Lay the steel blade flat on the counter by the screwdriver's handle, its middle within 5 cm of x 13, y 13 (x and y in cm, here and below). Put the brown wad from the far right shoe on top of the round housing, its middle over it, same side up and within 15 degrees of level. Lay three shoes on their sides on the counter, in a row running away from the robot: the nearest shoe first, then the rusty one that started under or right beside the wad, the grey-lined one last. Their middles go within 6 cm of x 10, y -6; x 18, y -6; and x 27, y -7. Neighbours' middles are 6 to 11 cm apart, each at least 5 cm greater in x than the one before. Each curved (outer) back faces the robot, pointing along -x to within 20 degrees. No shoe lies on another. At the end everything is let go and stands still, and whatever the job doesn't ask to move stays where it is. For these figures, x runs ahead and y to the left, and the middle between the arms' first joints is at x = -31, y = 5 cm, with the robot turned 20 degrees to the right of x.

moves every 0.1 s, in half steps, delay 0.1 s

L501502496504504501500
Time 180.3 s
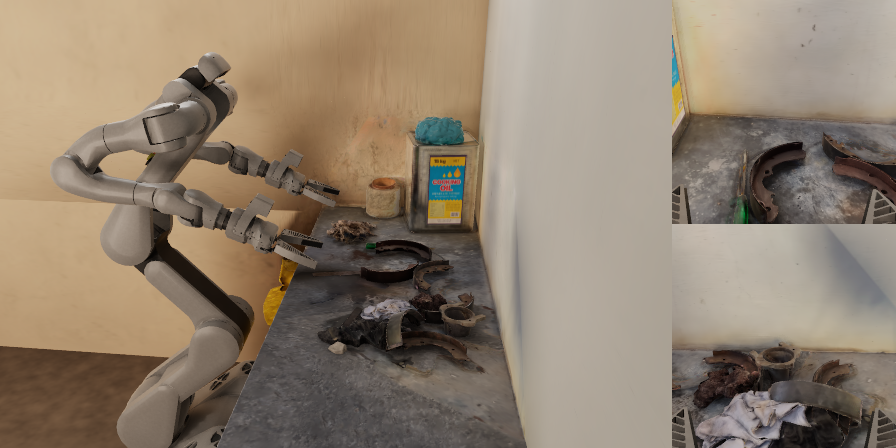C520 R491656637594532491490500400119e332605669 L502661762592538492491501400119e341601781

L500504494506510500500
L502510486513520500500
L503514482516526501500
L503516476520530502493
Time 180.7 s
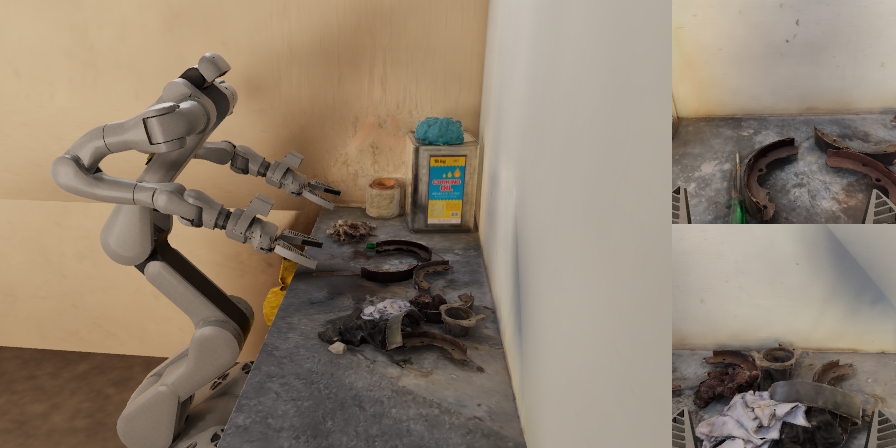C520 R491656637594532491490500400119e332605669 L502662760590540484479509403119e343602787

L503520476523532501493
L503520476523534501493
L503518476523534501500
L504518474523534501495
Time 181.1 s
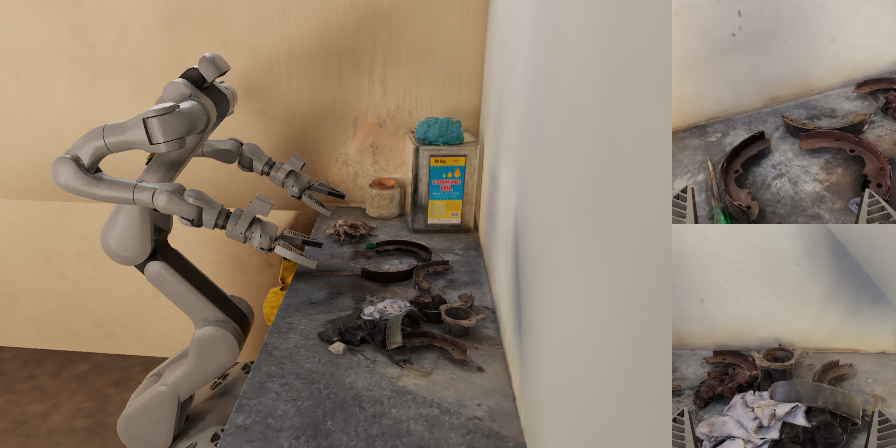C520 R491656637594532491490500400119e332605669 L502666756585544471458523412108e349603798

L503520476522532503500
L503520478522532503494
L503518478523534501500
L503518478523534501494
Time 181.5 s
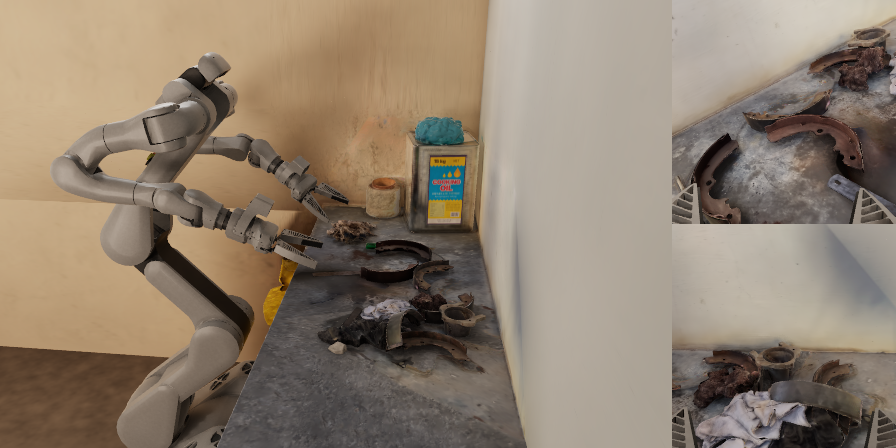C520 R491656637594532491490500400119e332605669 L502670753576551459439535429100e358603809

L503518476523534501500
L505518478523534501495
L505518478523532501500
L505518478523532501494
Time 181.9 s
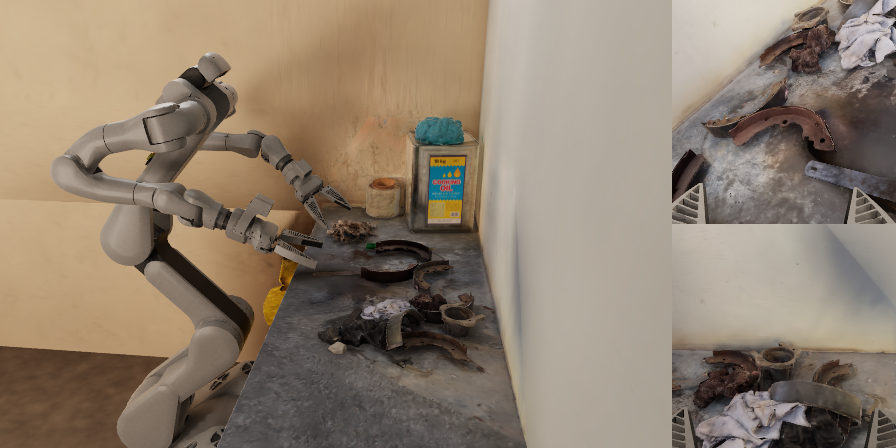C520 R491656637594532491490500400119e332605669 L503674749565558451424544451094e370603820

L504518480523534501500
L505518483525534499495
L506516479523534499500
L506516479523534501494
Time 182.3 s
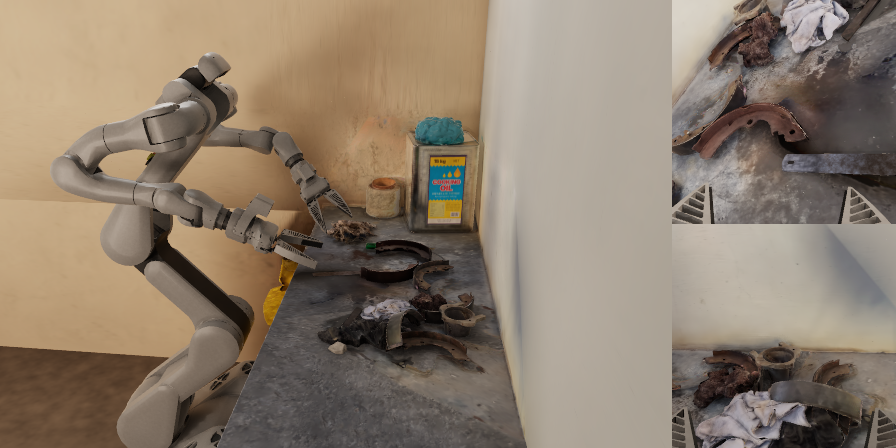C520 R491656637594532491490500400119e332605669 L503678746553567448416549477086e385601828

L506516479523534501500
L506514479523534499494
L504514480523534499500
L506516481523534499495
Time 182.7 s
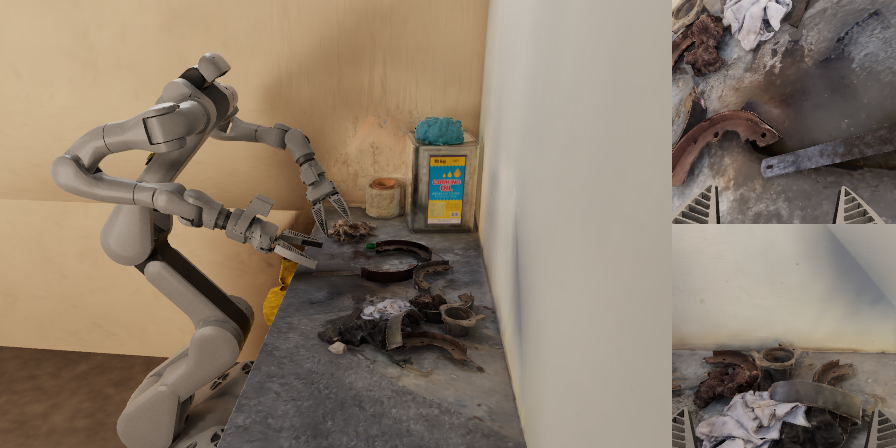C520 R491656637594532491490500400119e332605669 L504681742540576448413549505078e403596833

L508516481523534499500
L508514481523534499494
L508512481523534499500
L510510482525534499495
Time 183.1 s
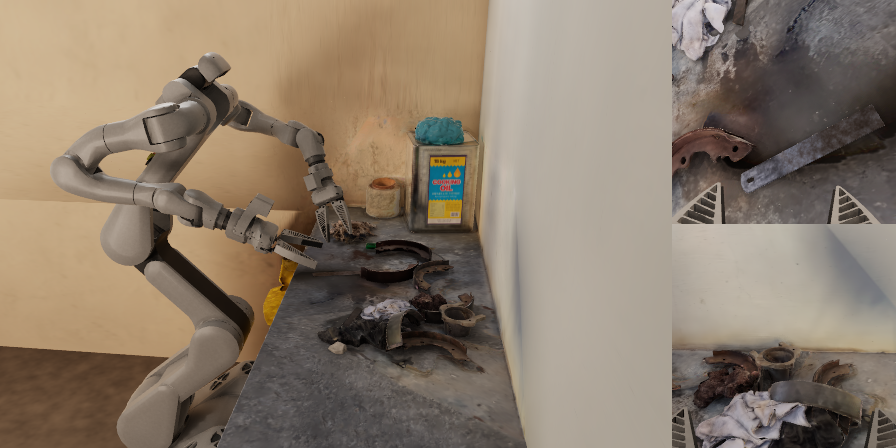C520 R491656637594532491490500400119e332605669 L504685738527584453417545532070e422587834

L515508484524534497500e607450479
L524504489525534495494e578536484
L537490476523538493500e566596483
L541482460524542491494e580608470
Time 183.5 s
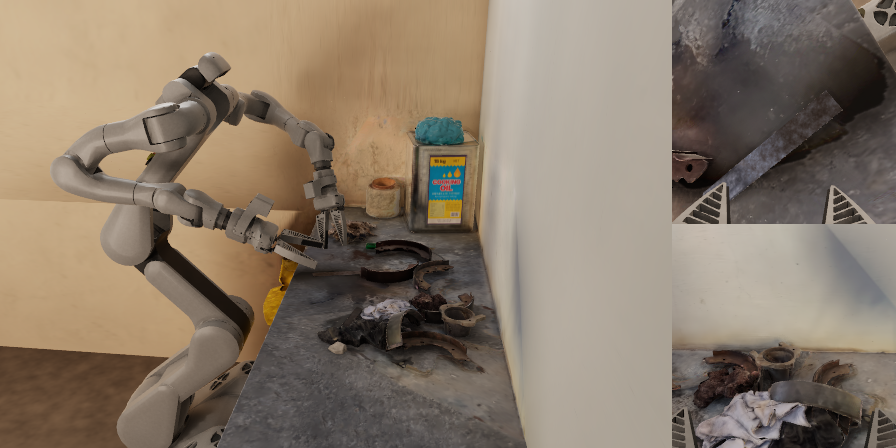C520 R491656637594532491490500400119e332605669 L501692738515591462423535554063e439585830

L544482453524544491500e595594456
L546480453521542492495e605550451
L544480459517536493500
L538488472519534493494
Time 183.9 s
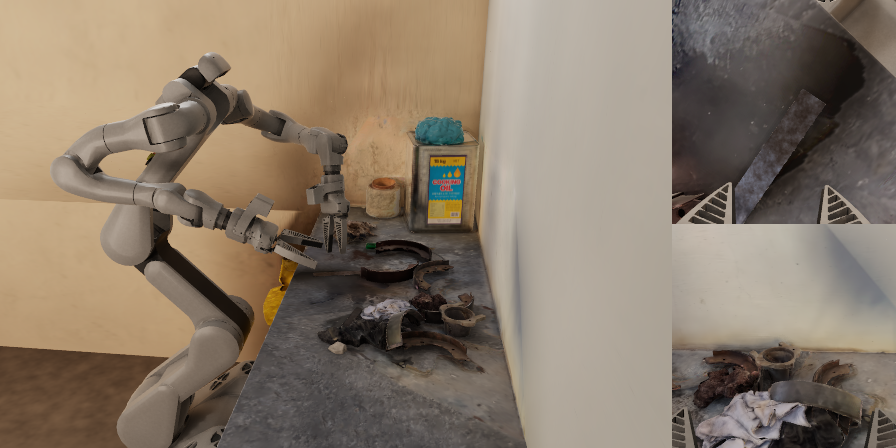C520 R491656637594532491490500400119e332605669 L503694732505597475443523579056e456595823

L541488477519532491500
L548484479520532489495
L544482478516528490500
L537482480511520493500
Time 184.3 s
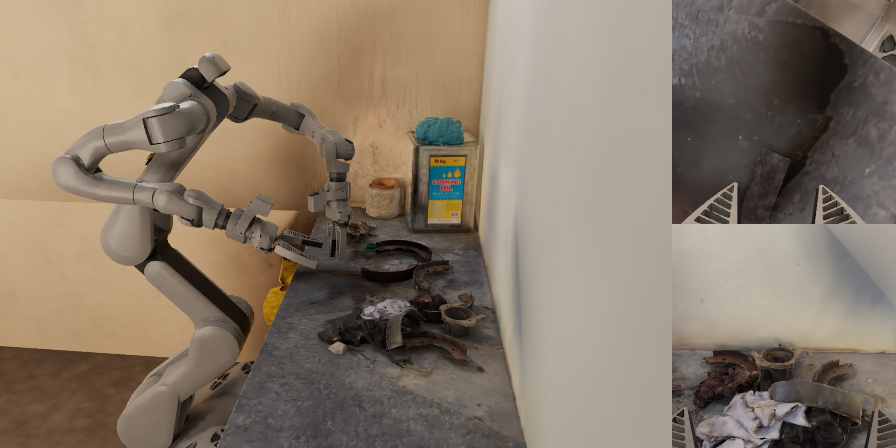C520 R491656637594532491490500400119e332605669 L506696728502599488462512592049e473587813

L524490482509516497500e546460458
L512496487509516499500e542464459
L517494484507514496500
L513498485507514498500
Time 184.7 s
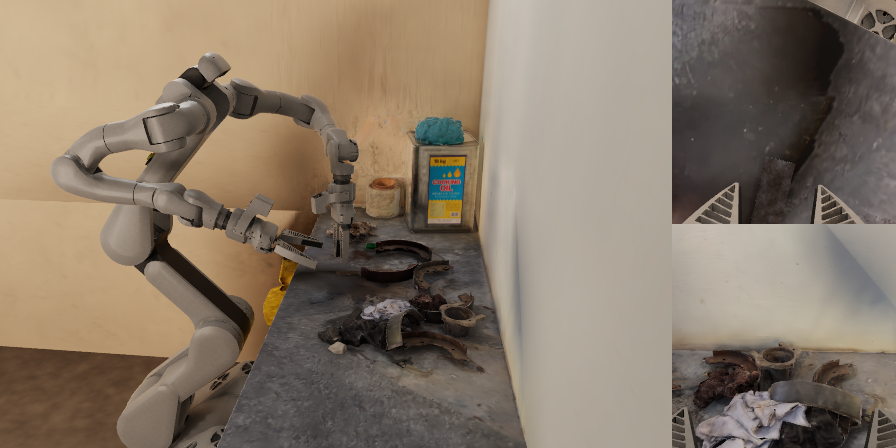C520 R491656637594532491490500400119e332605669 L509695726502600494471506596049e482581805

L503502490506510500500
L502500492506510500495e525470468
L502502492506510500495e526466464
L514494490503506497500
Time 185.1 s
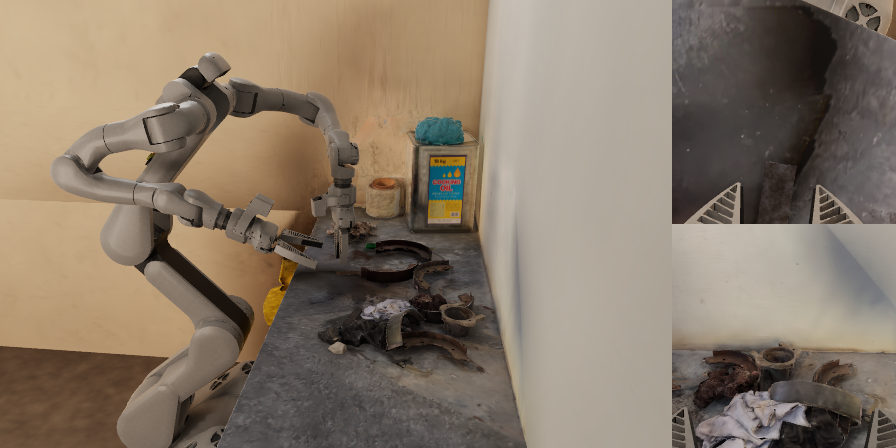C520 R491656637594532491490500400119e332605669 L509697725501600499478501598044e486578800

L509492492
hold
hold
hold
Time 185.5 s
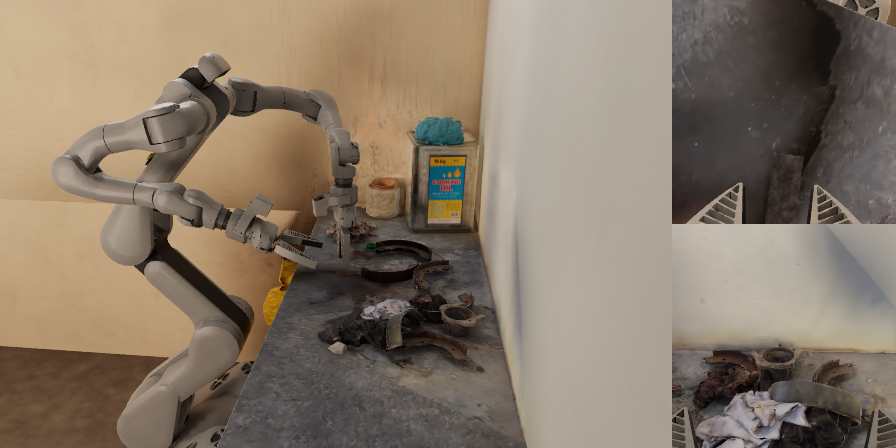C520 R491656637594532491490500400119e332605669 L510696724502600499479501598044e487575798

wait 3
L513502504500506500500
L524504510500510500500
L534510511500514500500
L539516510500516500500e513470479
L525526506498510499500e515470473
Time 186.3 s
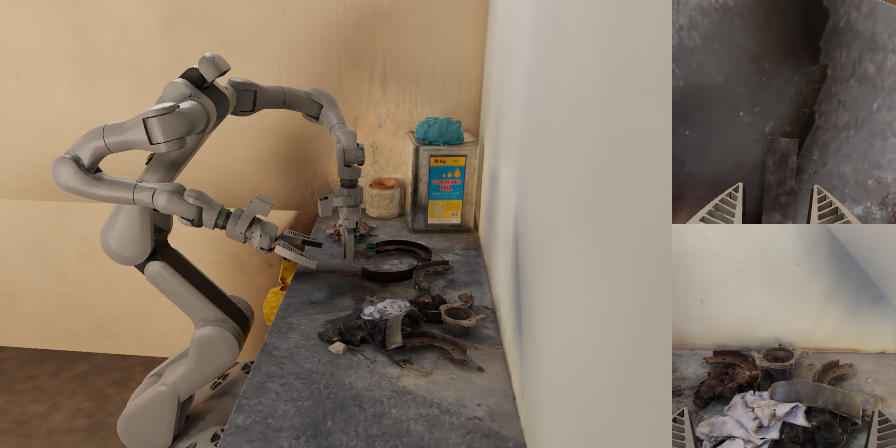C520 R491656637594532491490500400119e332605669 L514699727500600500487500599044e488574796

L522520496
L509522497
L503522497
L499516498e508484480
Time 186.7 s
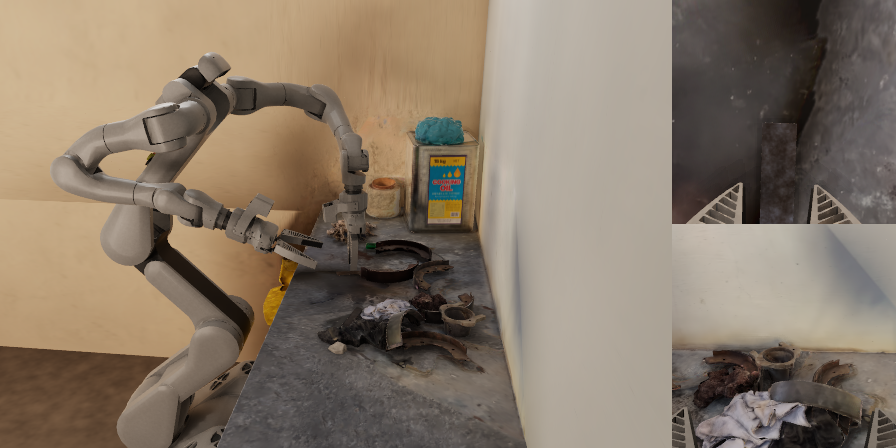C520 R491656637594532491490500400119e332605669 L517703726502600499488501599044e490571793

L499514498e509478478
L512502493
L507506496
L502508499
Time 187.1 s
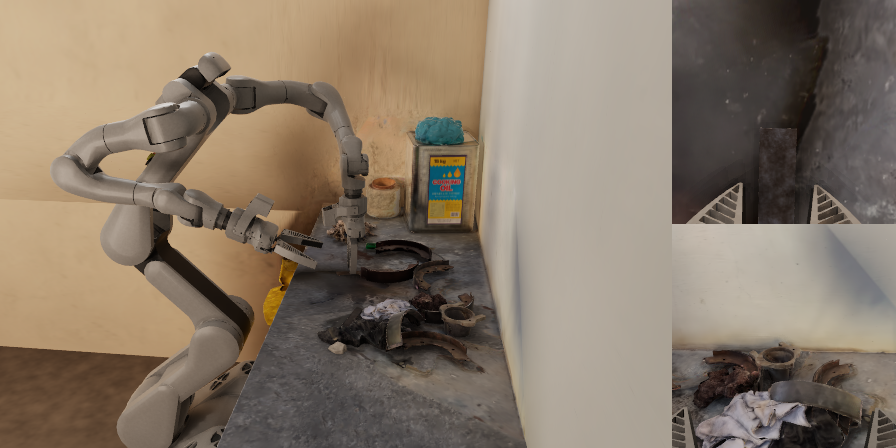C520 R491656637594532491490500400119e332605669 L517706726501600499489501599044e491569790

L501508498e507488483
L499508498e508484481
L508498494
L506500495
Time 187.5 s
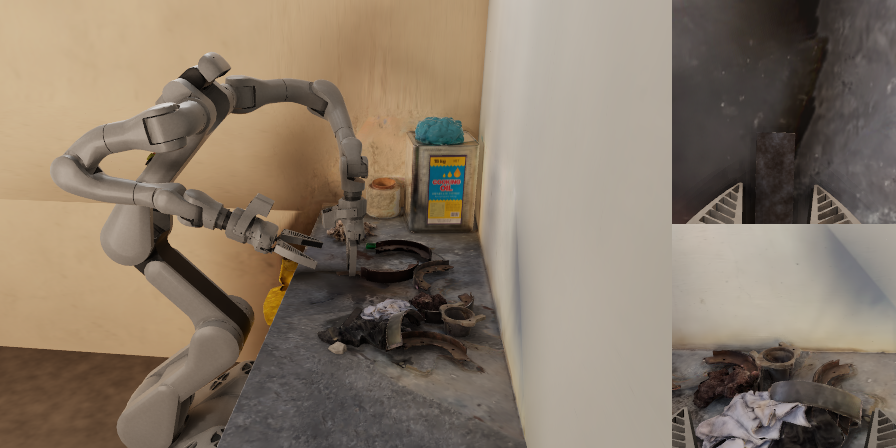C520 R491656637594532491490500400119e332605669 L517707726501600499489501599044e492568789

L503502497
L502504499
L501504498e504488487
L499504498e505486485
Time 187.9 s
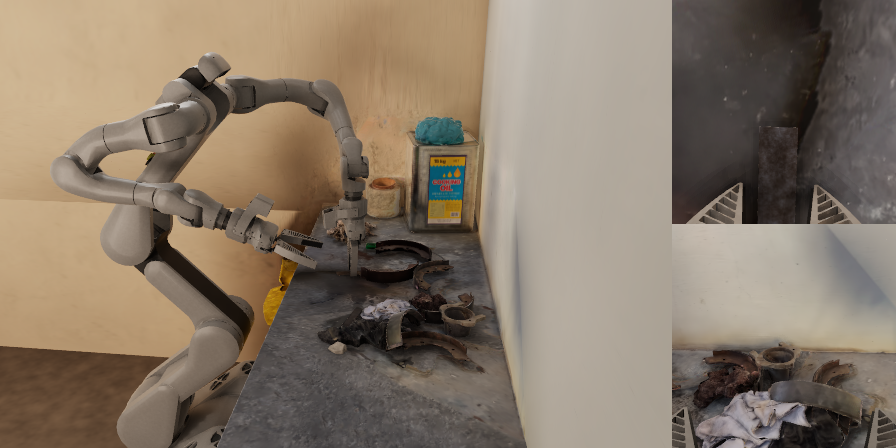C520 R491656637594532491490500400119e332605669 L517708726502600499489501599044e492567788

L501502498
L499504498
L499504498
L499504498
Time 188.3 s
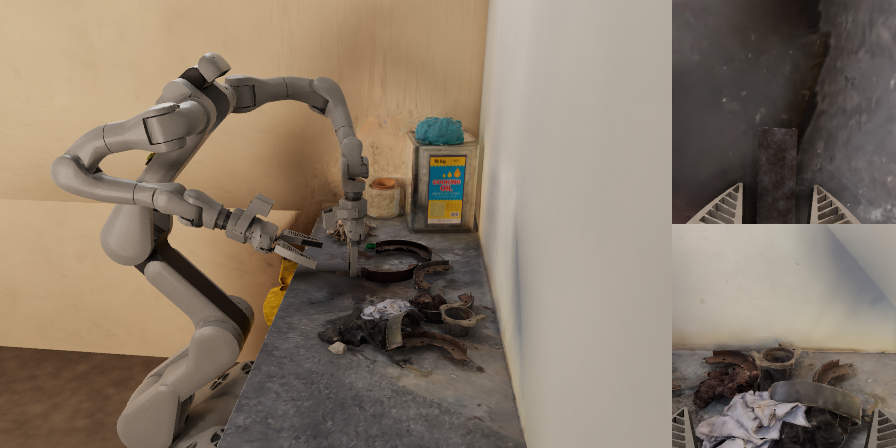C520 R491656637594532491490500400119e332605669 L517708726502600499489501599043e492566786

L499504498
L499504498
L499504498
L499504498
L499504498
L499504498
L499504498
L499504498
L499504498
L499504498
L499504498
L499506498
L499506498
L499508498
L499508498
L499508498
L499508498e503498490
L499508498e503498490
L501508498
L499508498
L499508498
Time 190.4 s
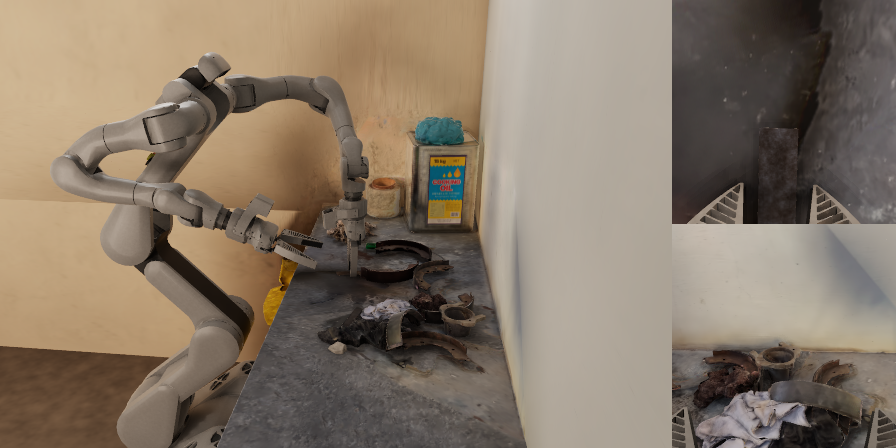C520 R491656637594532491490500400119e332605669 L517708726502600499489501599042e493565786

L499508498
L498508499
L500508500
L498508499
L498508499
L499508498
L499508498
L500506500
L498502499
L498502499500500500495
L500502500500500500495
L500502500500500500495
L500500500500500500495
L500500500500500500495
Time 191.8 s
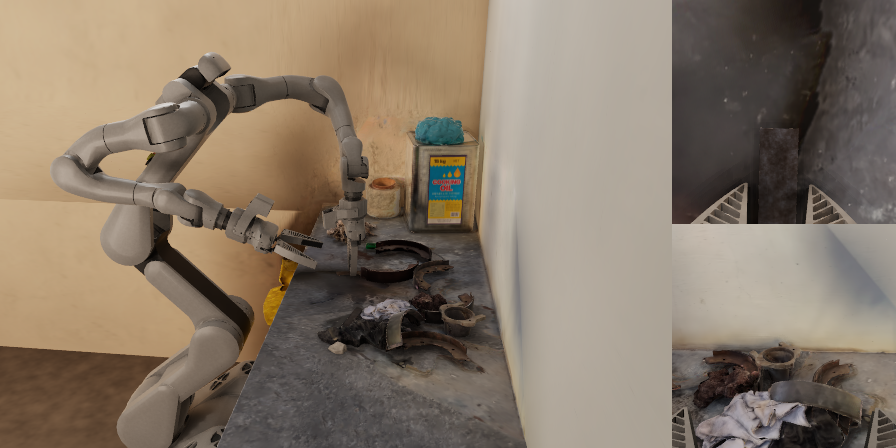C520 R491656637594532491490500400119e332605669 L517707726502600499489501599034e493565786

L498500499500500500495
L498500499500500500495
L498500499500500500495
L498500499500500500495
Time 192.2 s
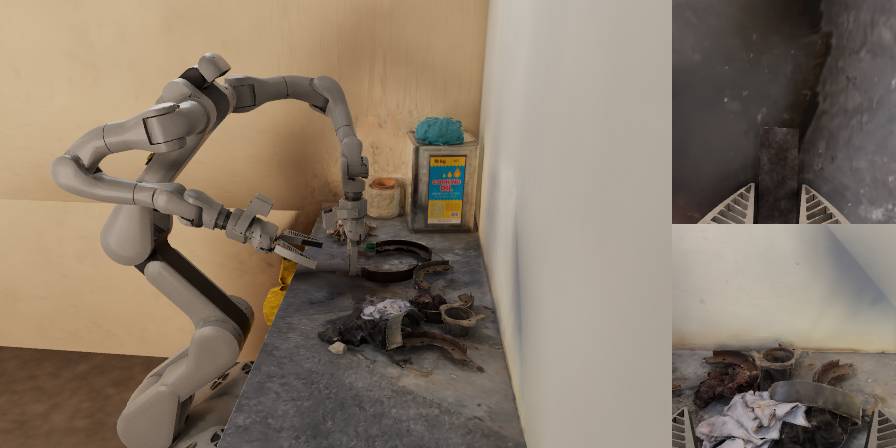C520 R491656637594532491490500400119e332605669 L517707726502600499489501599026e493565786

L500500500500500500495
L500500500500500500495
L500500500500500500495
L500500500500500500495
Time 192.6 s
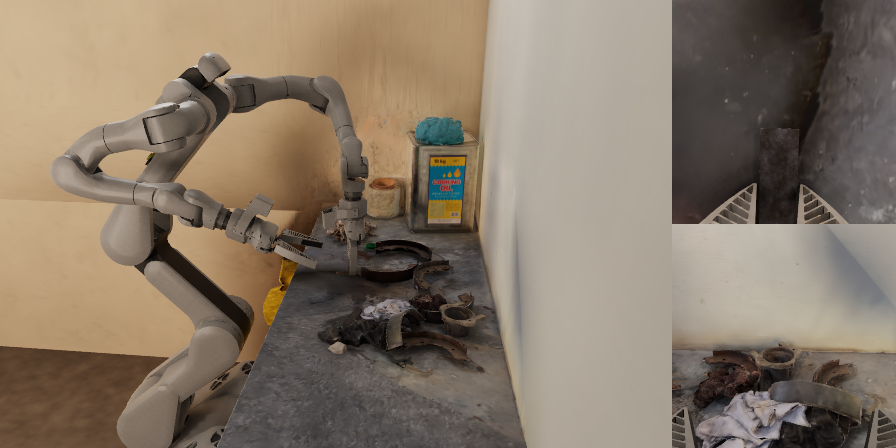C520 R491656637594532491490500400119e332605669 L517707726502600499489501599025e493565786

L499488504500500500508
L500478508
L500460513
L499446518
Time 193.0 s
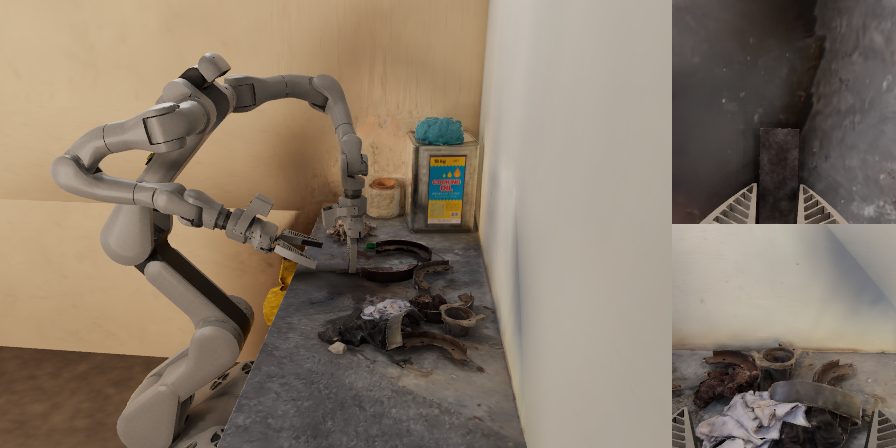C520 R491656637594532491490500400119e332605669 L517704728502600500489501599025e492562788

L502450515
L503462509e491464510
L501480502e496476501
L505490497
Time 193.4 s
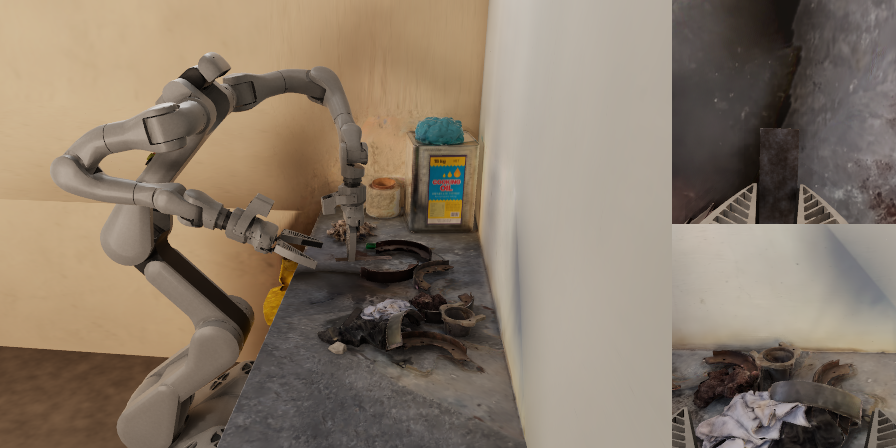C520 R491656637594532491490500400119e332605669 L517697731502600500489500599025e490557791

L500498494
L499498496
L499498496
L499498496
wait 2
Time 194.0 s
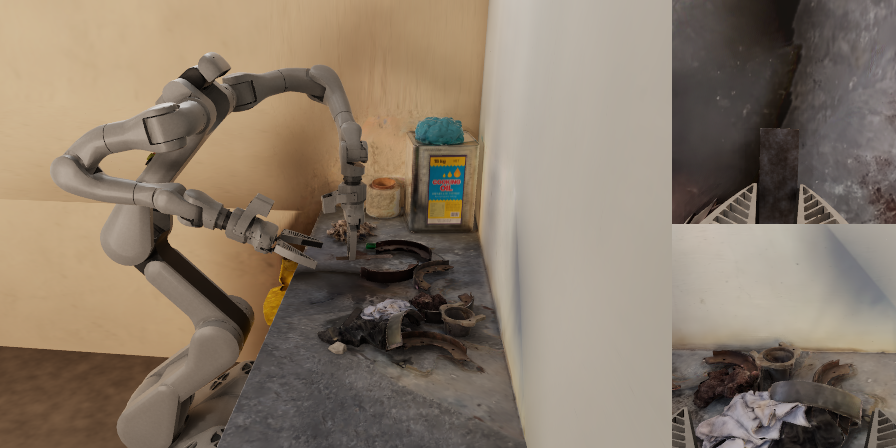C520 R491656637594532491490500400119e332605669 L517696730502600499489501599025e489556792

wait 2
L493500508
L486500519
L472502542
L464502556
L472500544
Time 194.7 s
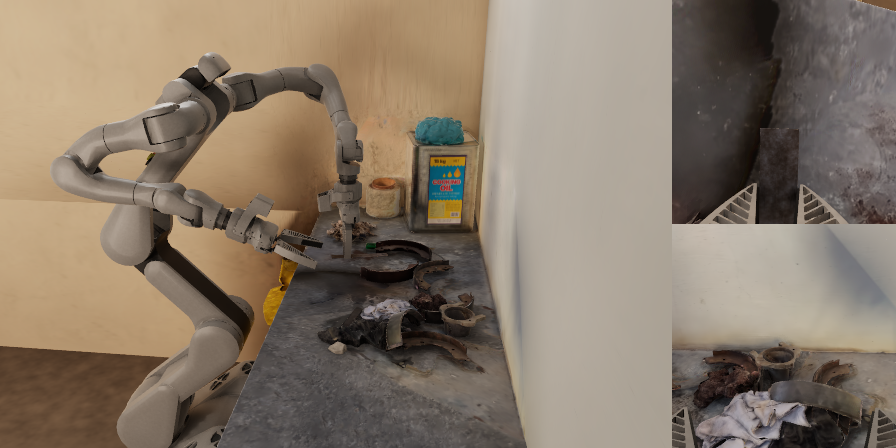C520 R491656637594532491490500400119e332605669 L511697737501600500490501600025e486556797

L474504542
L467508553
L466508548e469496541
L476514537e479500527
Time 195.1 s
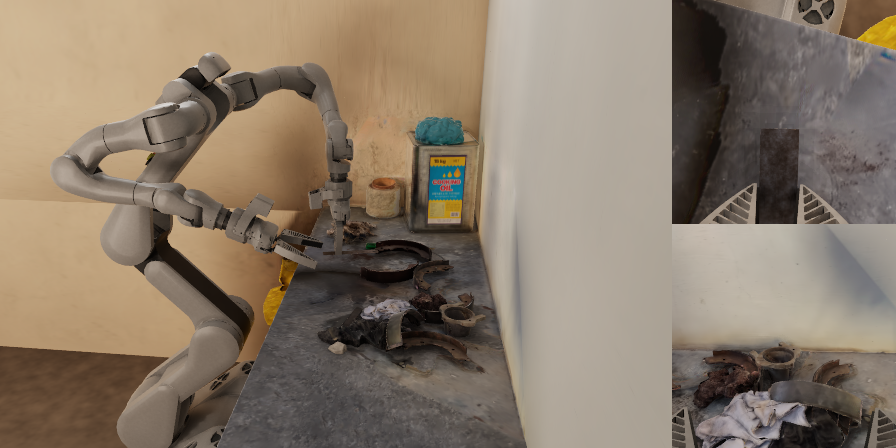C520 R491656637594532491490500400119e332605669 L504698747501600500489501599025e481557806

L488518526
L487520523
L486516517
L490516514
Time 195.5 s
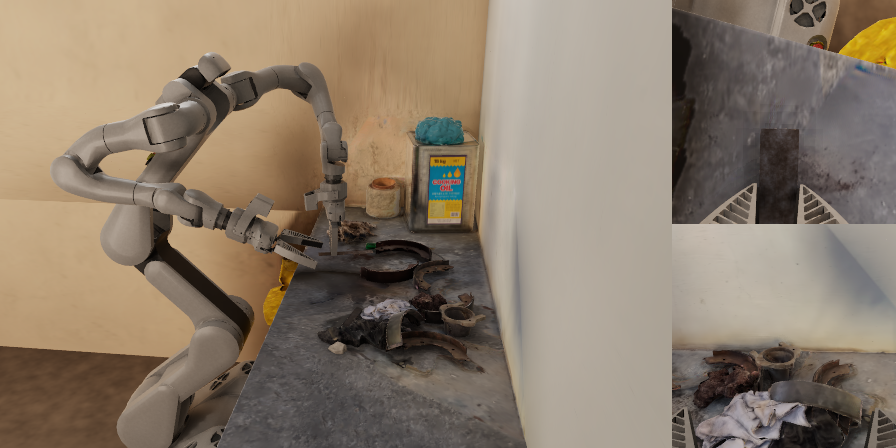C520 R491656637594532491490500400119e332605669 L501701751502600499489501599025e478557809

L493518508
L493518508
L498512508
L501510504
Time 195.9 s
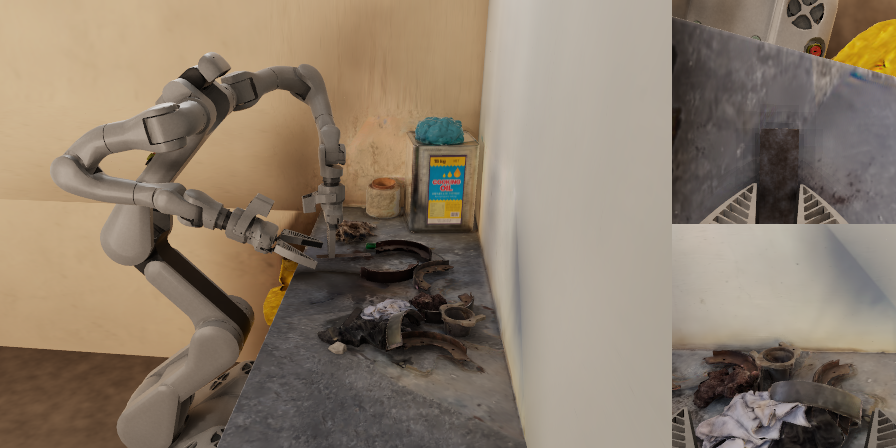C520 R491656637594532491490500400119e332605669 L500704752502600499490501599025e478559810

L501512502
L501514502
L501512504
L501510504
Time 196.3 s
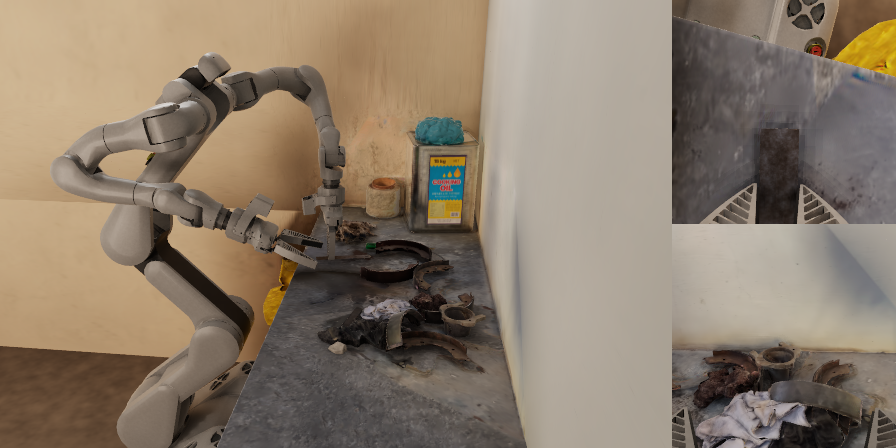C520 R491656637594532491490500400119e332605669 L500706752502600499490501599025e478560809

L501510504
L501508502500500500516
L501506502502500501516
L501504504502500501510
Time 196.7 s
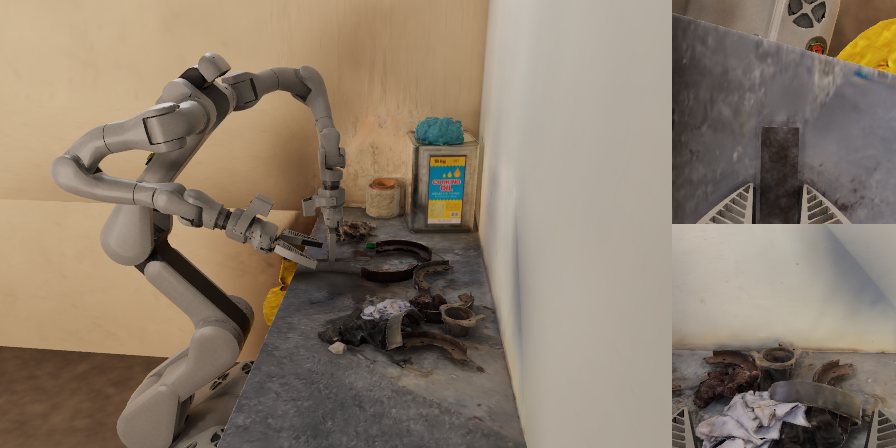C520 R491656637594532491490500400119e332605669 L500707752502600499490501599038e479560809

L501502504
L501502504
L499502504
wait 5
L500486500
L500472500
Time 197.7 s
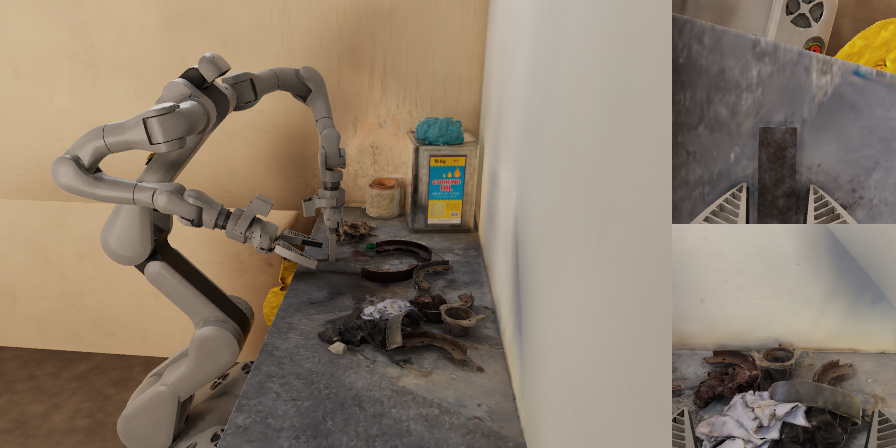C520 R491656637594532491490500400119e332605669 L500706753501600500489500599038e478559809

L506444495
L508424494
L531430474499498498500
L548446458
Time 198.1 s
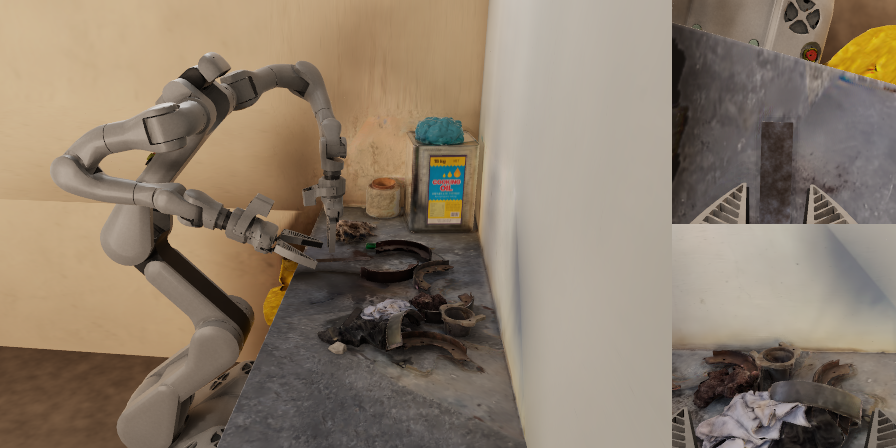C520 R491656637594532491490500400119e332605669 L502695751501600499488501599038e477555809

L558474455501496498500
L560494454501494498500
L556504453
L555504450500496500495
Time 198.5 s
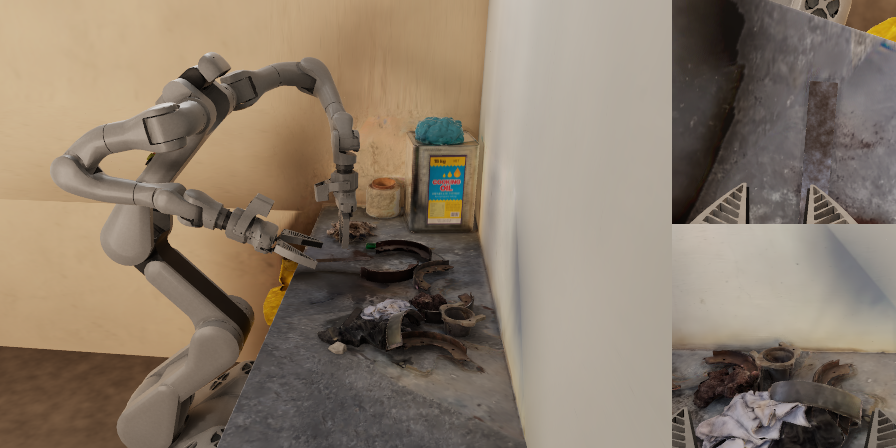C520 R491656637594532491490500400119e332605669 L514691742502600500484501599038e483552801

L554504448500496500495
L554506448500496500500
L529506467
L529504467500498500500
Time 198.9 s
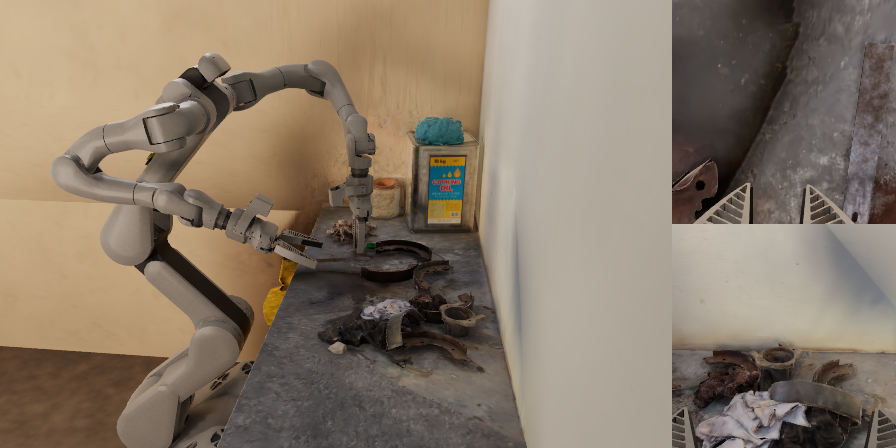C520 R491656637594532491490500400119e332605669 L523692734502600500481500598033e489553790

L543502457500496500500e521500444
L555502450500496500500e523504432
L533502466
L532502464498498499500
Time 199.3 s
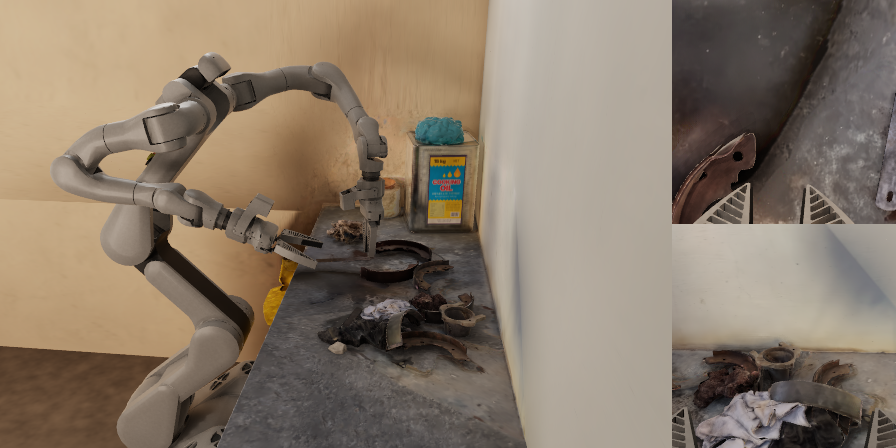C520 R491656637594532491490500400119e332605669 L532692726502600500477500597033e492554780

L543502455498496499500
L551502449500496500500
L529504467
L523504472500498500494
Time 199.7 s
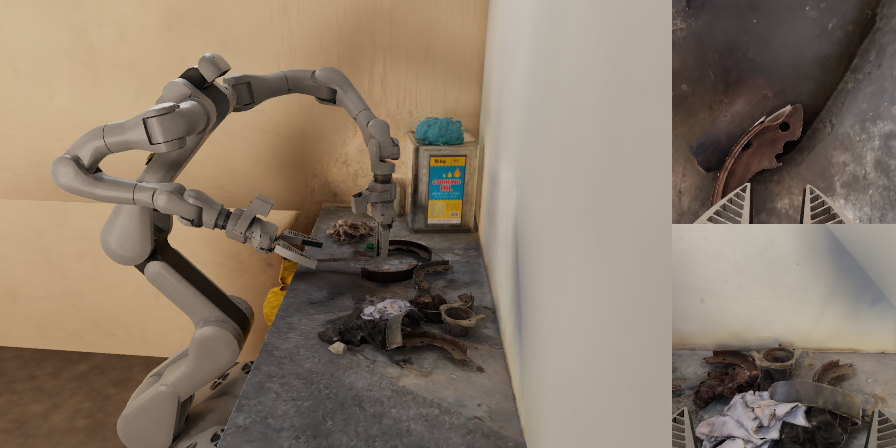C520 R491656637594532491490500400119e332605669 L540692719502600500474501597033e495557771

L528502471499498502494e505506449
L528502469e504506445
L528500471501500498500
L520500475
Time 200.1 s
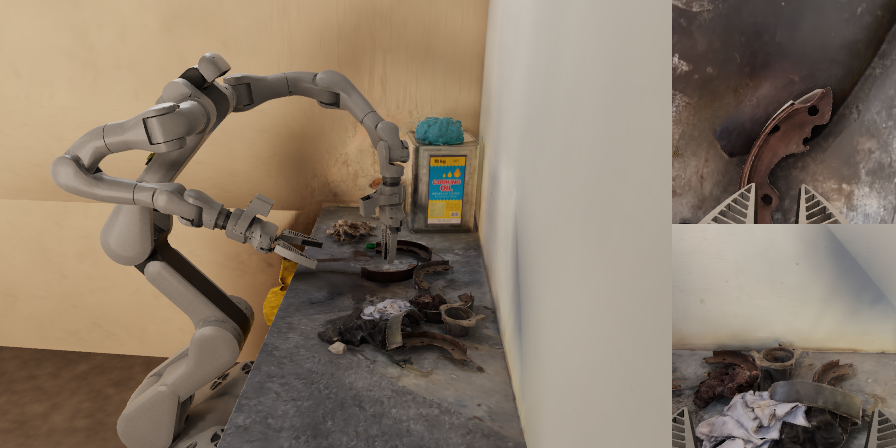C520 R491656637594532491490500400119e332605669 L546692714502600500472500596027e496559764

L512500481
L509500484499500502500
L506500487
L505502489e498496479
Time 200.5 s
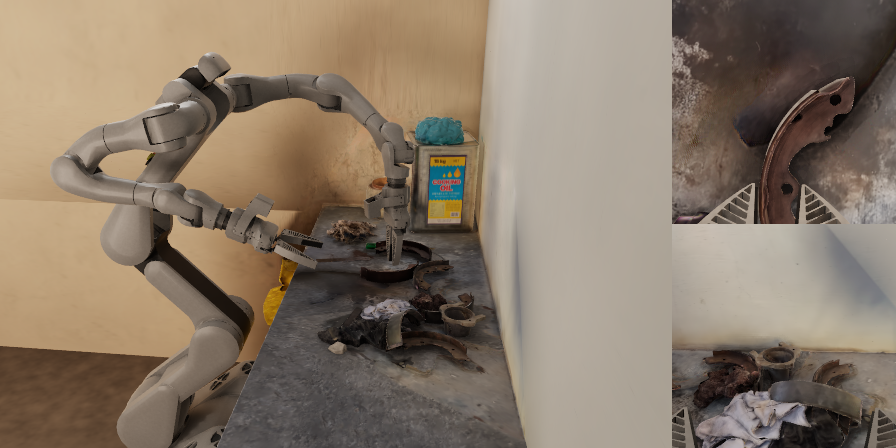C520 R491656637594532491490500400119e332605669 L549692712502600500471500596027e496560759

L505500489498500499500e496492478
L510494486
L512494487
L507498490
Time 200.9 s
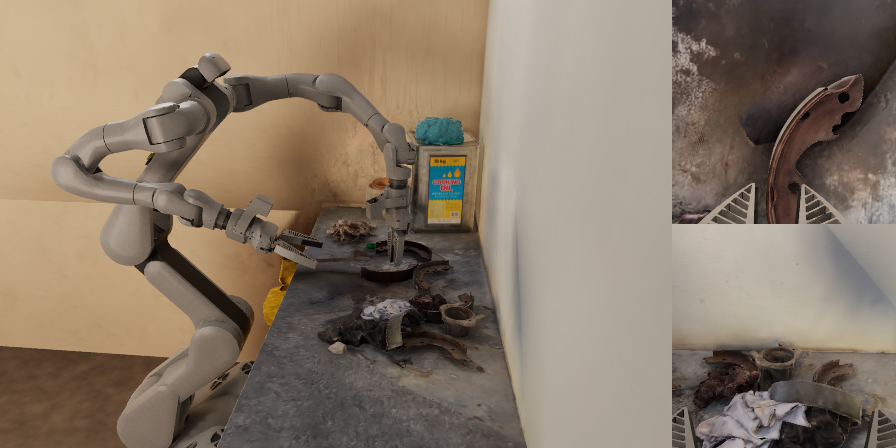C520 R491656637594532491490500400119e332605669 L550693711502600500471501596027e496560756

L500500492
L497500495
L497498495
L499498496
L499498496
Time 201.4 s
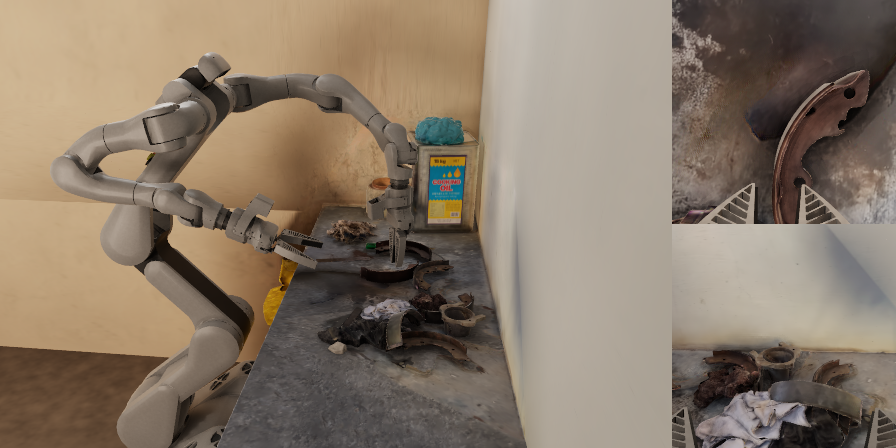C520 R491656637594532491490500400119e332605669 L551693710502600500471501596027e495560755

hold
hold
L500508500
L503514503
L505528504
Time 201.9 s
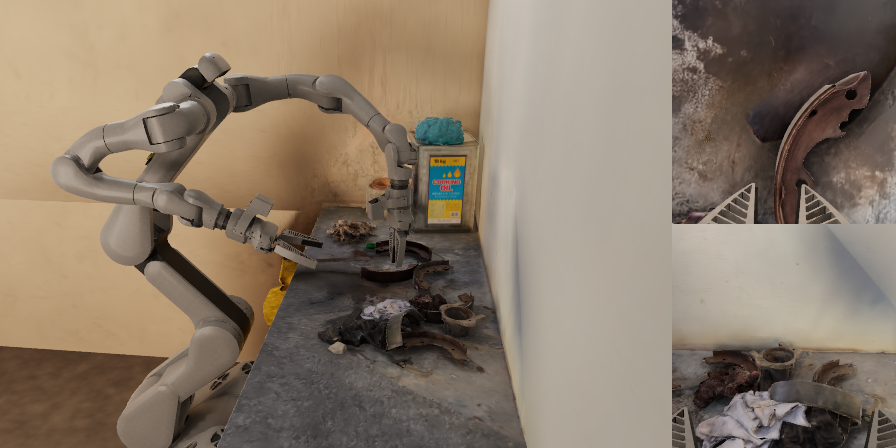C520 R491656637594532491490500400119e332605669 L550694710502600499471501596027e496562754

L507538504
L503538503
L501532502
L501522502
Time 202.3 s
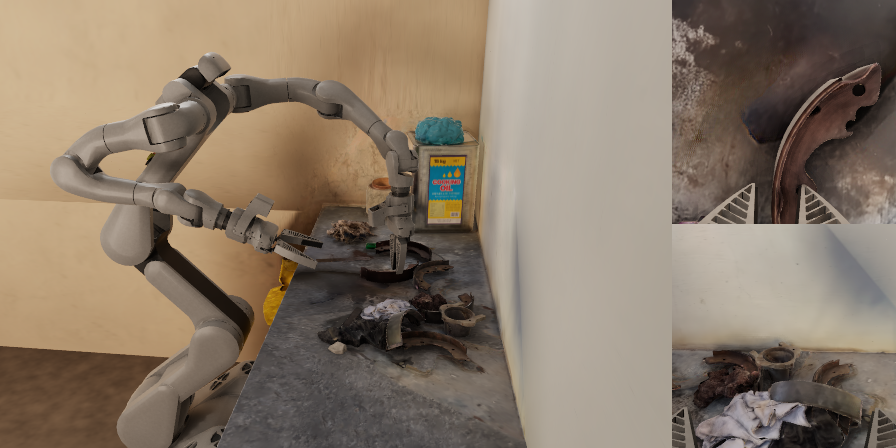C520 R491656637594532491490500400119e332605669 L551700710502600499471501596027e496566753

L501514502
L504506501500500500473
L504504501501500498473
L502502501501500498491
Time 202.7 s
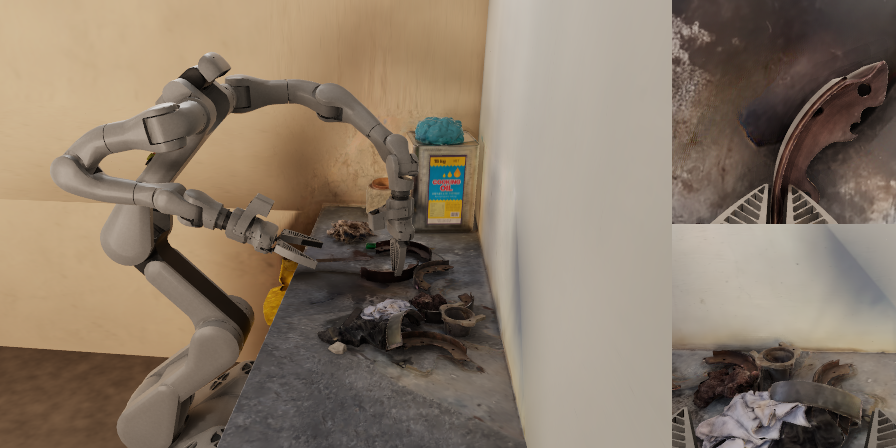C520 R491656637594532491490500400119e332605669 L551702710502600499471501596006e496567752

L502502501500500500495
L501502502500500500495
L501502502500500500495
L501490502
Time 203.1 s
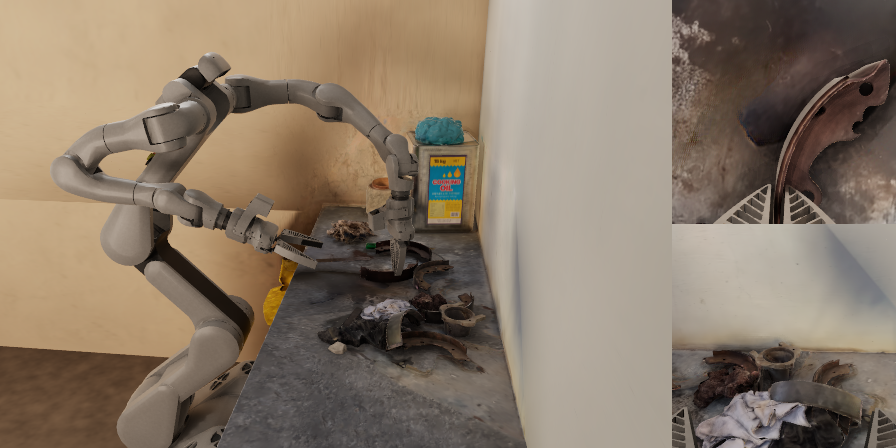C520 R491656637594532491490500400119e332605669 L551702710502600499471501596006e496567752

L502478501
L504454501
L504436501
L508442500
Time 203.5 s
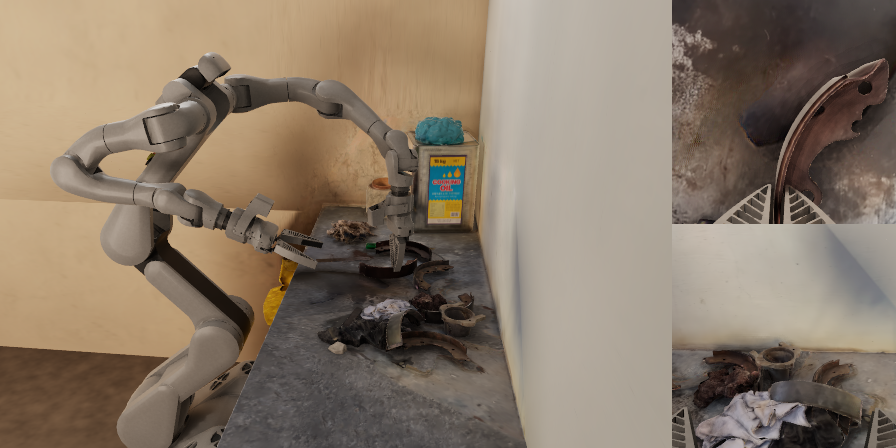C520 R491656637594532491490500400119e332605669 L550695710501600500472501596006e496563753

L510456501e494464498
L506476500e495476494
L507484496
L502492494
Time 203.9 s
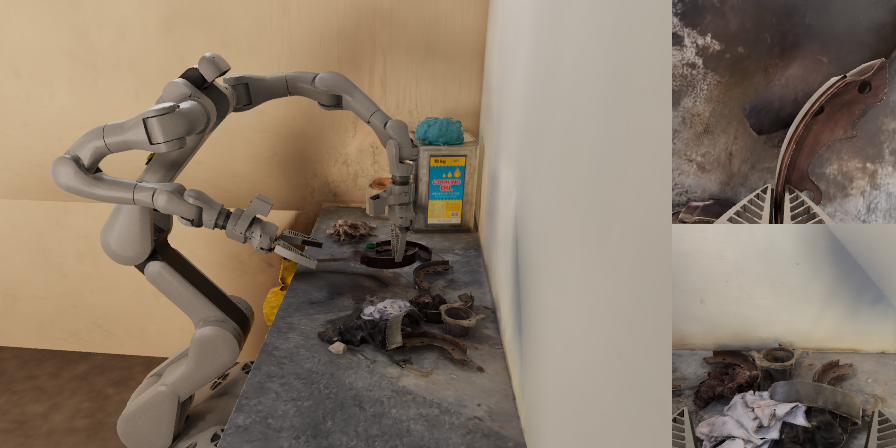C520 R491656637594532491490500400119e332605669 L551690711502600500471500596006e495558754

L501494496
L501496496
L503496497
L503496497
hold
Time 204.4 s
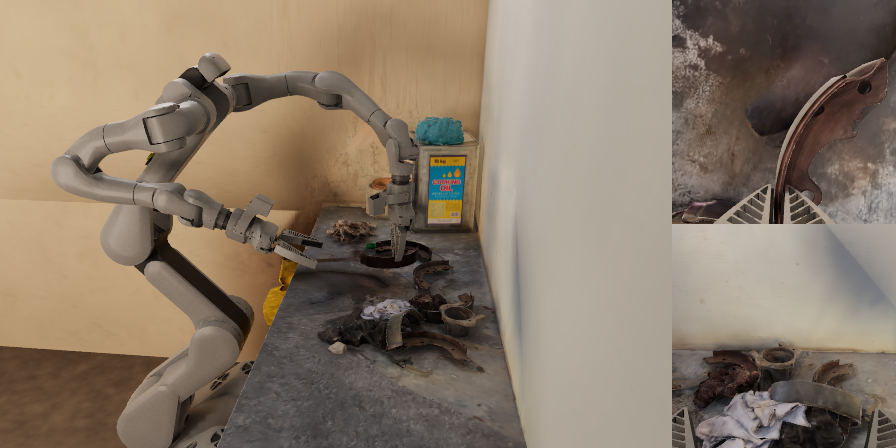C520 R491656637594532491490500400119e332605669 L551690710502600500471501596006e495558754

hold
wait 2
L494500498500506500495
L490500499500512500495
L478502497500524500495
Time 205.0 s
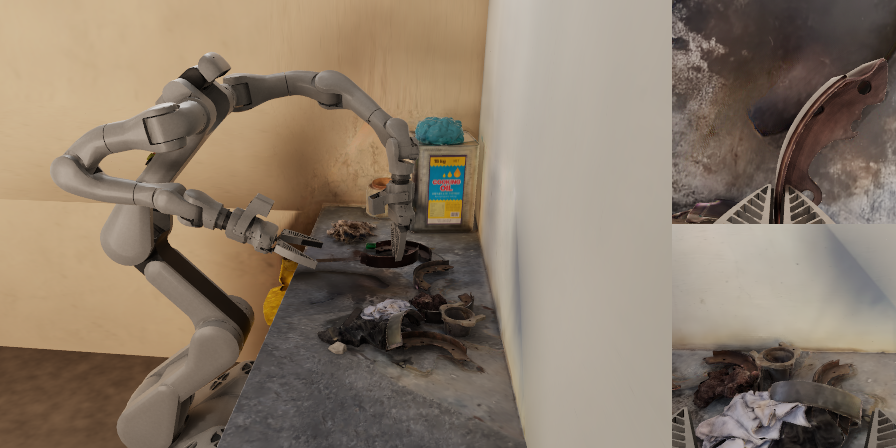C520 R491656637594532491490500400119e332605669 L551689709502600499475501597006e495557754

L469502499502532501495
L463500497502538501495
L463500497500540500495
L460500494500540500495
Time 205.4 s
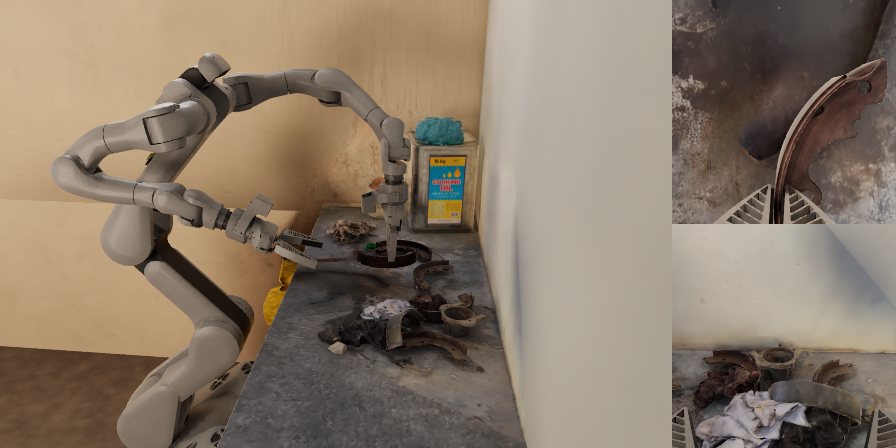C520 R491656637594532491490500400119e332605669 L545689707502600499500501600006e494555755

L459500496502540501495
L459500496502542501495
L459502496500542500495
L460500494500540500495
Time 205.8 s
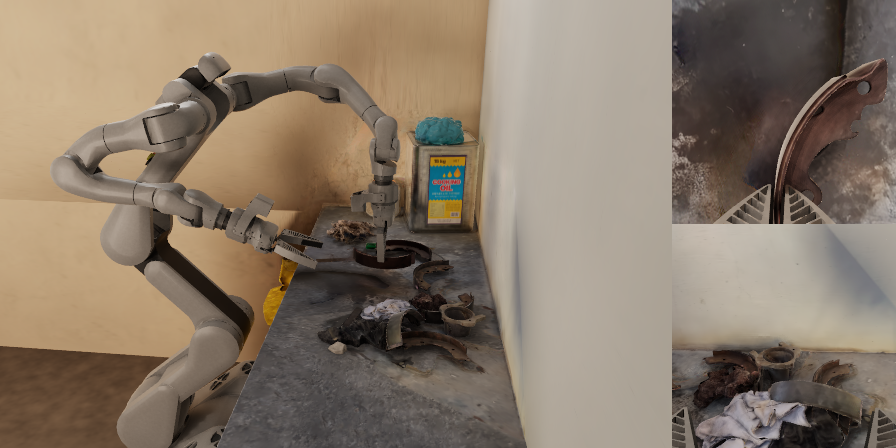C520 R491656637594532491490500400119e332605669 L537689705502600499529501596006e494552755

L460498494500540500495
L460500494500542500495
L458500493499540502495e501500509
L460500494501540502495e501504509
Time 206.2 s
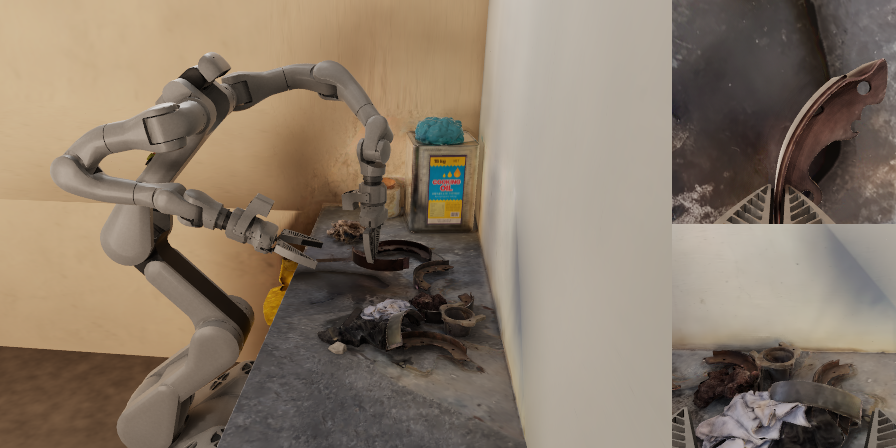C520 R491656637594532491490500400119e332605669 L530688702502600498555501584006e494550755

L457504497501540502495
L455506497502540501495
L455504497500540500495
L456502495499540502495
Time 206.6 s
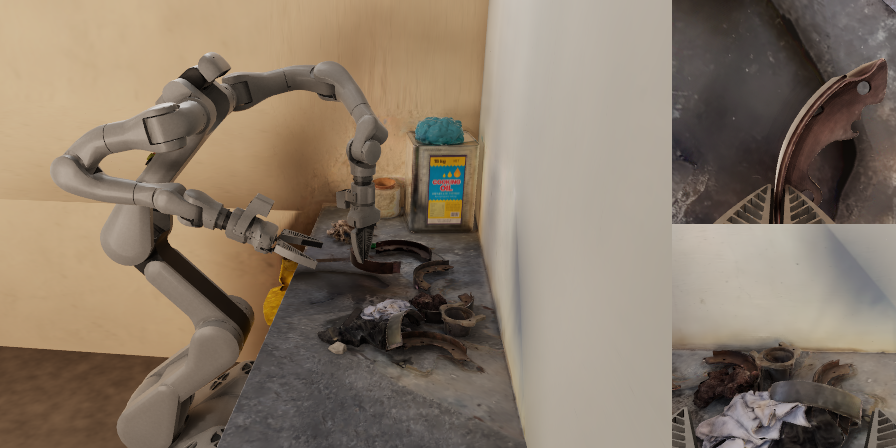C520 R491656637594532491490500400119e332605669 L522689700502600498577500564006e494550756

L455504497501540502495
L455508497501540502495
L454510494501540502495
L458526495501536502495
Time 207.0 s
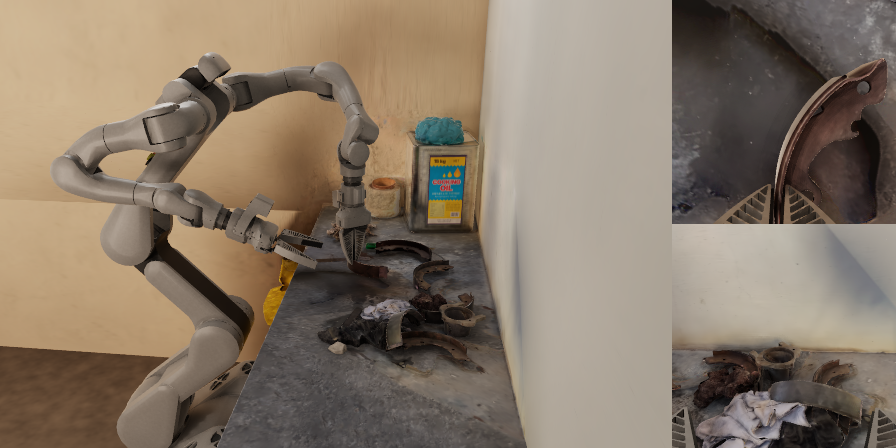C520 R491656637594532491490500400119e332605669 L514689697500600498591501540006e494551757

L463536497500528500495
L467534498499520502495
L478528495499512502495e498504485
L490526499e498500480
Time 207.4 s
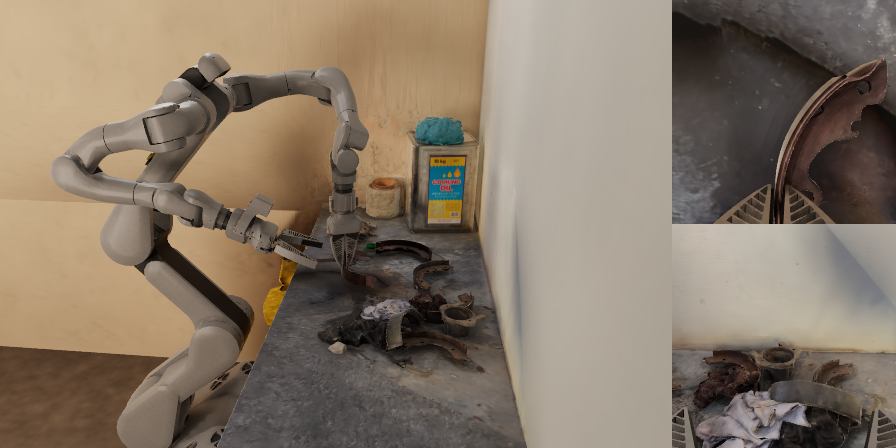C520 R491656637594532491490500400119e332605669 L508695697499600498596501526006e494554756

L499520496
L499518496
L497518497500502500495
L499516498
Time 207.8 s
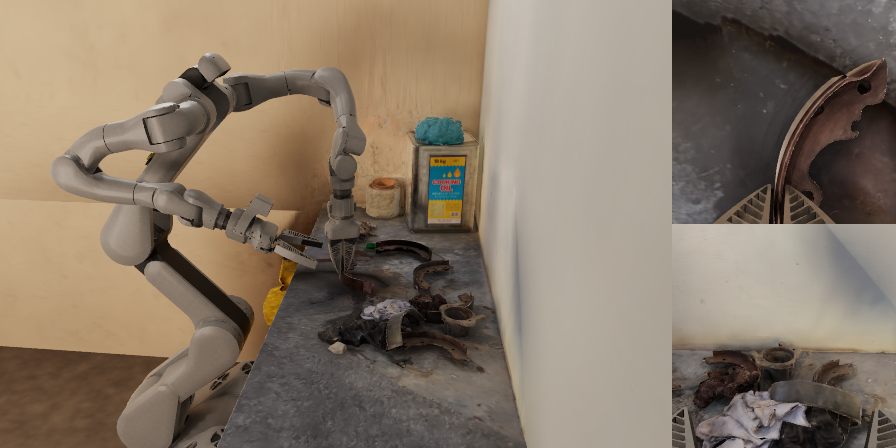C520 R491656637594532491490500400119e332605669 L508699696500600498597501525006e494554754

L498512499
L498512499
L500514500e499498491
L500514500e499498489
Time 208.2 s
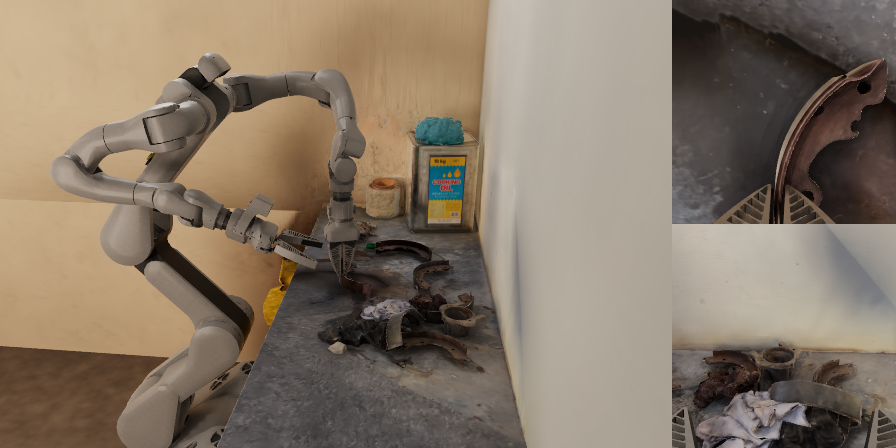C520 R491656637594532491490500400119e332605669 L507701697499600499597501525006e494555754

L504506495499502498519
L503502497499502498519
L502502501500502500516
L504502501
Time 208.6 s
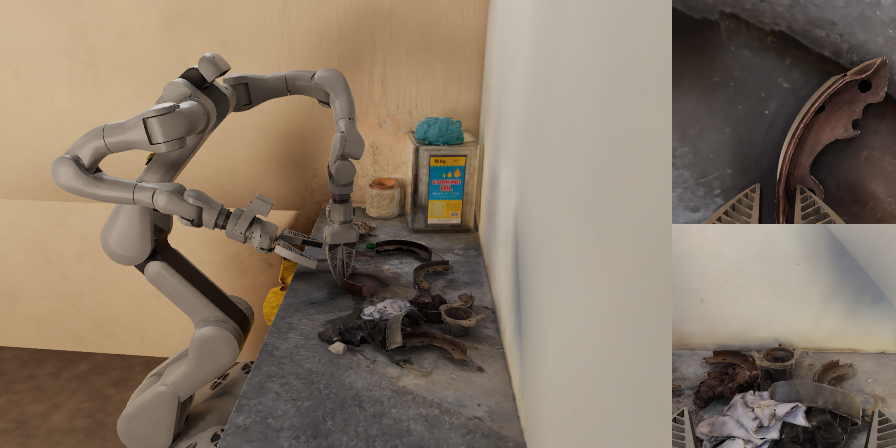C520 R491656637594532491490500400119e332605669 L507701696499600498597501524022e494555753

hold
hold
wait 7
R508504502497496503500 L500486500
R517508505494492506500 L500472500
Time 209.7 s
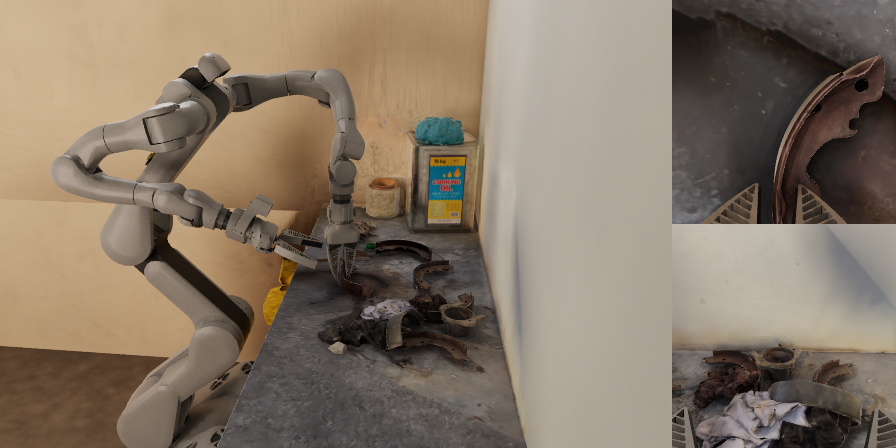C520 R491657637594534491491500400119e333608667 L507701696499600498597501524023e494554753

R536510511486484510500 L503448511
R550512515483478514500 L507434525
R538502512488484507500 L507452519
R539498510488484505495 L506468533499498498508
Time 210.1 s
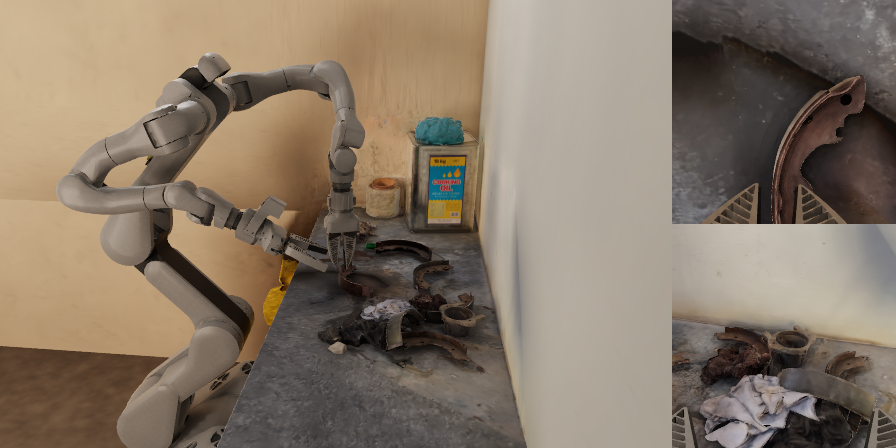C520 R497660639592540499502491400119e339620658 L508692700499600499597501524023e493548758

R538510512486482510495 L506472554498500499508
R545508512486480512500 L510472562500498500505
R545504510484480510500 L509474566500498500508e485468554
R546502512484482510500 L510478568498500499508e482468559
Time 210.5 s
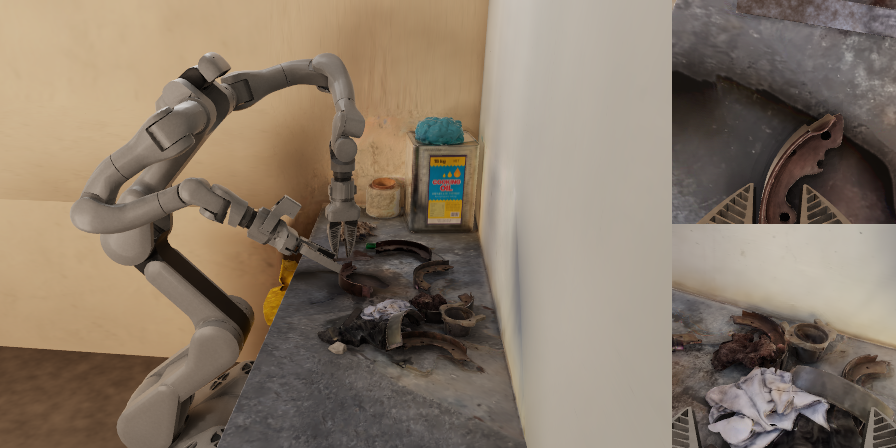C520 R504663641587549506516483403114e352633645 L508688712499600499597501524032e491544768

R545508512486482510500 L512474564497498497505
R531502509492486506500 L509482538
R529504507490488505495 L509484540498498499507
R533512508486484510495 L508482557500500500507
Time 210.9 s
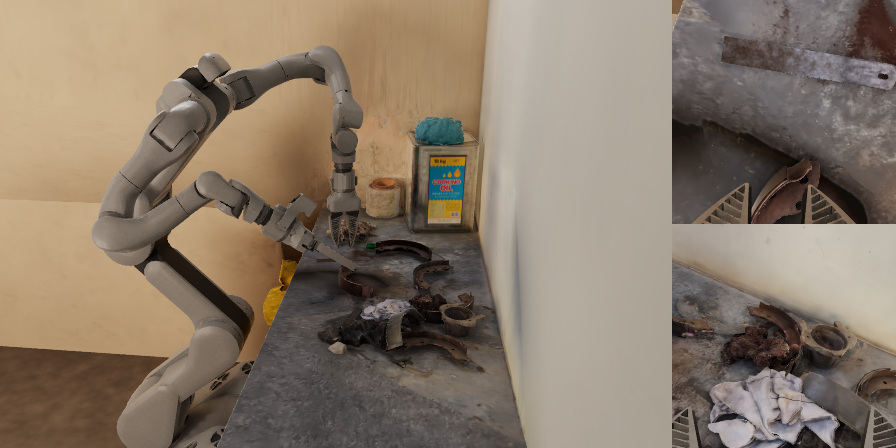C520 R510665643583554510527477406112e368641631 L509684723500600498597501524038e488540779

R541512510486480512500e610514415 L505478571
R532504504489488507500 L505484544
R531504501489490507500 L505484544498498499507
R533512508488484511500 L507482559498500499507e469476545
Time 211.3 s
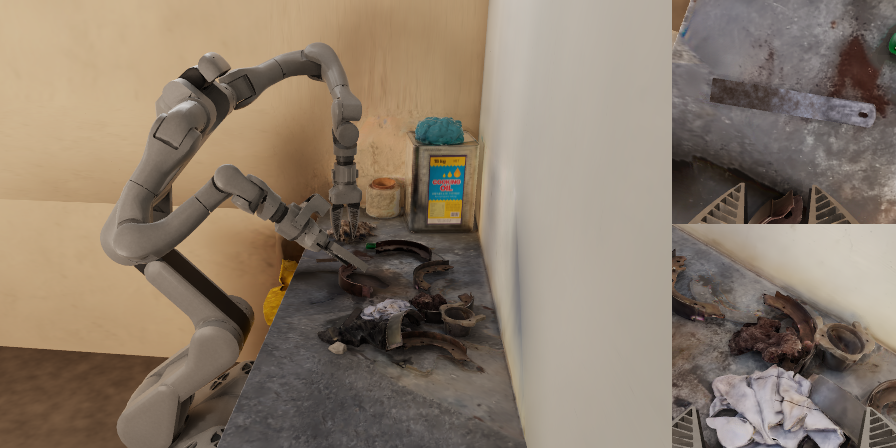C520 R515668645577562514538473412109e384643619 L510682734500600499597501524043e484537788

R542510507484482510500 L505478571e461472551
R532504499488490507500 L511478533
R533502494487490509495e585440409 L510480535496498499507
R538506493484488512495e599430411 L509482553498500499507
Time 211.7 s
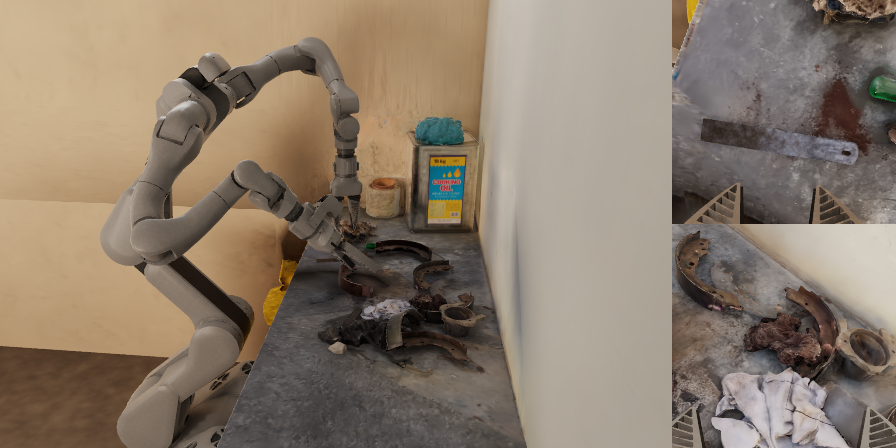C520 R520671649571568519550471418107e398637606 L511679746499600499597501524049e478534797

R550506488480484511500e609428425 L507478565498498499504
R545490476485490502500 L507482540
R542490494489488503500 L507482538499498498506e470482524
R539508510486482510500 L508482555499500498506e461482530
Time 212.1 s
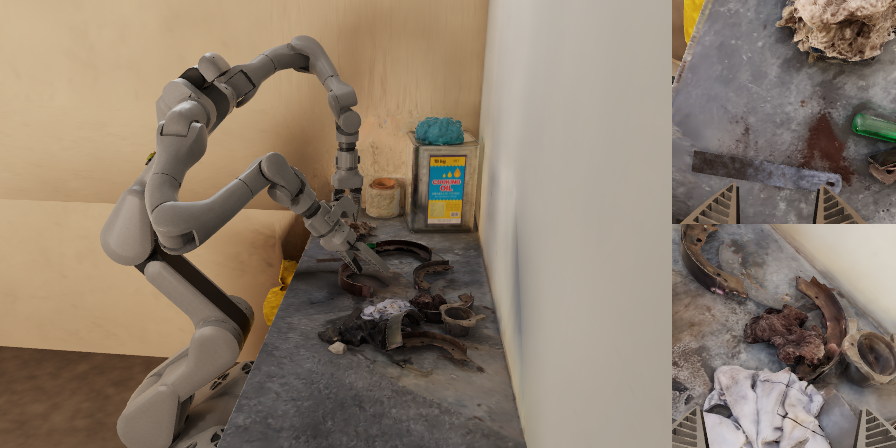C520 R525675649563575520561468427104e415626595 L511677758499600499597502524054e472533804

R555494498485484508500e597432469 L515474553497502497505
R569488492481482509494e610420475 L514476536
R583488496478478510494 L511482526
R597478498476474509495 L507488511
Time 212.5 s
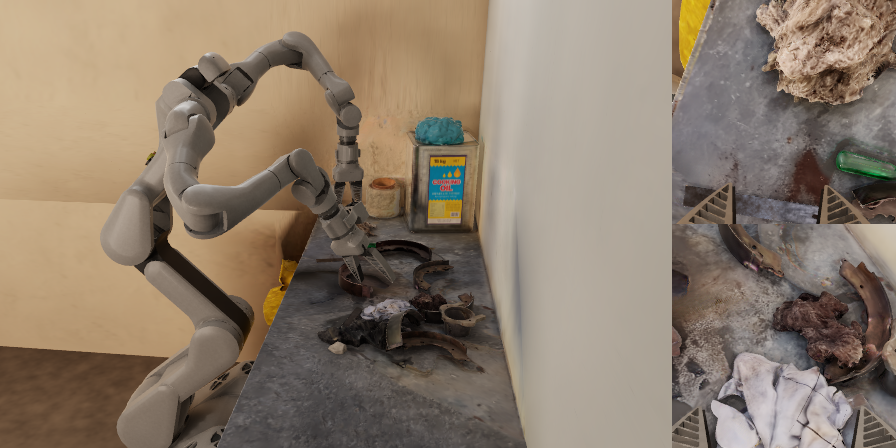C520 R531682651549585519575469441098e432615592 L513674769499600499597501524057e466531809

R602472508479472508500 L505492497
R600472514481472509500 L504496493
R595478519480472511500 L502498494
R588482521480472511494 L502498494
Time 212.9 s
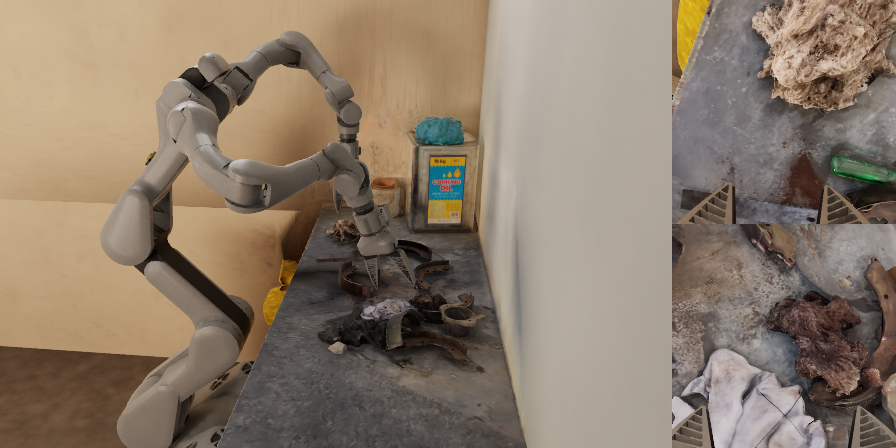C520 R544685651535593513589472463097e453603598 L513673769500600499597501524057e464531810

R577484522485476508494 L502498494
R557486520490482505500 L501500496
R541494515490484505500
R536500513489486507500
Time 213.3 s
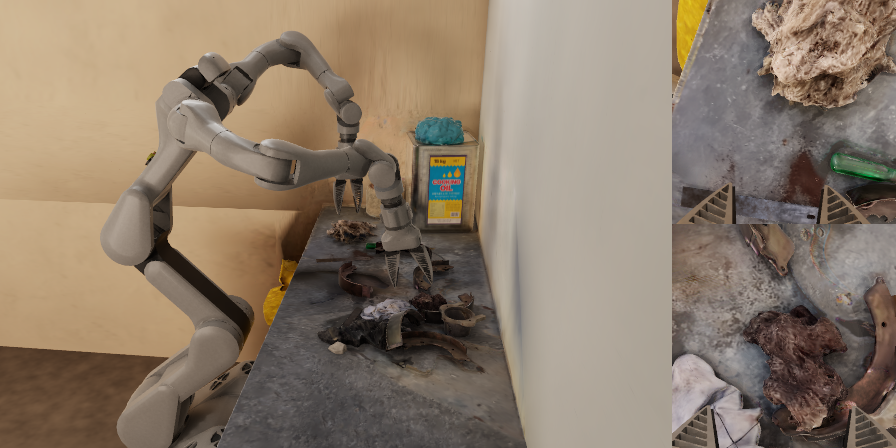C520 R555685653527596508594476478091e467596607 L513673768500600498597501524057e464531810

R532500512492488506500
R526498512494490505500
R519500508494492505500
R515498507495494503500
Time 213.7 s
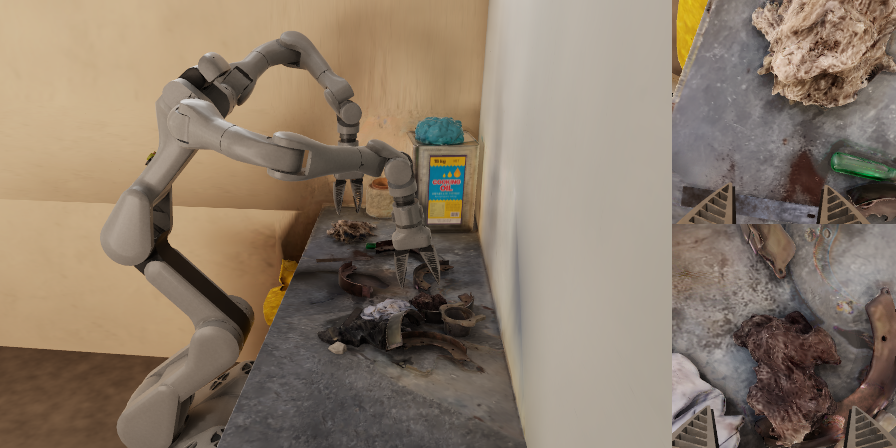C520 R559686655522597505597479485091e472594613 L513673768500600498597501524057e464531810

R513498506498494501500
R511500504498494501500
R512502502495496503500e515482519
R513502504495496503500e516480522
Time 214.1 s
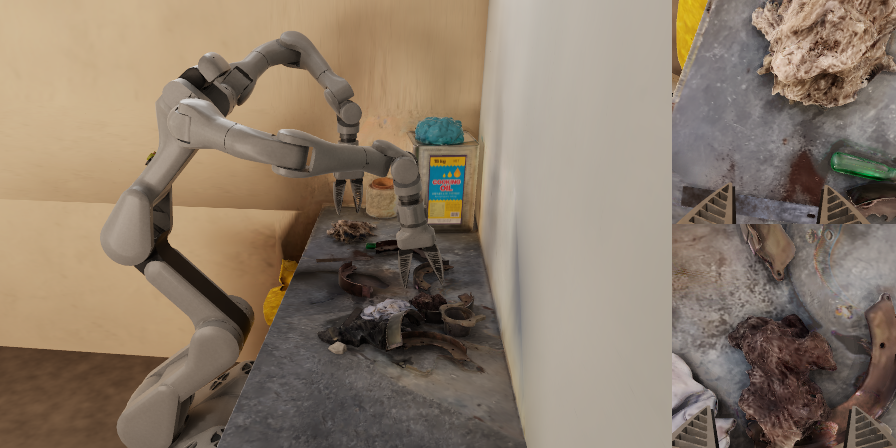C520 R560687655519598503598482488091e474593617 L513673768500600498597501524057e464531810

R519490506
R511494505
hold
hold
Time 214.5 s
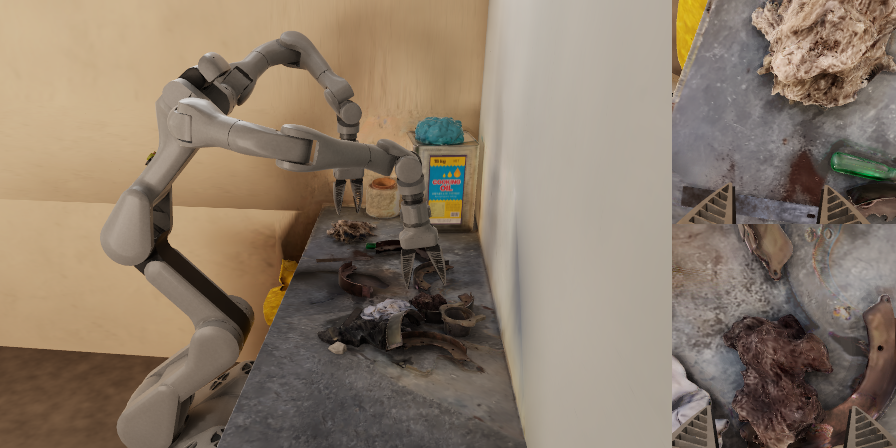C520 R562686656519598503598481490091e476591619 L513673768500600498597501524057e464531810

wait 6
R503508503
R506516506500504500500
R506542508501506502500
R503562511501508502500
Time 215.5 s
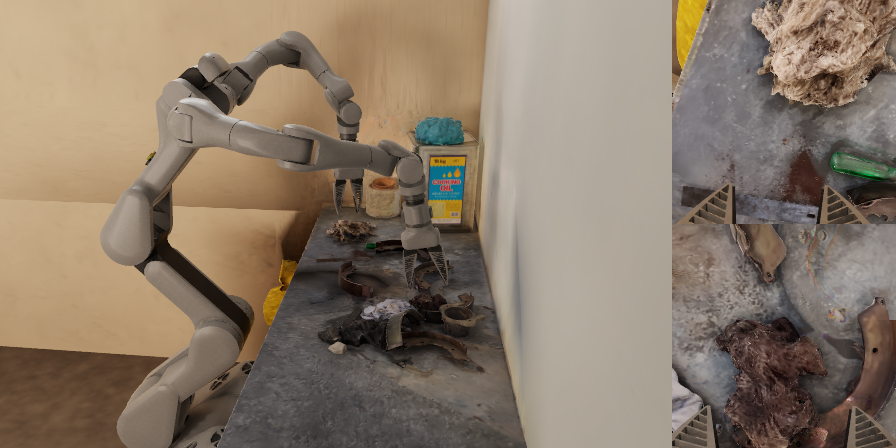C520 R564689656520598502597481488091e477593622 L513673768500600498597501524057e464531810

R500570513502506501500
R495572511
R492560506
R493544504
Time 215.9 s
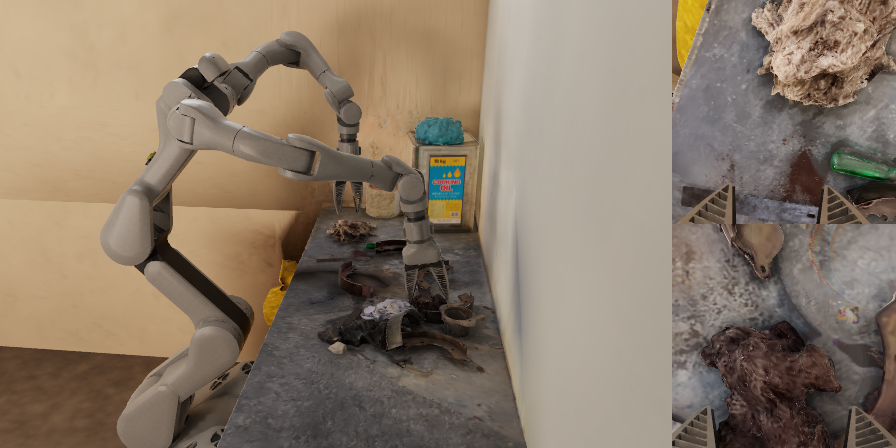C520 R565701657520598502597481485091e476599626 L513673768500600498597501524057e464531810

R496526505
R497518503
R497510503502500501495
R498506501502500501495
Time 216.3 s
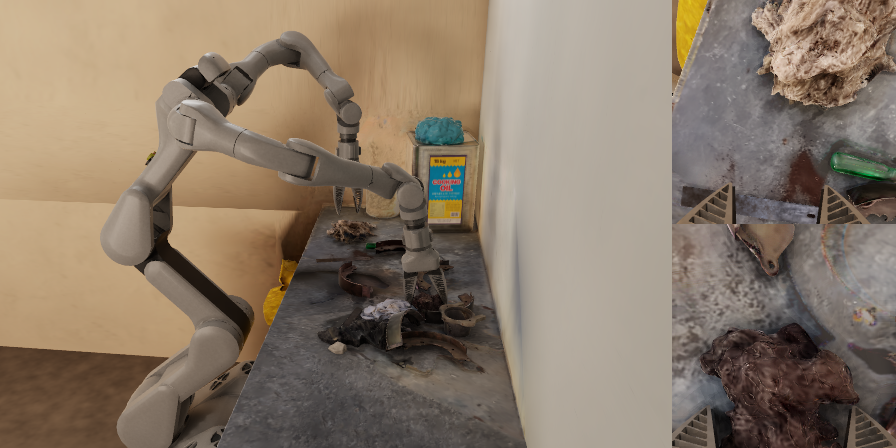C520 R565704658520598503597481485089e476601628 L513673768500600498597501524057e464531810

R498504499500500500492
R498504499499502502492
R498504499499502502492
R496504501499500502492
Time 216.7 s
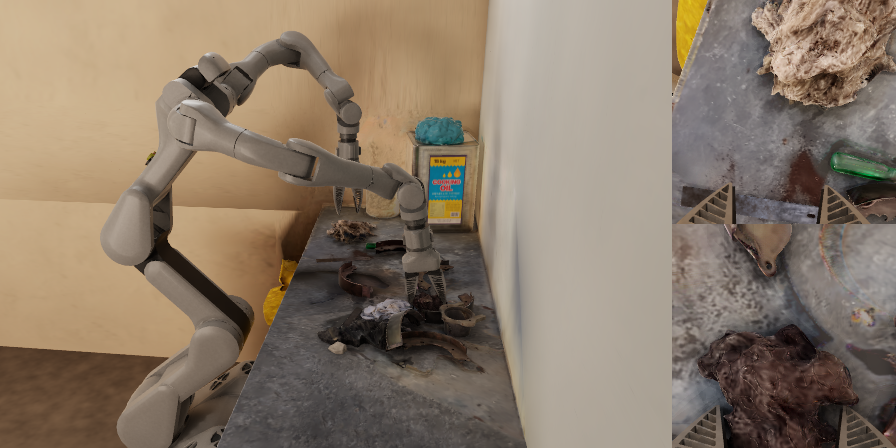C520 R565704658520598503597481485076e476601628 L513673768500600498597501524057e464531810

R496502501500500500492
R498502501500500500492
R499500498500500500492
R501500496500500500492
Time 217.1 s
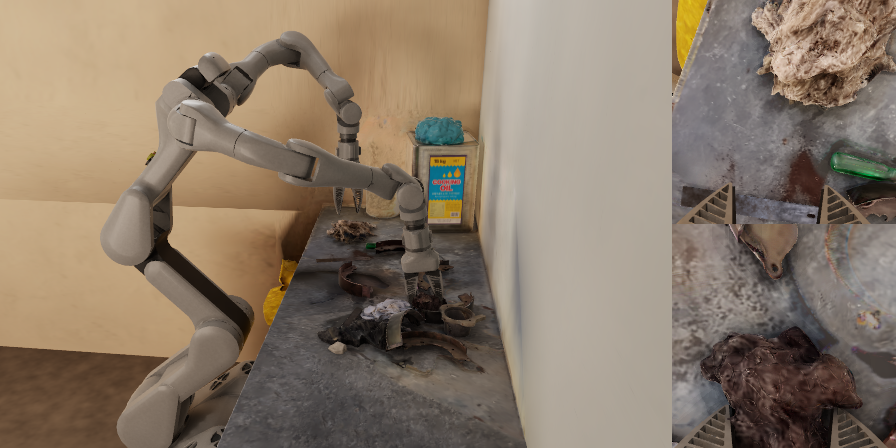C520 R564705658519598503597481485063e476602628 L513673768500600498597501524057e464531810

R501500498500500500492
R500500500500500500492
R500500500500500500492
R500500500500500500495
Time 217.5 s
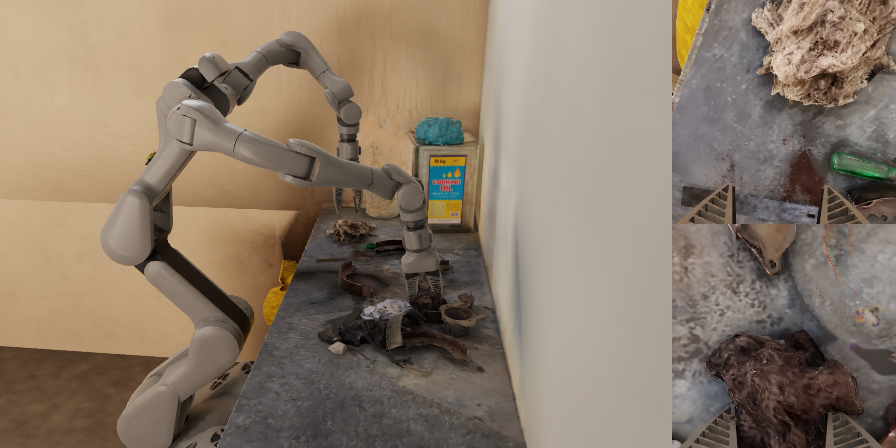C520 R564705658519598503597481485059e476602628 L513673768500600498597501524057e464531810

R500500500500500500495
R499490502500500500506
R499482502
R500458500
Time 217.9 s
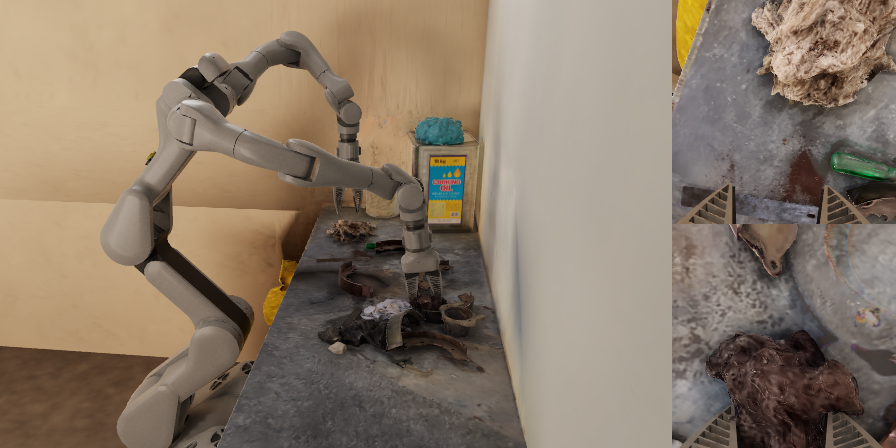C520 R564704658519598503597482485059e476600627 L513673768500600498597501524057e464531810

R505436497
R507426498
R507426498
R504444499
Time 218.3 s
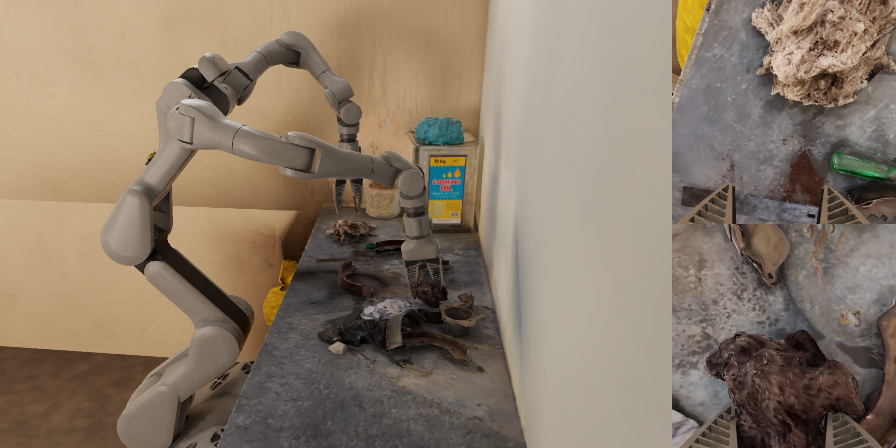C520 R564692658519598503597482485059e477596625 L513673768500600498597501524057e464531810

R504460499
R501480498
R501490498
R500494500
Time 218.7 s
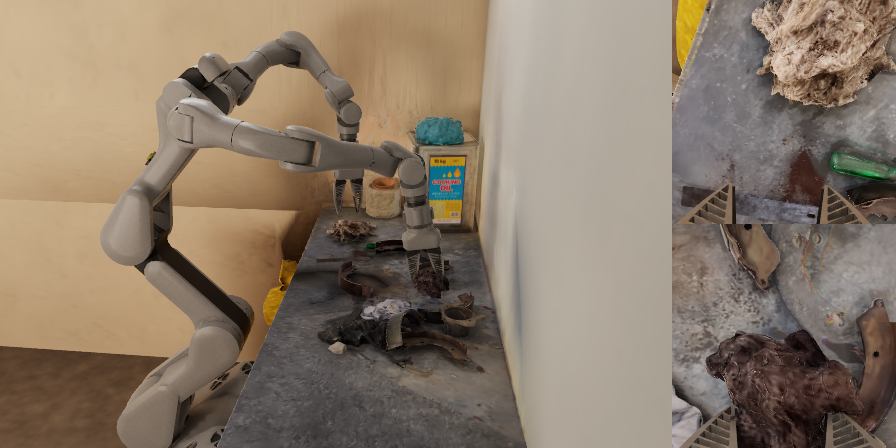C520 R564688658519598503597481485059e477592623 L513673768500600498597501524057e464531810

R500494500
R500494500
hold
hold
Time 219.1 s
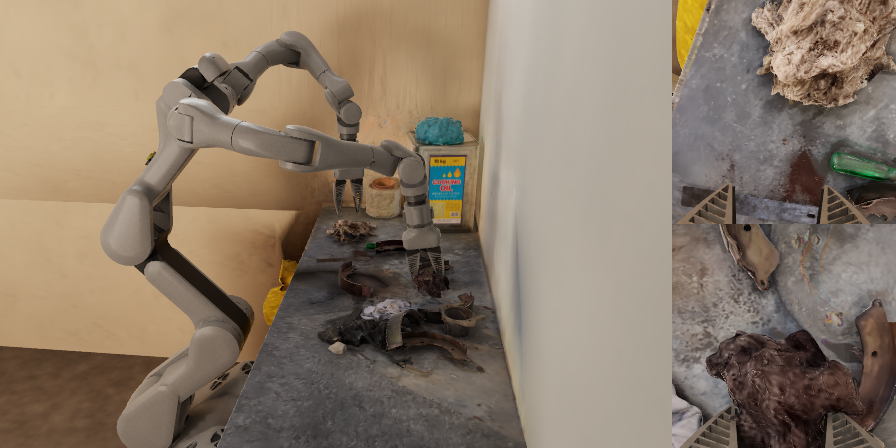C520 R564687658519598503597481485059e477592623 L513673768500600498597501524057e464531810

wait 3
R507500485
R515500471501498498500
R527498452
R535496435499496496500
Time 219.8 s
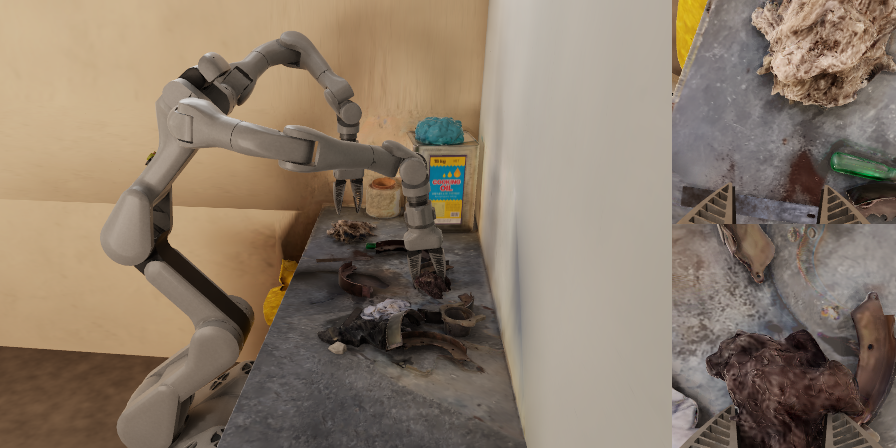C520 R567687653520598504597481485059e477592622 L513673768500600498597501524057e464531810

R535496435497496495500
R535496435499498496500
R535496433500498494500
R533498433500496494500
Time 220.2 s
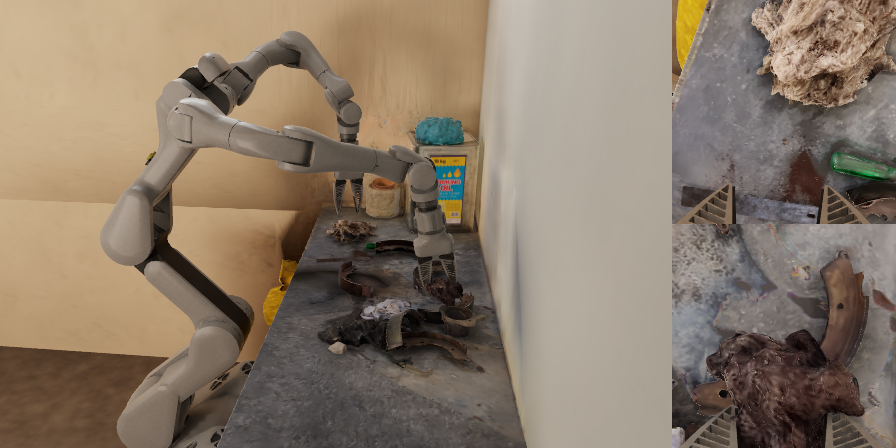C520 R573686641523597503597478487059e476592620 L513673768500600498597501524057e464531810

R525500453
R520504462
R516508467499498498500
R513510473
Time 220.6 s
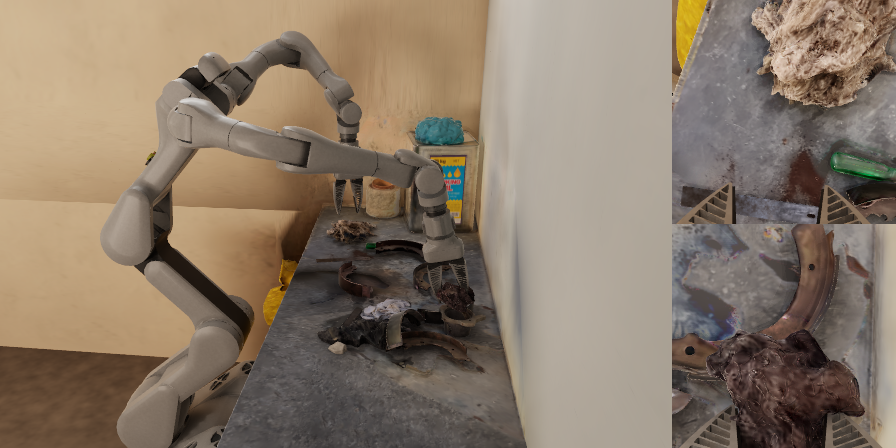C520 R578686632525597504596476488059e476592620 L513673768500600498597501524057e464531810

R511508476
R510508480
R507506492
R503512497500496500500
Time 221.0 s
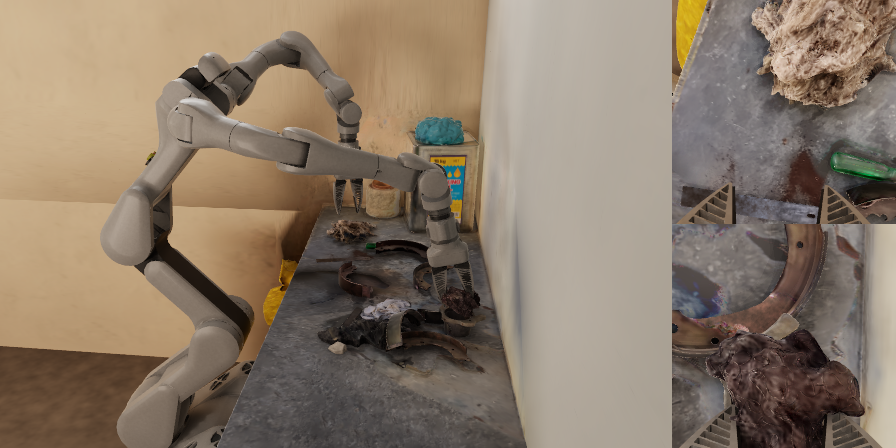C520 R580686628526597503596475488059e476593621 L513673768500600498597501524057e464531810

R502514499e500500500
R501516498e500500500
R509504497
R508502500
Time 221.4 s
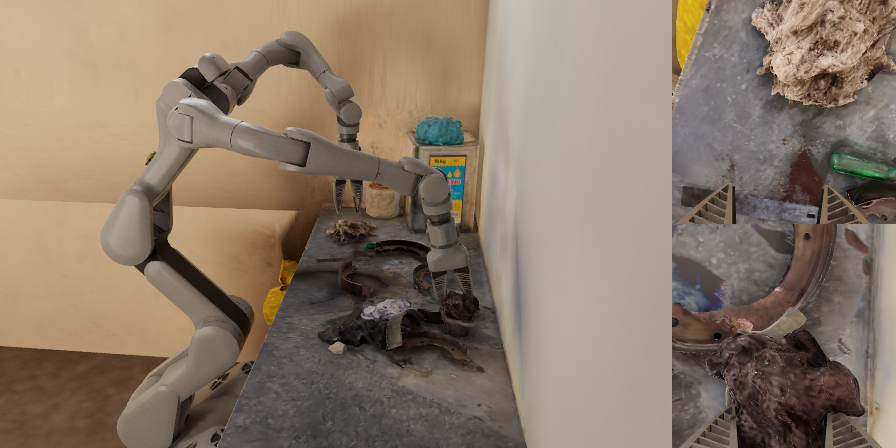C520 R580689627525597504596475489059e476593622 L513673768500600498597501524057e464531810

R504508501
R501514502
R499514502501498498528
R499510504500498500528
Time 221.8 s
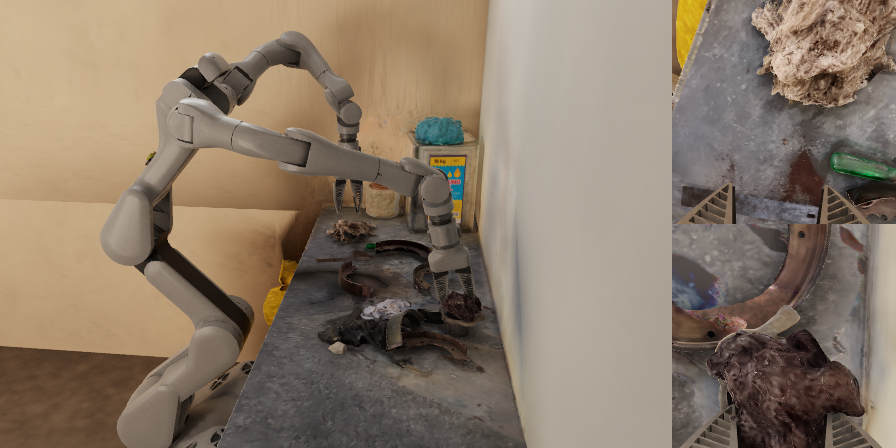C520 R581689627526596504596474490070e477594622 L513673768500600498597501524057e464531810

R498506501500500500516
R498506501
R498506501
R501506498
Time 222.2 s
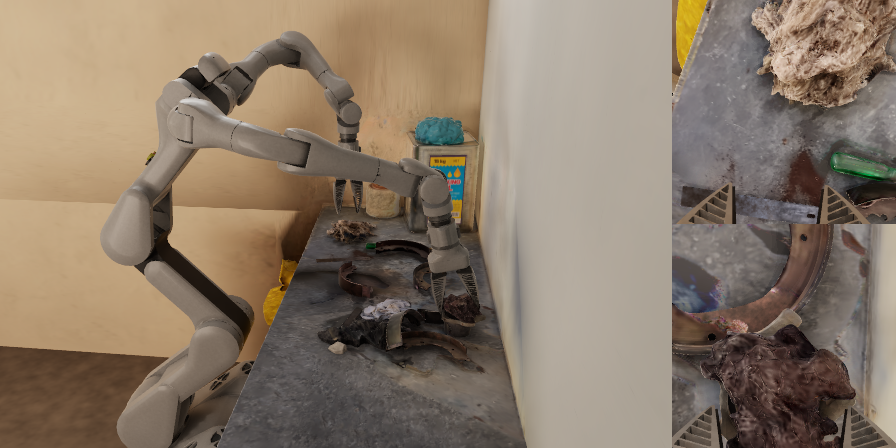C520 R580689627526596504596474490085e476594622 L513673768500600498597501524057e464531810

R500506500
hold
hold
hold
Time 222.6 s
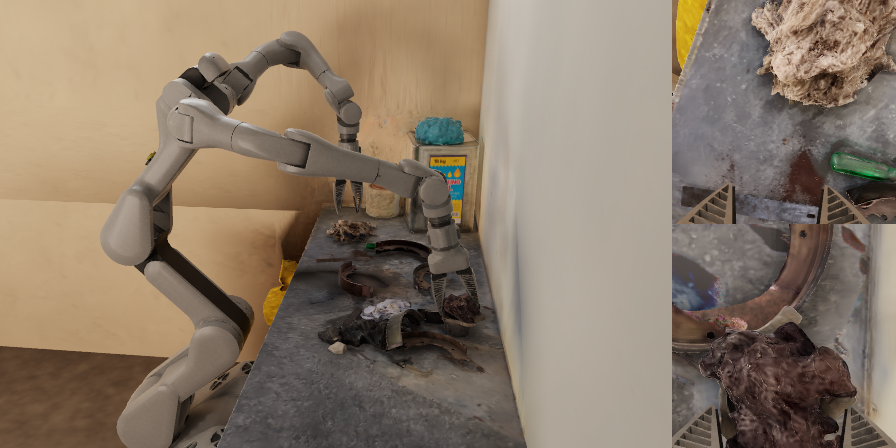C520 R580690627526596504596474490085e476593621 L513673768500600498597501524057e464531810

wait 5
R498484499
R496468501
R492436498
R490412497500498500500
R489420501498488501495
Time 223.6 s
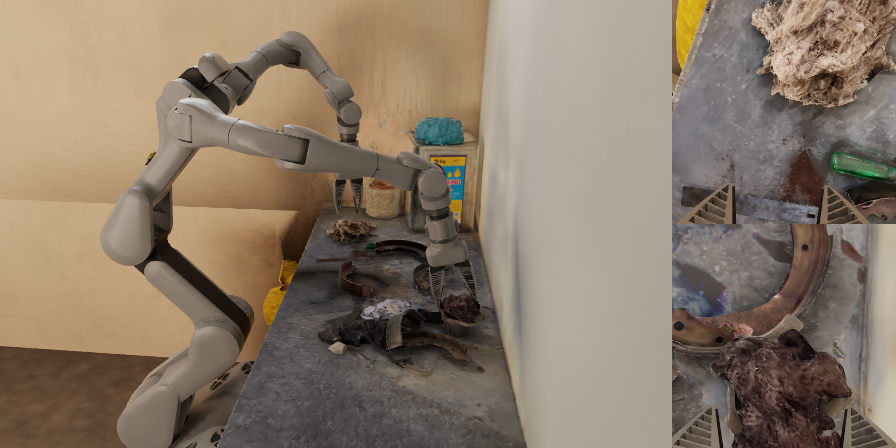C520 R578681628525597505596475492085e475589617 L513673768500600498597501524057e464531810

R489440503494480500495
R487468509492470500489
R486482512491462501492
R483492514491460503489
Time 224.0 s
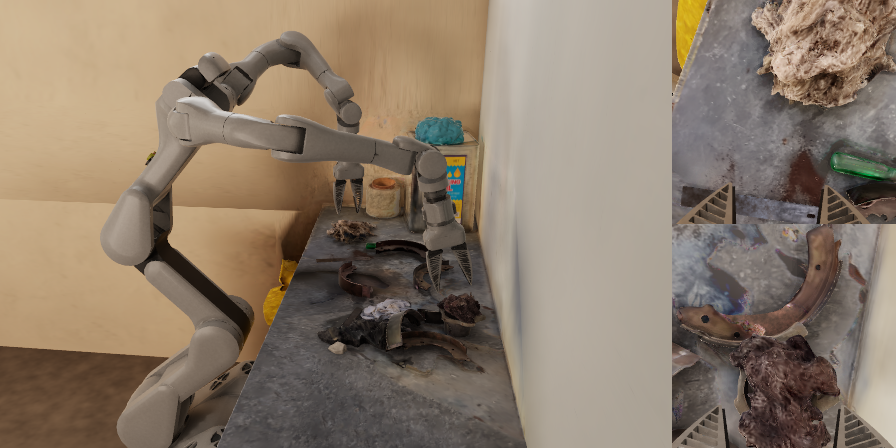C520 R576675630524597505596476512072e474584613 L513673768500600498597501524057e464531810

R485492514489460501493
R483492514489462501489e497476491
R485490514491462501493
R492484520492460500489
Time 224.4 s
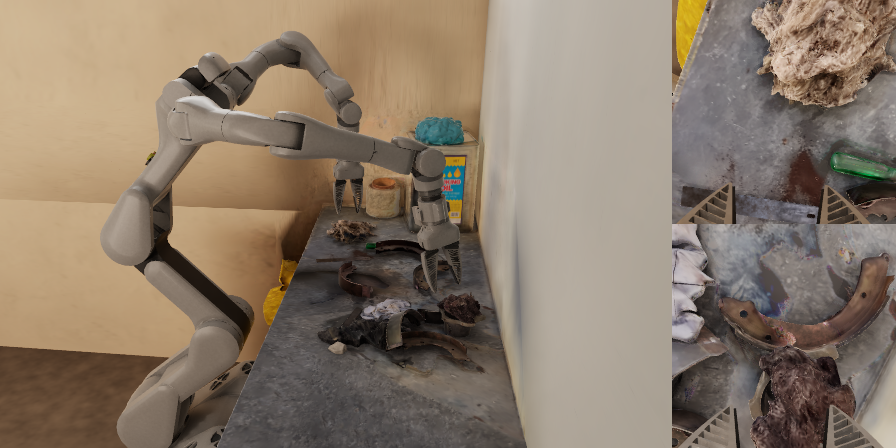C520 R572675633520598504590480539057e474581611 L513673768500600498597501524057e464531810

R491488516489460501492
R486492517491460501488
R487492515491460501493
R488500513489460501490
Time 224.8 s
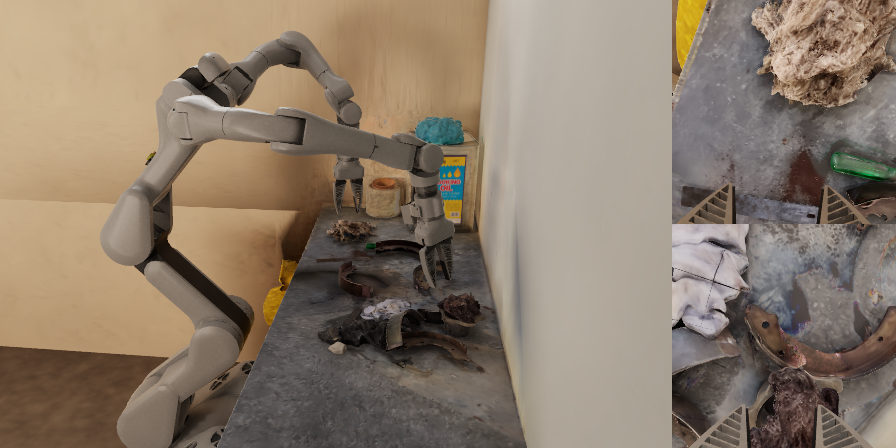C520 R569675636518598503575484564041e474580612 L513673768500600498597501524057e464531810

R490506514489462501494
R490520514491462501493e508492515
R490532512491460501500e509500517
R495532511489462501493
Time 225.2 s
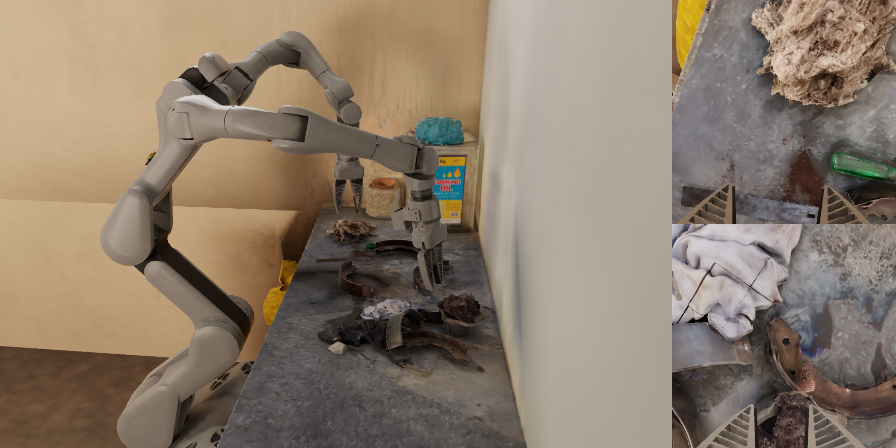C520 R567679638516599501554490583031e475580614 L513673768500600498597501524057e464531810

R491536510491468501495
R489534507495476503500
R492528506495480503500
R493524504496482501500
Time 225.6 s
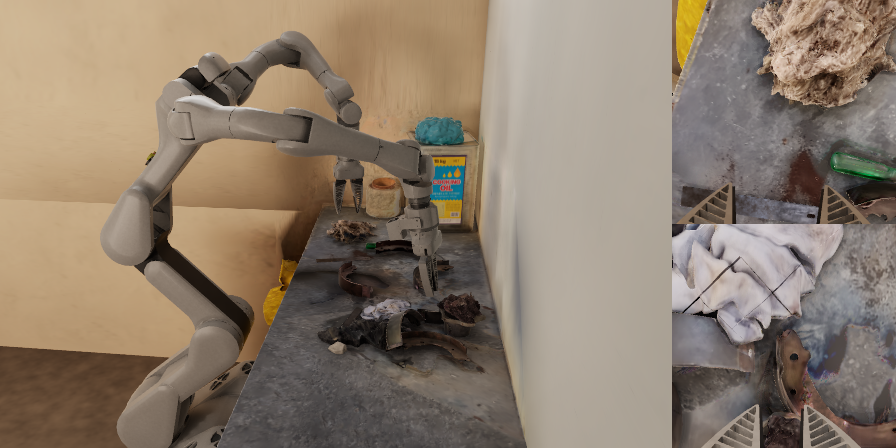C520 R566685640515599500538495592026e477581617 L513673768500600498597501524057e464531810

R493520504496484501500
R493516502496488501500
R497514503498490501500
R498510501498492501500
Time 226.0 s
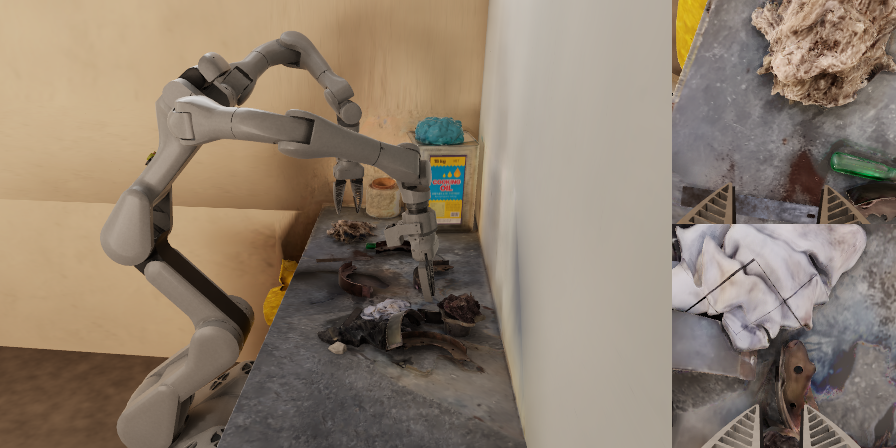C520 R565689641515599499529496596026e478582619 L513673768500600498597501524057e464531810

R496510499498492501495
R498512499498492499495
R498512499498492499500
R496508501498494501500
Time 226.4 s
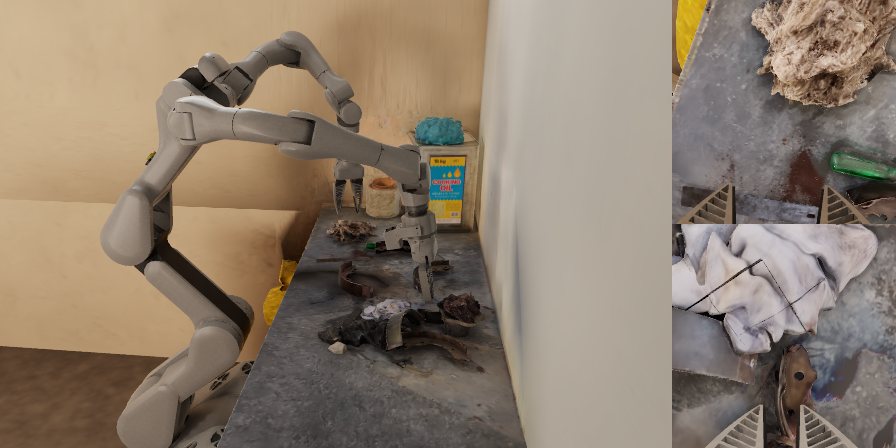C520 R565690641515599499524498597021e478583620 L513673768500600498597501524057e464531810

R496504501
hold
R499502496
R499502496
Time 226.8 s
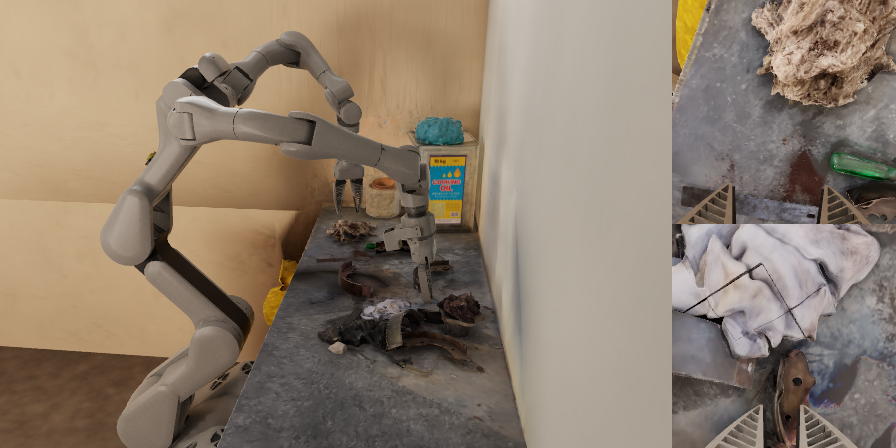C520 R565691642514599498523498597021e478584621 L513673768500600498597501524057e464531810

R501500496
hold
hold
hold
hold
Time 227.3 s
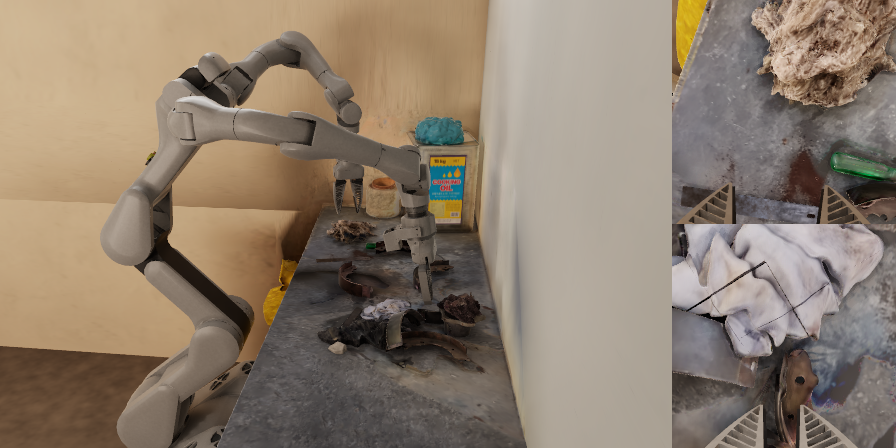C520 R565691641514599498523498597021e478584621 L513673768500600498597501524057e464531810

R501508498
R501516496
R502528499
R504538499
R504538499
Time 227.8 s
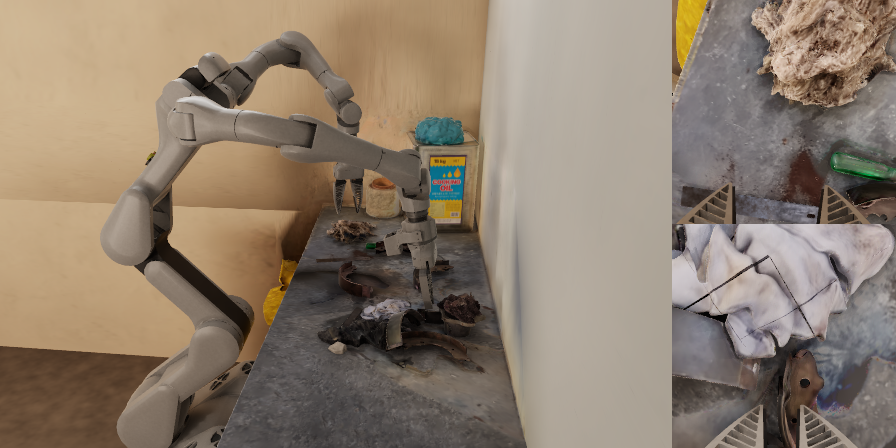C520 R566696640515599498523499597021e479587623 L513673768500600498597501524057e464531810

R502532501
R501520502
R499512502
R499504502500500500479
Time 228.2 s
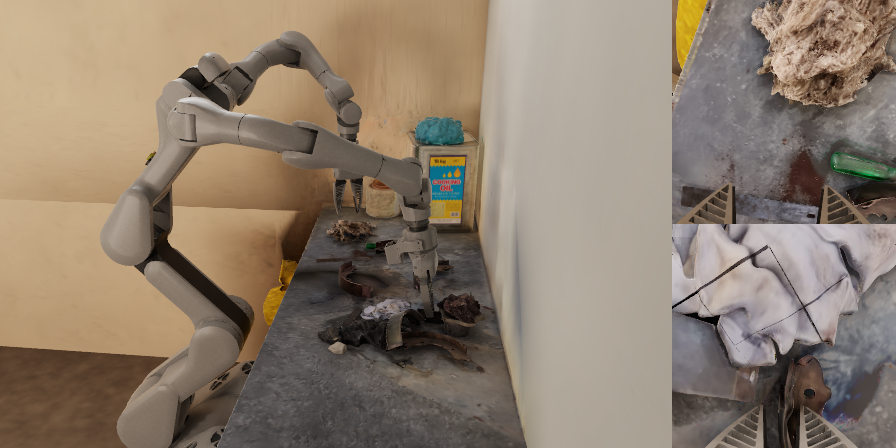C520 R566700640514599498523499597021e479590626 L513673768500600498597501524057e464531810

R499502502500500500479
R501500502500500500494
R501500502501500498494
R501500502500500500494
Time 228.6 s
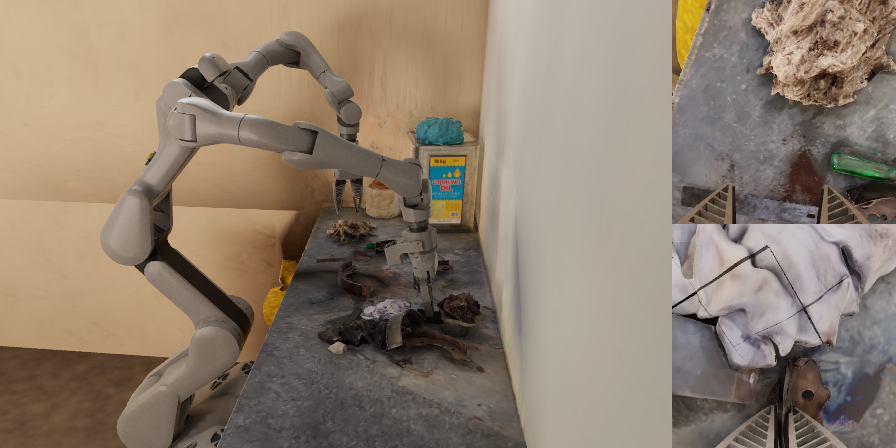C520 R566700640514599498523499597006e479591627 L513673768500600498597501524057e464531810

R501498509e501504504
R502498515
R504494528
R506488542
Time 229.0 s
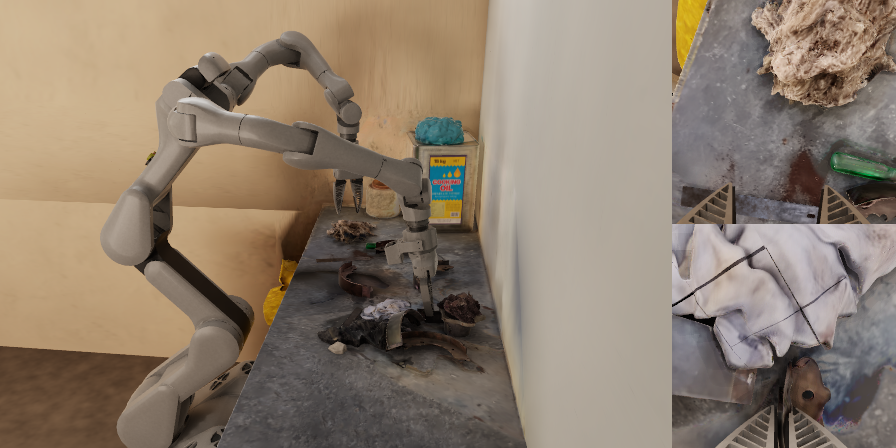C520 R566700642514599497522500597006e479590628 L513673768500600498597501524057e464531810

R509464540
R511442533
R516418524
R516406515
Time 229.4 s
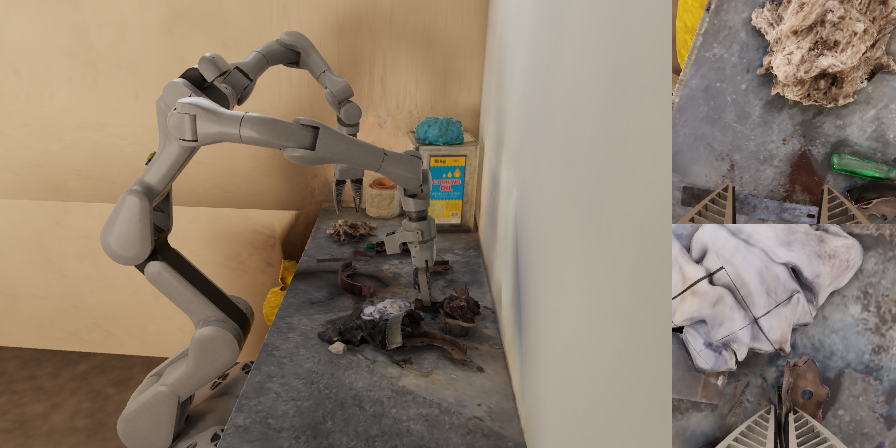C520 R565693648512599497522500598006e480587629 L513673768500600498597501524057e464531810

R518422510
R517442507
R509468505
R507482504e499498491
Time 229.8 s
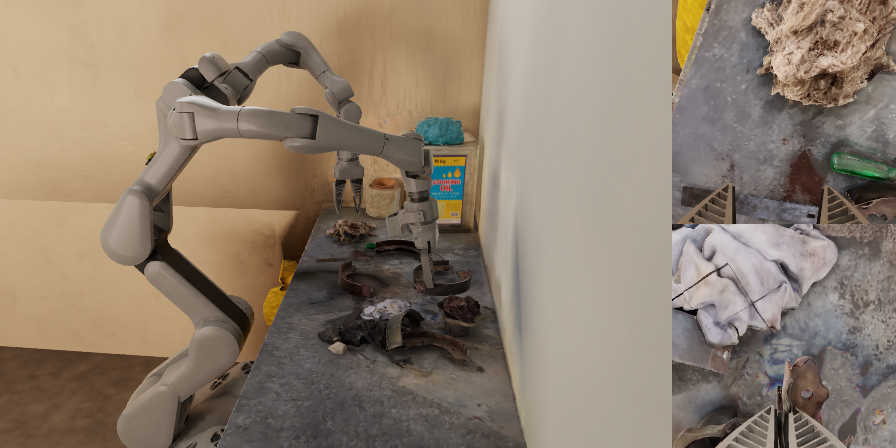C520 R567683649513599497523500597006e481582627 L513673768500600498597501524057e464531810

R505488504
hold
hold
hold
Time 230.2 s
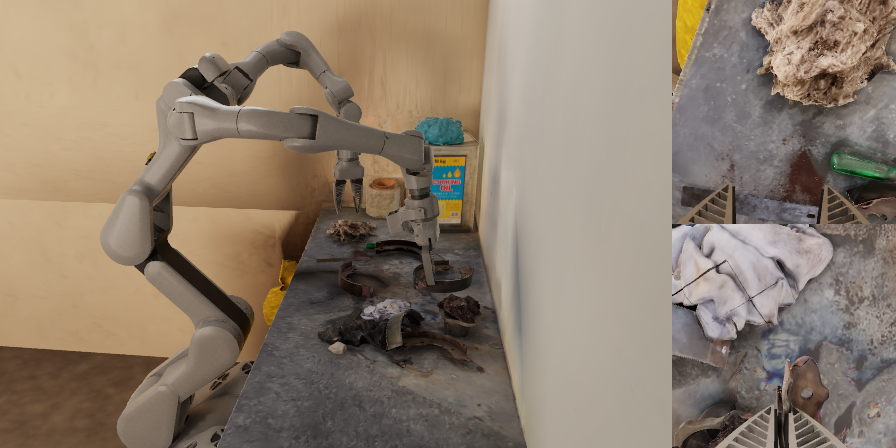C520 R567681650514599498523499597006e481582627 L513673768500600498597501524057e464531810

R502496501
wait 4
R498498506502506501494
R494498513502510501494
R487498527504522501494
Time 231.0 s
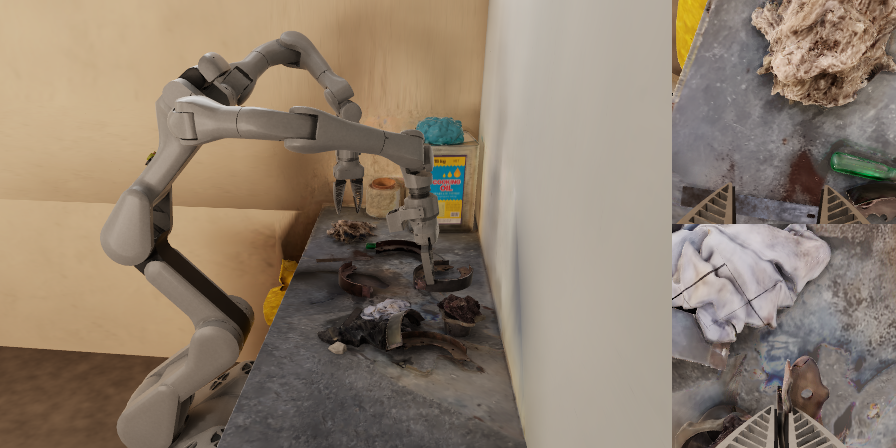C520 R566681651513599498526499597006e480581626 L513673768500600498597501524057e464531810

R482494536504532501494
R481492542504538501494
R480492544503540503494
R480492544503540503494
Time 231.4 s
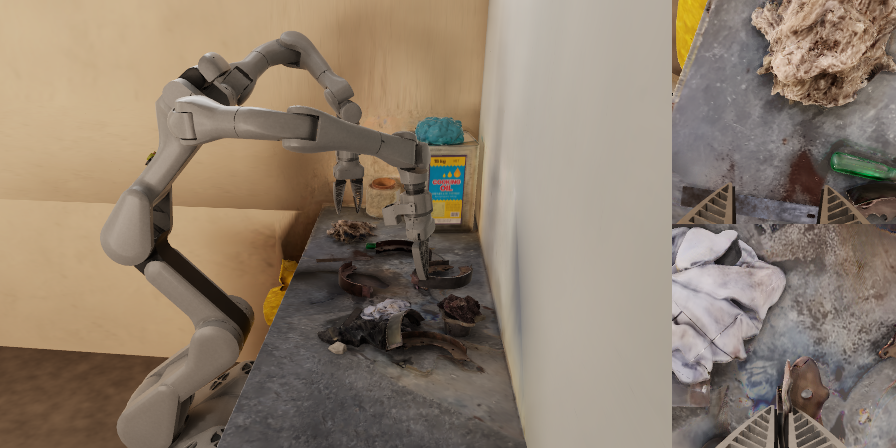C520 R561681659510599497549498587006e480580624 L513673768500600498597501524057e464531810

R480494546503538503494
R476494549505538504494e507474512
R476494549503540503494e508470515
R486486546502538501494
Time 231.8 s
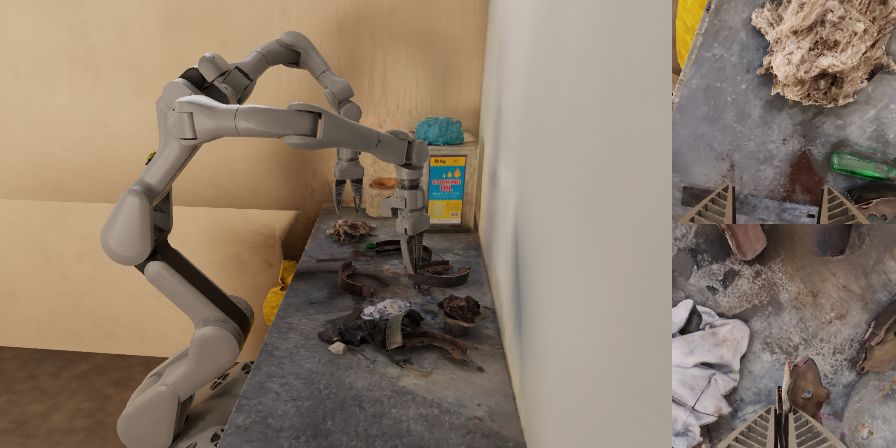C520 R555680668506600498571497570006e481579626 L513673768500600498597501524057e464531810

R481490547504538501494
R478494545503538503494
R475494547503540503494e509480532
R475496549503540503494e510478535
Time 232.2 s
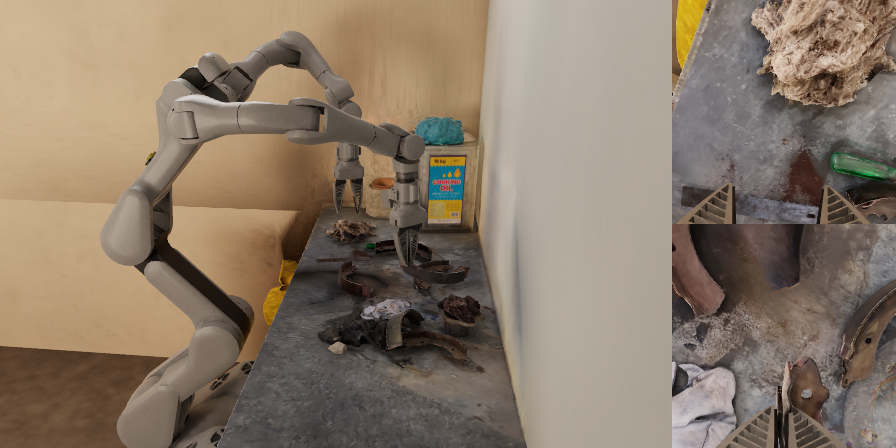C520 R549680678502600500588498548006e482576631 L513673768500600498597501524057e464531810

R485490543500538500494
R482492545501538502494
R479494548503538503494
R478500545503540503494
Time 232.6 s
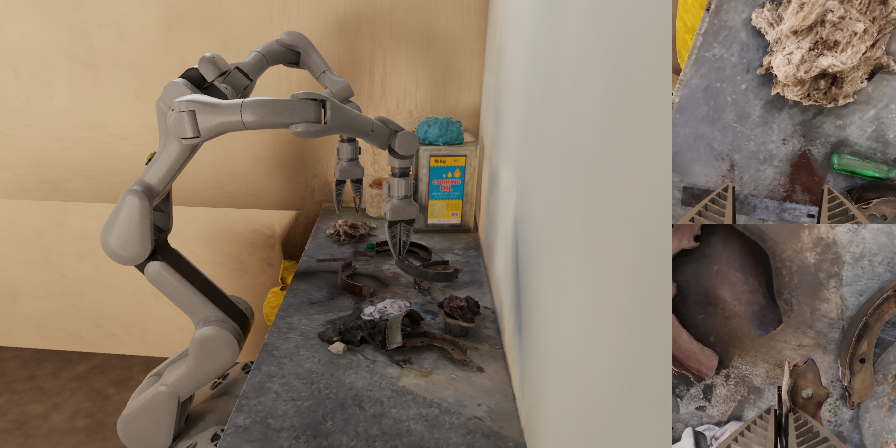C520 R545677687501600501597499523006e484574637 L513673768500600498597501524057e464531810

R476502545503540503494e505498539
R474502544503540505494e504498541
R481494540501538502494
R483494543501538502494
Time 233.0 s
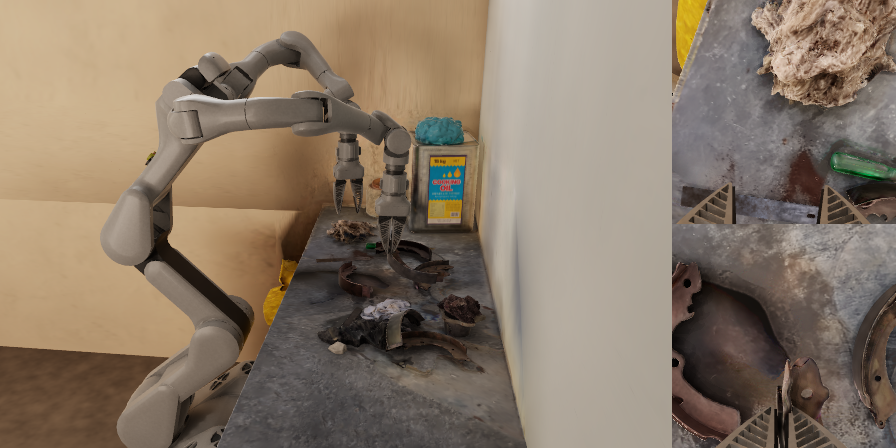C520 R539676697498600505600502496006e485576645 L513673768500600498597501524057e464531810

R472502542501540504494
R472506544501540502494
R469508545501538502494
R464520548499532502494
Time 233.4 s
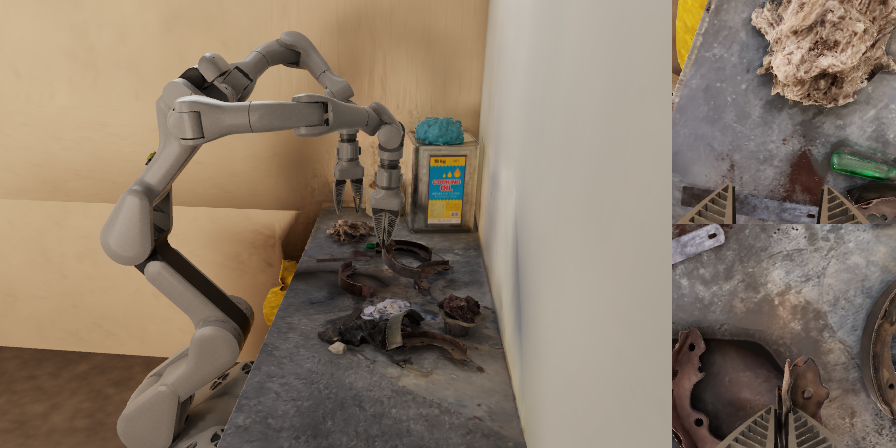C520 R535675708499600508595503469006e484579653 L513673768500600498597501524057e464531810

R459528552498526499494
R460530542498520499494e497488537
R478530537495516494494e495490536
R491534543495514490494
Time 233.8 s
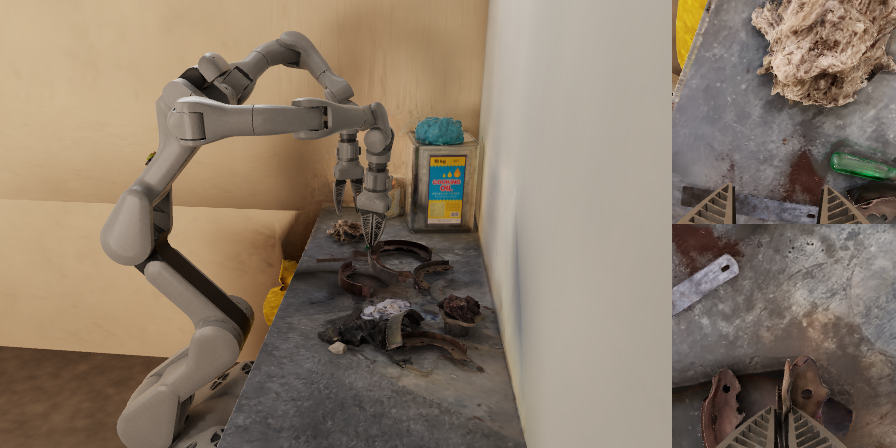C520 R527681717500600507589503455006e483582660 L513673768500600498597501524057e464531810

R486534540496510493494
R479548521497506497494
R488552507
R490544505e497506510
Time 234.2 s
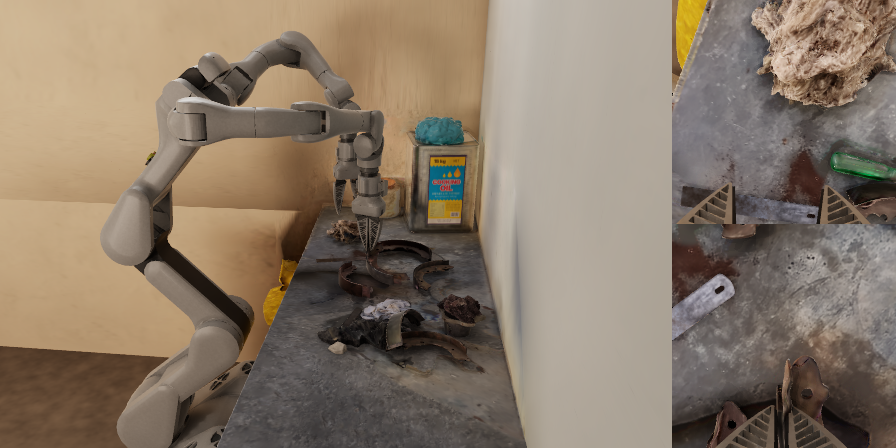C520 R525689723505600506587499451006e482585665 L513673768500600498597501524057e464531810

R497538503e498494506
R507522504
R507520504
R502520501
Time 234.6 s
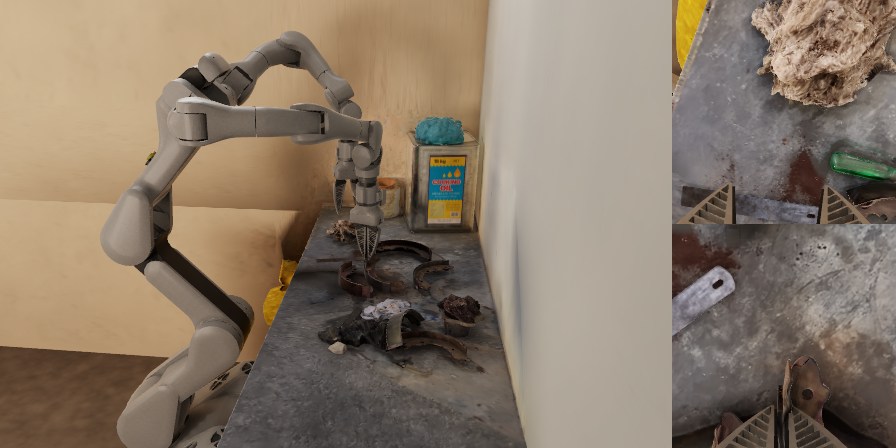C520 R525695724505600505587499451006e481586666 L513673768500600498597501524057e464531810

R499522498
R497520497e501494504
R497518495e501490504
R504506501
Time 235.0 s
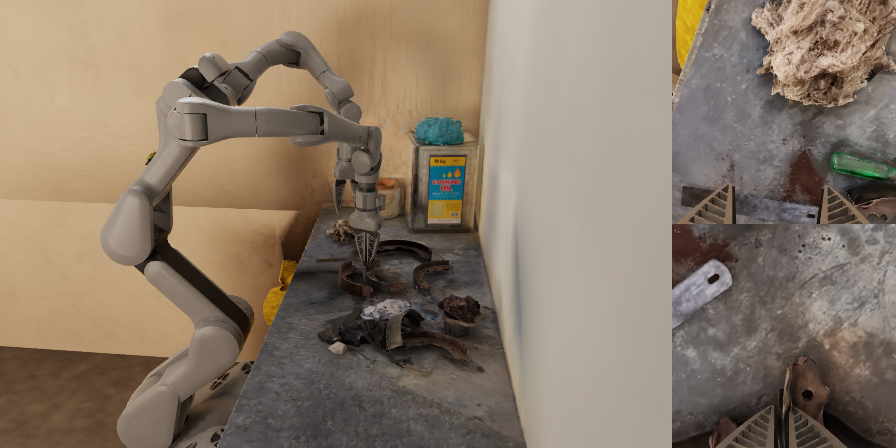C520 R524699723504600505587499451006e481587666 L513673768500600498597501524057e464531810

R506506502
R502510501
R502510501
R501508498498500499518
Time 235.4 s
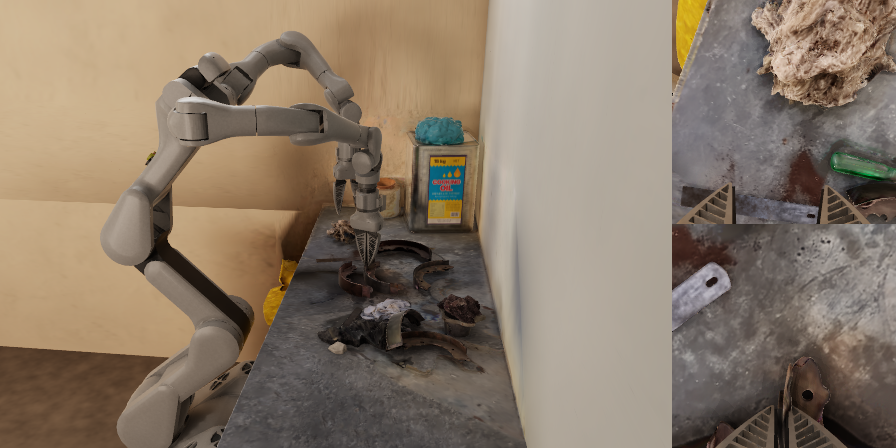C520 R525699724505600505587499451006e481586667 L513673768500600498597501524057e464531810

R501506498498500499518
R499506498500500500516
R497506495
R497504495
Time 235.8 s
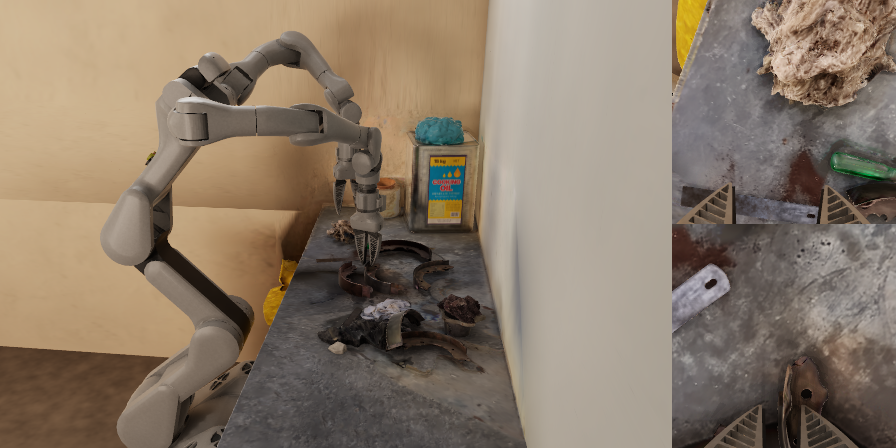C520 R525699724505600505587498451023e481587667 L513673768500600498597501524057e464531810

R499504498
hold
hold
hold
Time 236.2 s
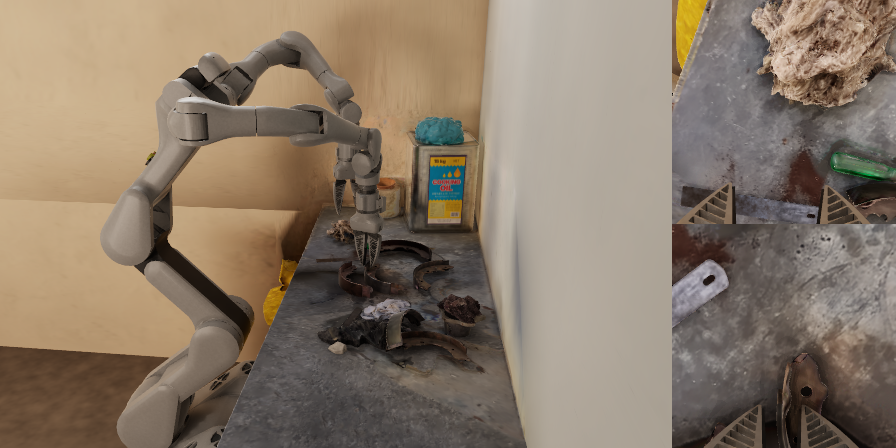C520 R525700723505600505587498451023e481586667 L513673768500600498597501524057e464531810

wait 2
R500486500
R500472500
R516452496502502499500
R532442491504502495500
R555456485509502492500
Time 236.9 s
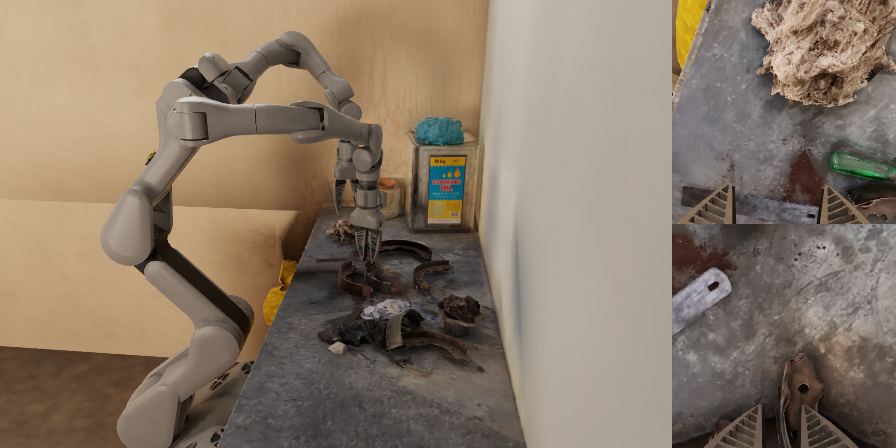C520 R527694723505600507587499450023e482584664 L513673768500600498597501524057e464531810

R572474484514502490500
R569486486513502491500
R568494483513502491500
R574496485516502490500e505496464
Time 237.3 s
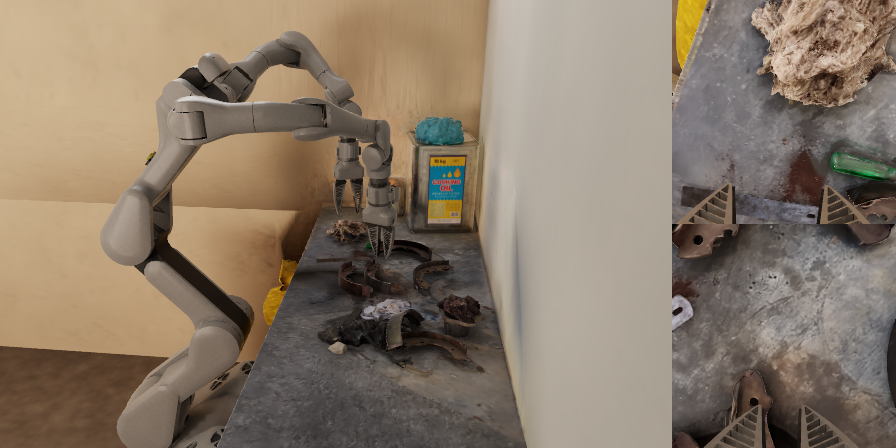C520 R539691721511598516586499449023e484581657 L513673768500600498597501524057e464531810

R577498482516502490500
R551494491509502492500
R545494491508502494500
R545498491508502494500
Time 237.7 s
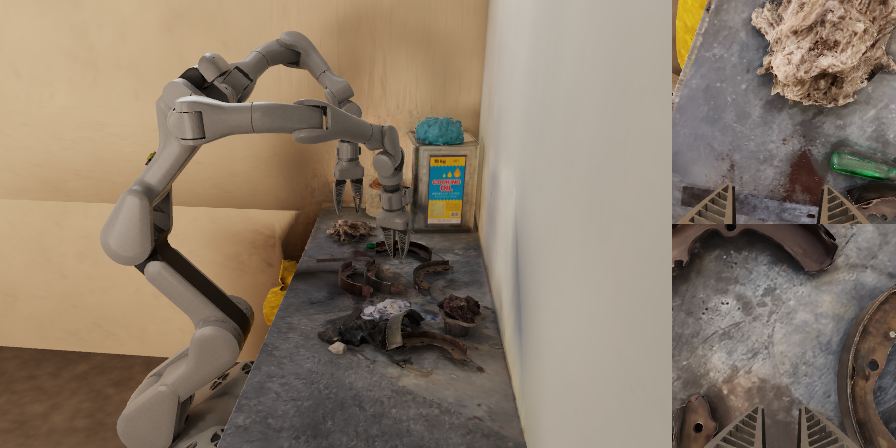C520 R550691719516596524586499448023e484582652 L513673768500600498597501524057e464531810

R546502487508502494500
R534502492507502496500
R528502492506502495500
R521502492
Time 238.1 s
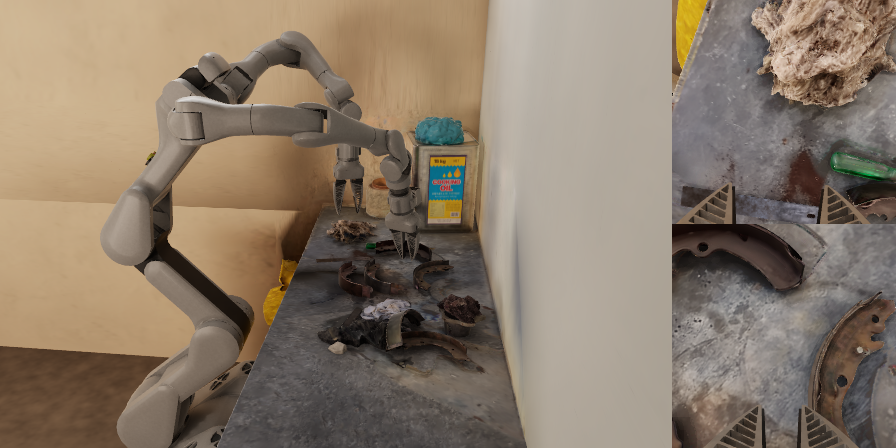C520 R557691717519594529585499447023e484583650 L513673768500600498597501524057e464531810

R519502493503500497500
R516500496
R512500495
R514500496502500499500
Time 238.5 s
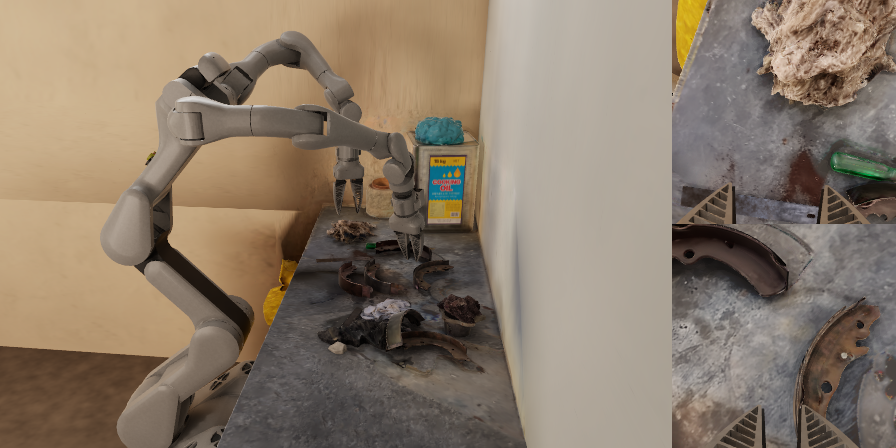C520 R560692716521593530585498447023e484584649 L513673768500600498597501524057e464531810

R513500500
R512500495502500499500
R509500499
R504500499
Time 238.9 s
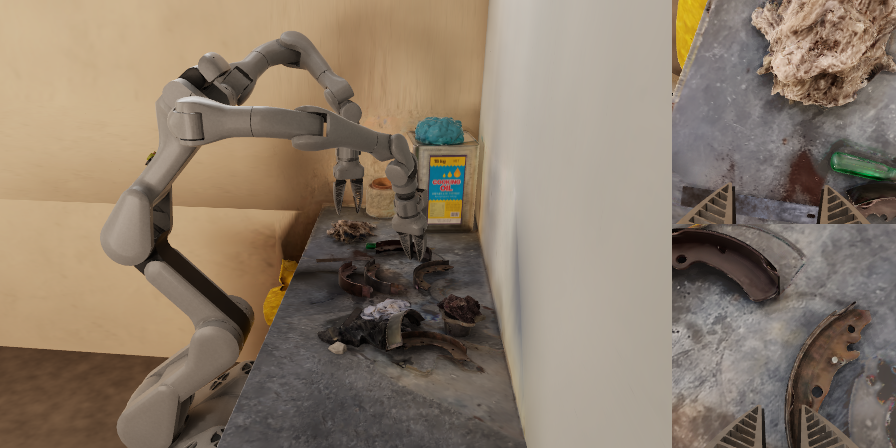C520 R562692716521592532585499447023e484585649 L513673768500600498597501524057e464531810

hold
hold
hold
R504508501
R506516502500502500500
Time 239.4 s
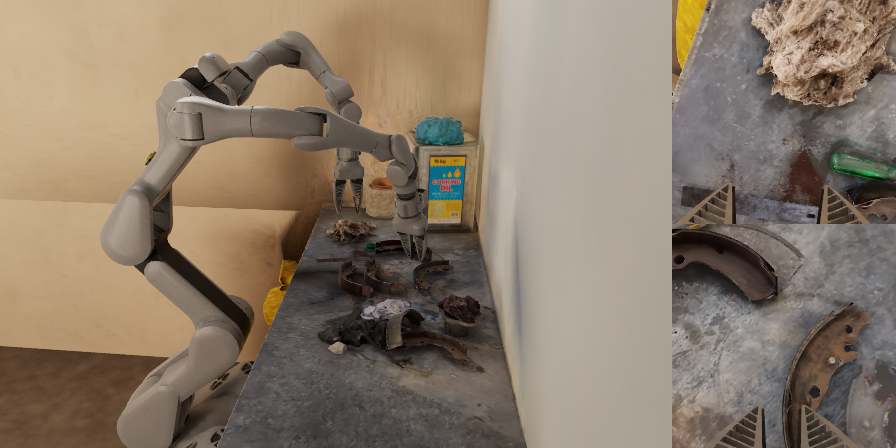C520 R563692716522592532585499447023e483586650 L513673768500600498597501524057e464531810

R505528504
R505538504
R501538504
R498532506500502500500
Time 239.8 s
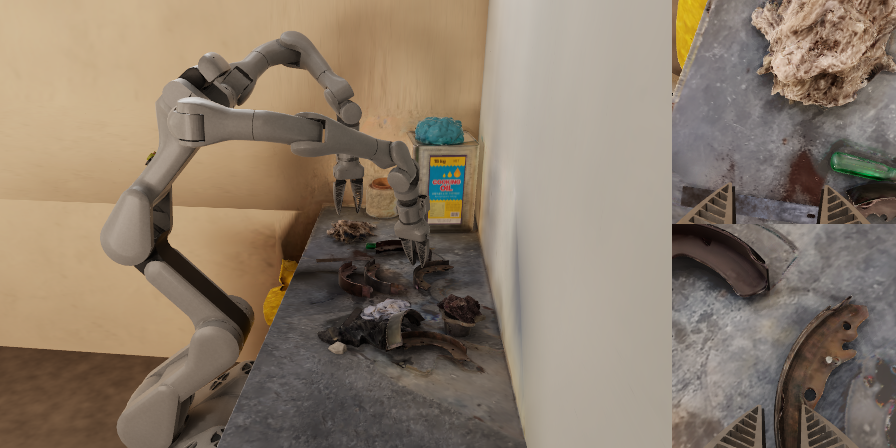C520 R564698716522592532584499446023e482591653 L513673768500600498597501524057e464531810

R497522503
R500514500
R502504501500500500476
R502500501500500500476
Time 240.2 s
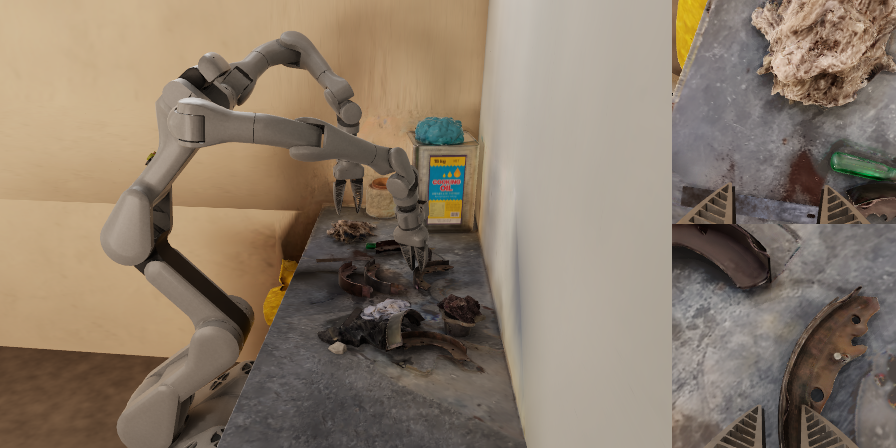C520 R564701716522592532584499445006e482593655 L513673768500600498597501524057e464531810

R500500500500500500494
hold
hold
hold
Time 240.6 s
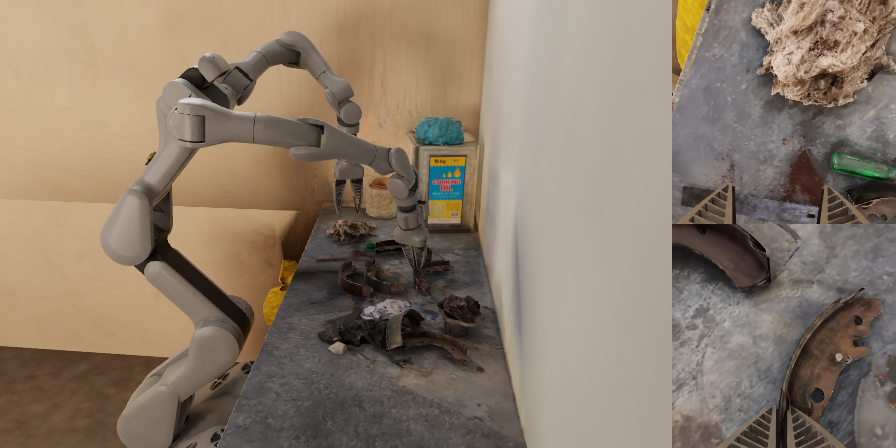C520 R564701717522592532584499445004e482593655 L513673768500600498597501524057e464531810

R500488500
R500476500
R502452501
R506432500
R509438499
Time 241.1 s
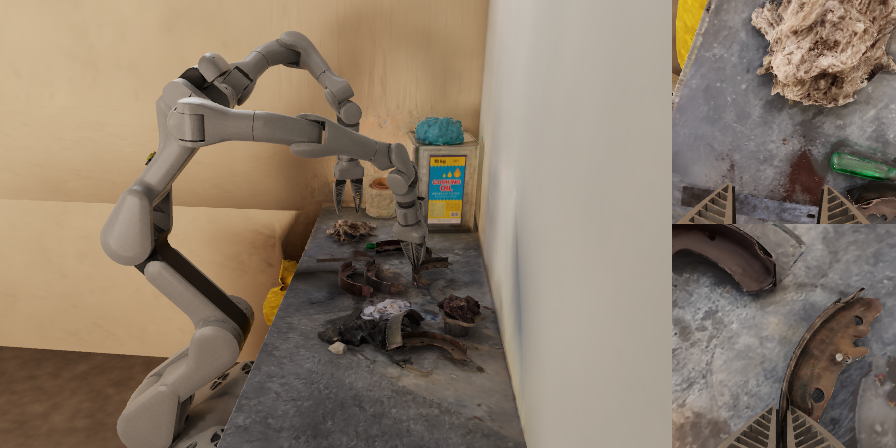C520 R563695717521592532584499446004e483589653 L513673768500600498597501524057e464531810

R509450497
R507470498
R504484499e500500494
R502492501e499504496
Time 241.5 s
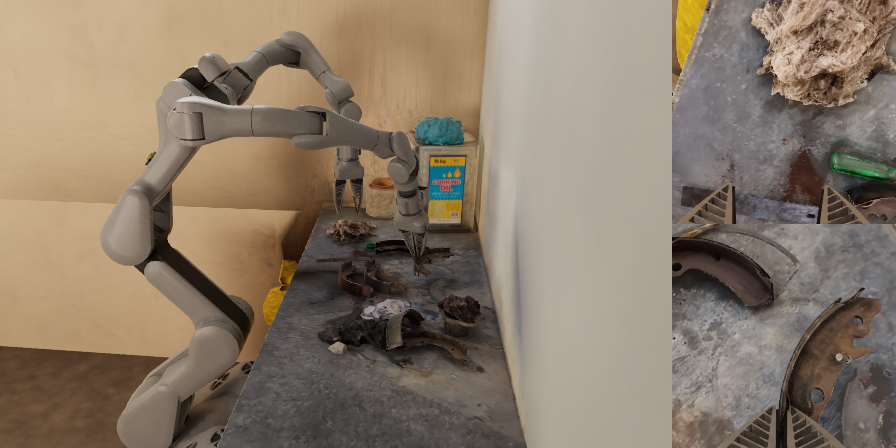C520 R564688717522592532584498446004e484585651 L513673768500600498597501524057e464531810

R497502497
hold
hold
hold
hold
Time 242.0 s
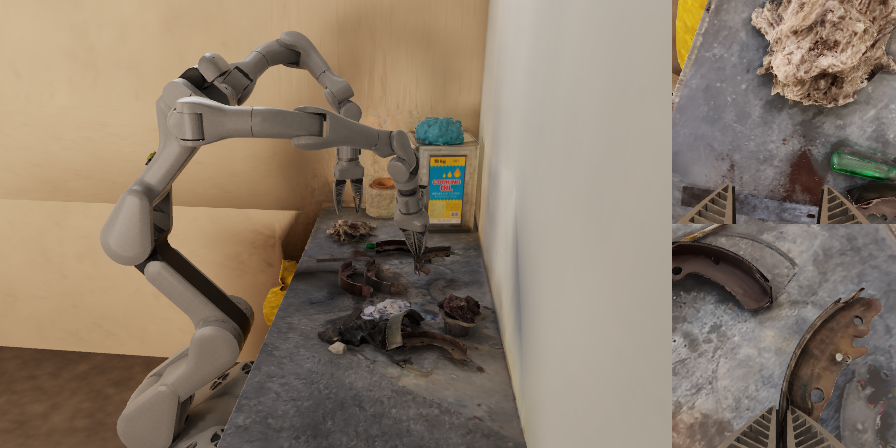C520 R564689716522592531584499445004e484585650 L513673768500600498597501524058e464531810

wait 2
R496498499501494498496
R492498498501490498496
R490494493501478498496
R483494488500468500496
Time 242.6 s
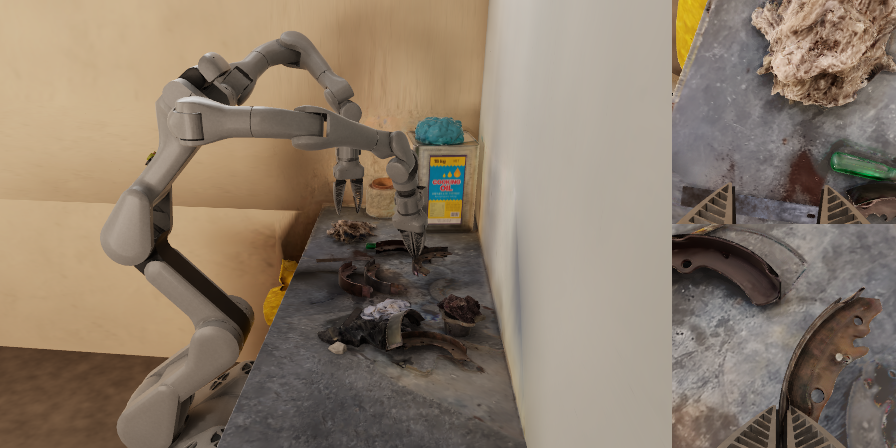C520 R561690716519592533588499452004e484584647 L513673768500600498597501524058e464531810

R476490489501464498496
R476490489501462498496
R474490488502462499496
R474490488502462499496
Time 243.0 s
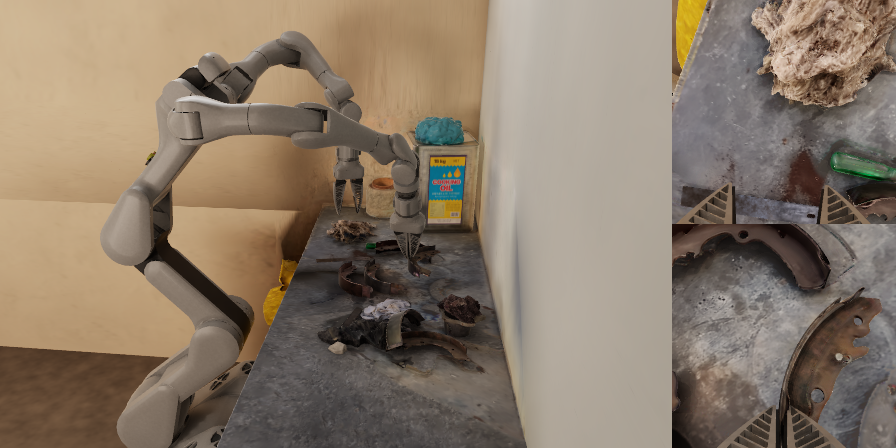C520 R555689713510592537597499477004e484582642 L513673768500600498597501524058e464531810

R473490487500460500496
R473492487500460500496
R474494488501462498496e496508484
R473496485501462498496
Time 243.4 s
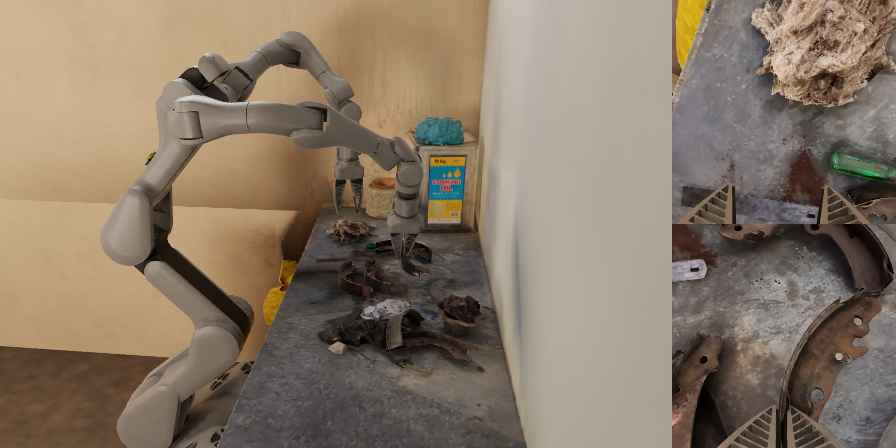C520 R550688709500593538600498505004e484581639 L513673768500600498597501524058e464531810

R468522490502468501496
R474536490502474501496
R480534490499482502496
R487530496499490502496
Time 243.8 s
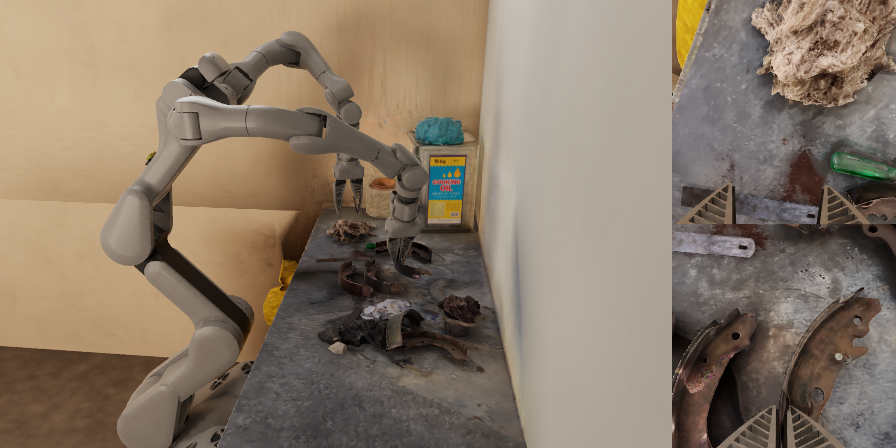C520 R546692708493592538597498523004e483585638 L513673768500600498597501524058e464531810

R492528498
R493526496500496500496
R495522496
R497518497
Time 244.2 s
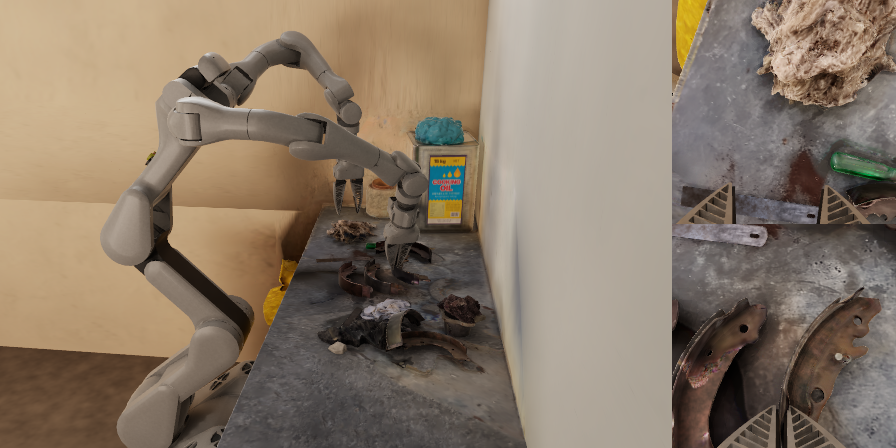C520 R545696707492592538597498525004e482588639 L513673768500600498597501524058e464531810

R499516498
R499514498500496500496
R499514498
R494514498
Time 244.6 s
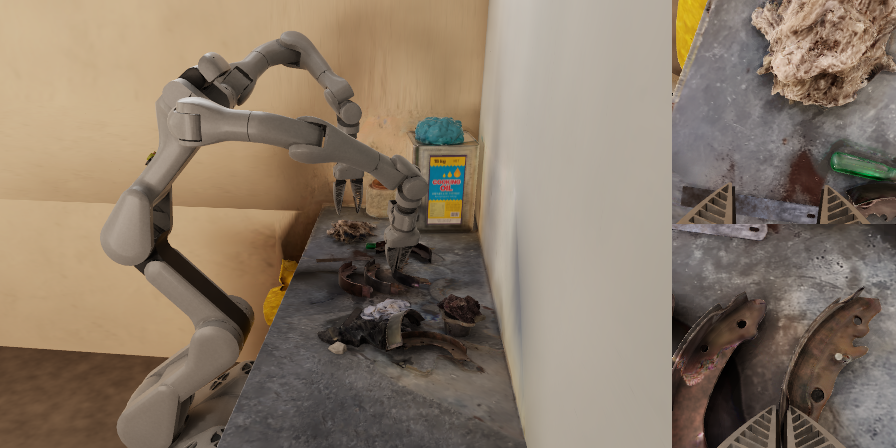C520 R545699707492592538597498526004e482590640 L513673768500600498597501524058e464531810

R494512498
R497508497498498501520
R497504497498500501520
R497504497500498500516
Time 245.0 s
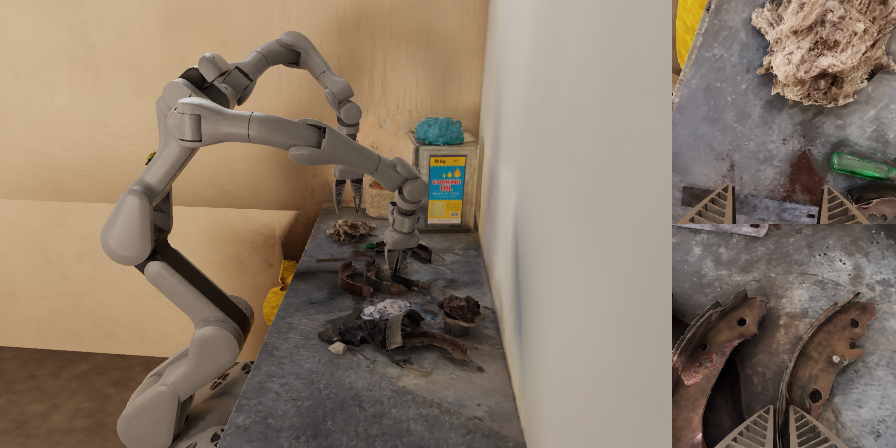C520 R545700708491592538597498526021e482591641 L513673768500600498597501524058e464531810

R497504495
R499504496
R499504496
hold
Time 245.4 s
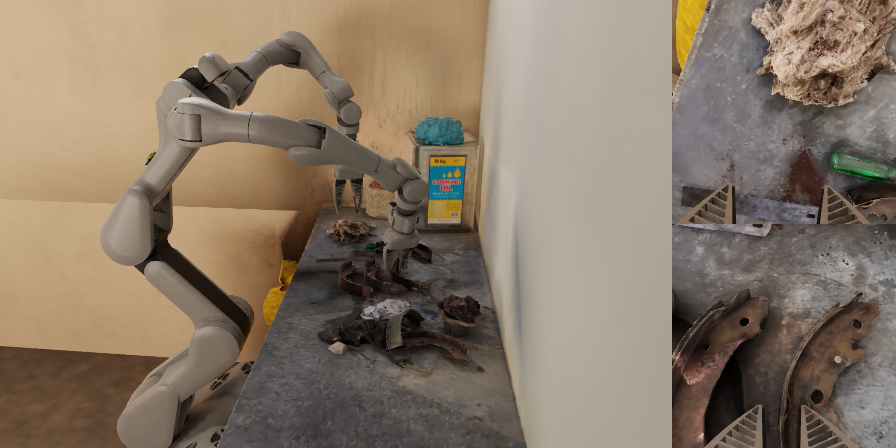C520 R544700707491592538596498526023e482591641 L513673768500600498597501524058e464531810

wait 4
R500488500
R500478500
R504448495500502500508
R507424492500502500508
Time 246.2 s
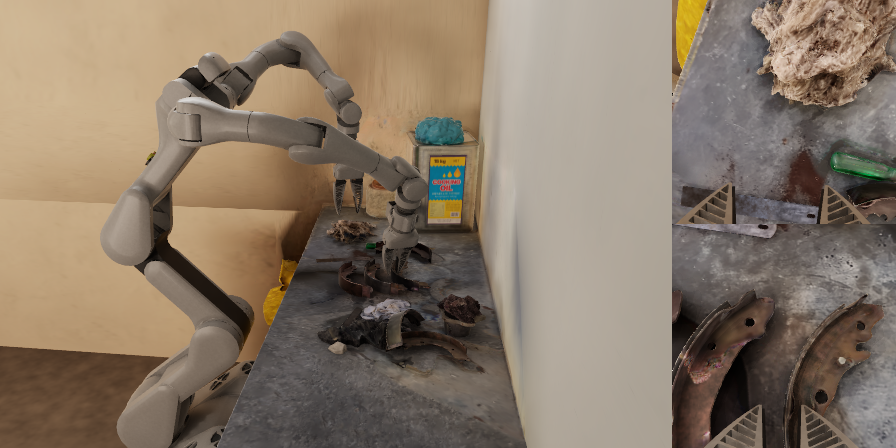C520 R543697707491592538596499527026e482588639 L513673768500600498597501524058e464531810

R512404481500502500522
R513396477500502500519
R514400475501502498527
R514404475501500498519
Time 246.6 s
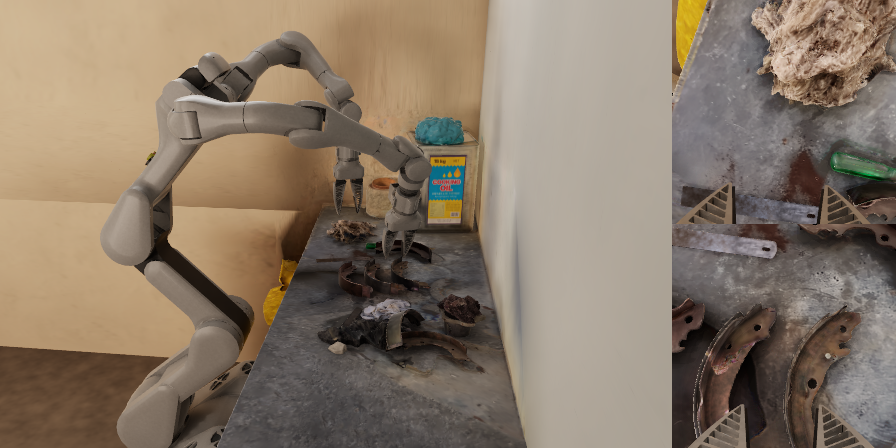C520 R545680702491592538596499526055e483577634 L513673768500600498597501524058e464531810

R510428482500500500516
R507448492500500500508
R502472499500500500505
R501484504
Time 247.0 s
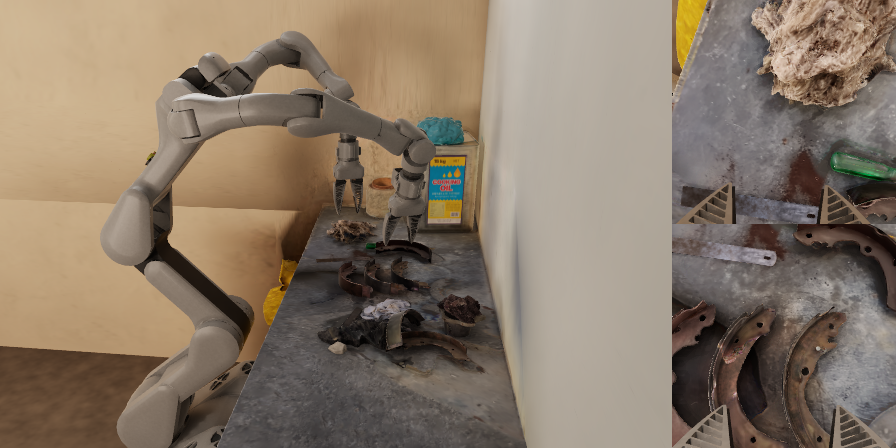C520 R547670699491592537596499526071e483572631 L513673768500600498597501524058e464531810

R498490506
R498492506
R498492506
R498492506
R499494504
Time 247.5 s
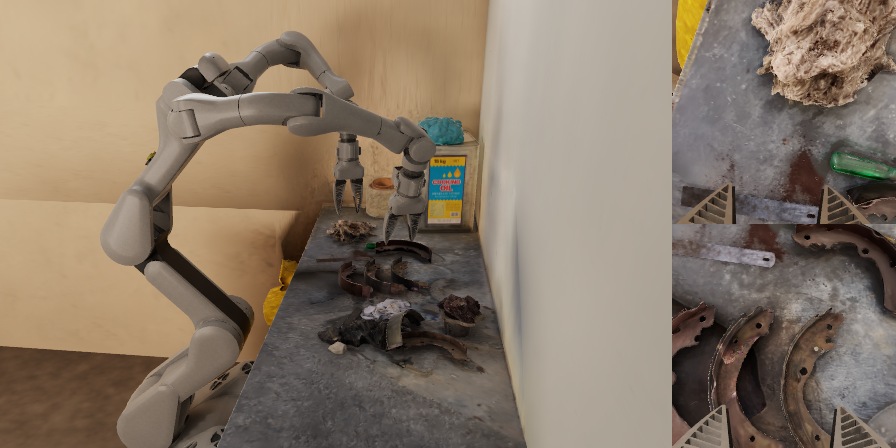C520 R547670699491592537596499526071e483571631 L513673768500600498597501524058e464531810

R499496502
hold
hold
hold
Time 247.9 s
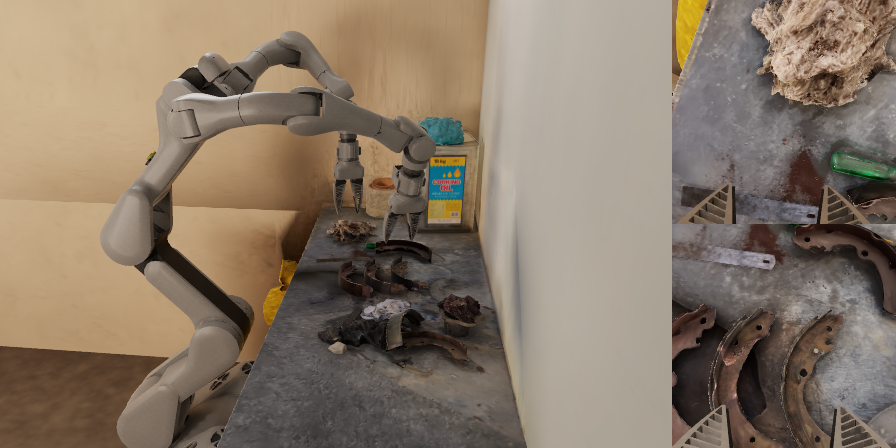C520 R547669699491592537596499526071e483571631 L513673768500600498597501524058e464531810

hold
hold
hold
hold
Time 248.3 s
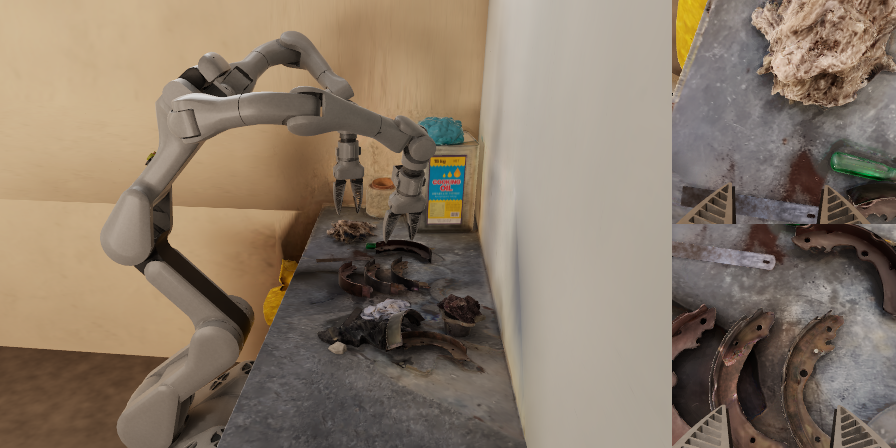C520 R546669699491592537596499526071e483571631 L513673768500600498597501524058e464531810

hold
hold
hold
hold
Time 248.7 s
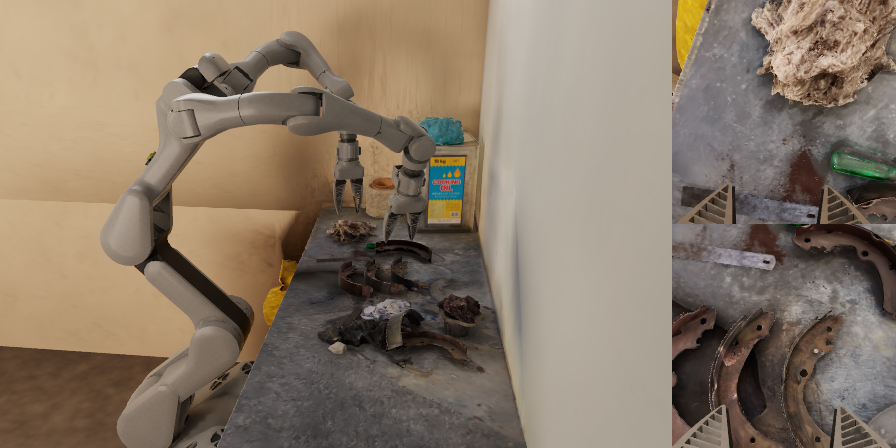C520 R546669699491592537596499526071e483571631 L513673768500600498597501524058e464531810

hold
hold
hold
hold
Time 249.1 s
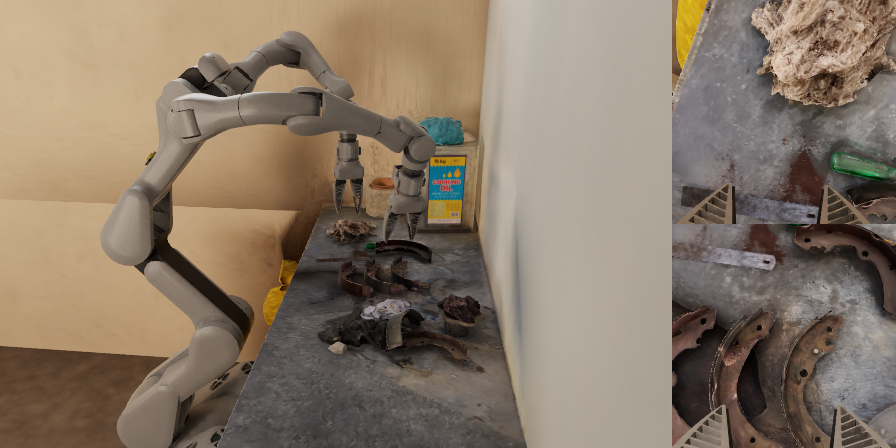C520 R546669699491592537596499526071e483571631 L513673768500600498597501524058e464531810

done
